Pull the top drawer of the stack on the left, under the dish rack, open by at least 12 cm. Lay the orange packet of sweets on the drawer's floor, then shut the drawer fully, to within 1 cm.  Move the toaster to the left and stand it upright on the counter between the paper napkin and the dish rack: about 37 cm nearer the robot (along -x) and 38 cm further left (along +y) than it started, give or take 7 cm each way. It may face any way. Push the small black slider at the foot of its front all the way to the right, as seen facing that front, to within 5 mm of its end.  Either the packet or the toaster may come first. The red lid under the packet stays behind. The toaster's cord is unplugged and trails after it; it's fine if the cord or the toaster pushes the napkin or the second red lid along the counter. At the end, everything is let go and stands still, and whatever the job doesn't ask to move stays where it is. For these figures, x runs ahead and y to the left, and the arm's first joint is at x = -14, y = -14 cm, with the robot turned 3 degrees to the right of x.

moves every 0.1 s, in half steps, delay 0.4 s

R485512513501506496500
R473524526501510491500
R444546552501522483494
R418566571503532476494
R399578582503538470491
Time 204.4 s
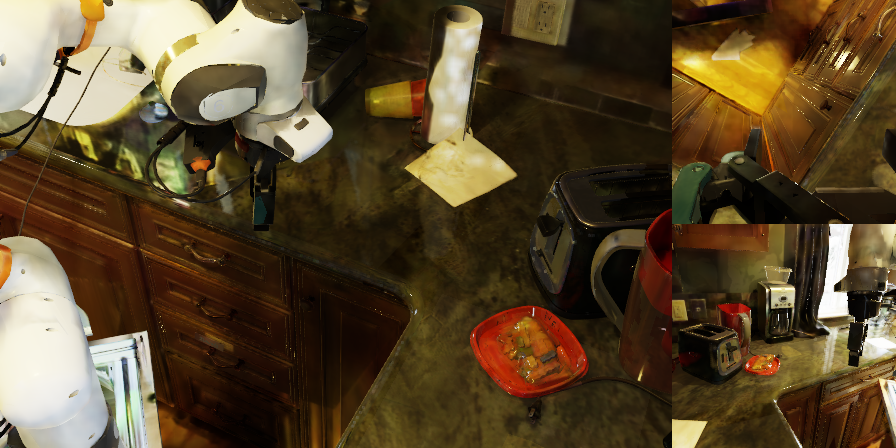C543 R474698468488599513493487599089e384606392

R391584583503542465500
R398582574505542465493
R411580568508542466500
R426578556510536467495
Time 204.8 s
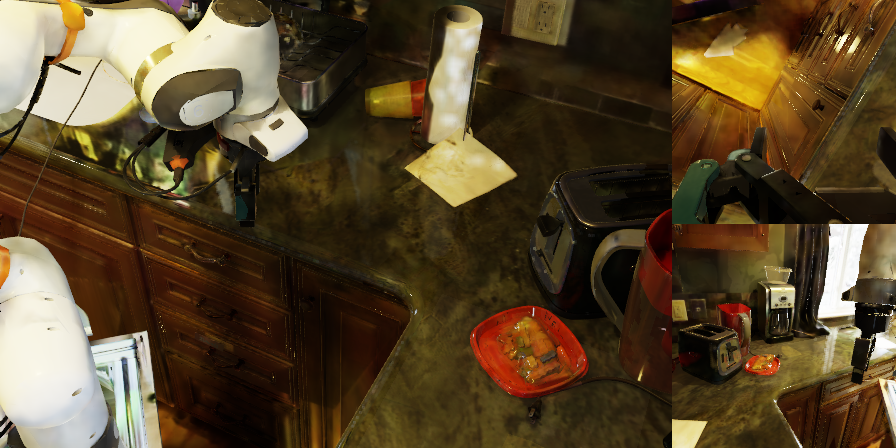C543 R467705477496599513501487599083e381607393

R437580552511532471500
R447580545512526473500
R457582542513524477500
R468582536514518479500
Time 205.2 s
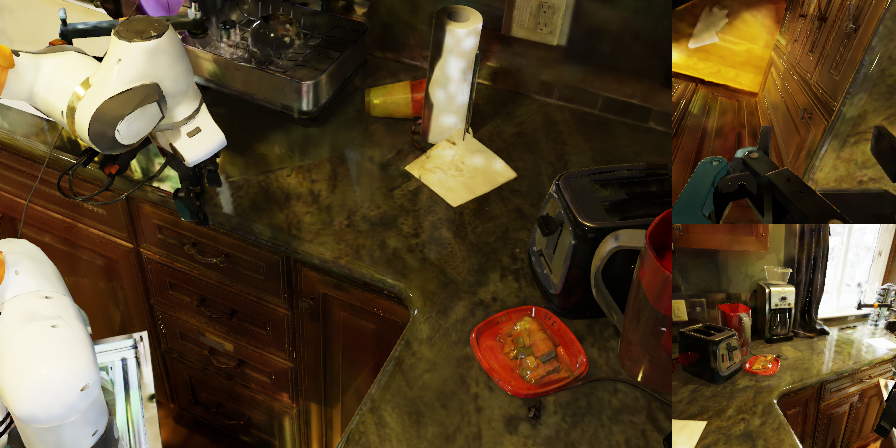C543 R450718490515598514517484597076e374611393

R473582532515516480500
R477578527513512483500e468526576
R480576523514510485500
R484574522514508485500
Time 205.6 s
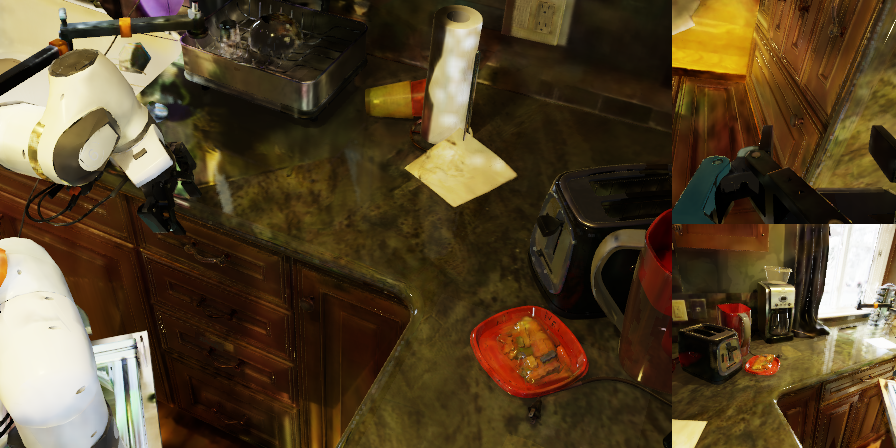C543 R441730497531593517524475594074e368614398

R486572521516506484500
R486572521516504484500
R488572521515502482500
R491578522516502480500
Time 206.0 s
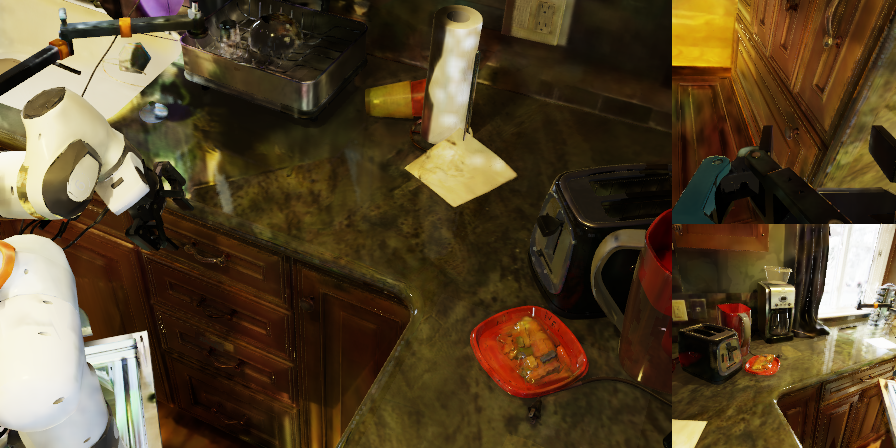C543 R436742501541589521525467591074e364617408

R493584523519502475500
R497578522517502475500
R501570521515502476500
R508546518513502481500
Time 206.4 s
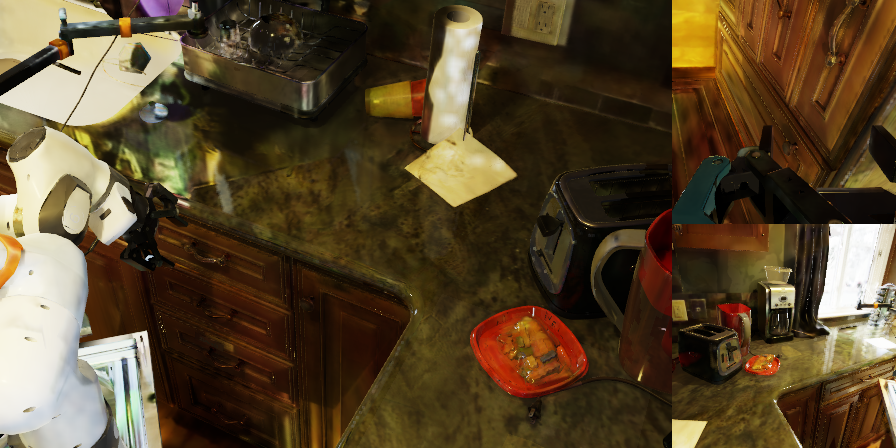C543 R433753503547584527523459588074e360623418

R511526520510502486500
R510510518508502493500
R508504516505502496500
R504502513
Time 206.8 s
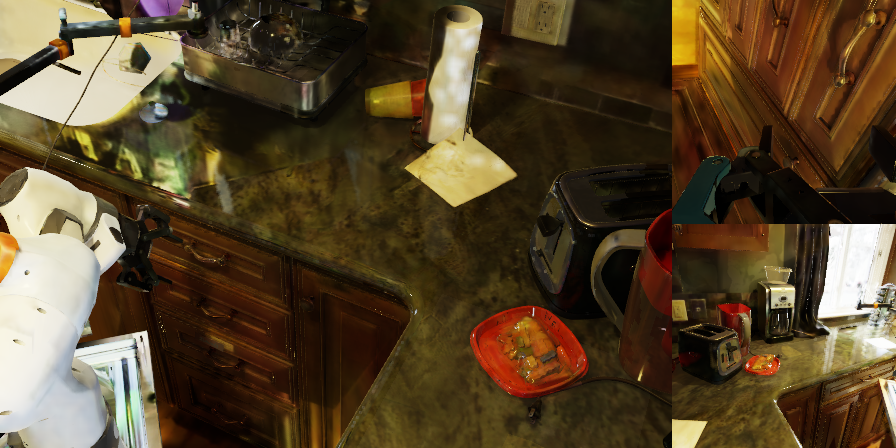C543 R430764504554578532518452586074e352634425

R502502512
R503502509
R502502506
hold
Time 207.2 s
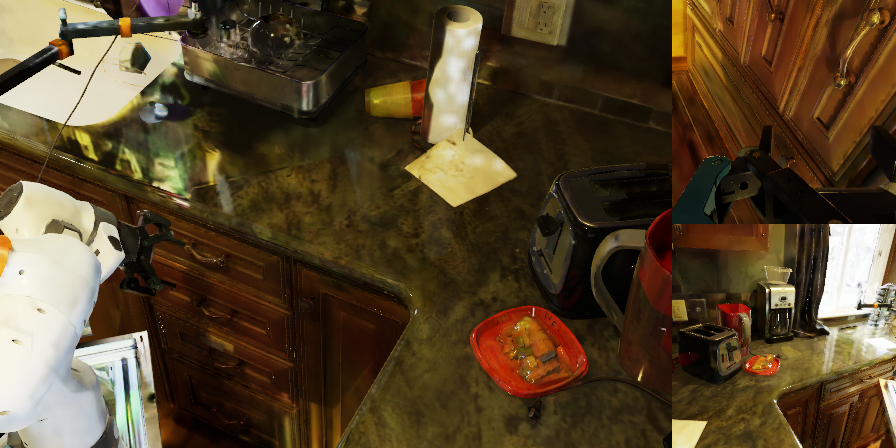C543 R431766505557575533516450585074e348641426

hold
hold
hold
hold
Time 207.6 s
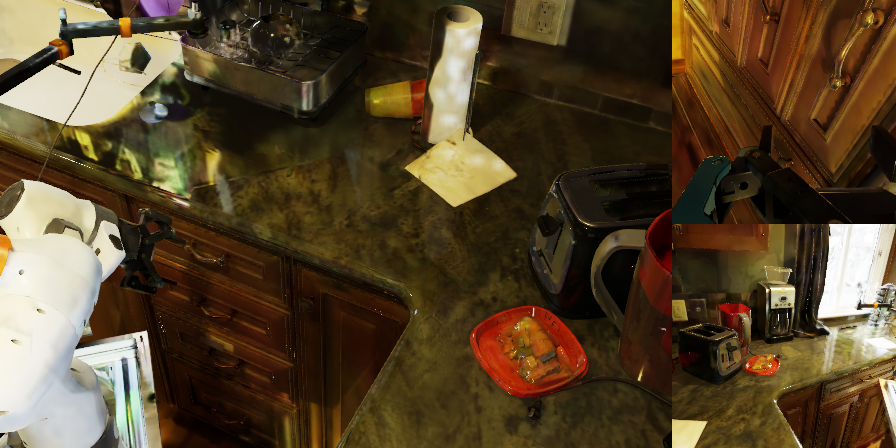C543 R432766506557575534517449584074e348641427

hold
R499514511
R501528523
R504546537502500499500
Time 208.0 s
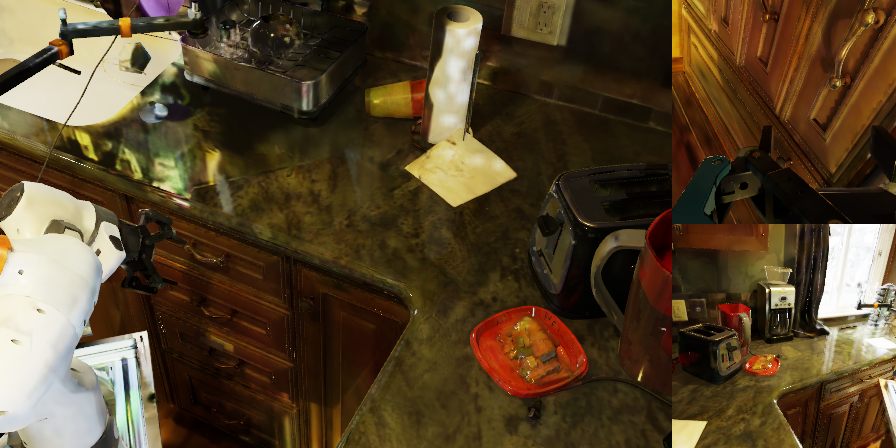C543 R432766506558574534517448584074e347643428

R508556548
R512562555
R513566559
R511564559501498497500
R511564558
R515556550
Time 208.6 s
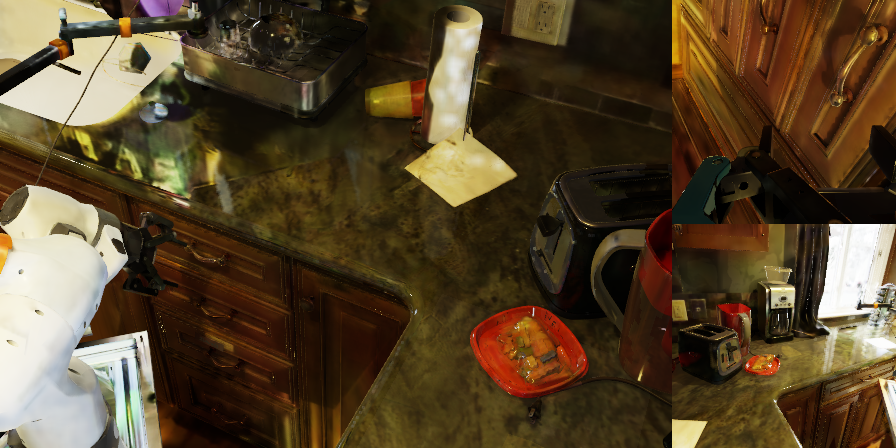C543 R431772510557574534517448584074e347646433

R516550543
R520542535
R521538531
R519532525
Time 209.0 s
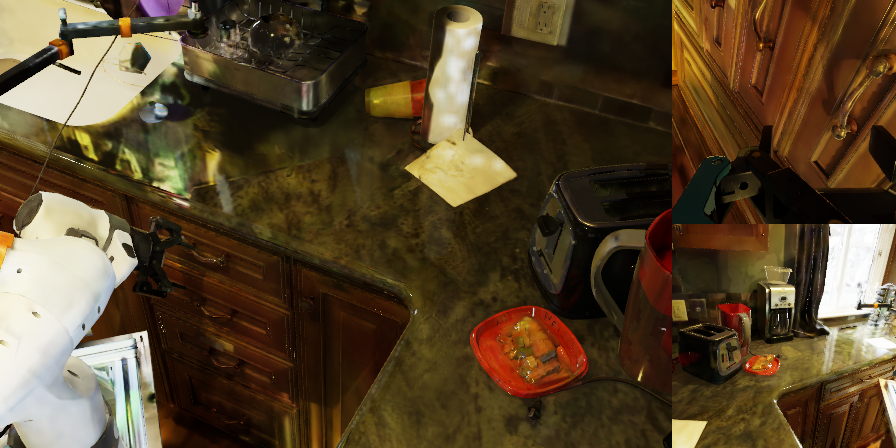C543 R433781517558574534517448583074e348655442

R517530520
R509520516
R502512512
R488508496
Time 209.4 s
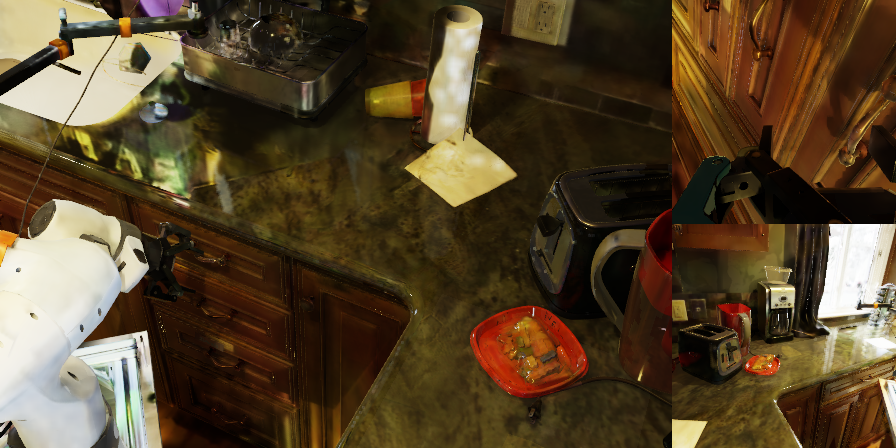C543 R436787520558573534517447583074e350662448

R479504480
R465500459495500504488
R452498438491500505488
R439492417487502506472
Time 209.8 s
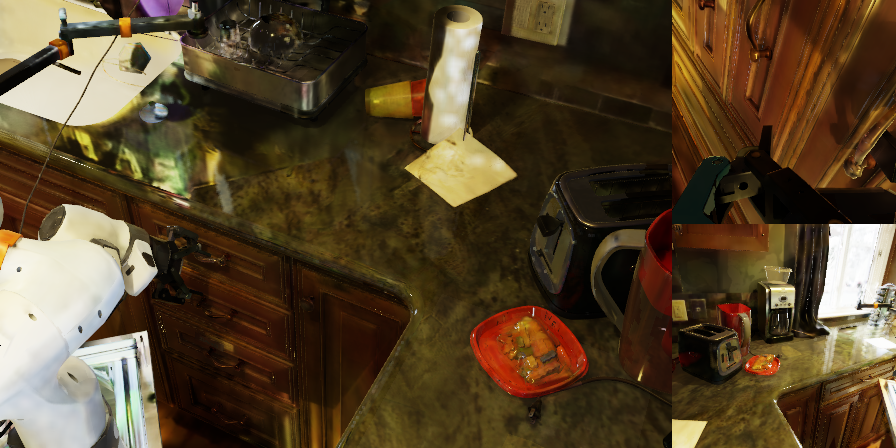C543 R439790521559573535517447583074e352665451

R427492394480506511481
R422492385480506511479
R421498377480506511488
R428504385482504510500
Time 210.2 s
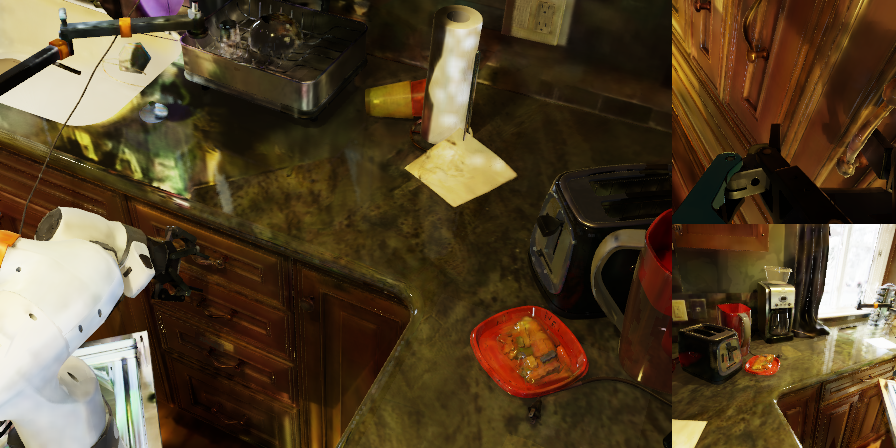C543 R437789520559572537516445582062e350664449

R436506397486504509500
R451506423488502508500
R463506447487504506500
R463490460488504508500
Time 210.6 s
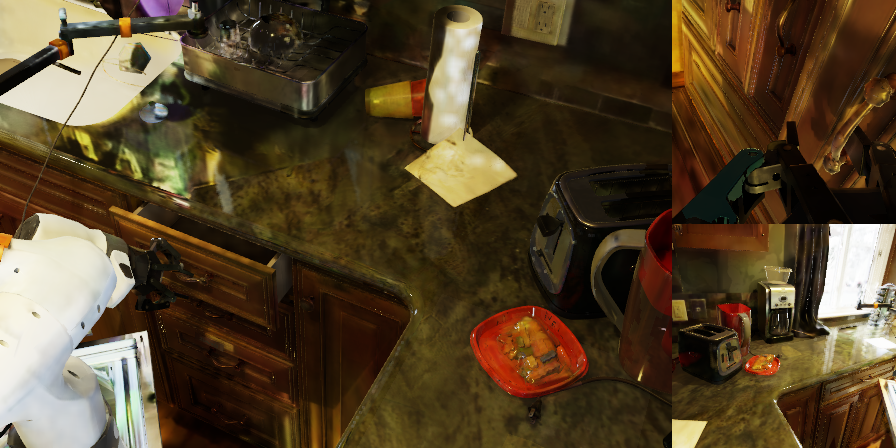C543 R431787510558574534518448583041e345660440

R457474466488504508500
R447446467489504510500
R439418468489504512500
R444386472491504516509
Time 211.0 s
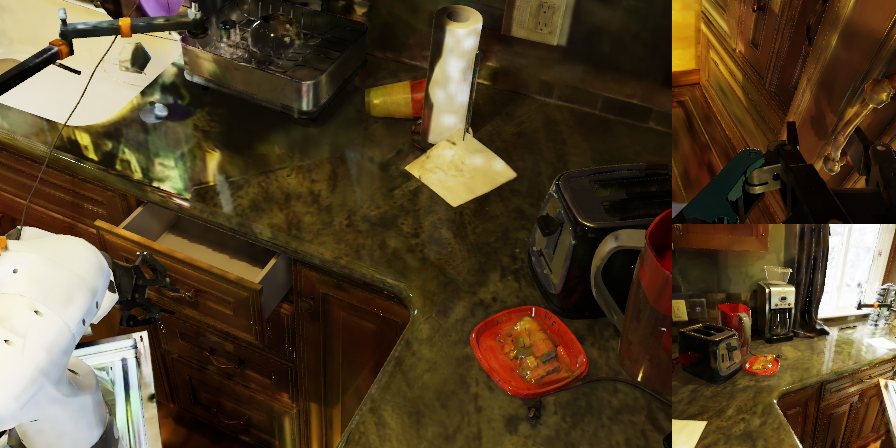C543 R426787501558575533518449584041e342657432

R453368473492506520509
R468376481489506525517
R480394484486504528509
R496432508482504529524
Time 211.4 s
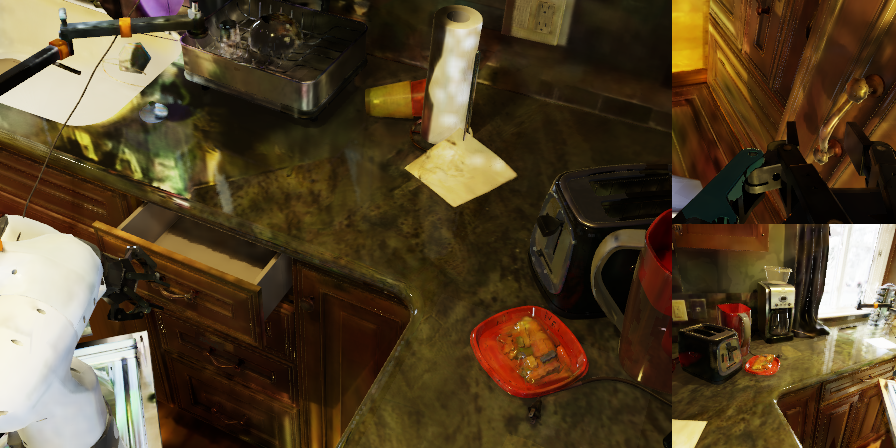C543 R421780501557576531520451585041e341651424

R510464530481504532516e586404556
R516496541480502530525
R516516549482502529516
R509540541484500527512
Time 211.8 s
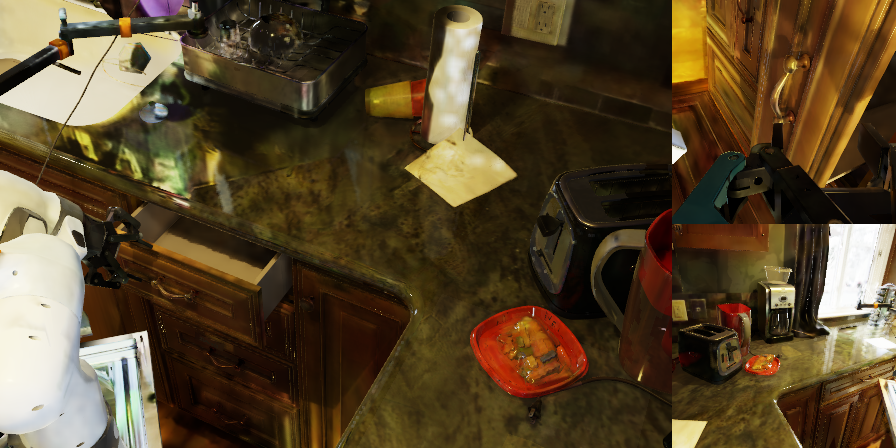C543 R416761504552579531526450583060e345638410

R499560530487498523500
R491578516489496518500
R487586506492496515500
R485576501494496513500
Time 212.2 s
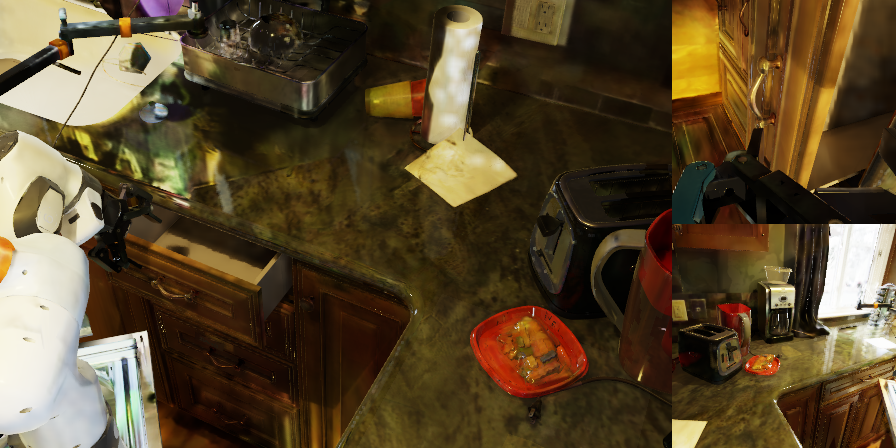C543 R420759510544586526534457584086e354630419

R485560499494496513500
R480534490492496513500
R475516481490498514500
R466498467488498515500
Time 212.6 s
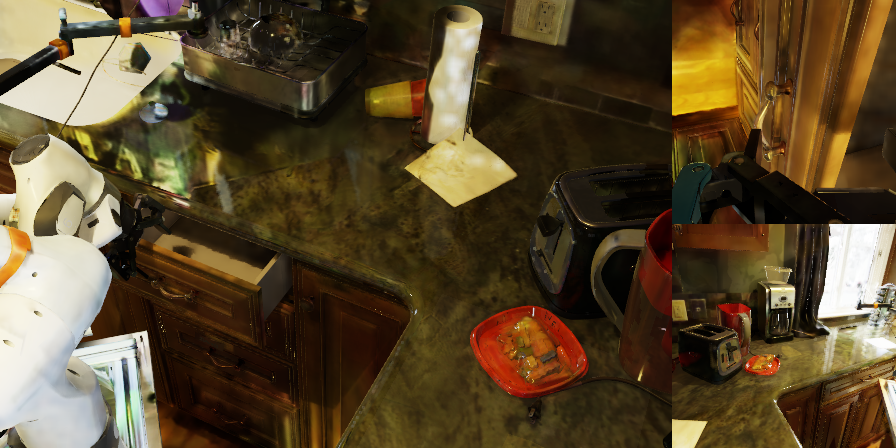C543 R420770512538590522538463585089e361629435

R457488453485498520500
R449484437482498521500
R444480422478500522500e528440444
R437480405478498522500
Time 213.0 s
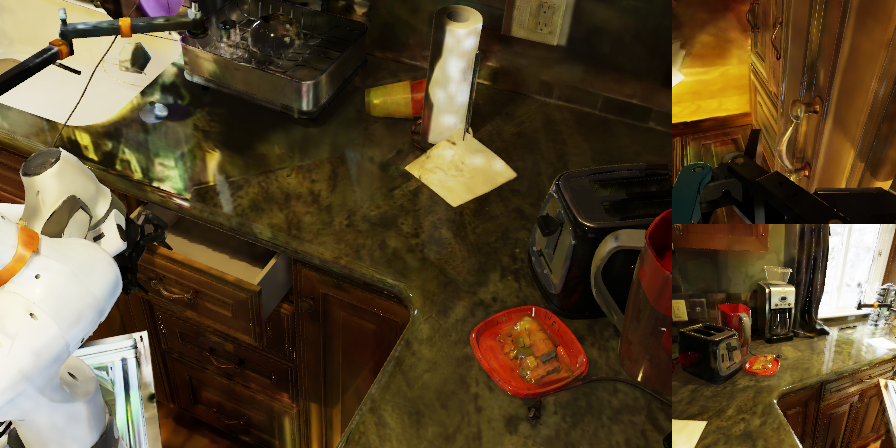C543 R420777511535592519540467586089e365631442

R433480394477498520500
R431484388478498518500
R433486387480500517500
R439488400484500516500
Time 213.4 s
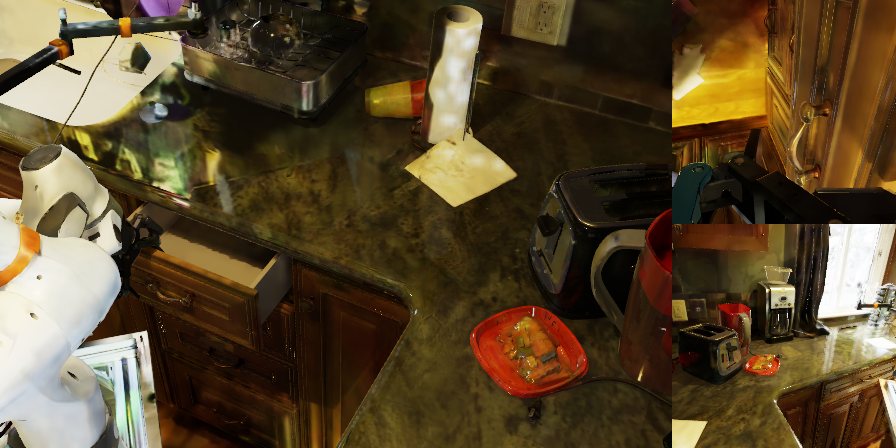C543 R416777506530594514543474586089e366628439

R448490412487500513500
R454492425489500512500e517466450
R459492434491500511500
R467494446491500509500
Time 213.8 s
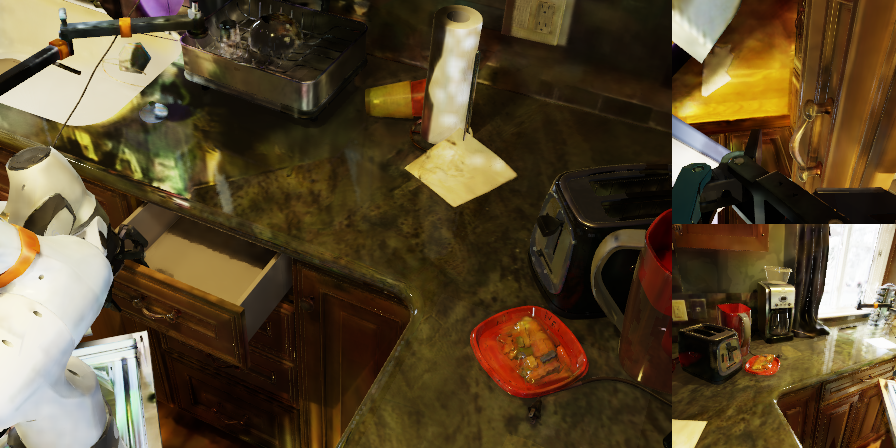C543 R410775496526596508544481588089e366623431

R475496458491500509500
R480496465491500509500
R482496470492500509500
R482496470492500509500
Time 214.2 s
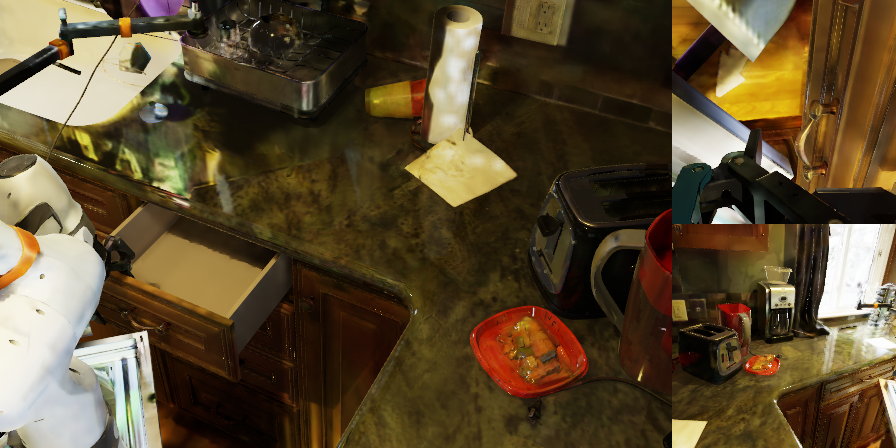C543 R406775489525597506544483588089e366620426

R484496472492500509500
R485498473492500509500
R489498478494500506500
R493498485495498504500
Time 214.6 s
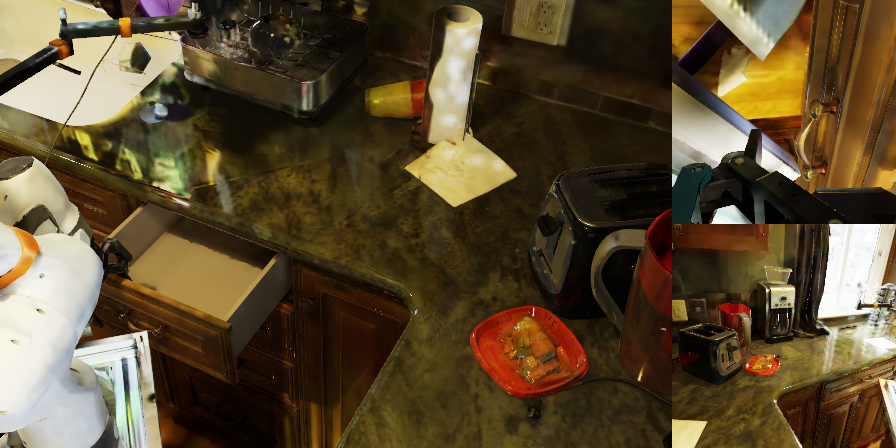C543 R405775487525597506544483588089e366620424

R496500489
R497502491
R497502491
R497504491
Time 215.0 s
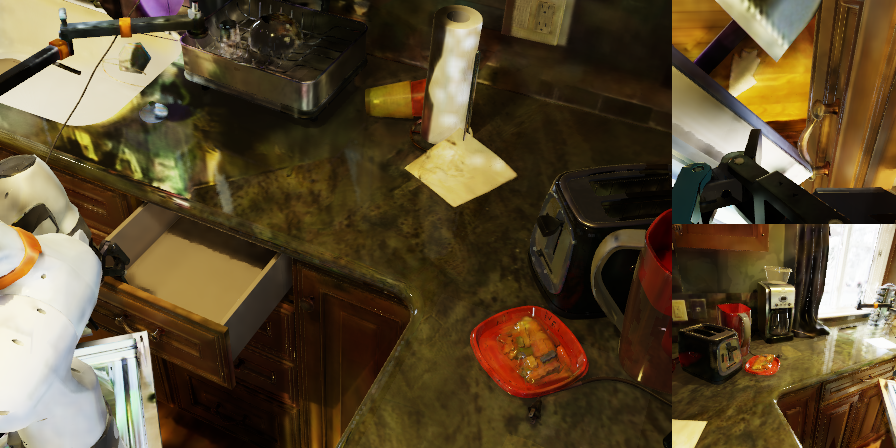C543 R403774485522598504546487588089e368618423

R497504491
R497504491
R497504491
R497504491
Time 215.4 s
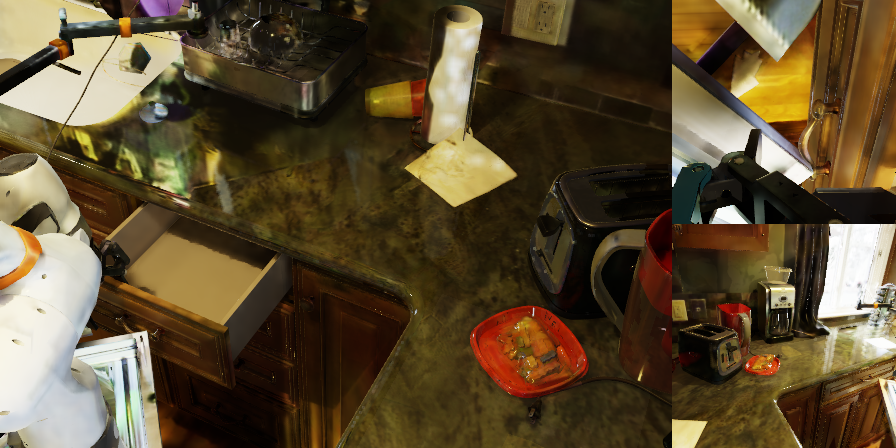C543 R403774485521598503546487588089e369618423

R497504491
R497504491
R504498505
R513494521
R518484530
R521474539
R523450543502498499500
R520428542
R518412534503498501500
R515404527504498501500
R517400520505494503500e511478401
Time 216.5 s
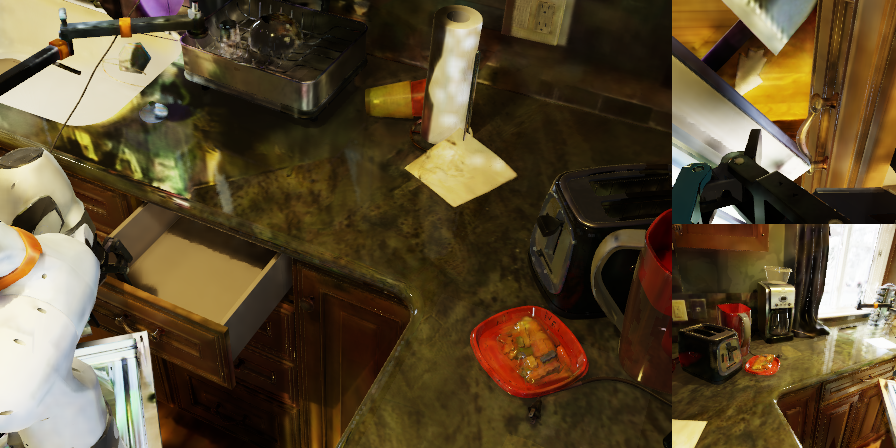C543 R405772485520598501546490588089e370616422

R519396519509492501500
R526386521511484503500
R534374527515476501500
R544348530520470502500
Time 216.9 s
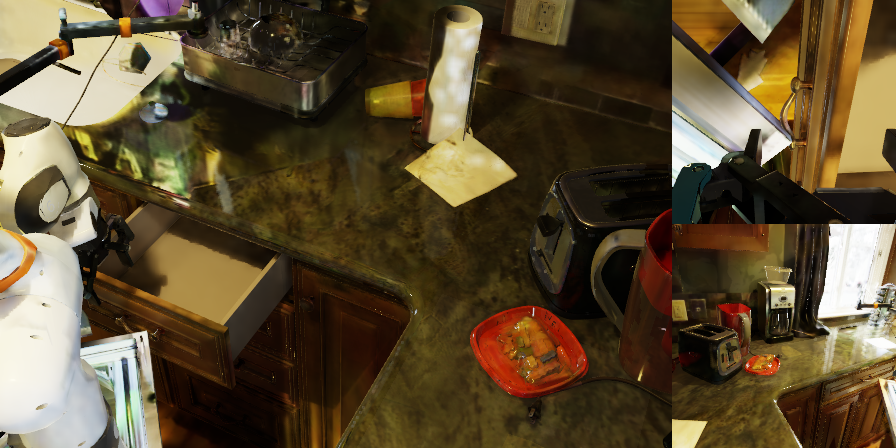C543 R406761488516599500545493589089e374612412

R546324531523466505500
R548298530527462506500
R547280528530458507500
R558272521530460507500
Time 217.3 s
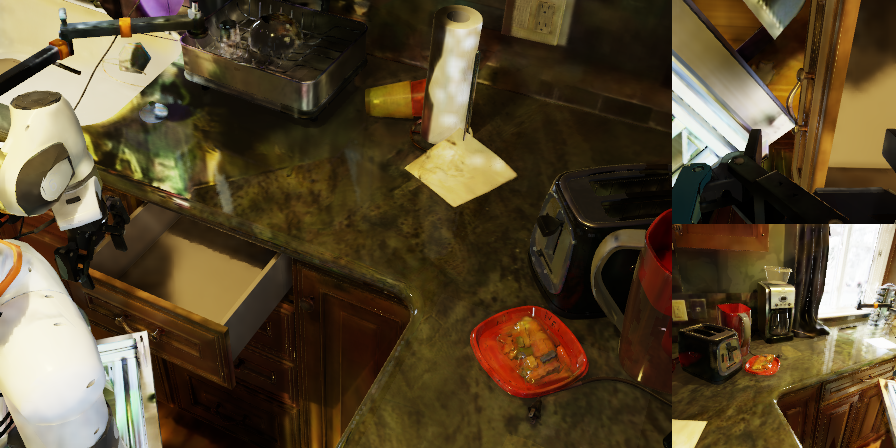C543 R406748486507600501540497592089e379609398

R564268515530462507500
R590286504529472505500e461554427
R609306493526482502500e465538457
R643350480522498497500
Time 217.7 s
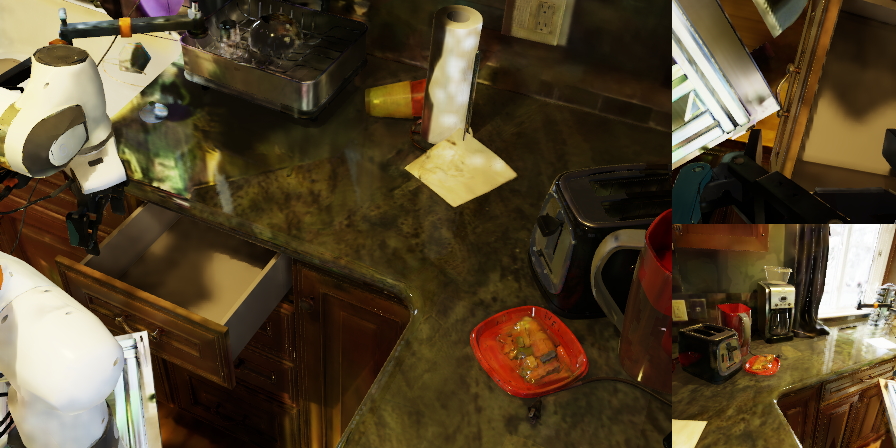C543 R410727486495600507524495597089e379611380

R669384469516512492500
R690428462513528487500
R698456455508538485500
R702478454504544482500
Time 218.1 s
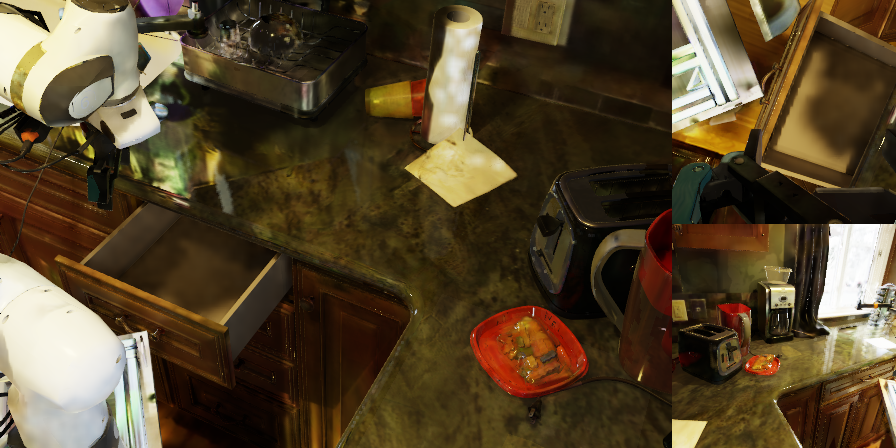C543 R419702485483597515511487599089e378616369

R704492455504546480500
R709500458503548478500
R713504455501550478500
R714504454501550478500
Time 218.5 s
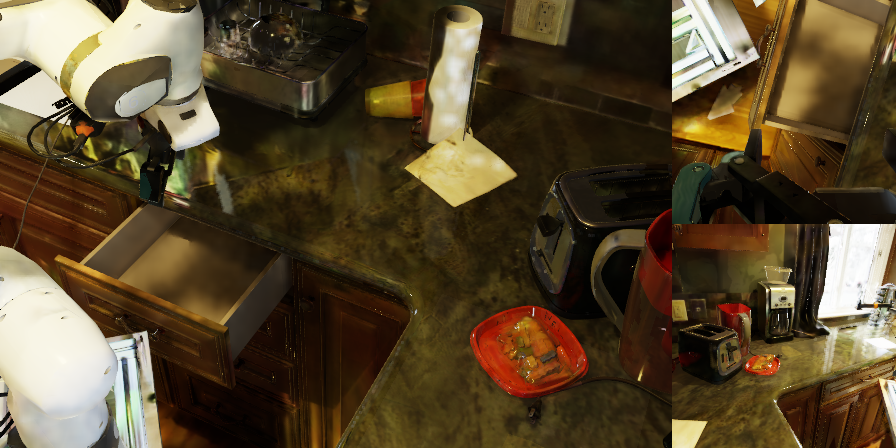C543 R442696477483597520524485596089e377615373

R718500453499552479500
R721496454499554479500
R723492455499554479500
R725492455497554480500
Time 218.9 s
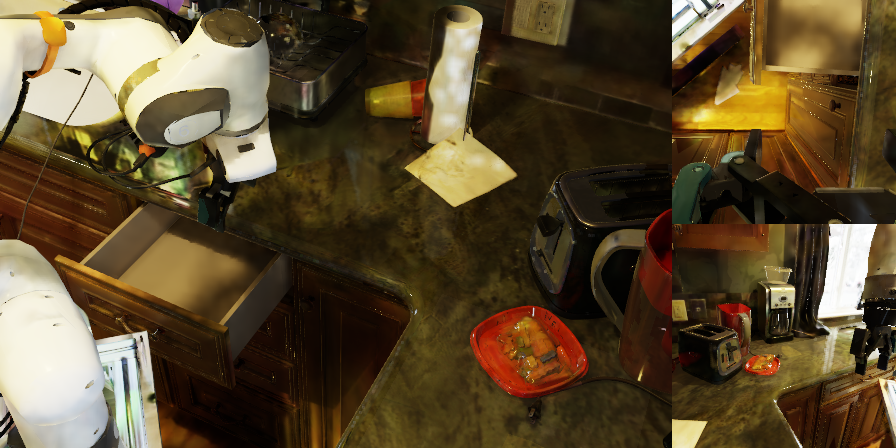C543 R467702469491597521545485588089e380610384

R727492454497554480500
R729492453497554480500
R731492453497556480500
R735490451497556480500
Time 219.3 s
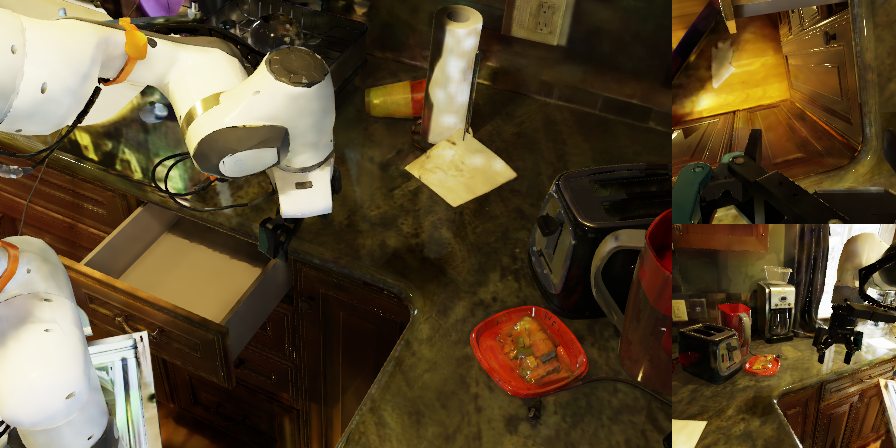C543 R492710461499598521564485575089e393604395

R737490451497554480500
R738488450497554478500
R738486450497554478500
R726482452499552477500
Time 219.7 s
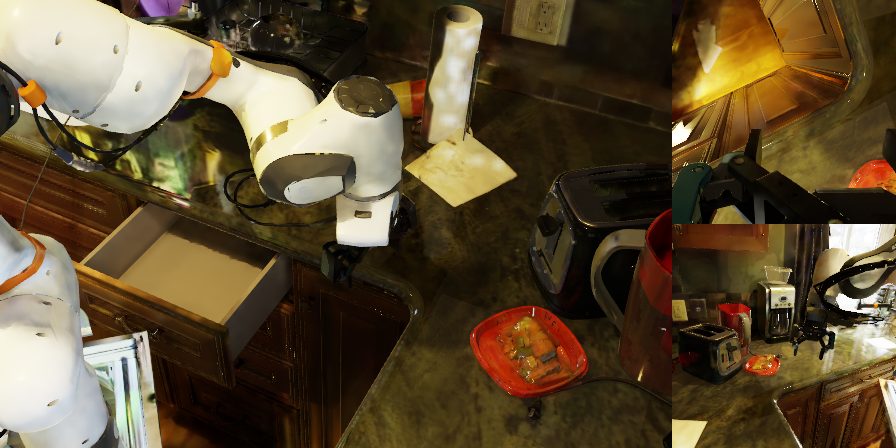C543 R517717452506598517581485557089e413601403

R717476455499548479500
R684466464501538478500
R655454472501530478500
R616442482501520478500
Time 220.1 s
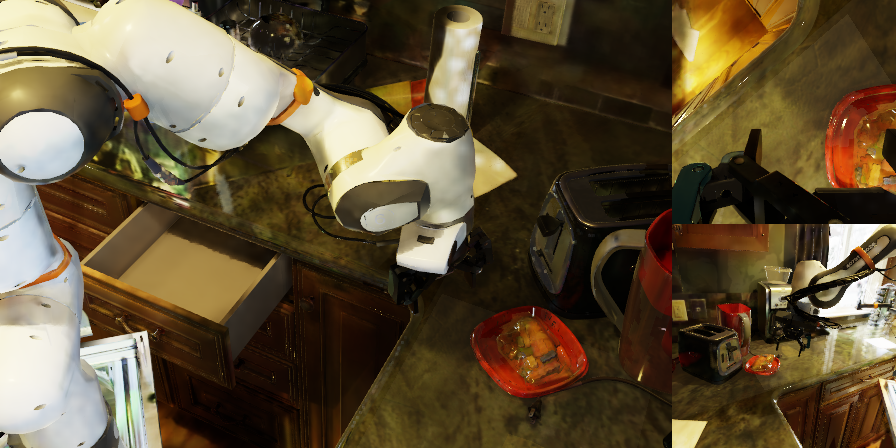C543 R542724444512599511592485536089e434604407

R589430489501514478500
R569422492501510478500
R561420492501508478500
R556420490499506479500
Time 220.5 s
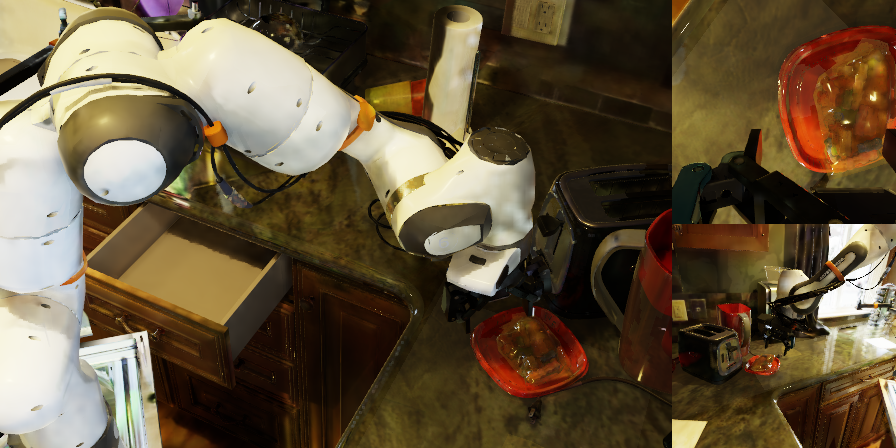C543 R560731440514599508597485521089e450610407

R554420491500506481500
R543430490501504483500
R524448490501502489500
R508472493500502494500
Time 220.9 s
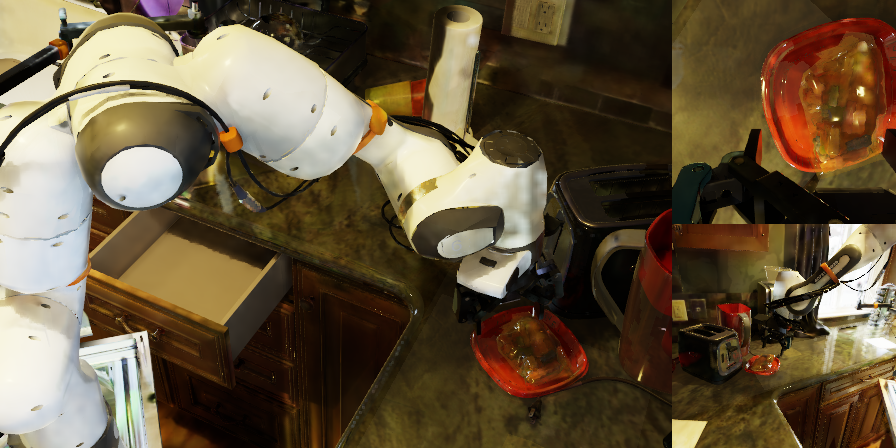C543 R564731440515599507597484518089e453611408

R497494499
R492506503
R491512503
R492510503
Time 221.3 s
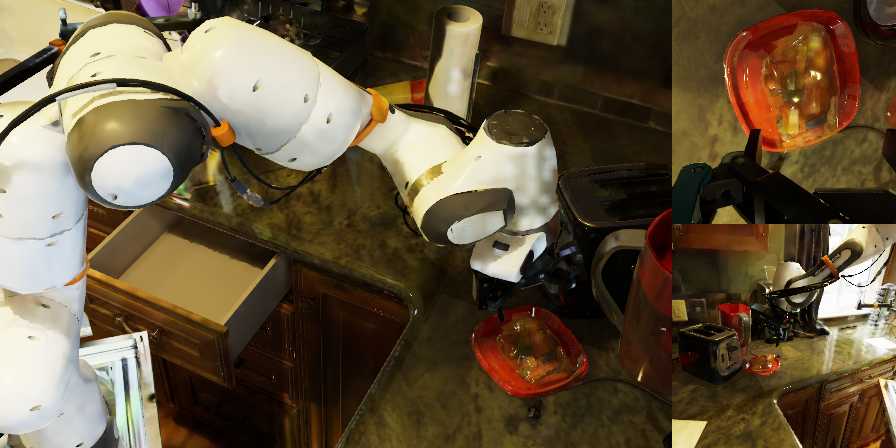C543 R571721438523597507596476516089e451610407

R496506501
hold
hold
hold
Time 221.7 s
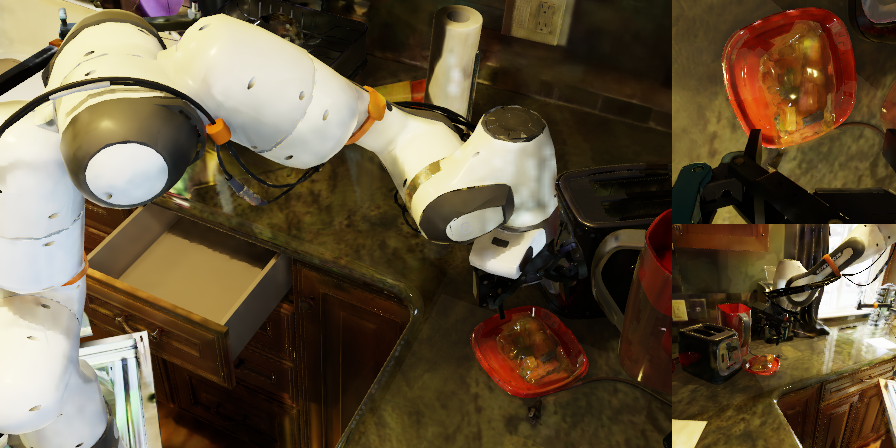C543 R570721438523597507596476516089e450610407

hold
R508518497
R513538496
R521564493
R528586491
R533598491501502502500
R539602489
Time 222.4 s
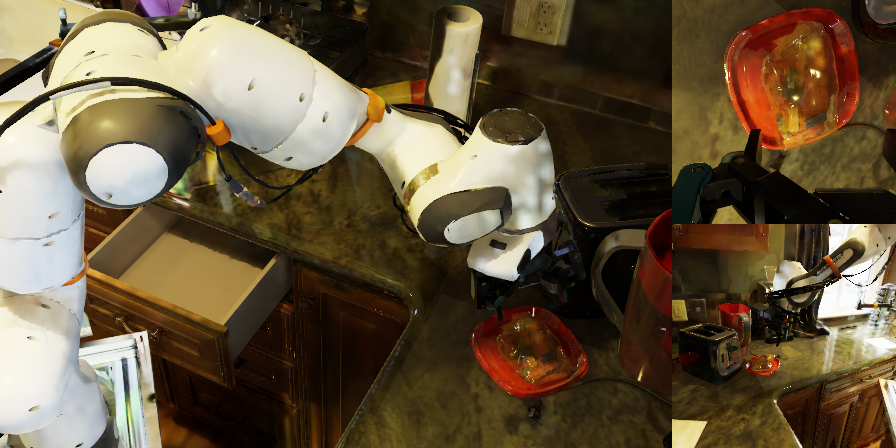C543 R570722438523597507596476516089e451610407

R539590491
R540580493
R539562497
R536552501
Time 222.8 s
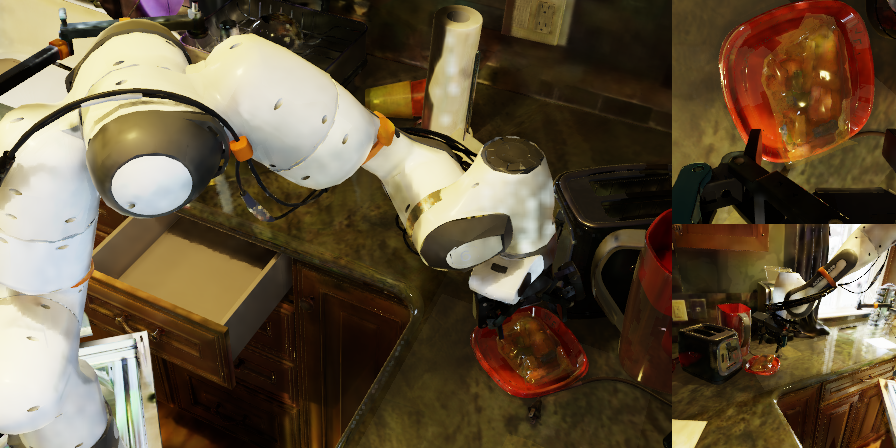C543 R572732437523597507596476515089e456613407

R532542502
R528538501
R523528501
R521520499
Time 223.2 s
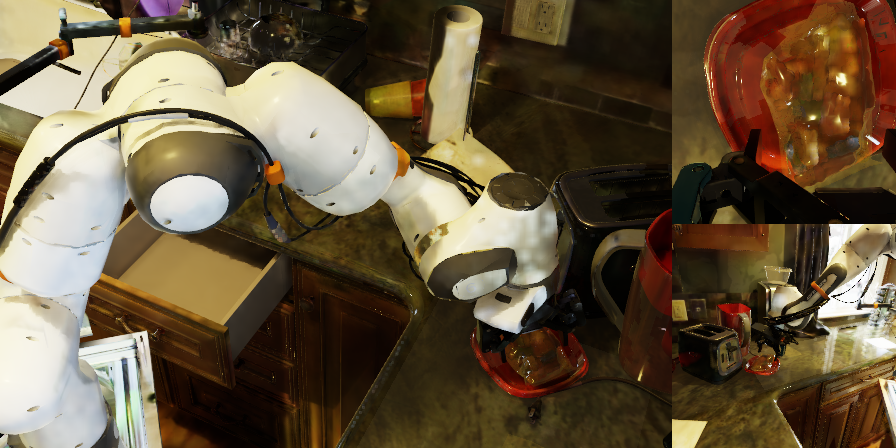C543 R574744436523597508596476514089e464618407

R519512500497500499460
R517508501497500499460
R515506499497500499460
R515506499498502501460
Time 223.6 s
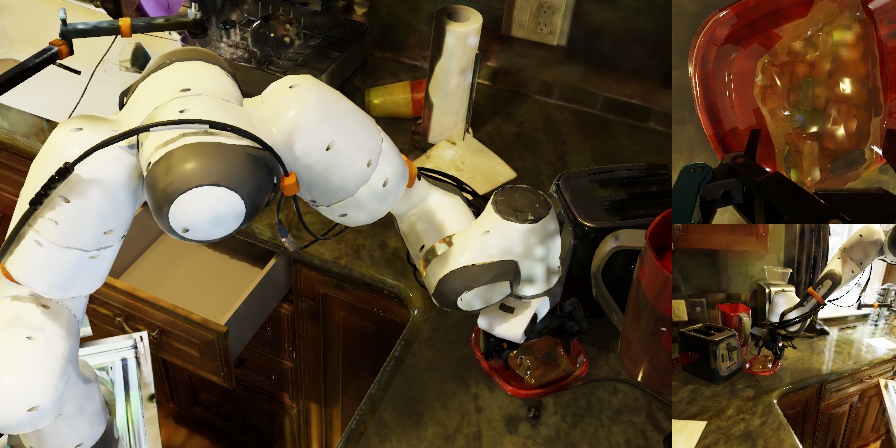C543 R576748437523597508596476514089e467621408

R513506500498502501460
R509508501498500501460
R503508501499500503460
R497508499499500503460
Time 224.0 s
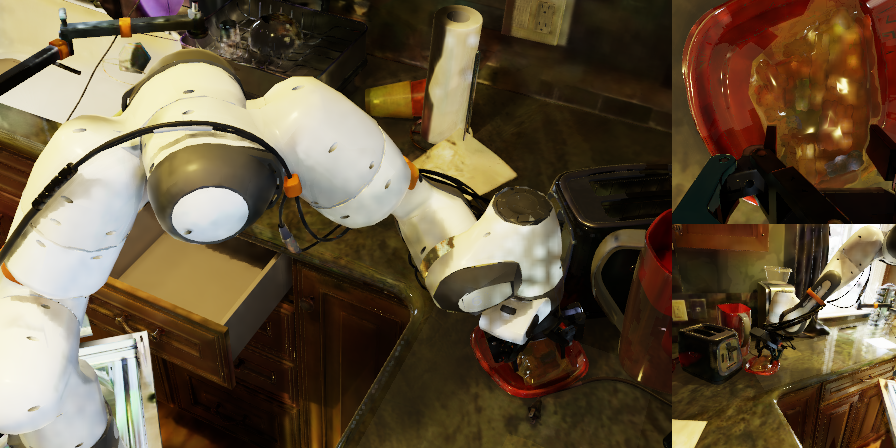C543 R577748436523597508596476514063e468622408

R495508497499500503460
R493508498
R493508498
R493508498
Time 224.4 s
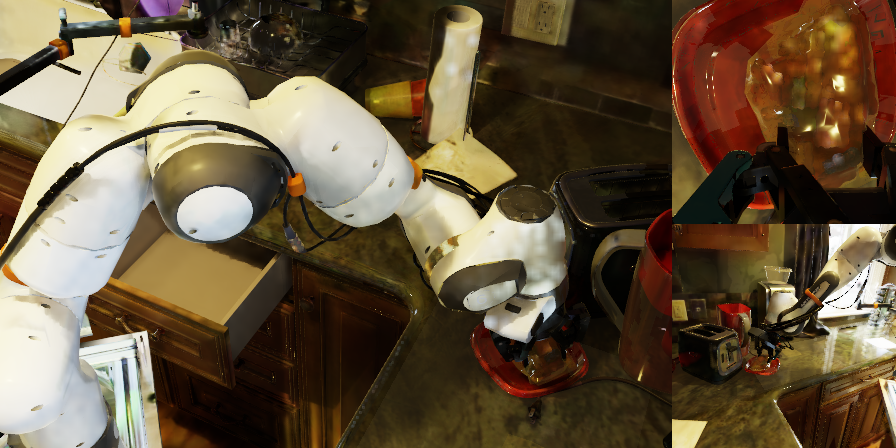C543 R579748437524597507596475514053e468623409

R493508498
R493508498
R493508498
R493506498
R493506498
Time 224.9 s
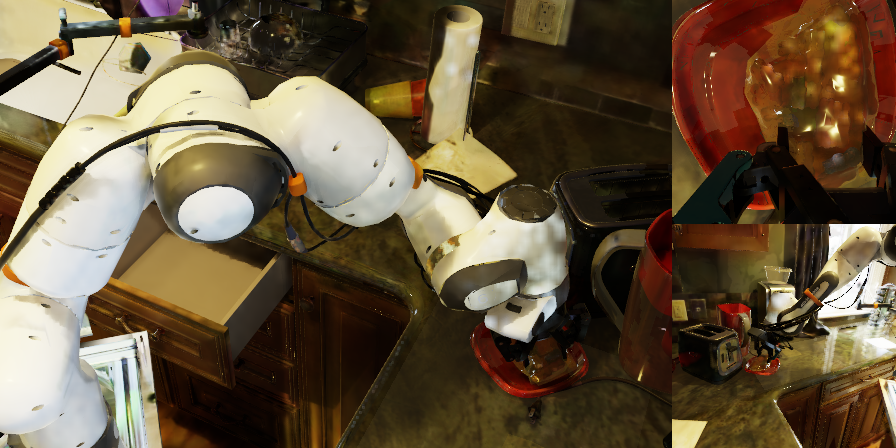C543 R579748437524597507596475514053e468623409

R493506498
R493506498
R493506498
R493506498
R493506498
R493506498
R493506498
R493506498
R493506498
R488486496
R484464495
R470426493
R460390492
R439370501500494500490
R416364513500490500490
R379392536500480500490
R352424556501472502490
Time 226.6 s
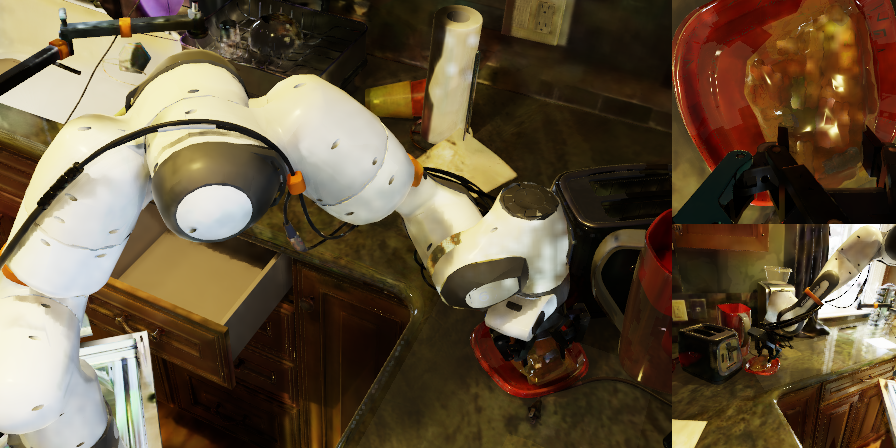C543 R578747436522597506596477514053e467621409

R325456569499464503490
R310474576499462503490
R304478576497460503490
R306478575498458501490
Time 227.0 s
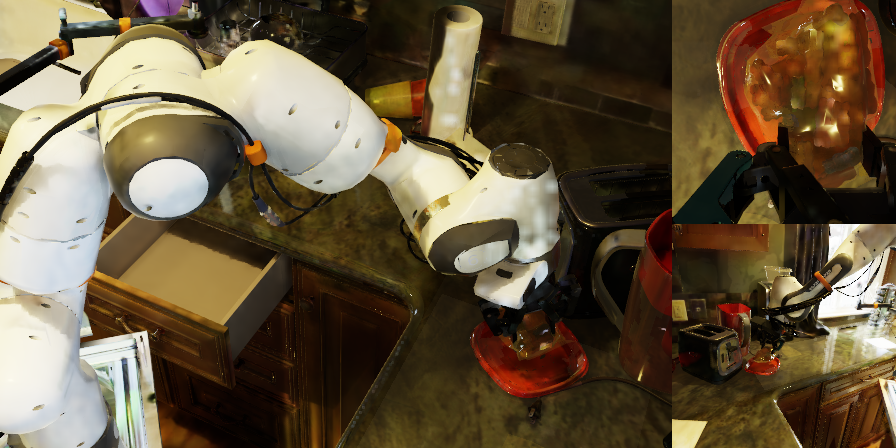C543 R570734439521598505596479518053e457614408

R311476573499458498490
R315476572499458498490
R319476571499458498490
R323478569499458496490
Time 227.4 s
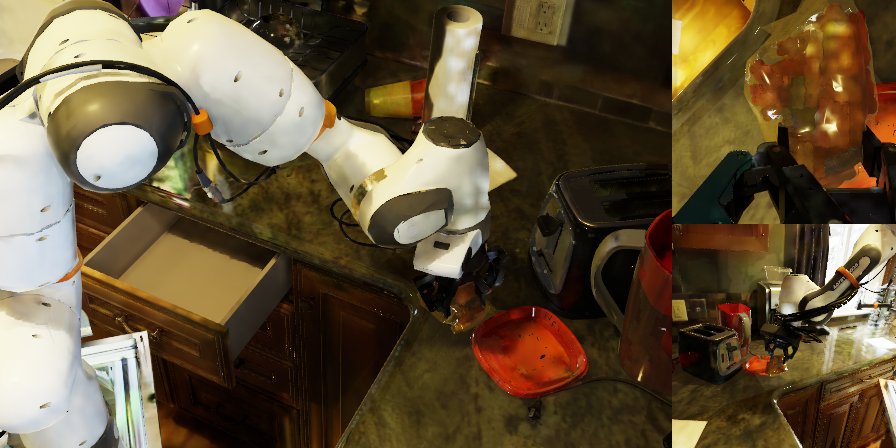C543 R545734451514599505592485535053e444607410

R324478567499458498490
R324480567499458498490
R325482564499460498490
R327484564499460498490
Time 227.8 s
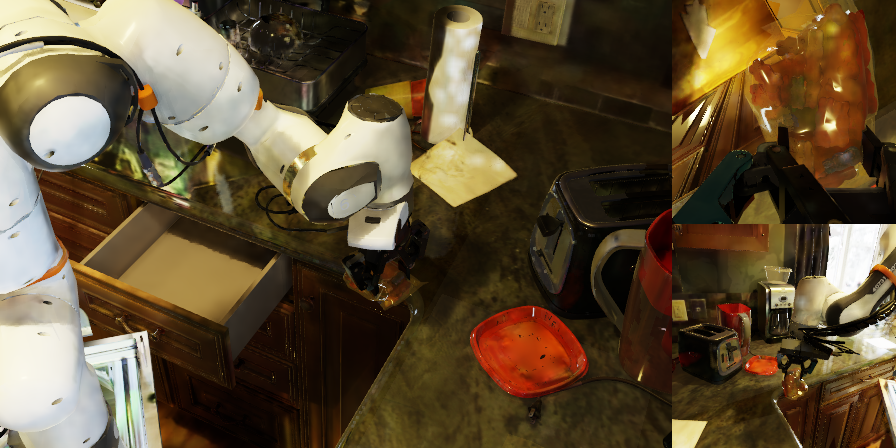C543 R519735464509599505584490553052e431603410

R329484563498460501490
R333484562498460501490
R336486563498460501490
R338488564498460501490
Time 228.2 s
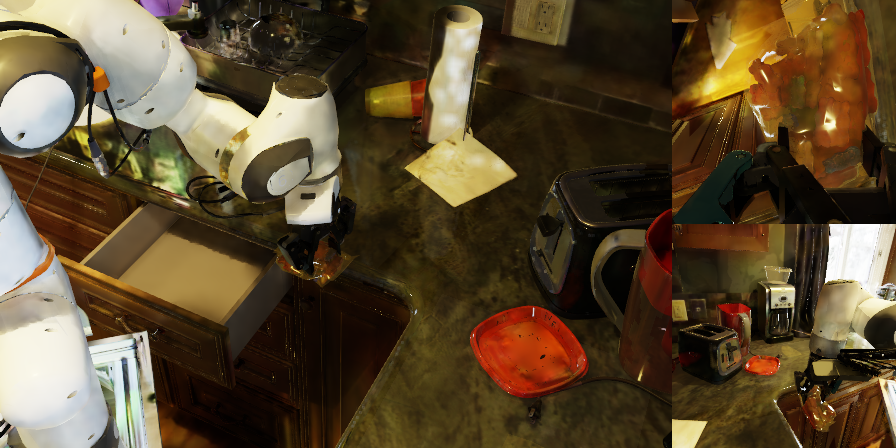C543 R493736477506600504572493569052e420601410

R344490564498464501490
R350490563498466501490
R372500557499472503490
R390512556499478503490
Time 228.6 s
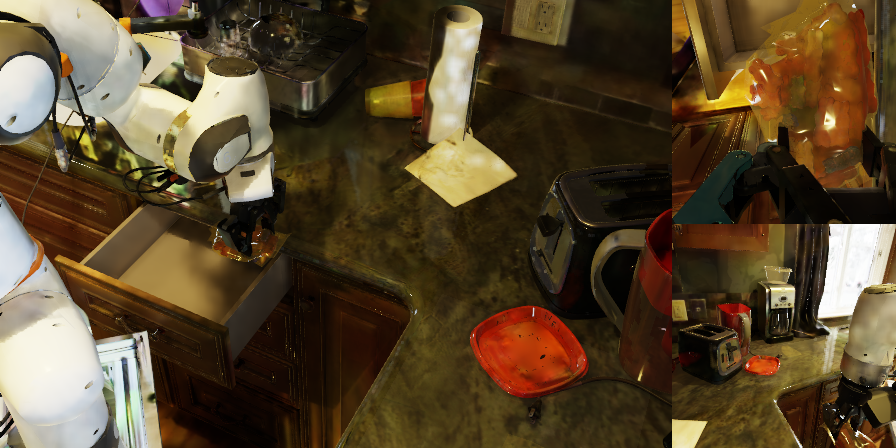C543 R466737489502600502556497583052e412601409

R416538547501484504490
R438560542501490504490
R463562535503494501490
R478556530
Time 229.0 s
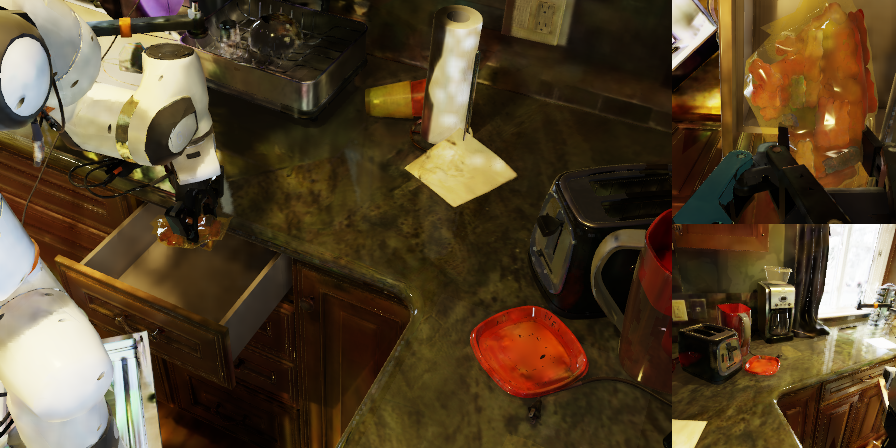C543 R443739497501600500540500592052e410601411

R492534528507498502490
R502512525507500502490
R508496523508500499490
R509488520508500497490
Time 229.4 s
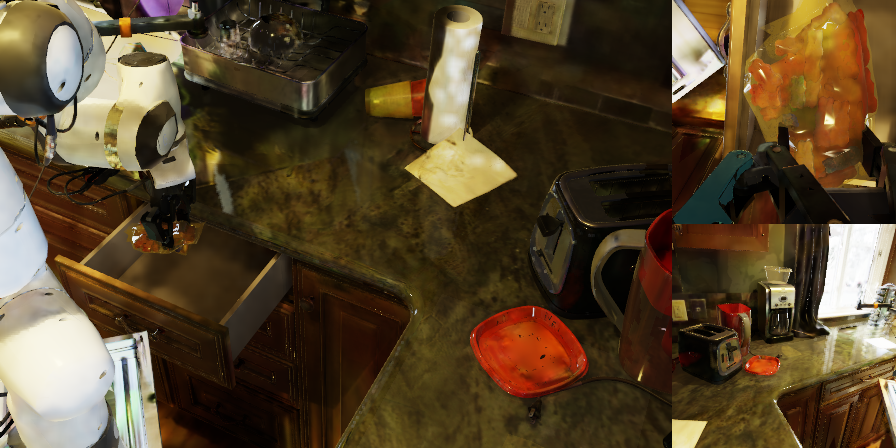C543 R433747501500600497535503594052e415602417

R510486518509500495490
R509486514507500496490
R508488510507500496490
R508490504
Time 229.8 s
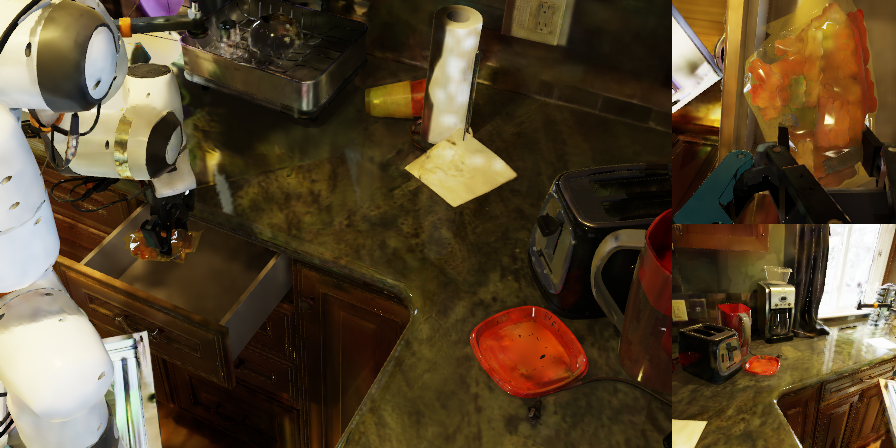C543 R432751502498600496534504594052e421604422

R506492500
R505494496
R502498493
R501500491
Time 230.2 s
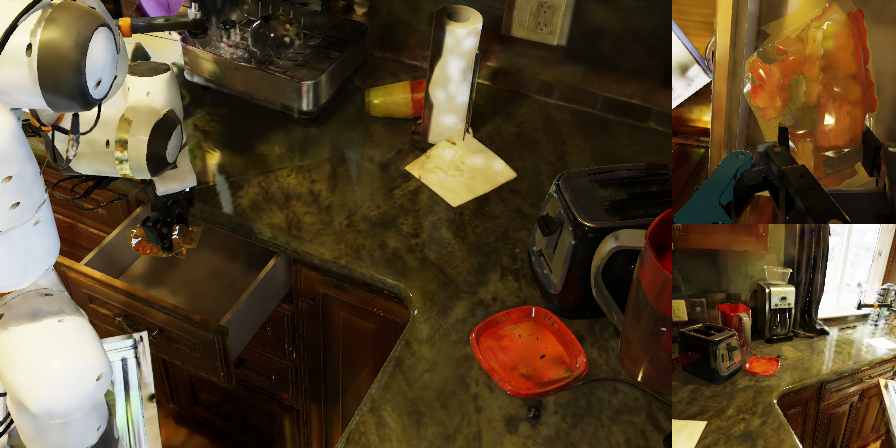C543 R432750504498600499534501594052e421604422

R499502492
R499502496
hold
hold
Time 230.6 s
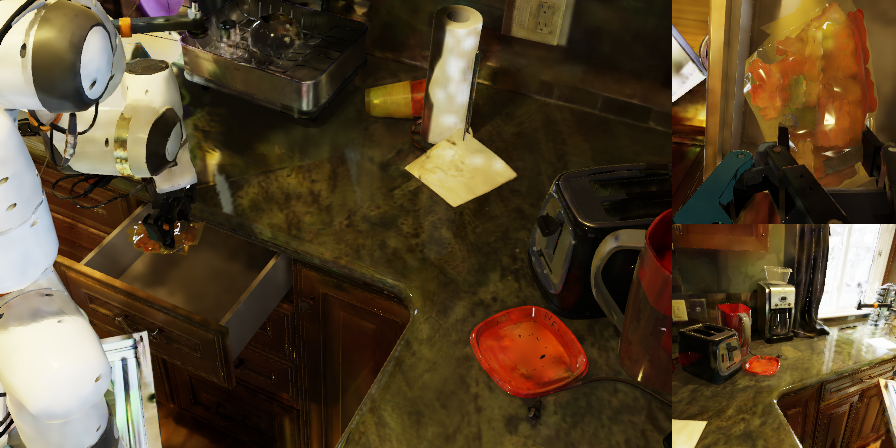C543 R433749505500600500534500594052e420603421

hold
R499522503
R499544503
R498572501
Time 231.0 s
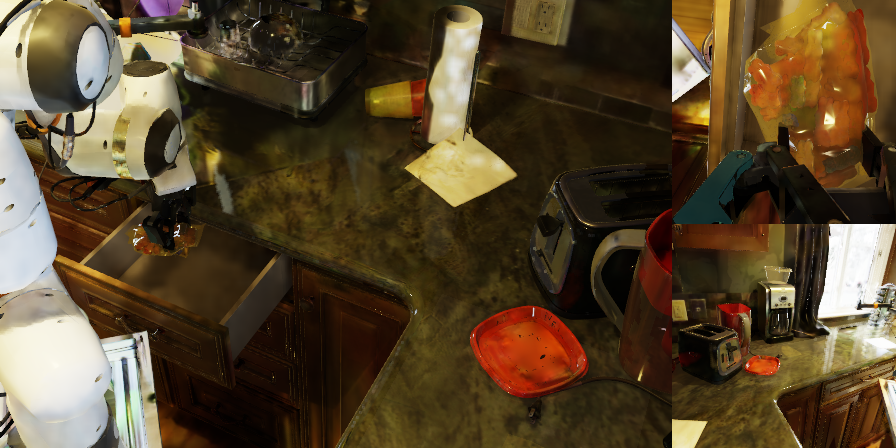C543 R433749504500600500534500594052e419603421

R496596501
R494610502499502509490
R491618505497502509490
R489618510497502509490
R491618516496502508490
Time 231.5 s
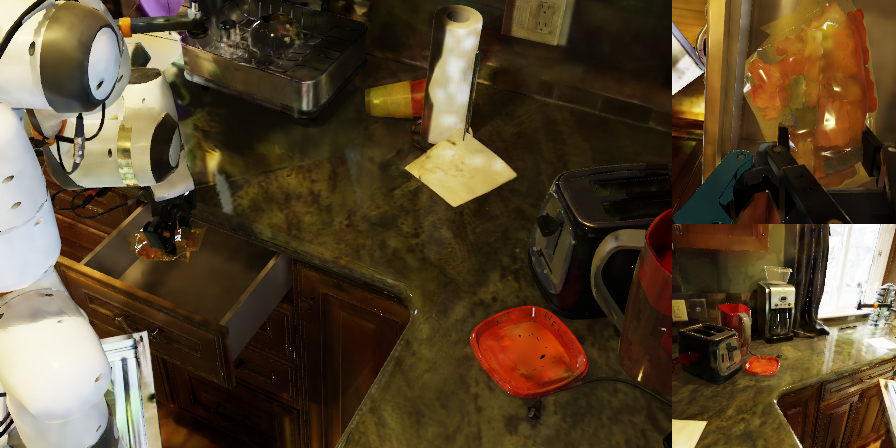C543 R434753503504600501534498594052e423605423

R493614517497502505490
R497614518
R501610516
R506606517
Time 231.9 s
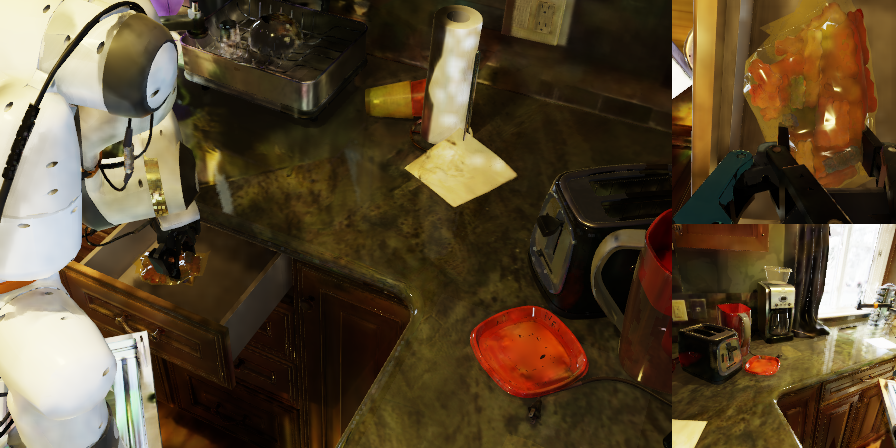C543 R433767502502600501534498594052e434611433

R507592515
R508580512
R507566508
R508558506
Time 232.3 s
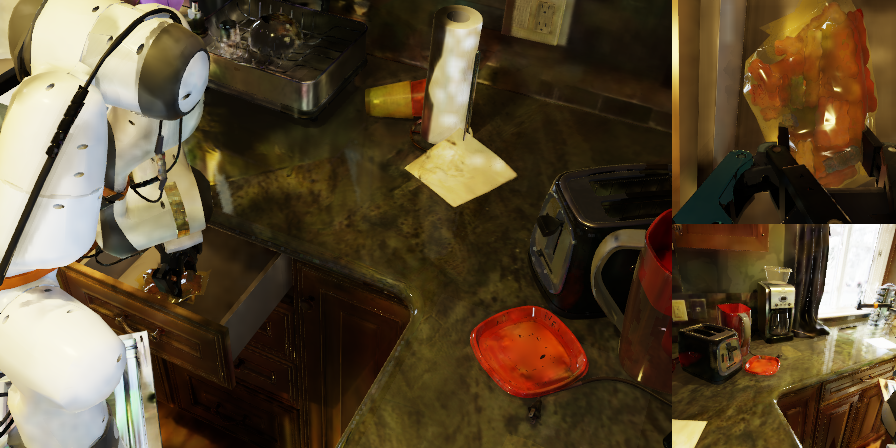C543 R432780503500600502535498594052e440619444

R508544504
R509534501
R508526499497498499523
R509522497497498499523
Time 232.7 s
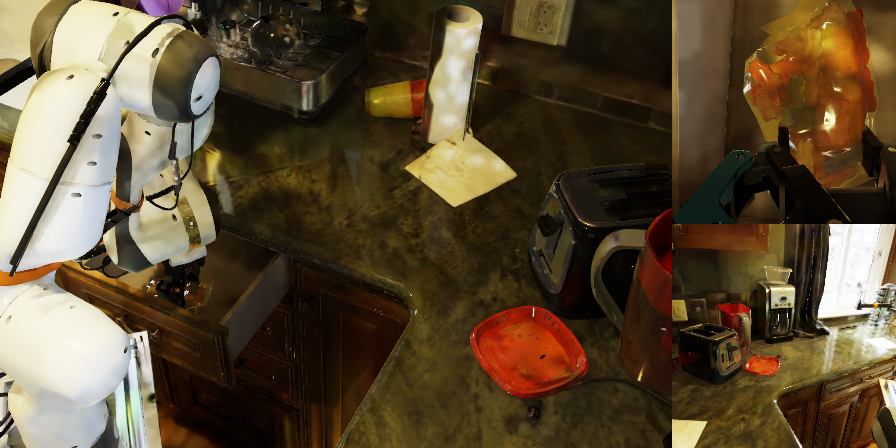C543 R432789505499600501535499594052e442626452

R509522497497498499523
R507520496497498499516
R503516497497500499507
R499510498
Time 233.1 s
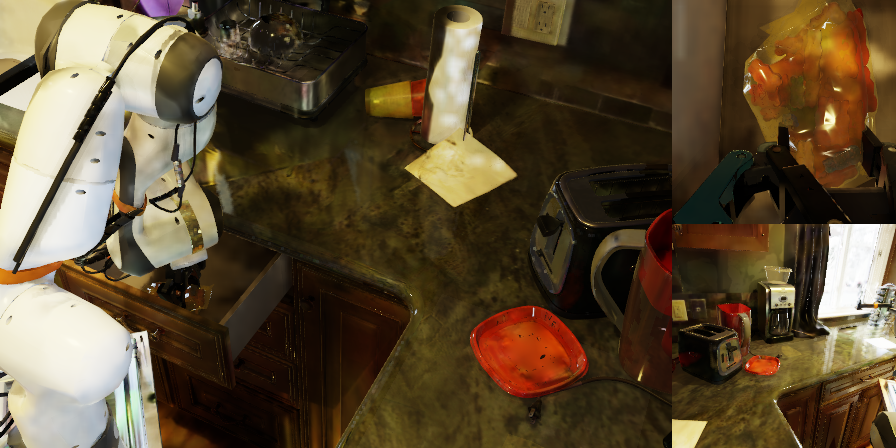C543 R432791505499600501535499594055e442628454

hold
hold
hold
R502496499
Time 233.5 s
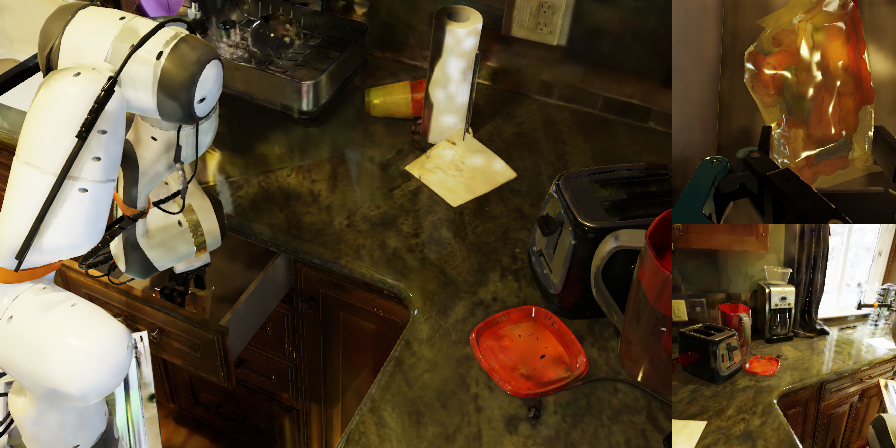C543 R433793505500600500534500594074e442629456

R502496499
R502496499
R501480497
R501464496
R500438494500500500491
R497416486498500501491
R499392479496498499473
R501376472496496499481
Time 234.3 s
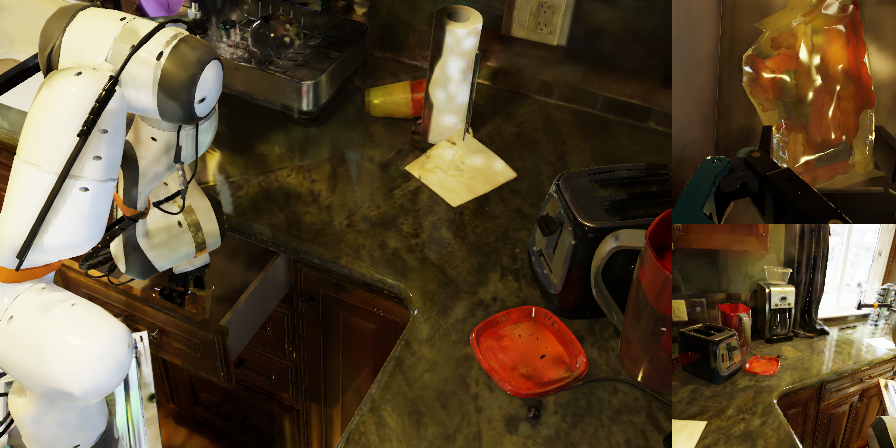C543 R433794505500600500534500594074e441629456

R504370469495496497465
R508372466495496497474
R507394464494496496477
R507416464494494496486
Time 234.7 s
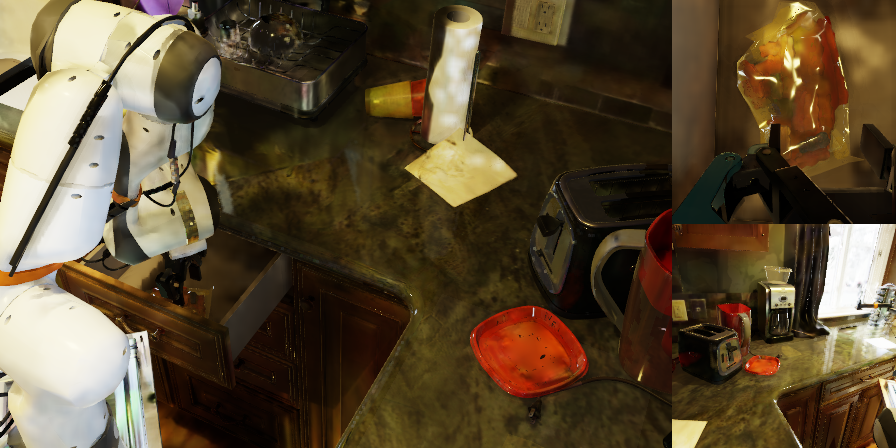C543 R432785508499600502536499593058e441624450

R505448465495494497495
R504472467493494498500
R505486471494496500500
R502494474494496500500
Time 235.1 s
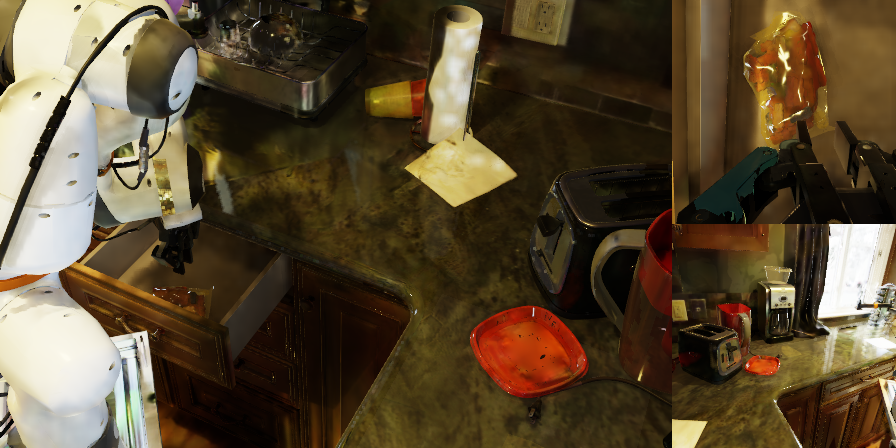C543 R432768508499600503536498593023e437613437

R501494478494496502500
R502494480494496502500
R503492484
R503492491
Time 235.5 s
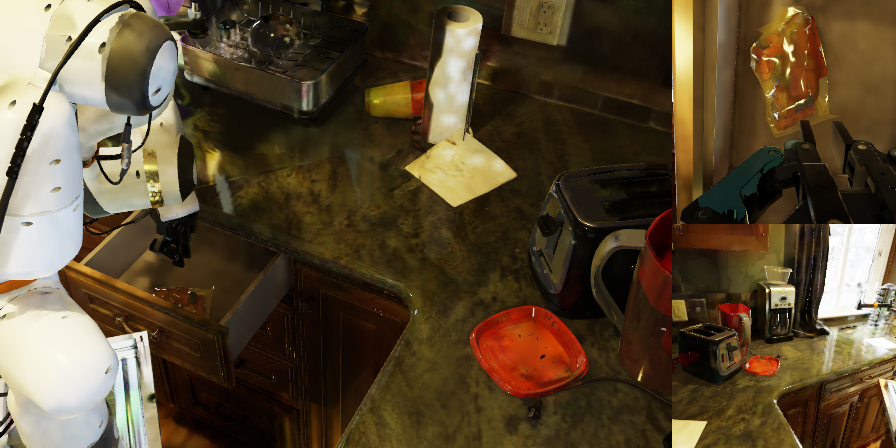C543 R432764506500600502536498593021e433610433

R503494495
hold
hold
hold
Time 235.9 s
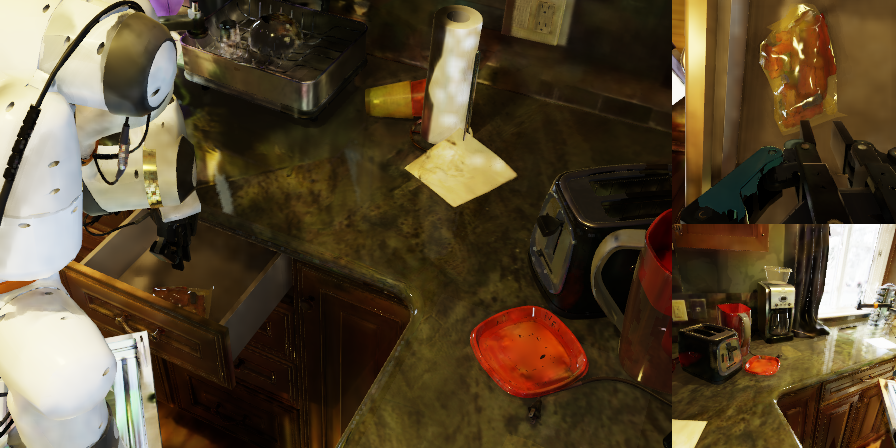C543 R433764504499600500535500594021e433609432

hold
hold
hold
hold
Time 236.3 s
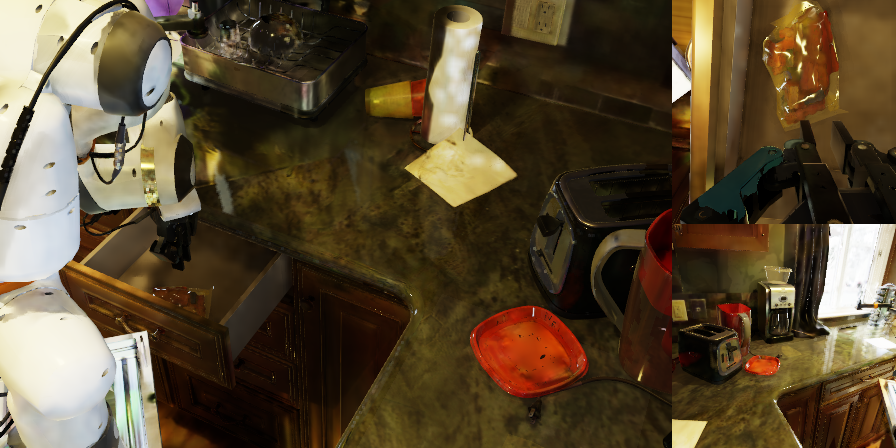C543 R433763504500600500534500594021e432609431

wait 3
R494494500499490496500
R486484496498480494500
R476464491498460488489
R468446485496444482489
R458430476494430477484
R454422469493424473493
R440432453489420468491
R430446441484420465500
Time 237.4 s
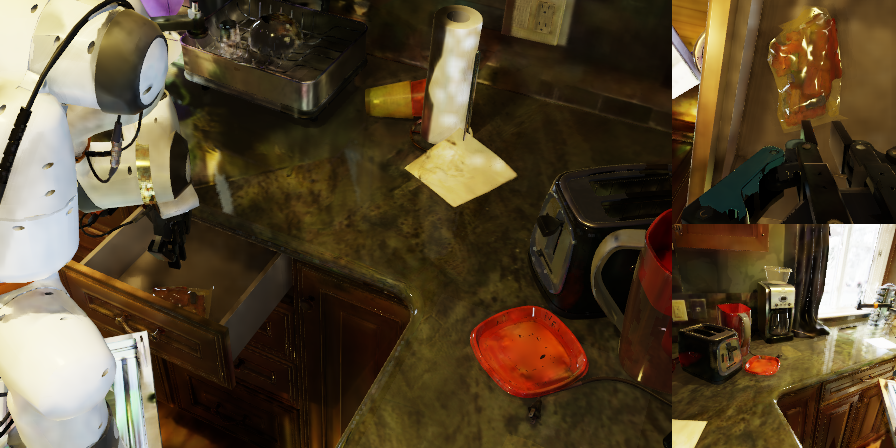C543 R430761504501600499523501597015e430608430

R417464427480420465500
R411476422477420463500
R415484429478424465500
R422488437479428467500
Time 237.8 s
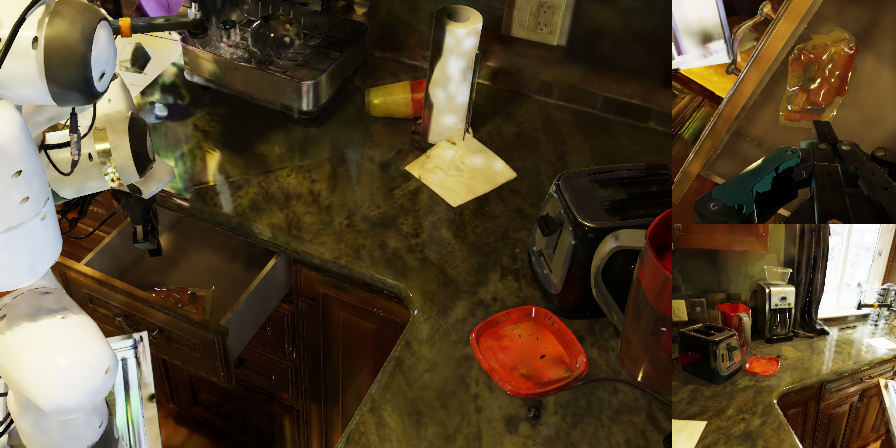C543 R421753500512599496485506599002e418604422

R438500453482438472500
R449510466484444478500
R466534480488450483500
R471556489488456489500
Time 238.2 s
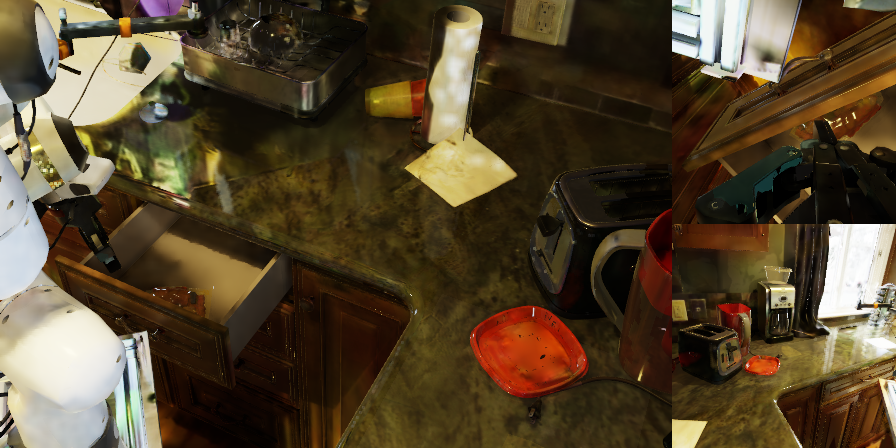C543 R406751488530595491451523584001e407602415

R477576495491464497500
R474590498490470501500
R477594506491476505500
R476596510493478504500
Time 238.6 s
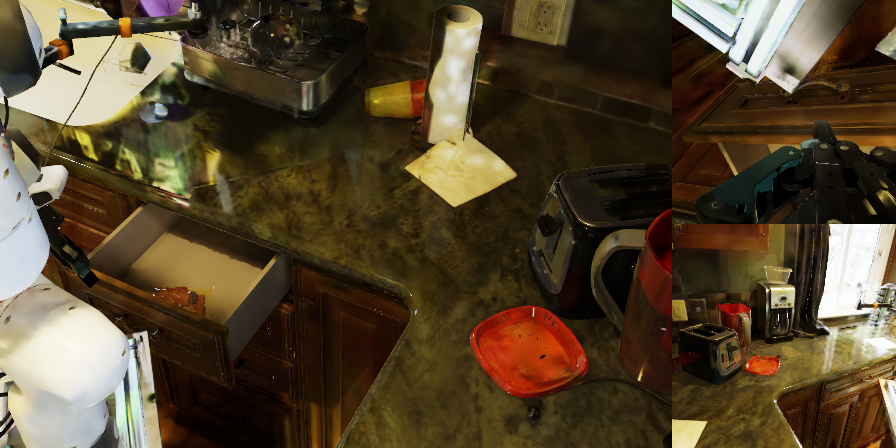C543 R400752481545589495433537565001e405603416

R478584518495482504500
R483572525499484503500
R491550537504488501500
R499534549510492499500
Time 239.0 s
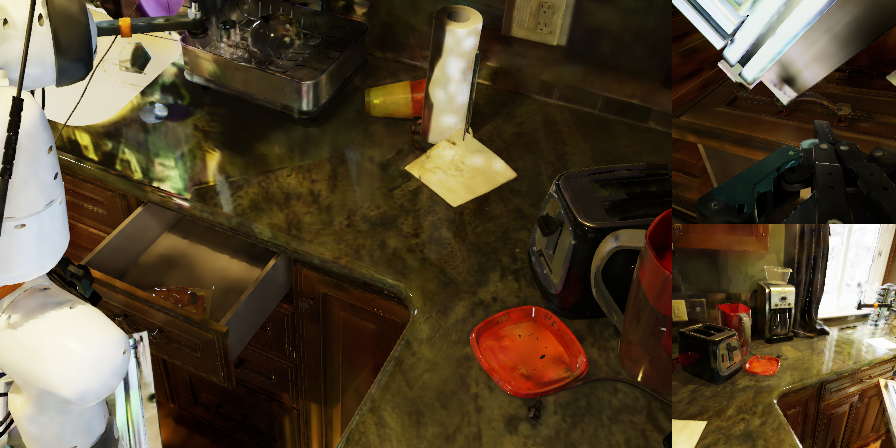C543 R401762479548588499424542550001e414606430

R504522556512494498500
R507516559513494496500
R515514571521492493500
R523514583526488489500
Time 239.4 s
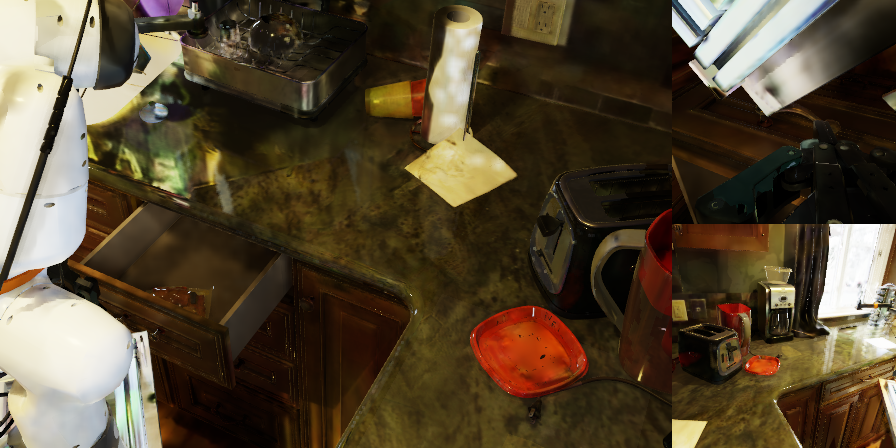C543 R401770481548588500420543542001e421613443

R532516595534484487500
R543516616539482483500
R550514631542480482500
R554514636545480483500
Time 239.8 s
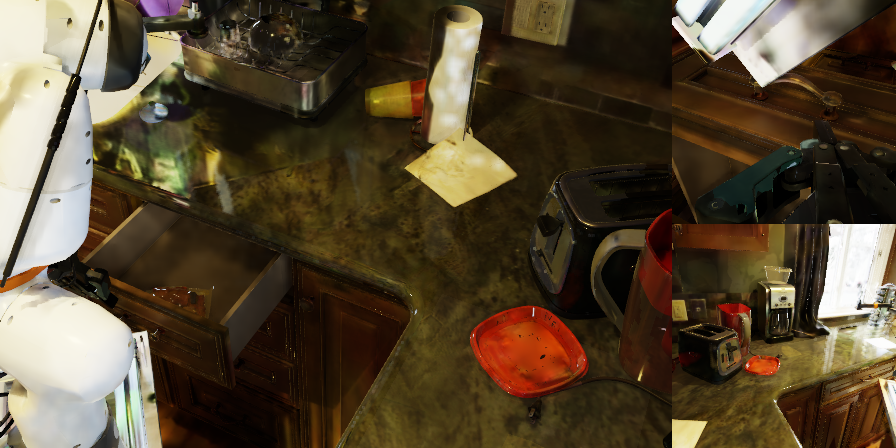C543 R404771488551586507420544542001e422615446

R554514636545480483500
R551514635545480483500
R547514630544480481500
R546514626543480484500
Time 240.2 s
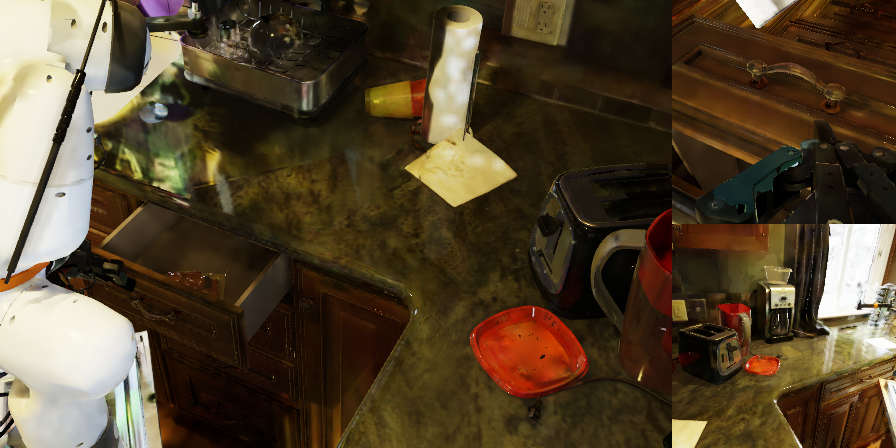C543 R411772501557579525420544541001e422618450

R533516605534484489500
R523516587525488494500
R511516566516492497500
R503514554511492501500
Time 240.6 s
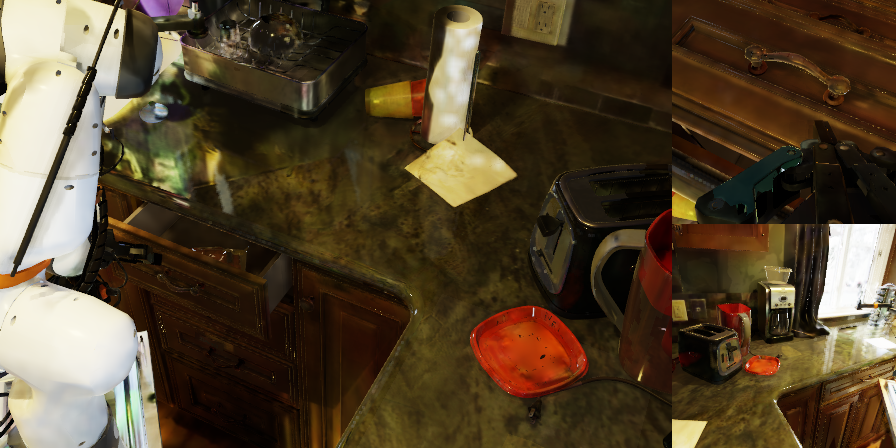C543 R421772517561565545421544542001e424623456

R500514544509492501500
R499514542507492502500
R500516544507494502500
R501516546505494503500
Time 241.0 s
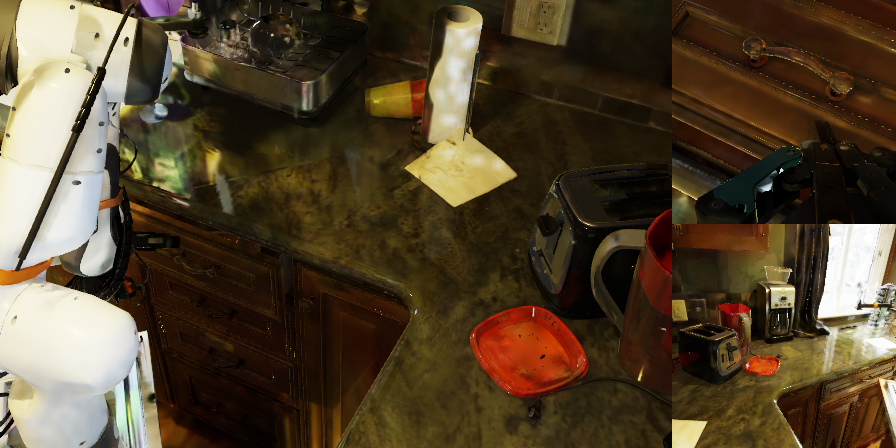C543 R427773528562557554422545543001e425627460

R496516539505494503500
R494516534505492503500
R490514527503492503500
R488516521503492503500
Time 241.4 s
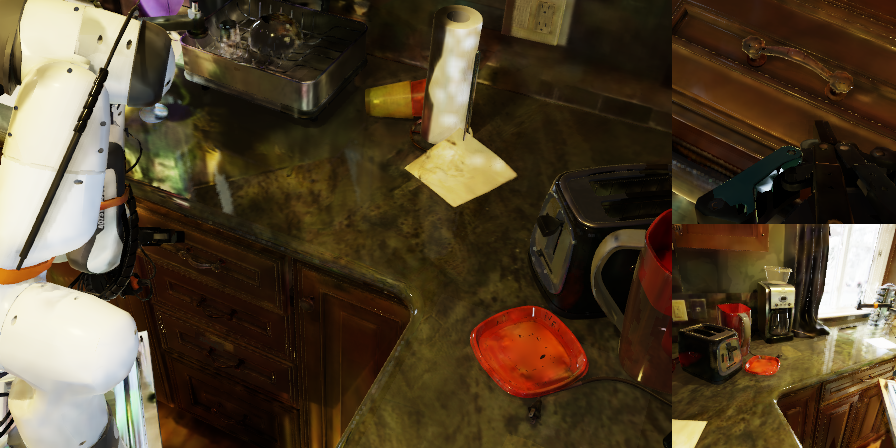C543 R429773531562555555422544544001e426629461

R487516517501492504500
R487516517501492504500
R488514515501494504500
R489514512
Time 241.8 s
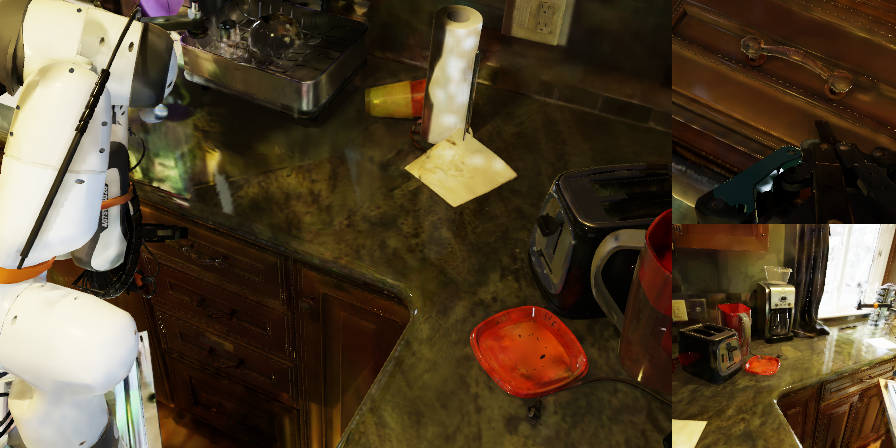C543 R430773534563554556422544545001e426629461

R492510507
R496506501
hold
hold
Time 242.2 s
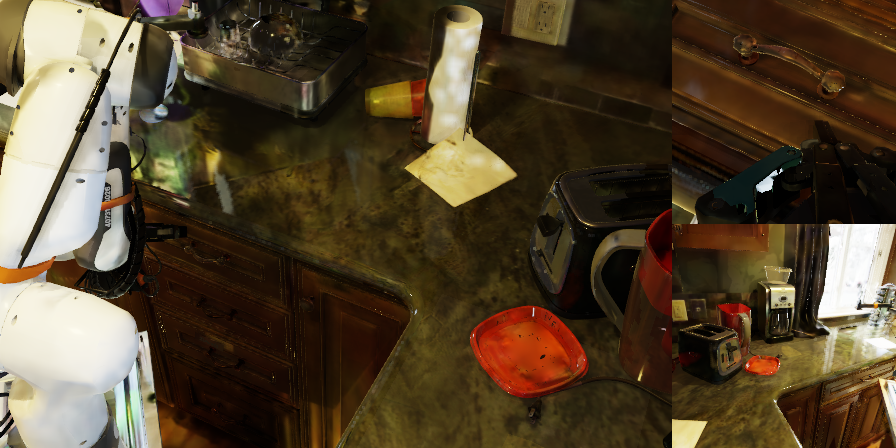C543 R429773535561554558421544542001e426630462

R503498495
R503498495
R503498495
R503498495
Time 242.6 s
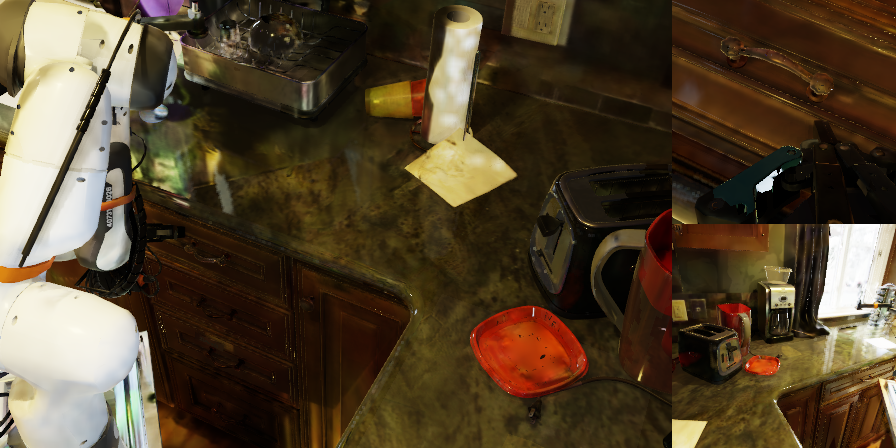C543 R428775536560555558420542542001e426631463

R503498495
R503498495
R501498496
R501498496
R493490479498502501500
R485482461494502502500
R474468435493504504500
R465454415489506506500
R467432408491510509500
R476414409489510512500
R498390418492512515500
R518374427493514517500
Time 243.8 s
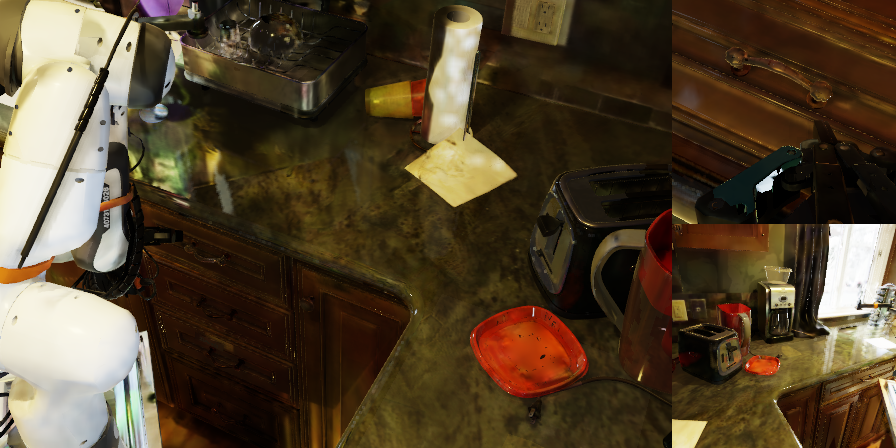C543 R426774533559557557420542542001e425629461

R535360434494516519500
R542354437494516519500
R559350438496518520500
R573350436498520520500
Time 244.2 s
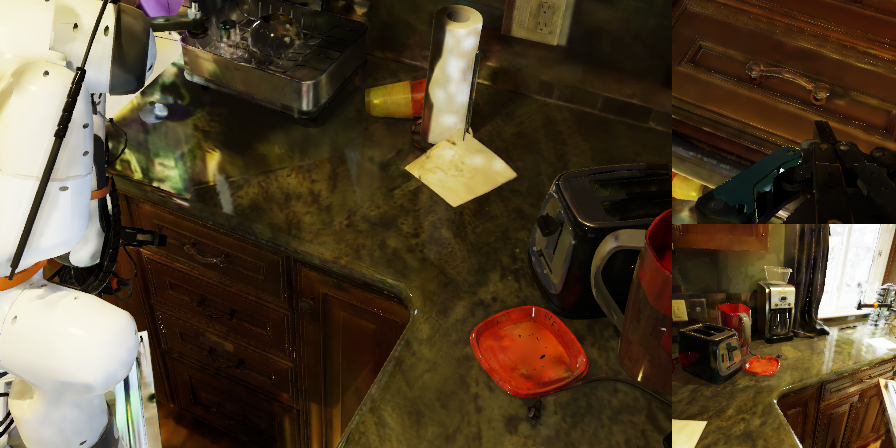C543 R422766522557564551419537545001e422618450

R609366436501524516514
R637382437504528511505
R663412444506530506506
R671438449508532504500
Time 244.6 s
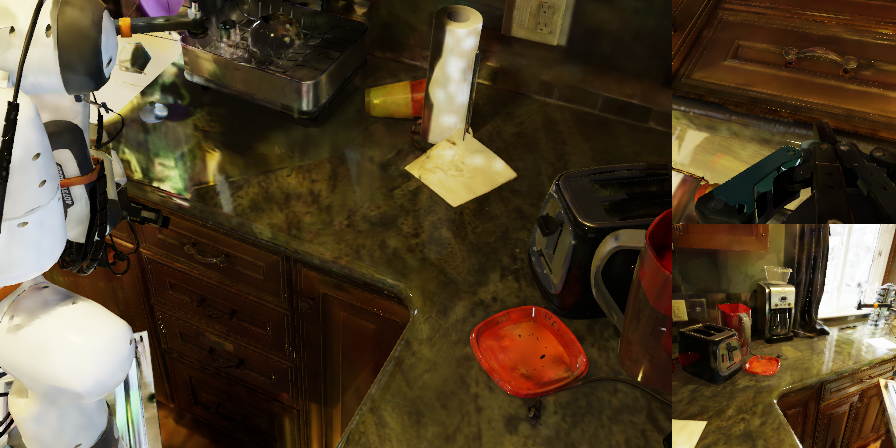C543 R427748516552574543419526553001e417606427

R673458457508532504507
R673470463508530504500
R676472471507528502507
R679472480507528502500
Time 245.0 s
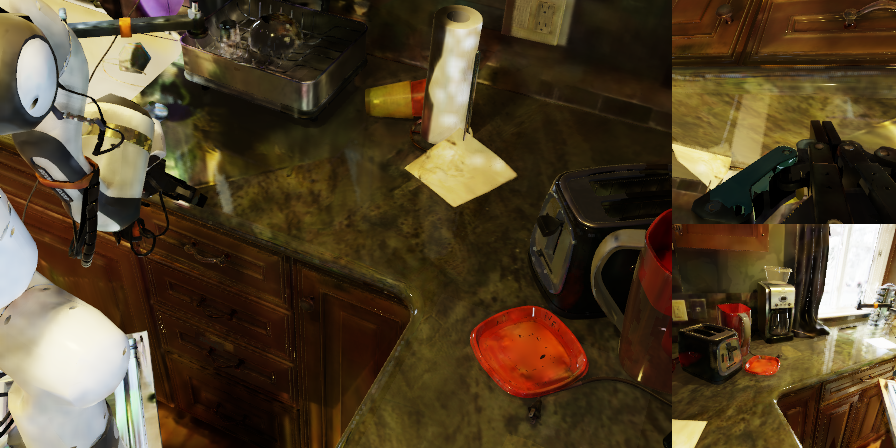C543 R448731510553576538427518566007e411601407

R679474487507528502507
R678478491508528504500
R681482492506528504507
R683486494506528504500
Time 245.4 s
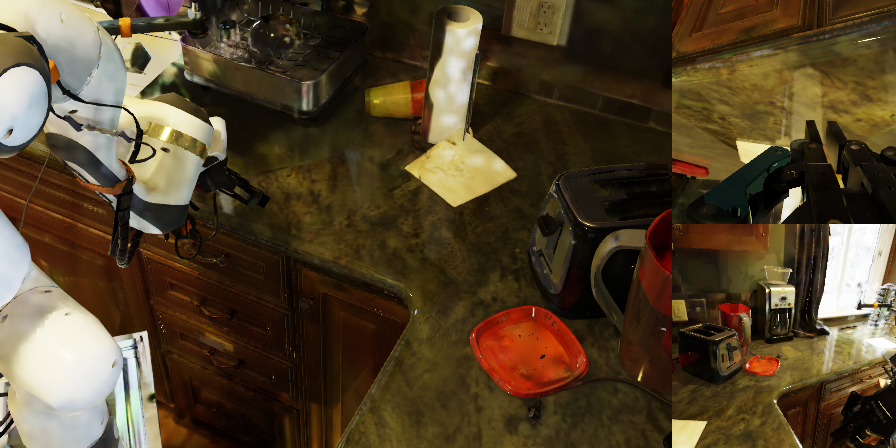C543 R475724503558575532440512579015e412601404

R684492489506530504508
R683498487506530504505
R682508482504532505509
R682518477503534503505
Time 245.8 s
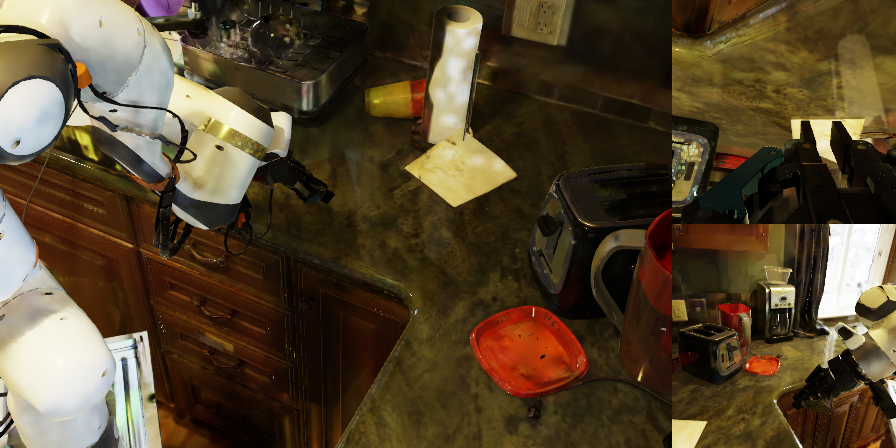C543 R501718499563573526455506589022e419601406

R681530467503538501508
R683540460499540498500
R667548457499540496507
R652550458498540494500
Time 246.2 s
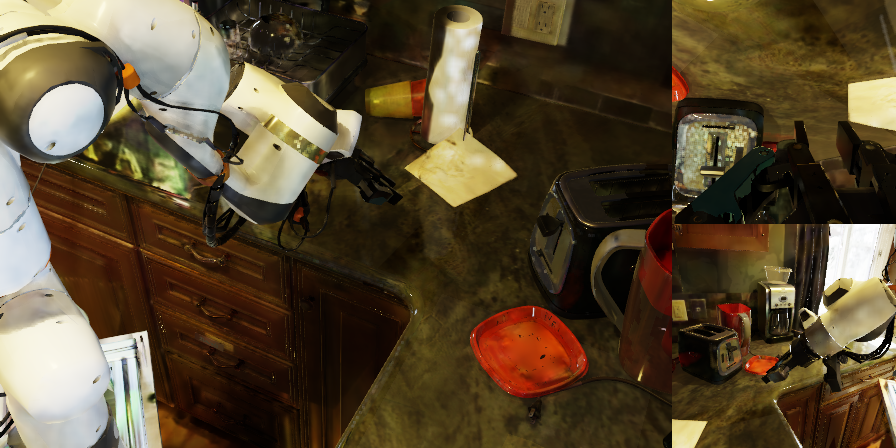C543 R528715494567572518473501596031e429603411

R616546470499532496500
R589540481499526496500
R554530492497518499500
R530522501497512499500
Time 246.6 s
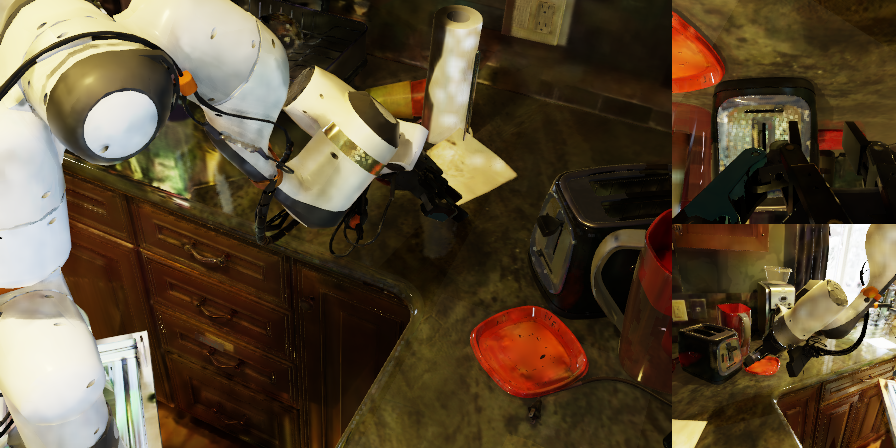C543 R553717486570571507491499600040e441607417

R516516503498508501500
R507514502496506501500
R504512501496506501500
R504514499496506501500
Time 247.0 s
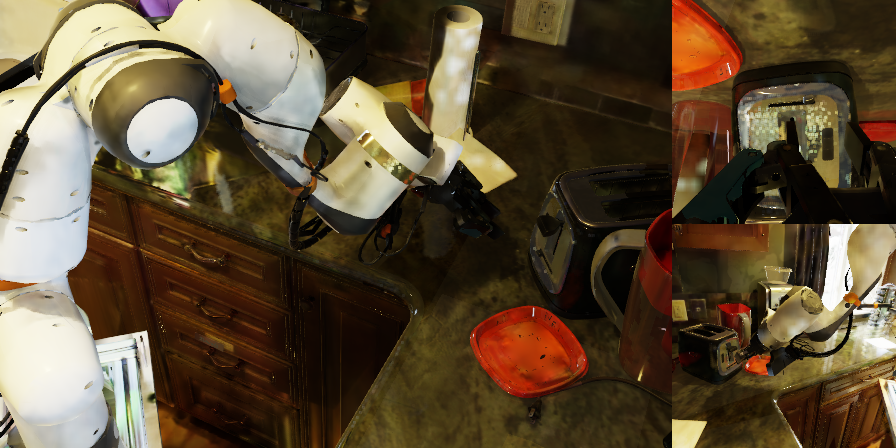C543 R565721482572570499502499600041e449612421

R501514504
R500512506
R499506504
hold
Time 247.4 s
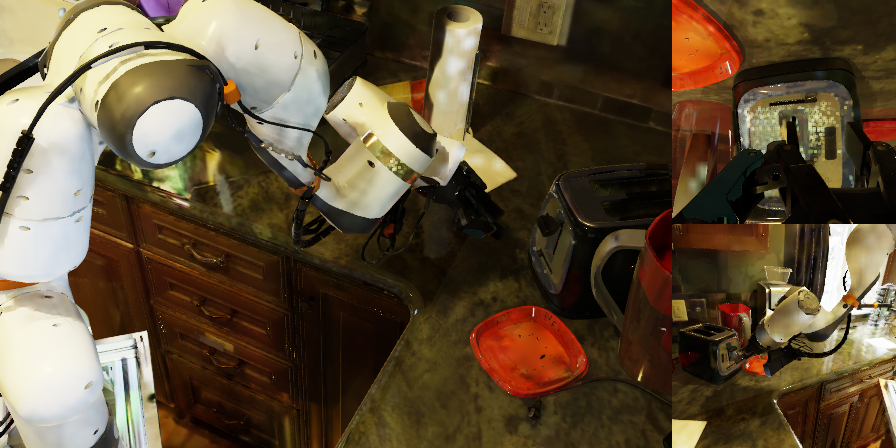C543 R567721482572569498504499600041e450612421

hold
R501496497
R501498497
R499498496
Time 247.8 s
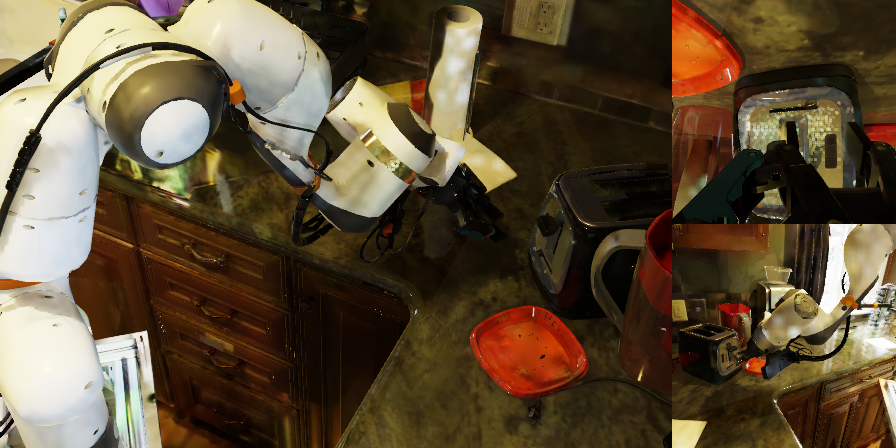C543 R567723483572570496506500600041e451613422

hold
hold
hold
hold
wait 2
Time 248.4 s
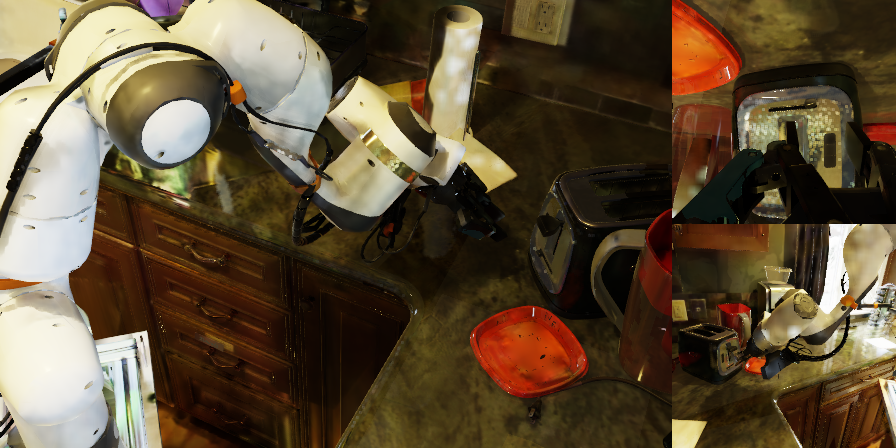C543 R567723483572570496506500600041e451613422

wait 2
R508516499
R519532500
R534554499
R549572503
R561580507
R568584513
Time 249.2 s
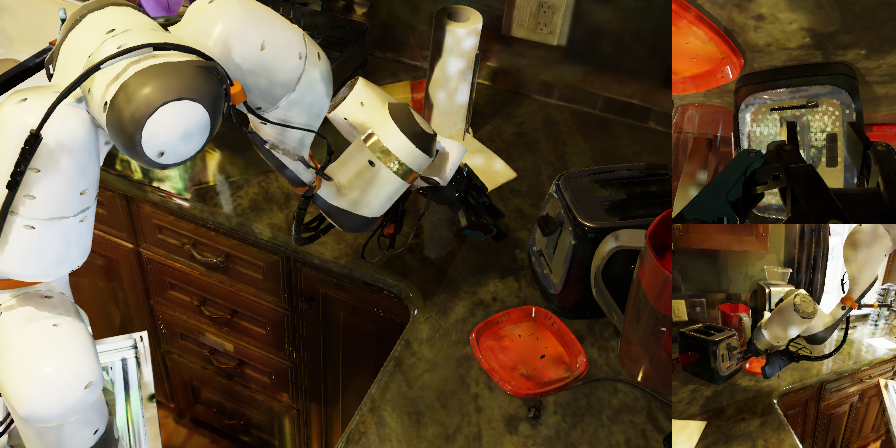C543 R567723482572570496506500600041e452614423

R567570518506498498500
R566556520506498498500
R561540520505498496500
R555528520505496496500
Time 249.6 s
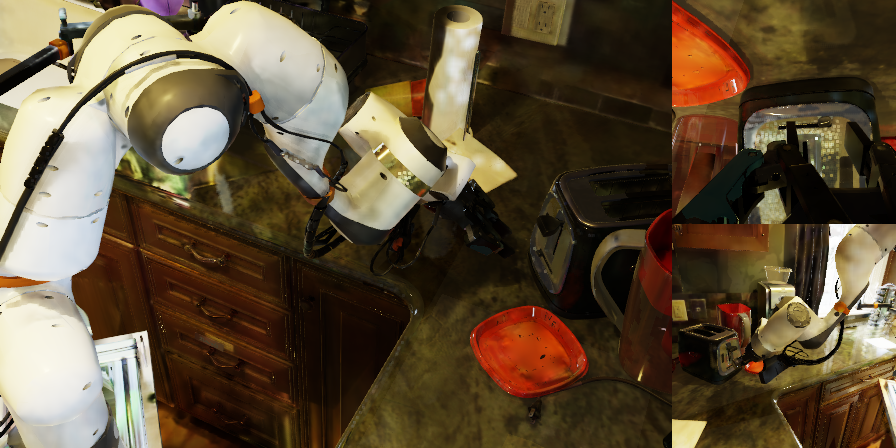C543 R571731480571570494506503600041e456617425

R540520518505496496500
R528514516506496498500
R518510515506496498500
R513510513504496499500
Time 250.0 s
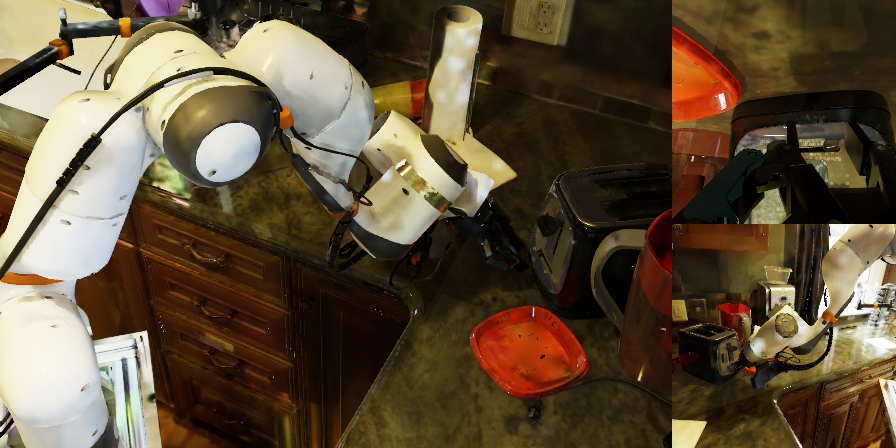C543 R579738480571571493507503600041e463623428

R511510503
R510512492
R511510482
R511508477
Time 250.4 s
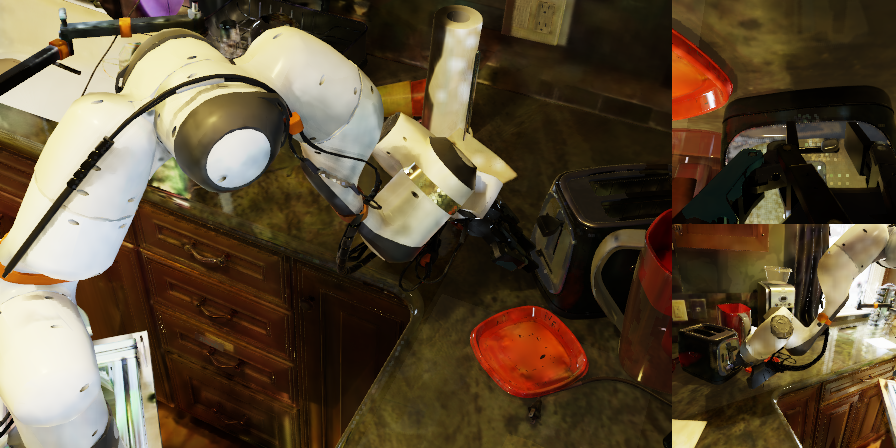C543 R582739481571570494507502600041e465626428

R508506474
R507506470
R507506464
R507506458
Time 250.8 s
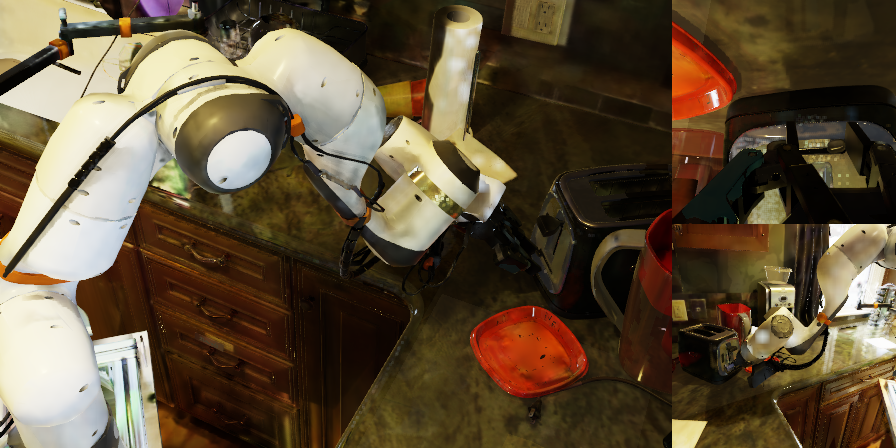C543 R583739480571570494506502600041e466626428

R508504453
R507502451
R508500449
R508496449
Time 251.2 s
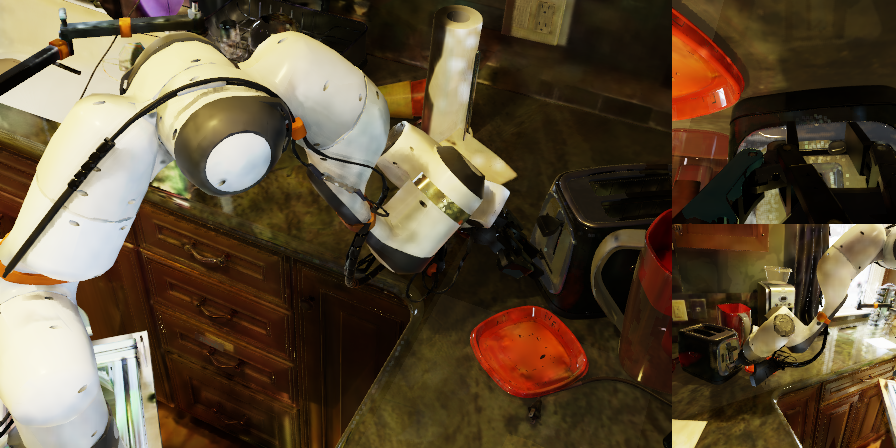C543 R583740478571570496504501600041e466626427

R508494447
R508492447
R504492456
R504490467
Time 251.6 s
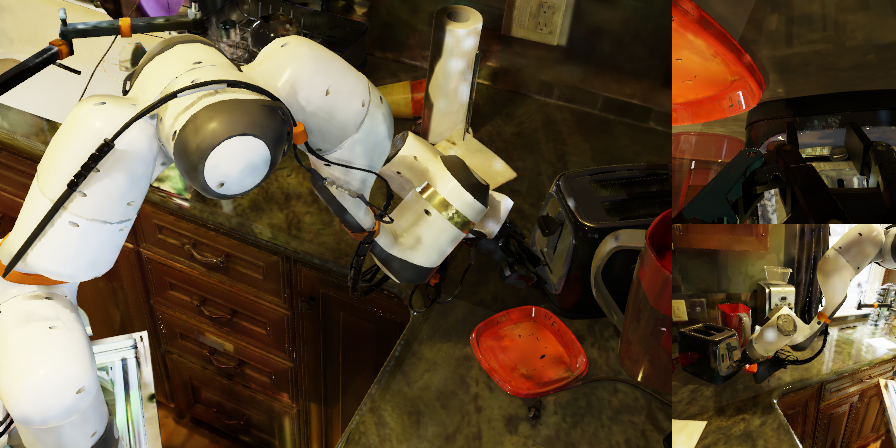C543 R584741473571571496504501600041e467626426

R482478478
R461466485
R435444490
R413424493502502499500
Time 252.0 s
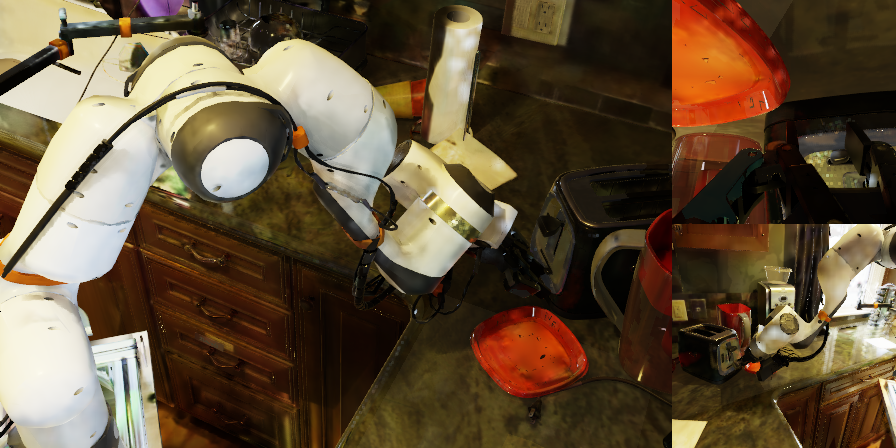C543 R584741469570571496504501600041e467625424

R414398501501498504500
R420384506501496508500
R436378511498492513500
R447378513497490516500
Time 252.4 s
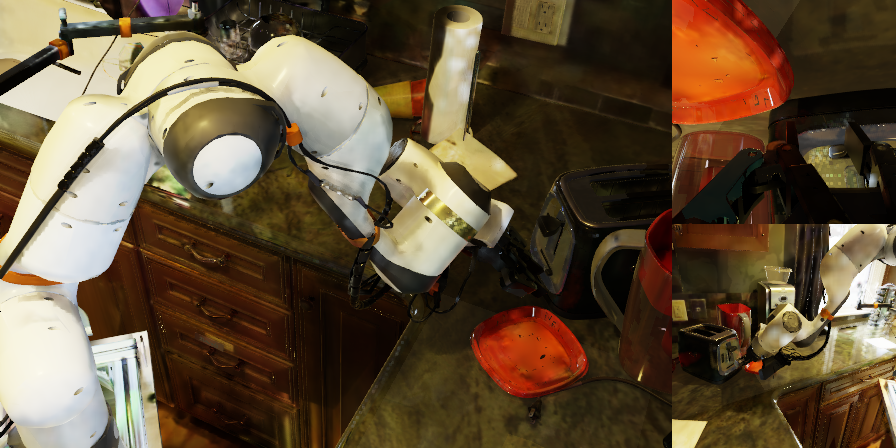C543 R582739469570571497504500600041e464623423

R460386513497488518500
R470394510496488518500
R492402507494488521500
R511408509493486523500
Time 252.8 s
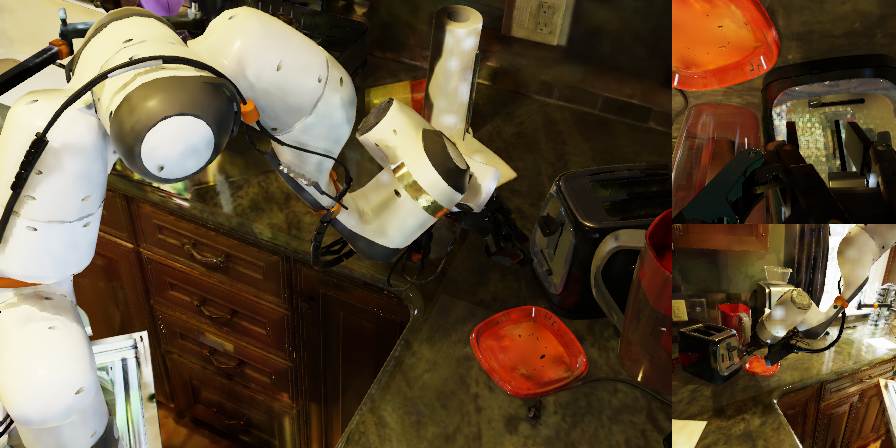C543 R574722472568573500502499600041e454614419

R546418510494486527500
R578426514494486527500
R585448516495488523500
R584470518496492520500
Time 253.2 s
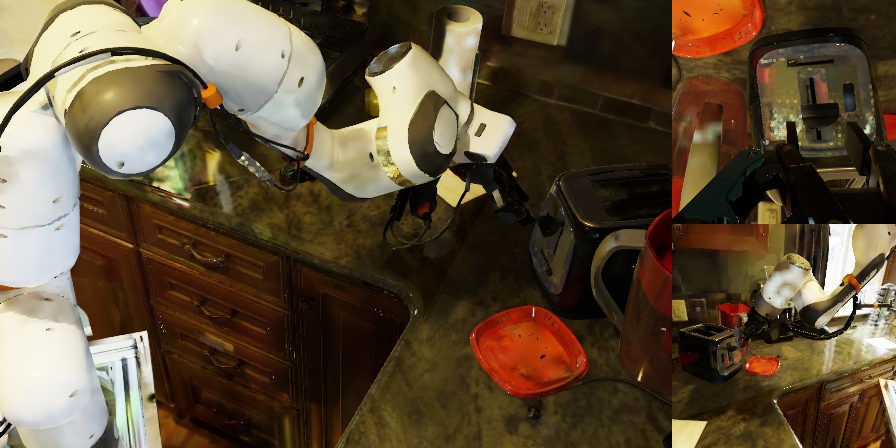C543 R573705475561579504496498600041e446609415

R559498520498494513500
R537510517499496511500
R520514515498498507500
R509510509
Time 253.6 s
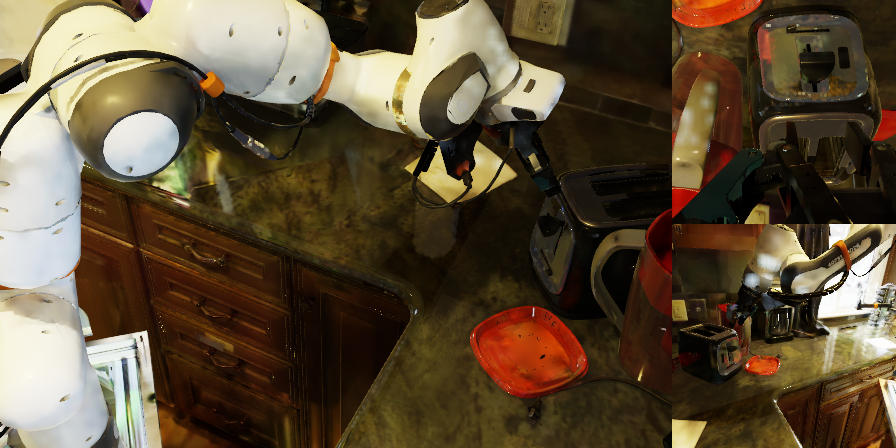C543 R581692475551586505490500599041e448610415

R504506507
R501502504
R501502504
hold
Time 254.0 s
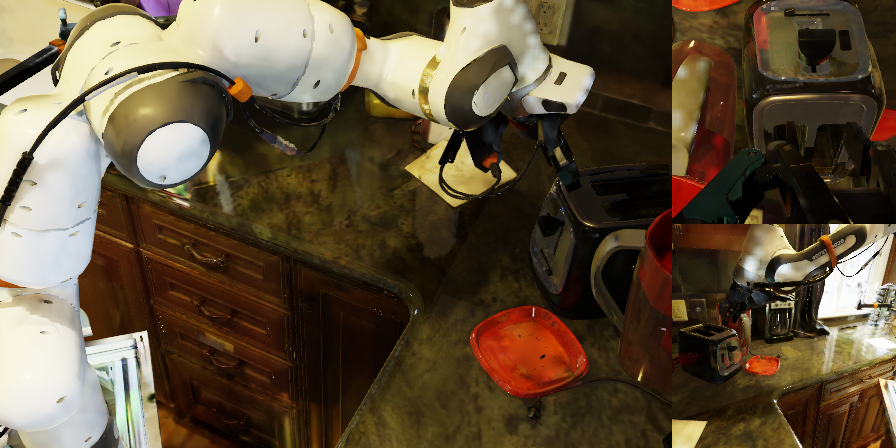C543 R586692477548587506488500599041e453613416

R503504501
hold
hold
hold
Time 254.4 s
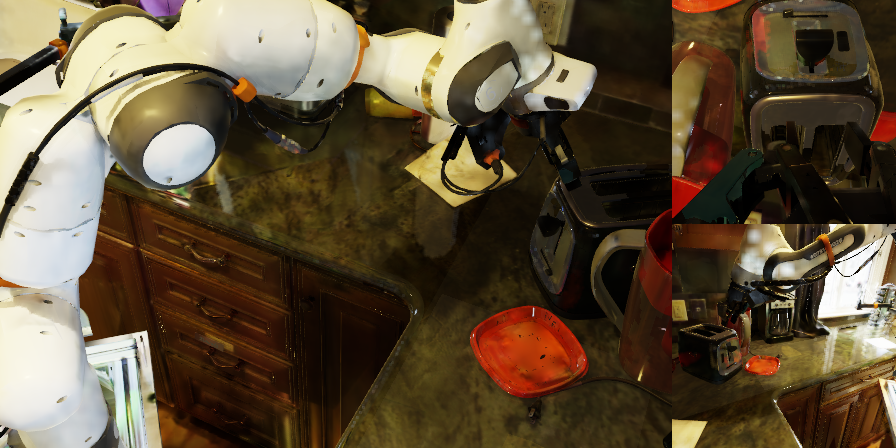C543 R587692477547588505488501599041e454614417

hold
hold
hold
R517500501
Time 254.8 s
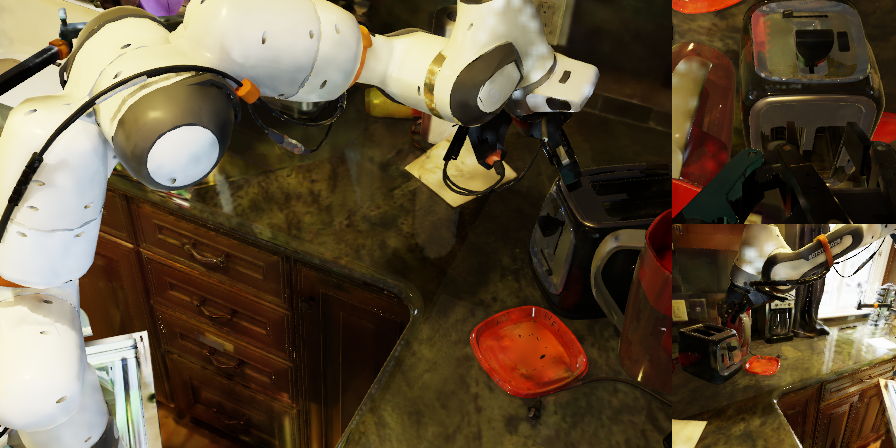C543 R587693477546588505488501599041e455614417

R537502504
R572506508
R601510513
R609520516
R609526516
R594542517
R581554515
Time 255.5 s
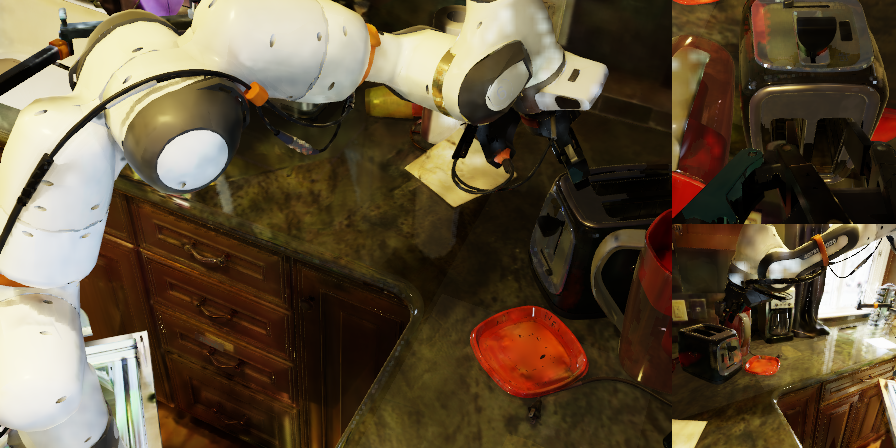C543 R591692478546588505488500599041e458617418

R566560514
R554560511
R545552508
R539544508
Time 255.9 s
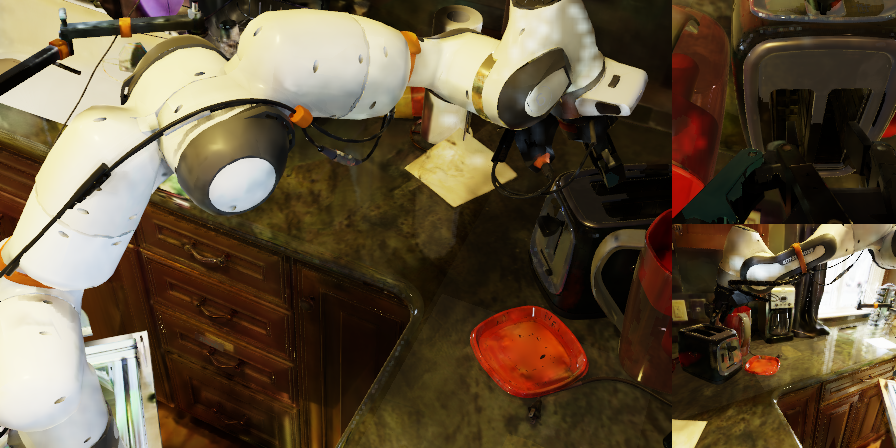C543 R604696479546589506488500599041e469626421

R534536508
R532532506
R527526506
R525524506
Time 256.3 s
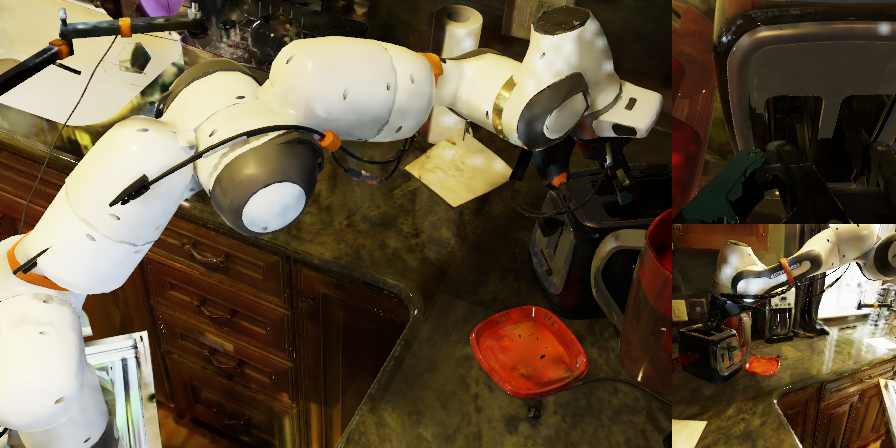C543 R611706480545589506488499599041e475634423

R521514506
R517506507
R513500506
R510498505
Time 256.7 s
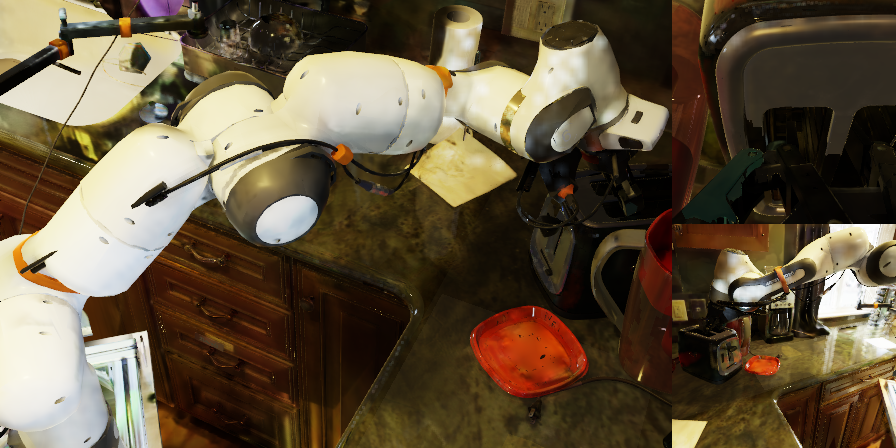C543 R614711480544589506488499599041e478639424

R508498506498500494460
R506500504499500496460
R506502504499500496462
R505502503499500496471
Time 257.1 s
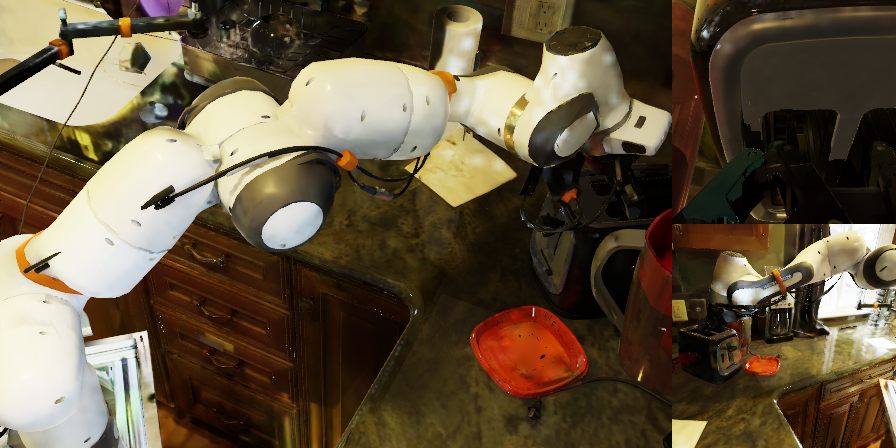C543 R615712480545589506488499599041e479641424

R506502494499502498480
R506502494499500498480
R506502494499500498480
R506502494
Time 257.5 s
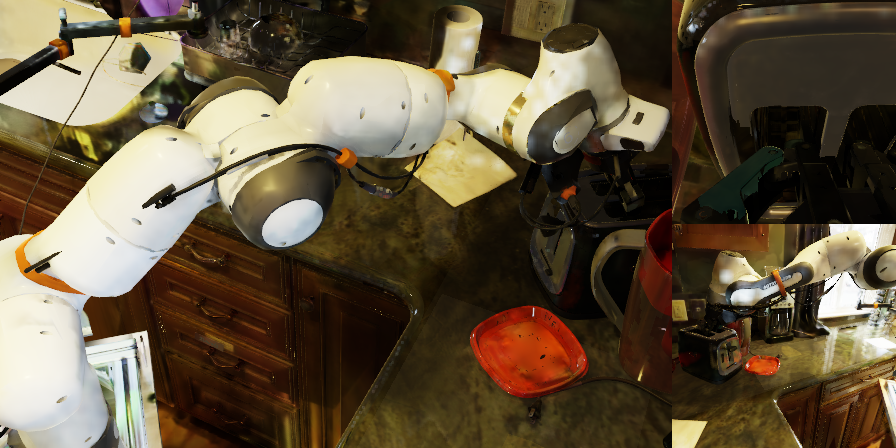C543 R615712482545589506488500599020e479641425

R506502494
R506502494
R506502494
R506492494
R506484494
R506474494
R506464494
R506454494
R506444494
R506436494
R506428494
R509428495
R509428497
R510428499502500493490
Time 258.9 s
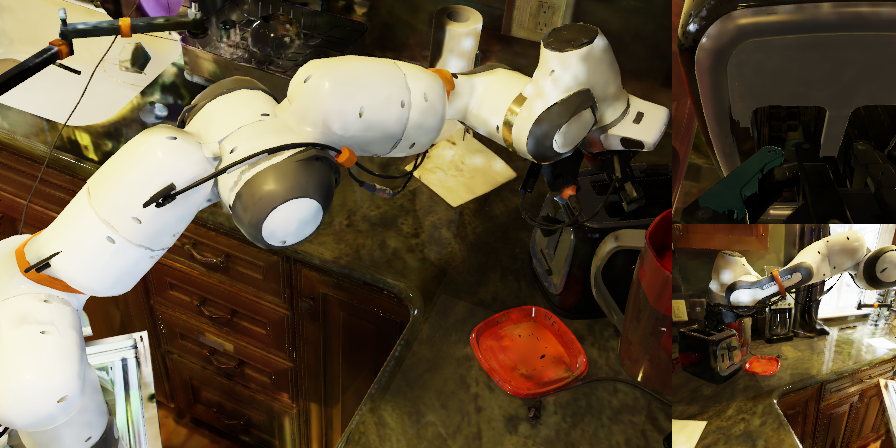C543 R615712482545589506487500599020e479641425

R511428501502500493490
R511428501502500493490
R511428501502500493490
R511432501502500493490
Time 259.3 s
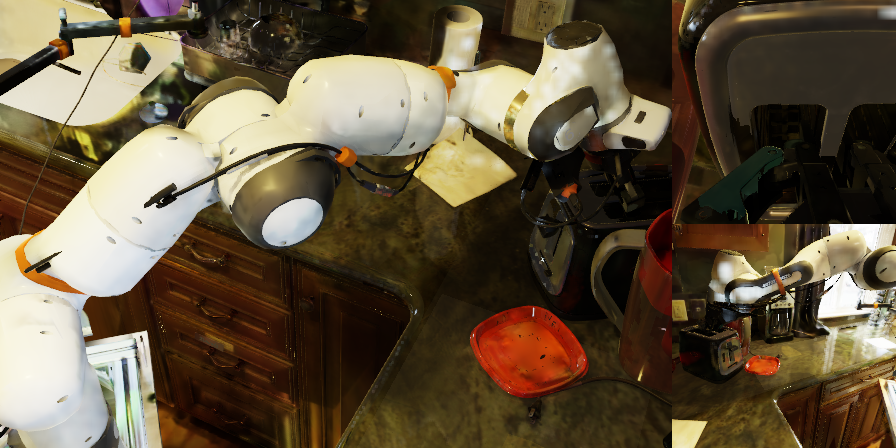C543 R615712481544590505488501599020e479641425

R505444503503500495490
R498464501
R494486500
R492504501
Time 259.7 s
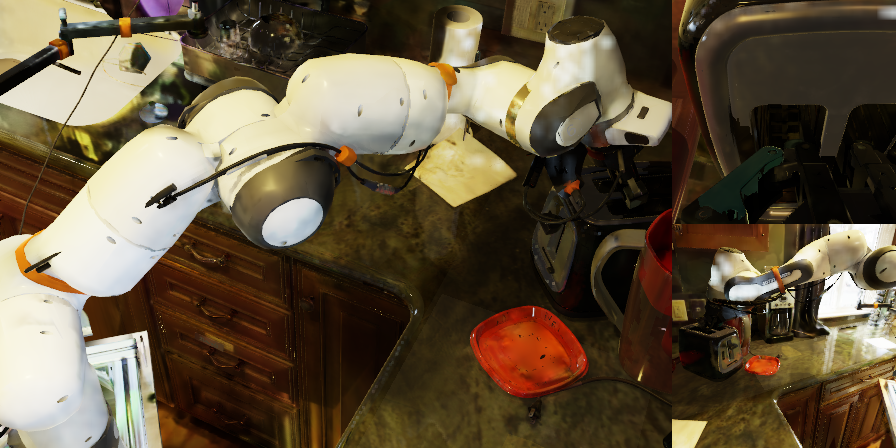C543 R616709481545589505488501599020e479641425

R494514502
R494516502
R496512501
R501506502
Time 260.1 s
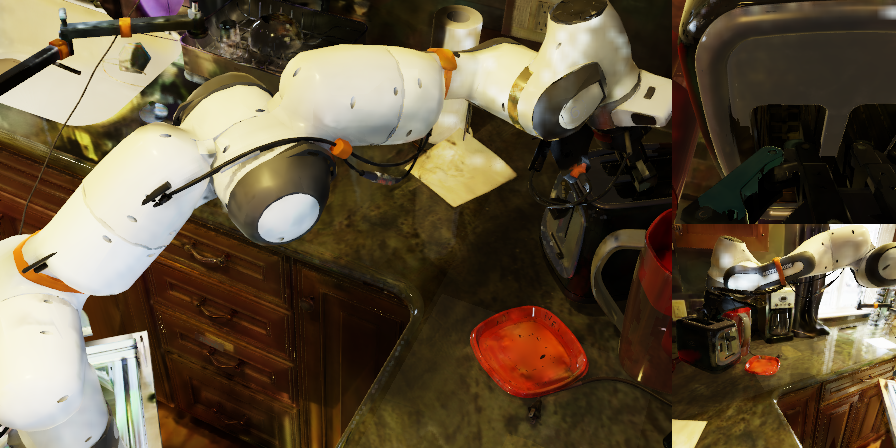C543 R617701481547588506488500599020e478640425

hold
R505496503
R505496503
R504496501
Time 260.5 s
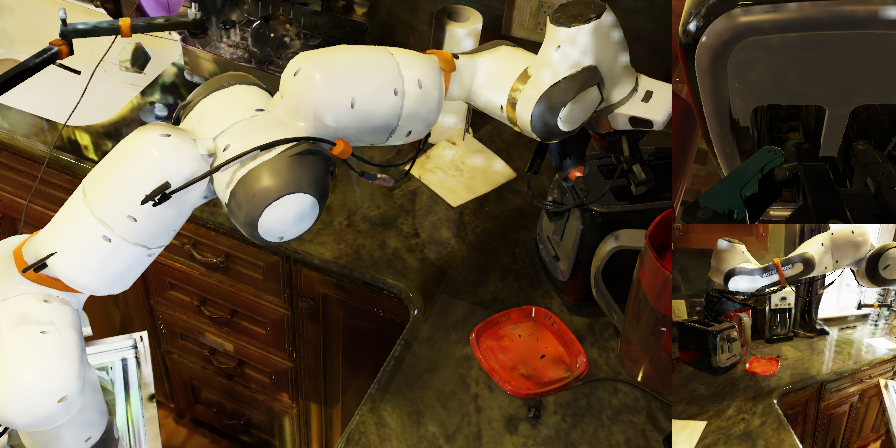C543 R616703481545589505488501599020e478640425

R504496501
R504496501
hold
hold
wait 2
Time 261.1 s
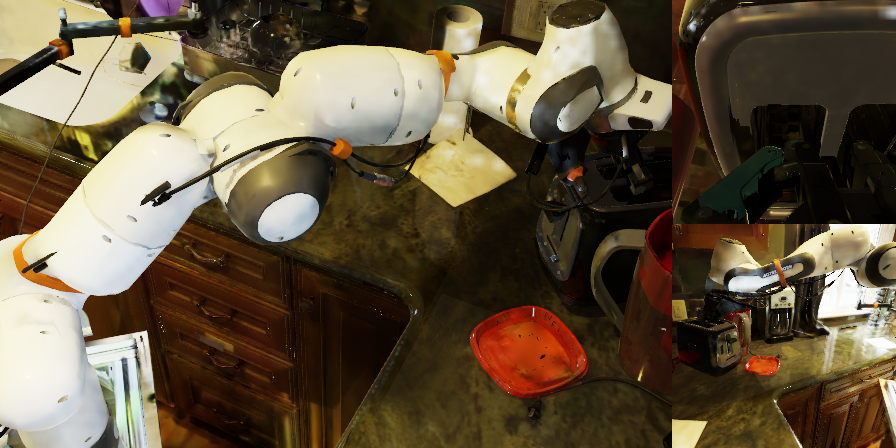C543 R616703481546589505488500599020e478640425

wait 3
R478498509500496500490
R456498519500494500490
R418498533500488500490
R385496540498482501490
R358496543496478501490
R342494538494476502490
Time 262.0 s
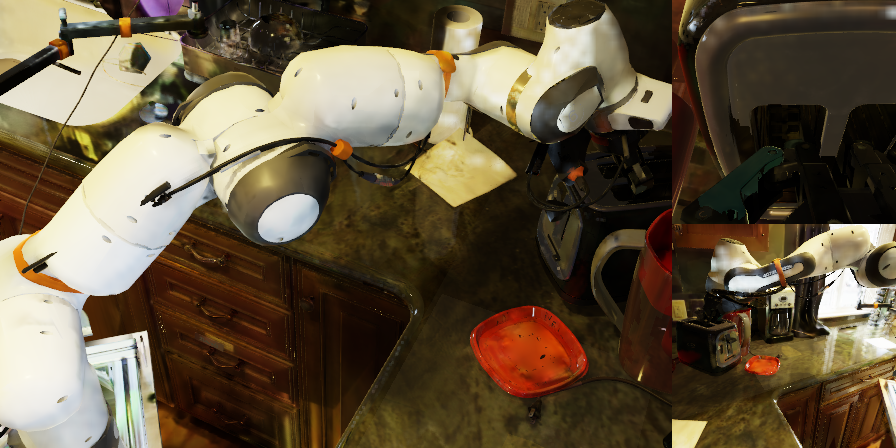C543 R616703482546588506487499599020e478639425

R336494532492474501490
R334496526492472501490
R334496521491470499490
R334498520493468498490
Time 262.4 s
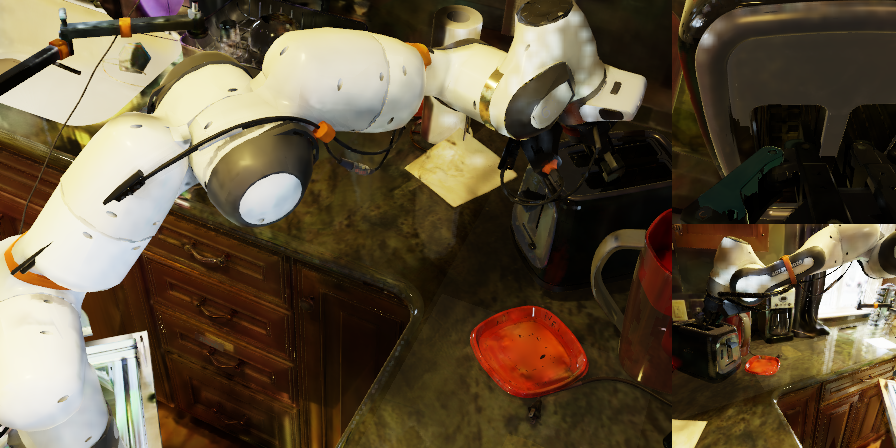C543 R605702490546588513479497598020e472631424

R333496518495466497490
R334496520496464499490
R332494520497464499490
R332492522497462499490
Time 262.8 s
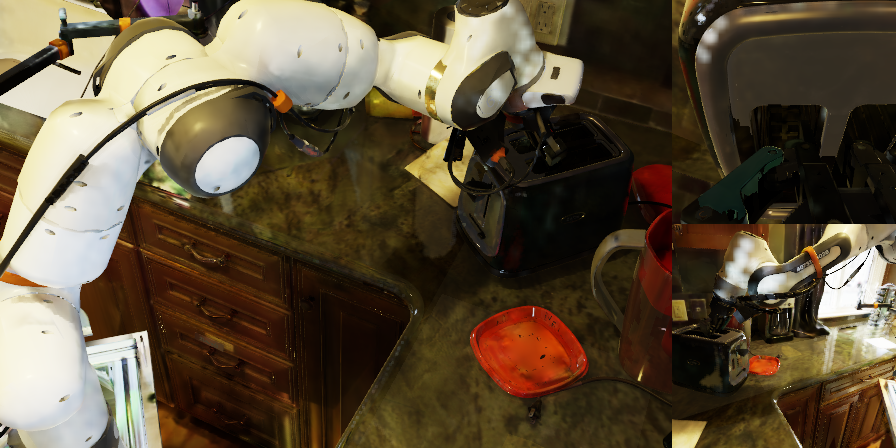C543 R583702499543588518466498594020e461619422

R338490526497464499490
R343490529497464499490
R354490536499466496490
R363488544499468496490
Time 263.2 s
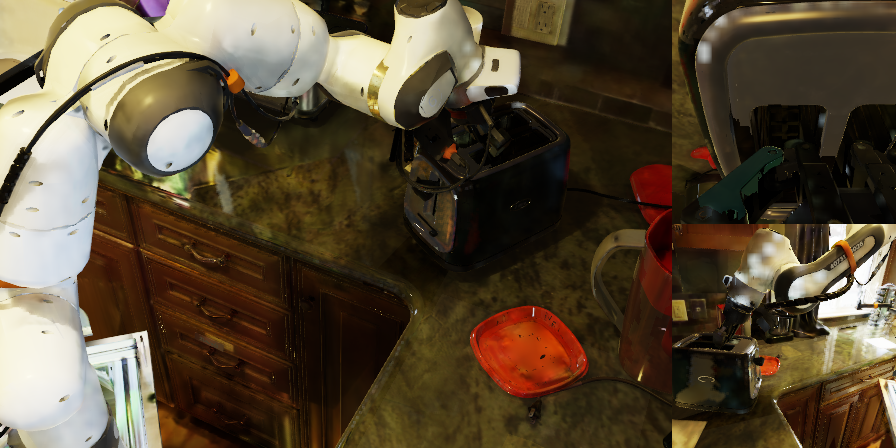C543 R561703506539589525449499586020e449611419

R372488553501470496490
R379488561501470496490
R388488569501472496490
R394486573501474497490
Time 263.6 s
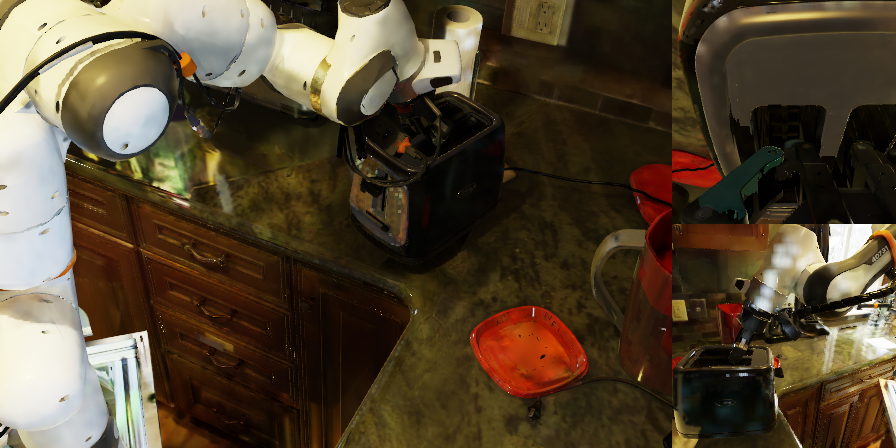C543 R538703514533589531434499575020e439607417

R399486576503476497490
R402486579503476497490
R413488575503478497490
R424494570503480497490
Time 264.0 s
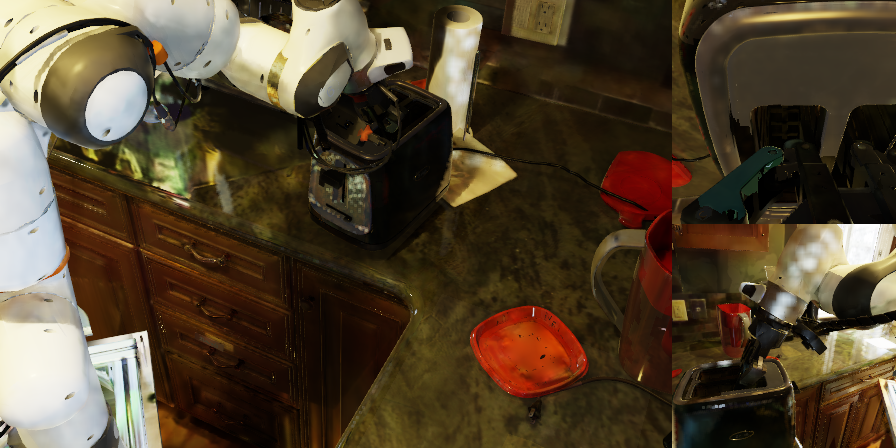C543 R520704524529589535423500564020e433605418

R448504559503486497490
R467514553503492497490
R489512537
R504504526
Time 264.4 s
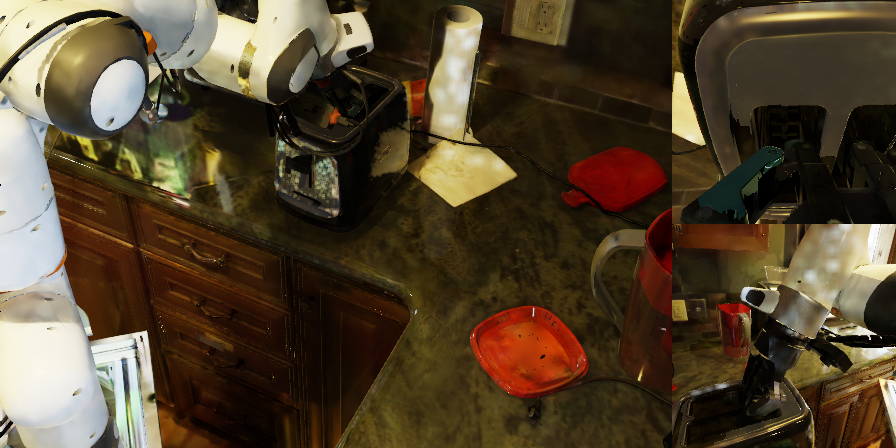C543 R504705536524589538416499554020e431605419

R511494520
R514486516
R514480516
R514480516503504497490
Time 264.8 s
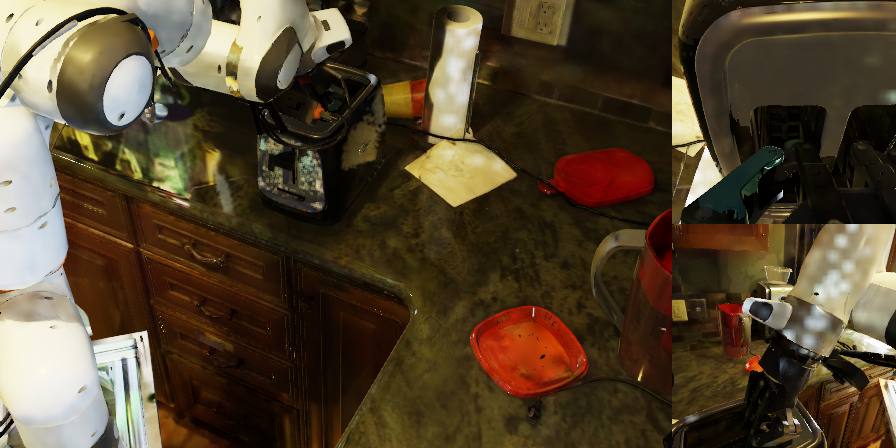C543 R496708541522589539413500549020e432605421

R513484515
R509490509
R504498505
hold
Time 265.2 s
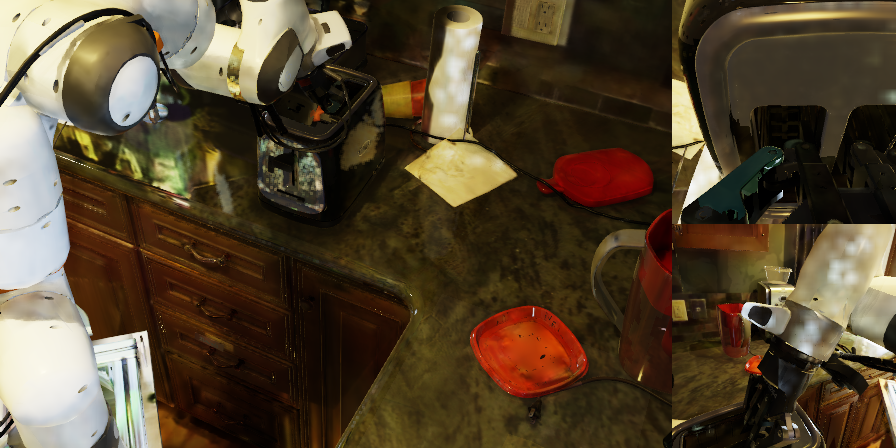C543 R496708542522589540413500549020e432606422

R497506499
R497504499
hold
hold
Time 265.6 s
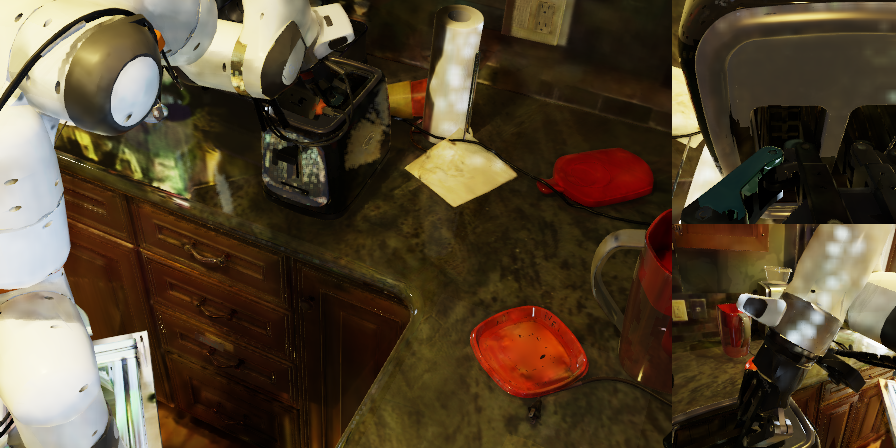C543 R498706544524588541413500550020e433606422

hold
hold
hold
hold
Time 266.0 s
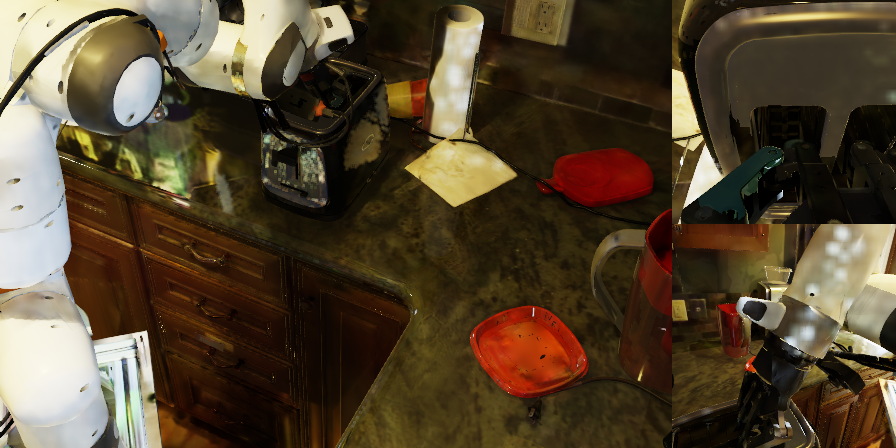C543 R498707544523588540413500550020e433606422

hold
R499508498
R499518498
R499522498
R499526498
R497528499
R498526501
R498520501
R498514501
R497508499503500501524
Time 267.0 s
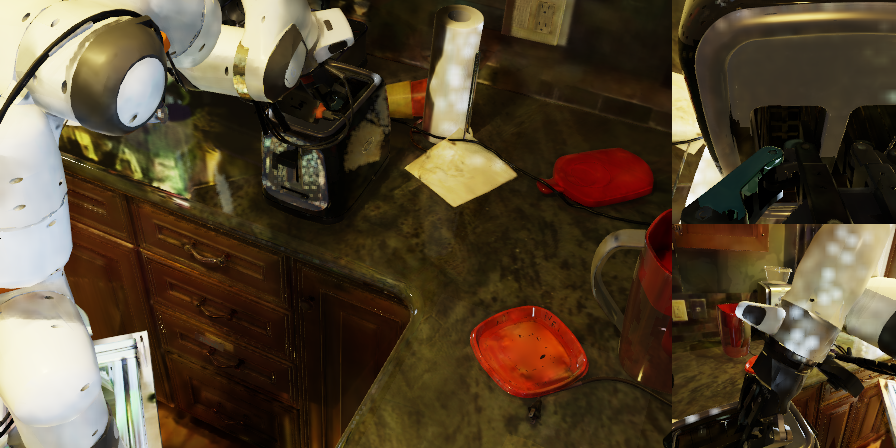C543 R498709543524589539413501550020e434607423

R496506499502500499524
R496504499504500499524
R489526485497500503516
R481552475492500507507
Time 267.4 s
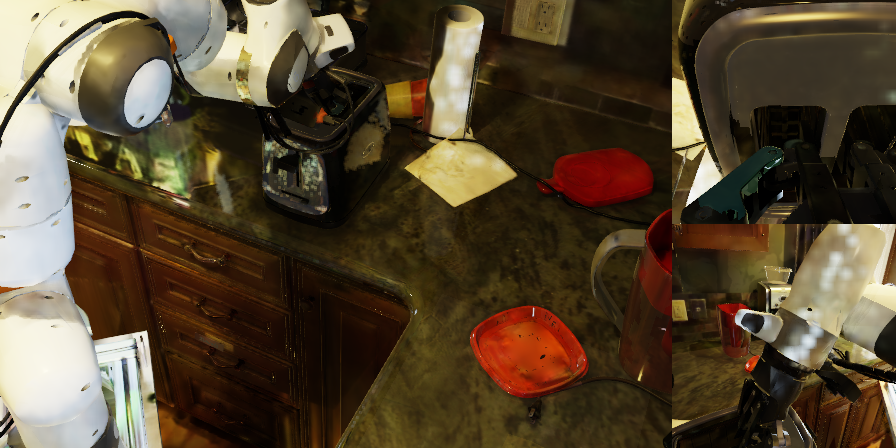C543 R498711543523589539413500550020e435607424

R482558472492500507500
R487548479494500506500
R492530490
R500510500
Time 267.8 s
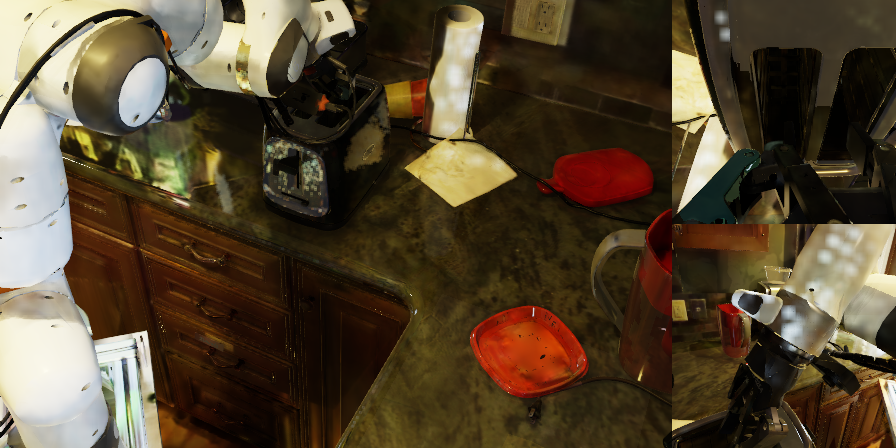C543 R500705546526586543413501550044e434607423

R502498506
R504494507
R504494505
R499476496
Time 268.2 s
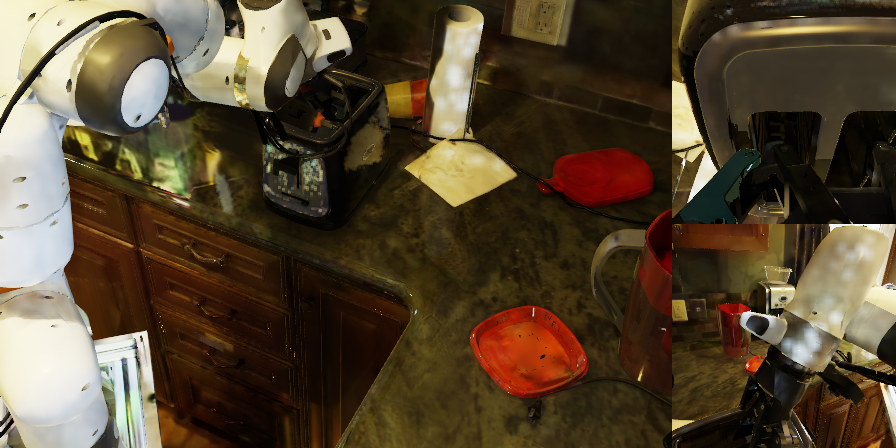C543 R497712543523589540414500550044e435607423

R494458487
R487436473
R477420457
R468428424495496497515
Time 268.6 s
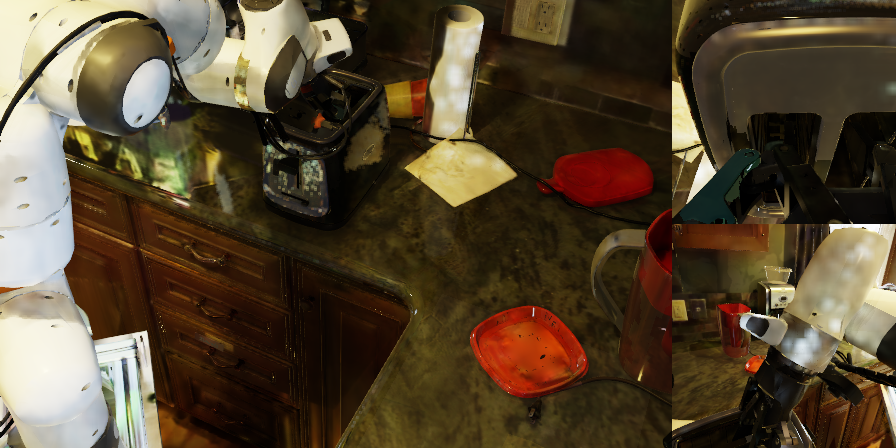C543 R497712543523588540414500550044e435607423

R463440394493496498515
R461466365491496499534
R462484348491496499525
R468494361492498496530
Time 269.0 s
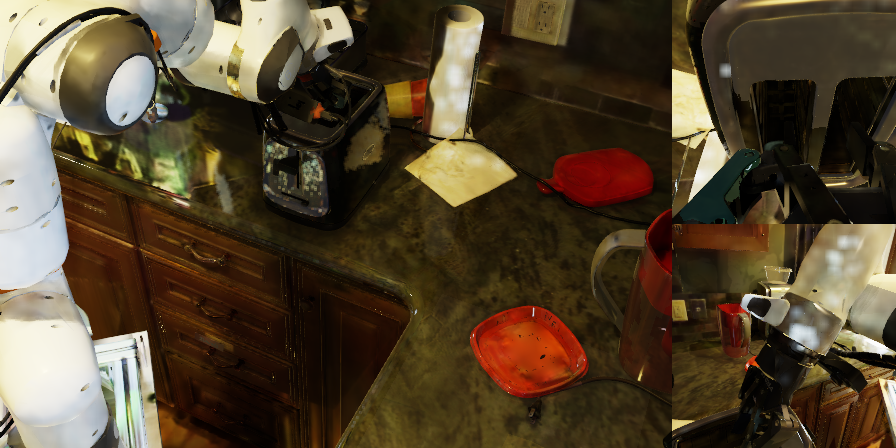C543 R497704543523587543414497551045e430605421

R467498382493496498525
R470498422495496497516
R473498452496494499507
R478500472496494501500
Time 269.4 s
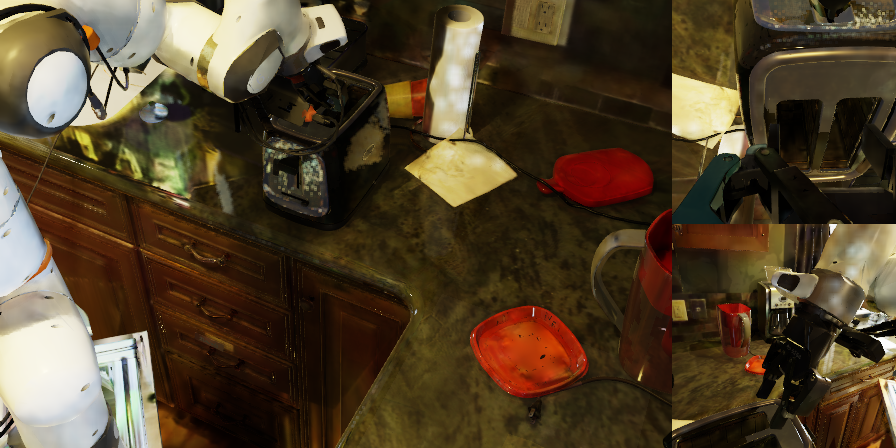C543 R495698529523588542414498551069e417602413

R482502483496494501500
R485502486496494501500
R485500488496494501500
R488498489
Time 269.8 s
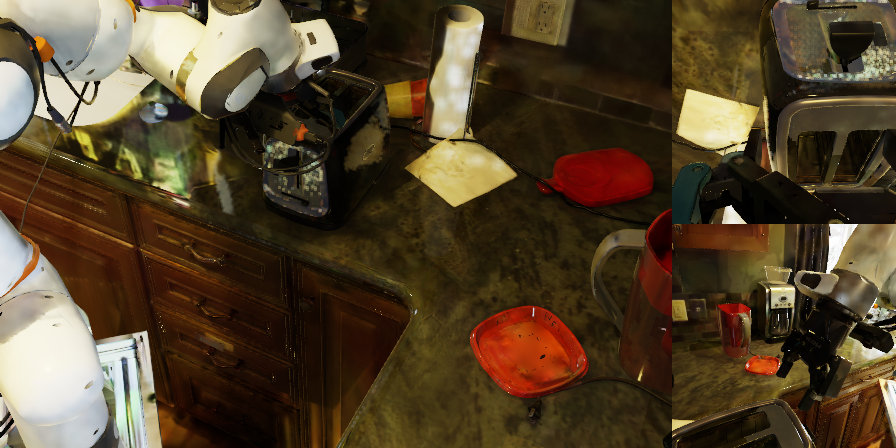C543 R493698518525588541415500552089e409601406

R491496491
R494498494
hold
hold
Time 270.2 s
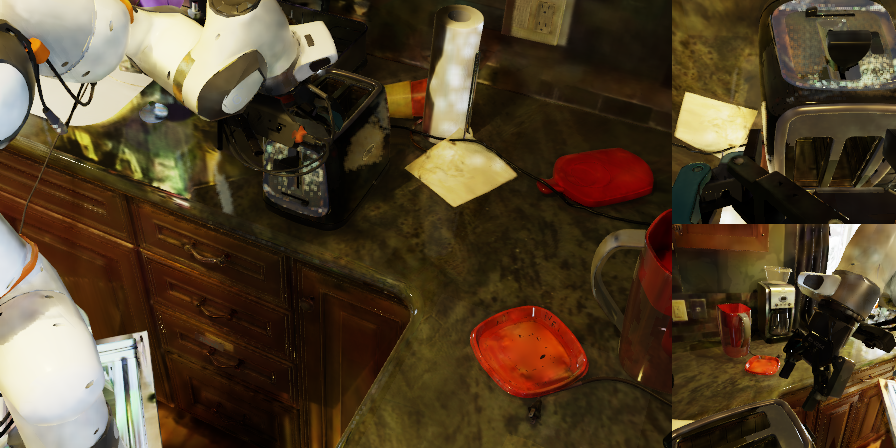C543 R492698517524588541414500551089e408601406

hold
R503502503
R503500503
R503500503
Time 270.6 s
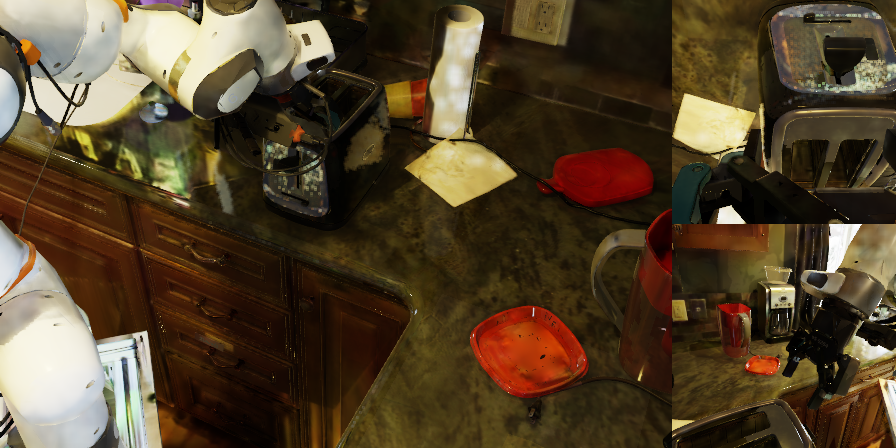C543 R490698516524588540413500550089e407601405

R503500503
R503500503
R503500503
R503500503
R501500504
R501500504
R501500504
R501500504
R501500504
R501500504
R501500504
R501500504
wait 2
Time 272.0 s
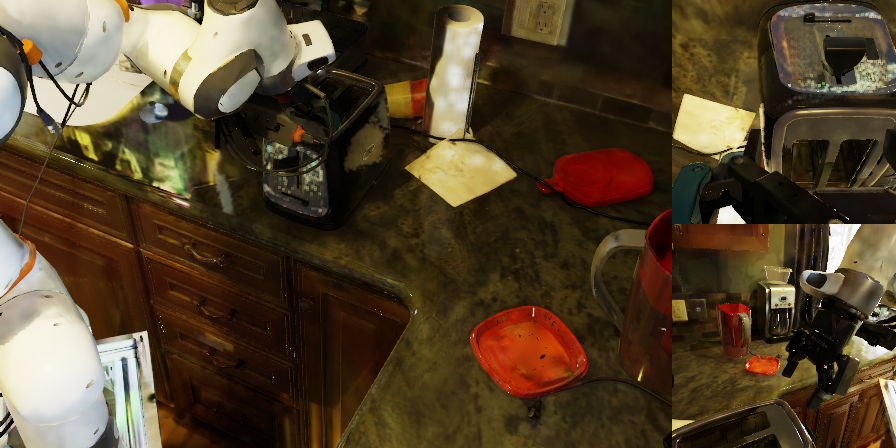C543 R491698516523588540413500550089e407601405

done
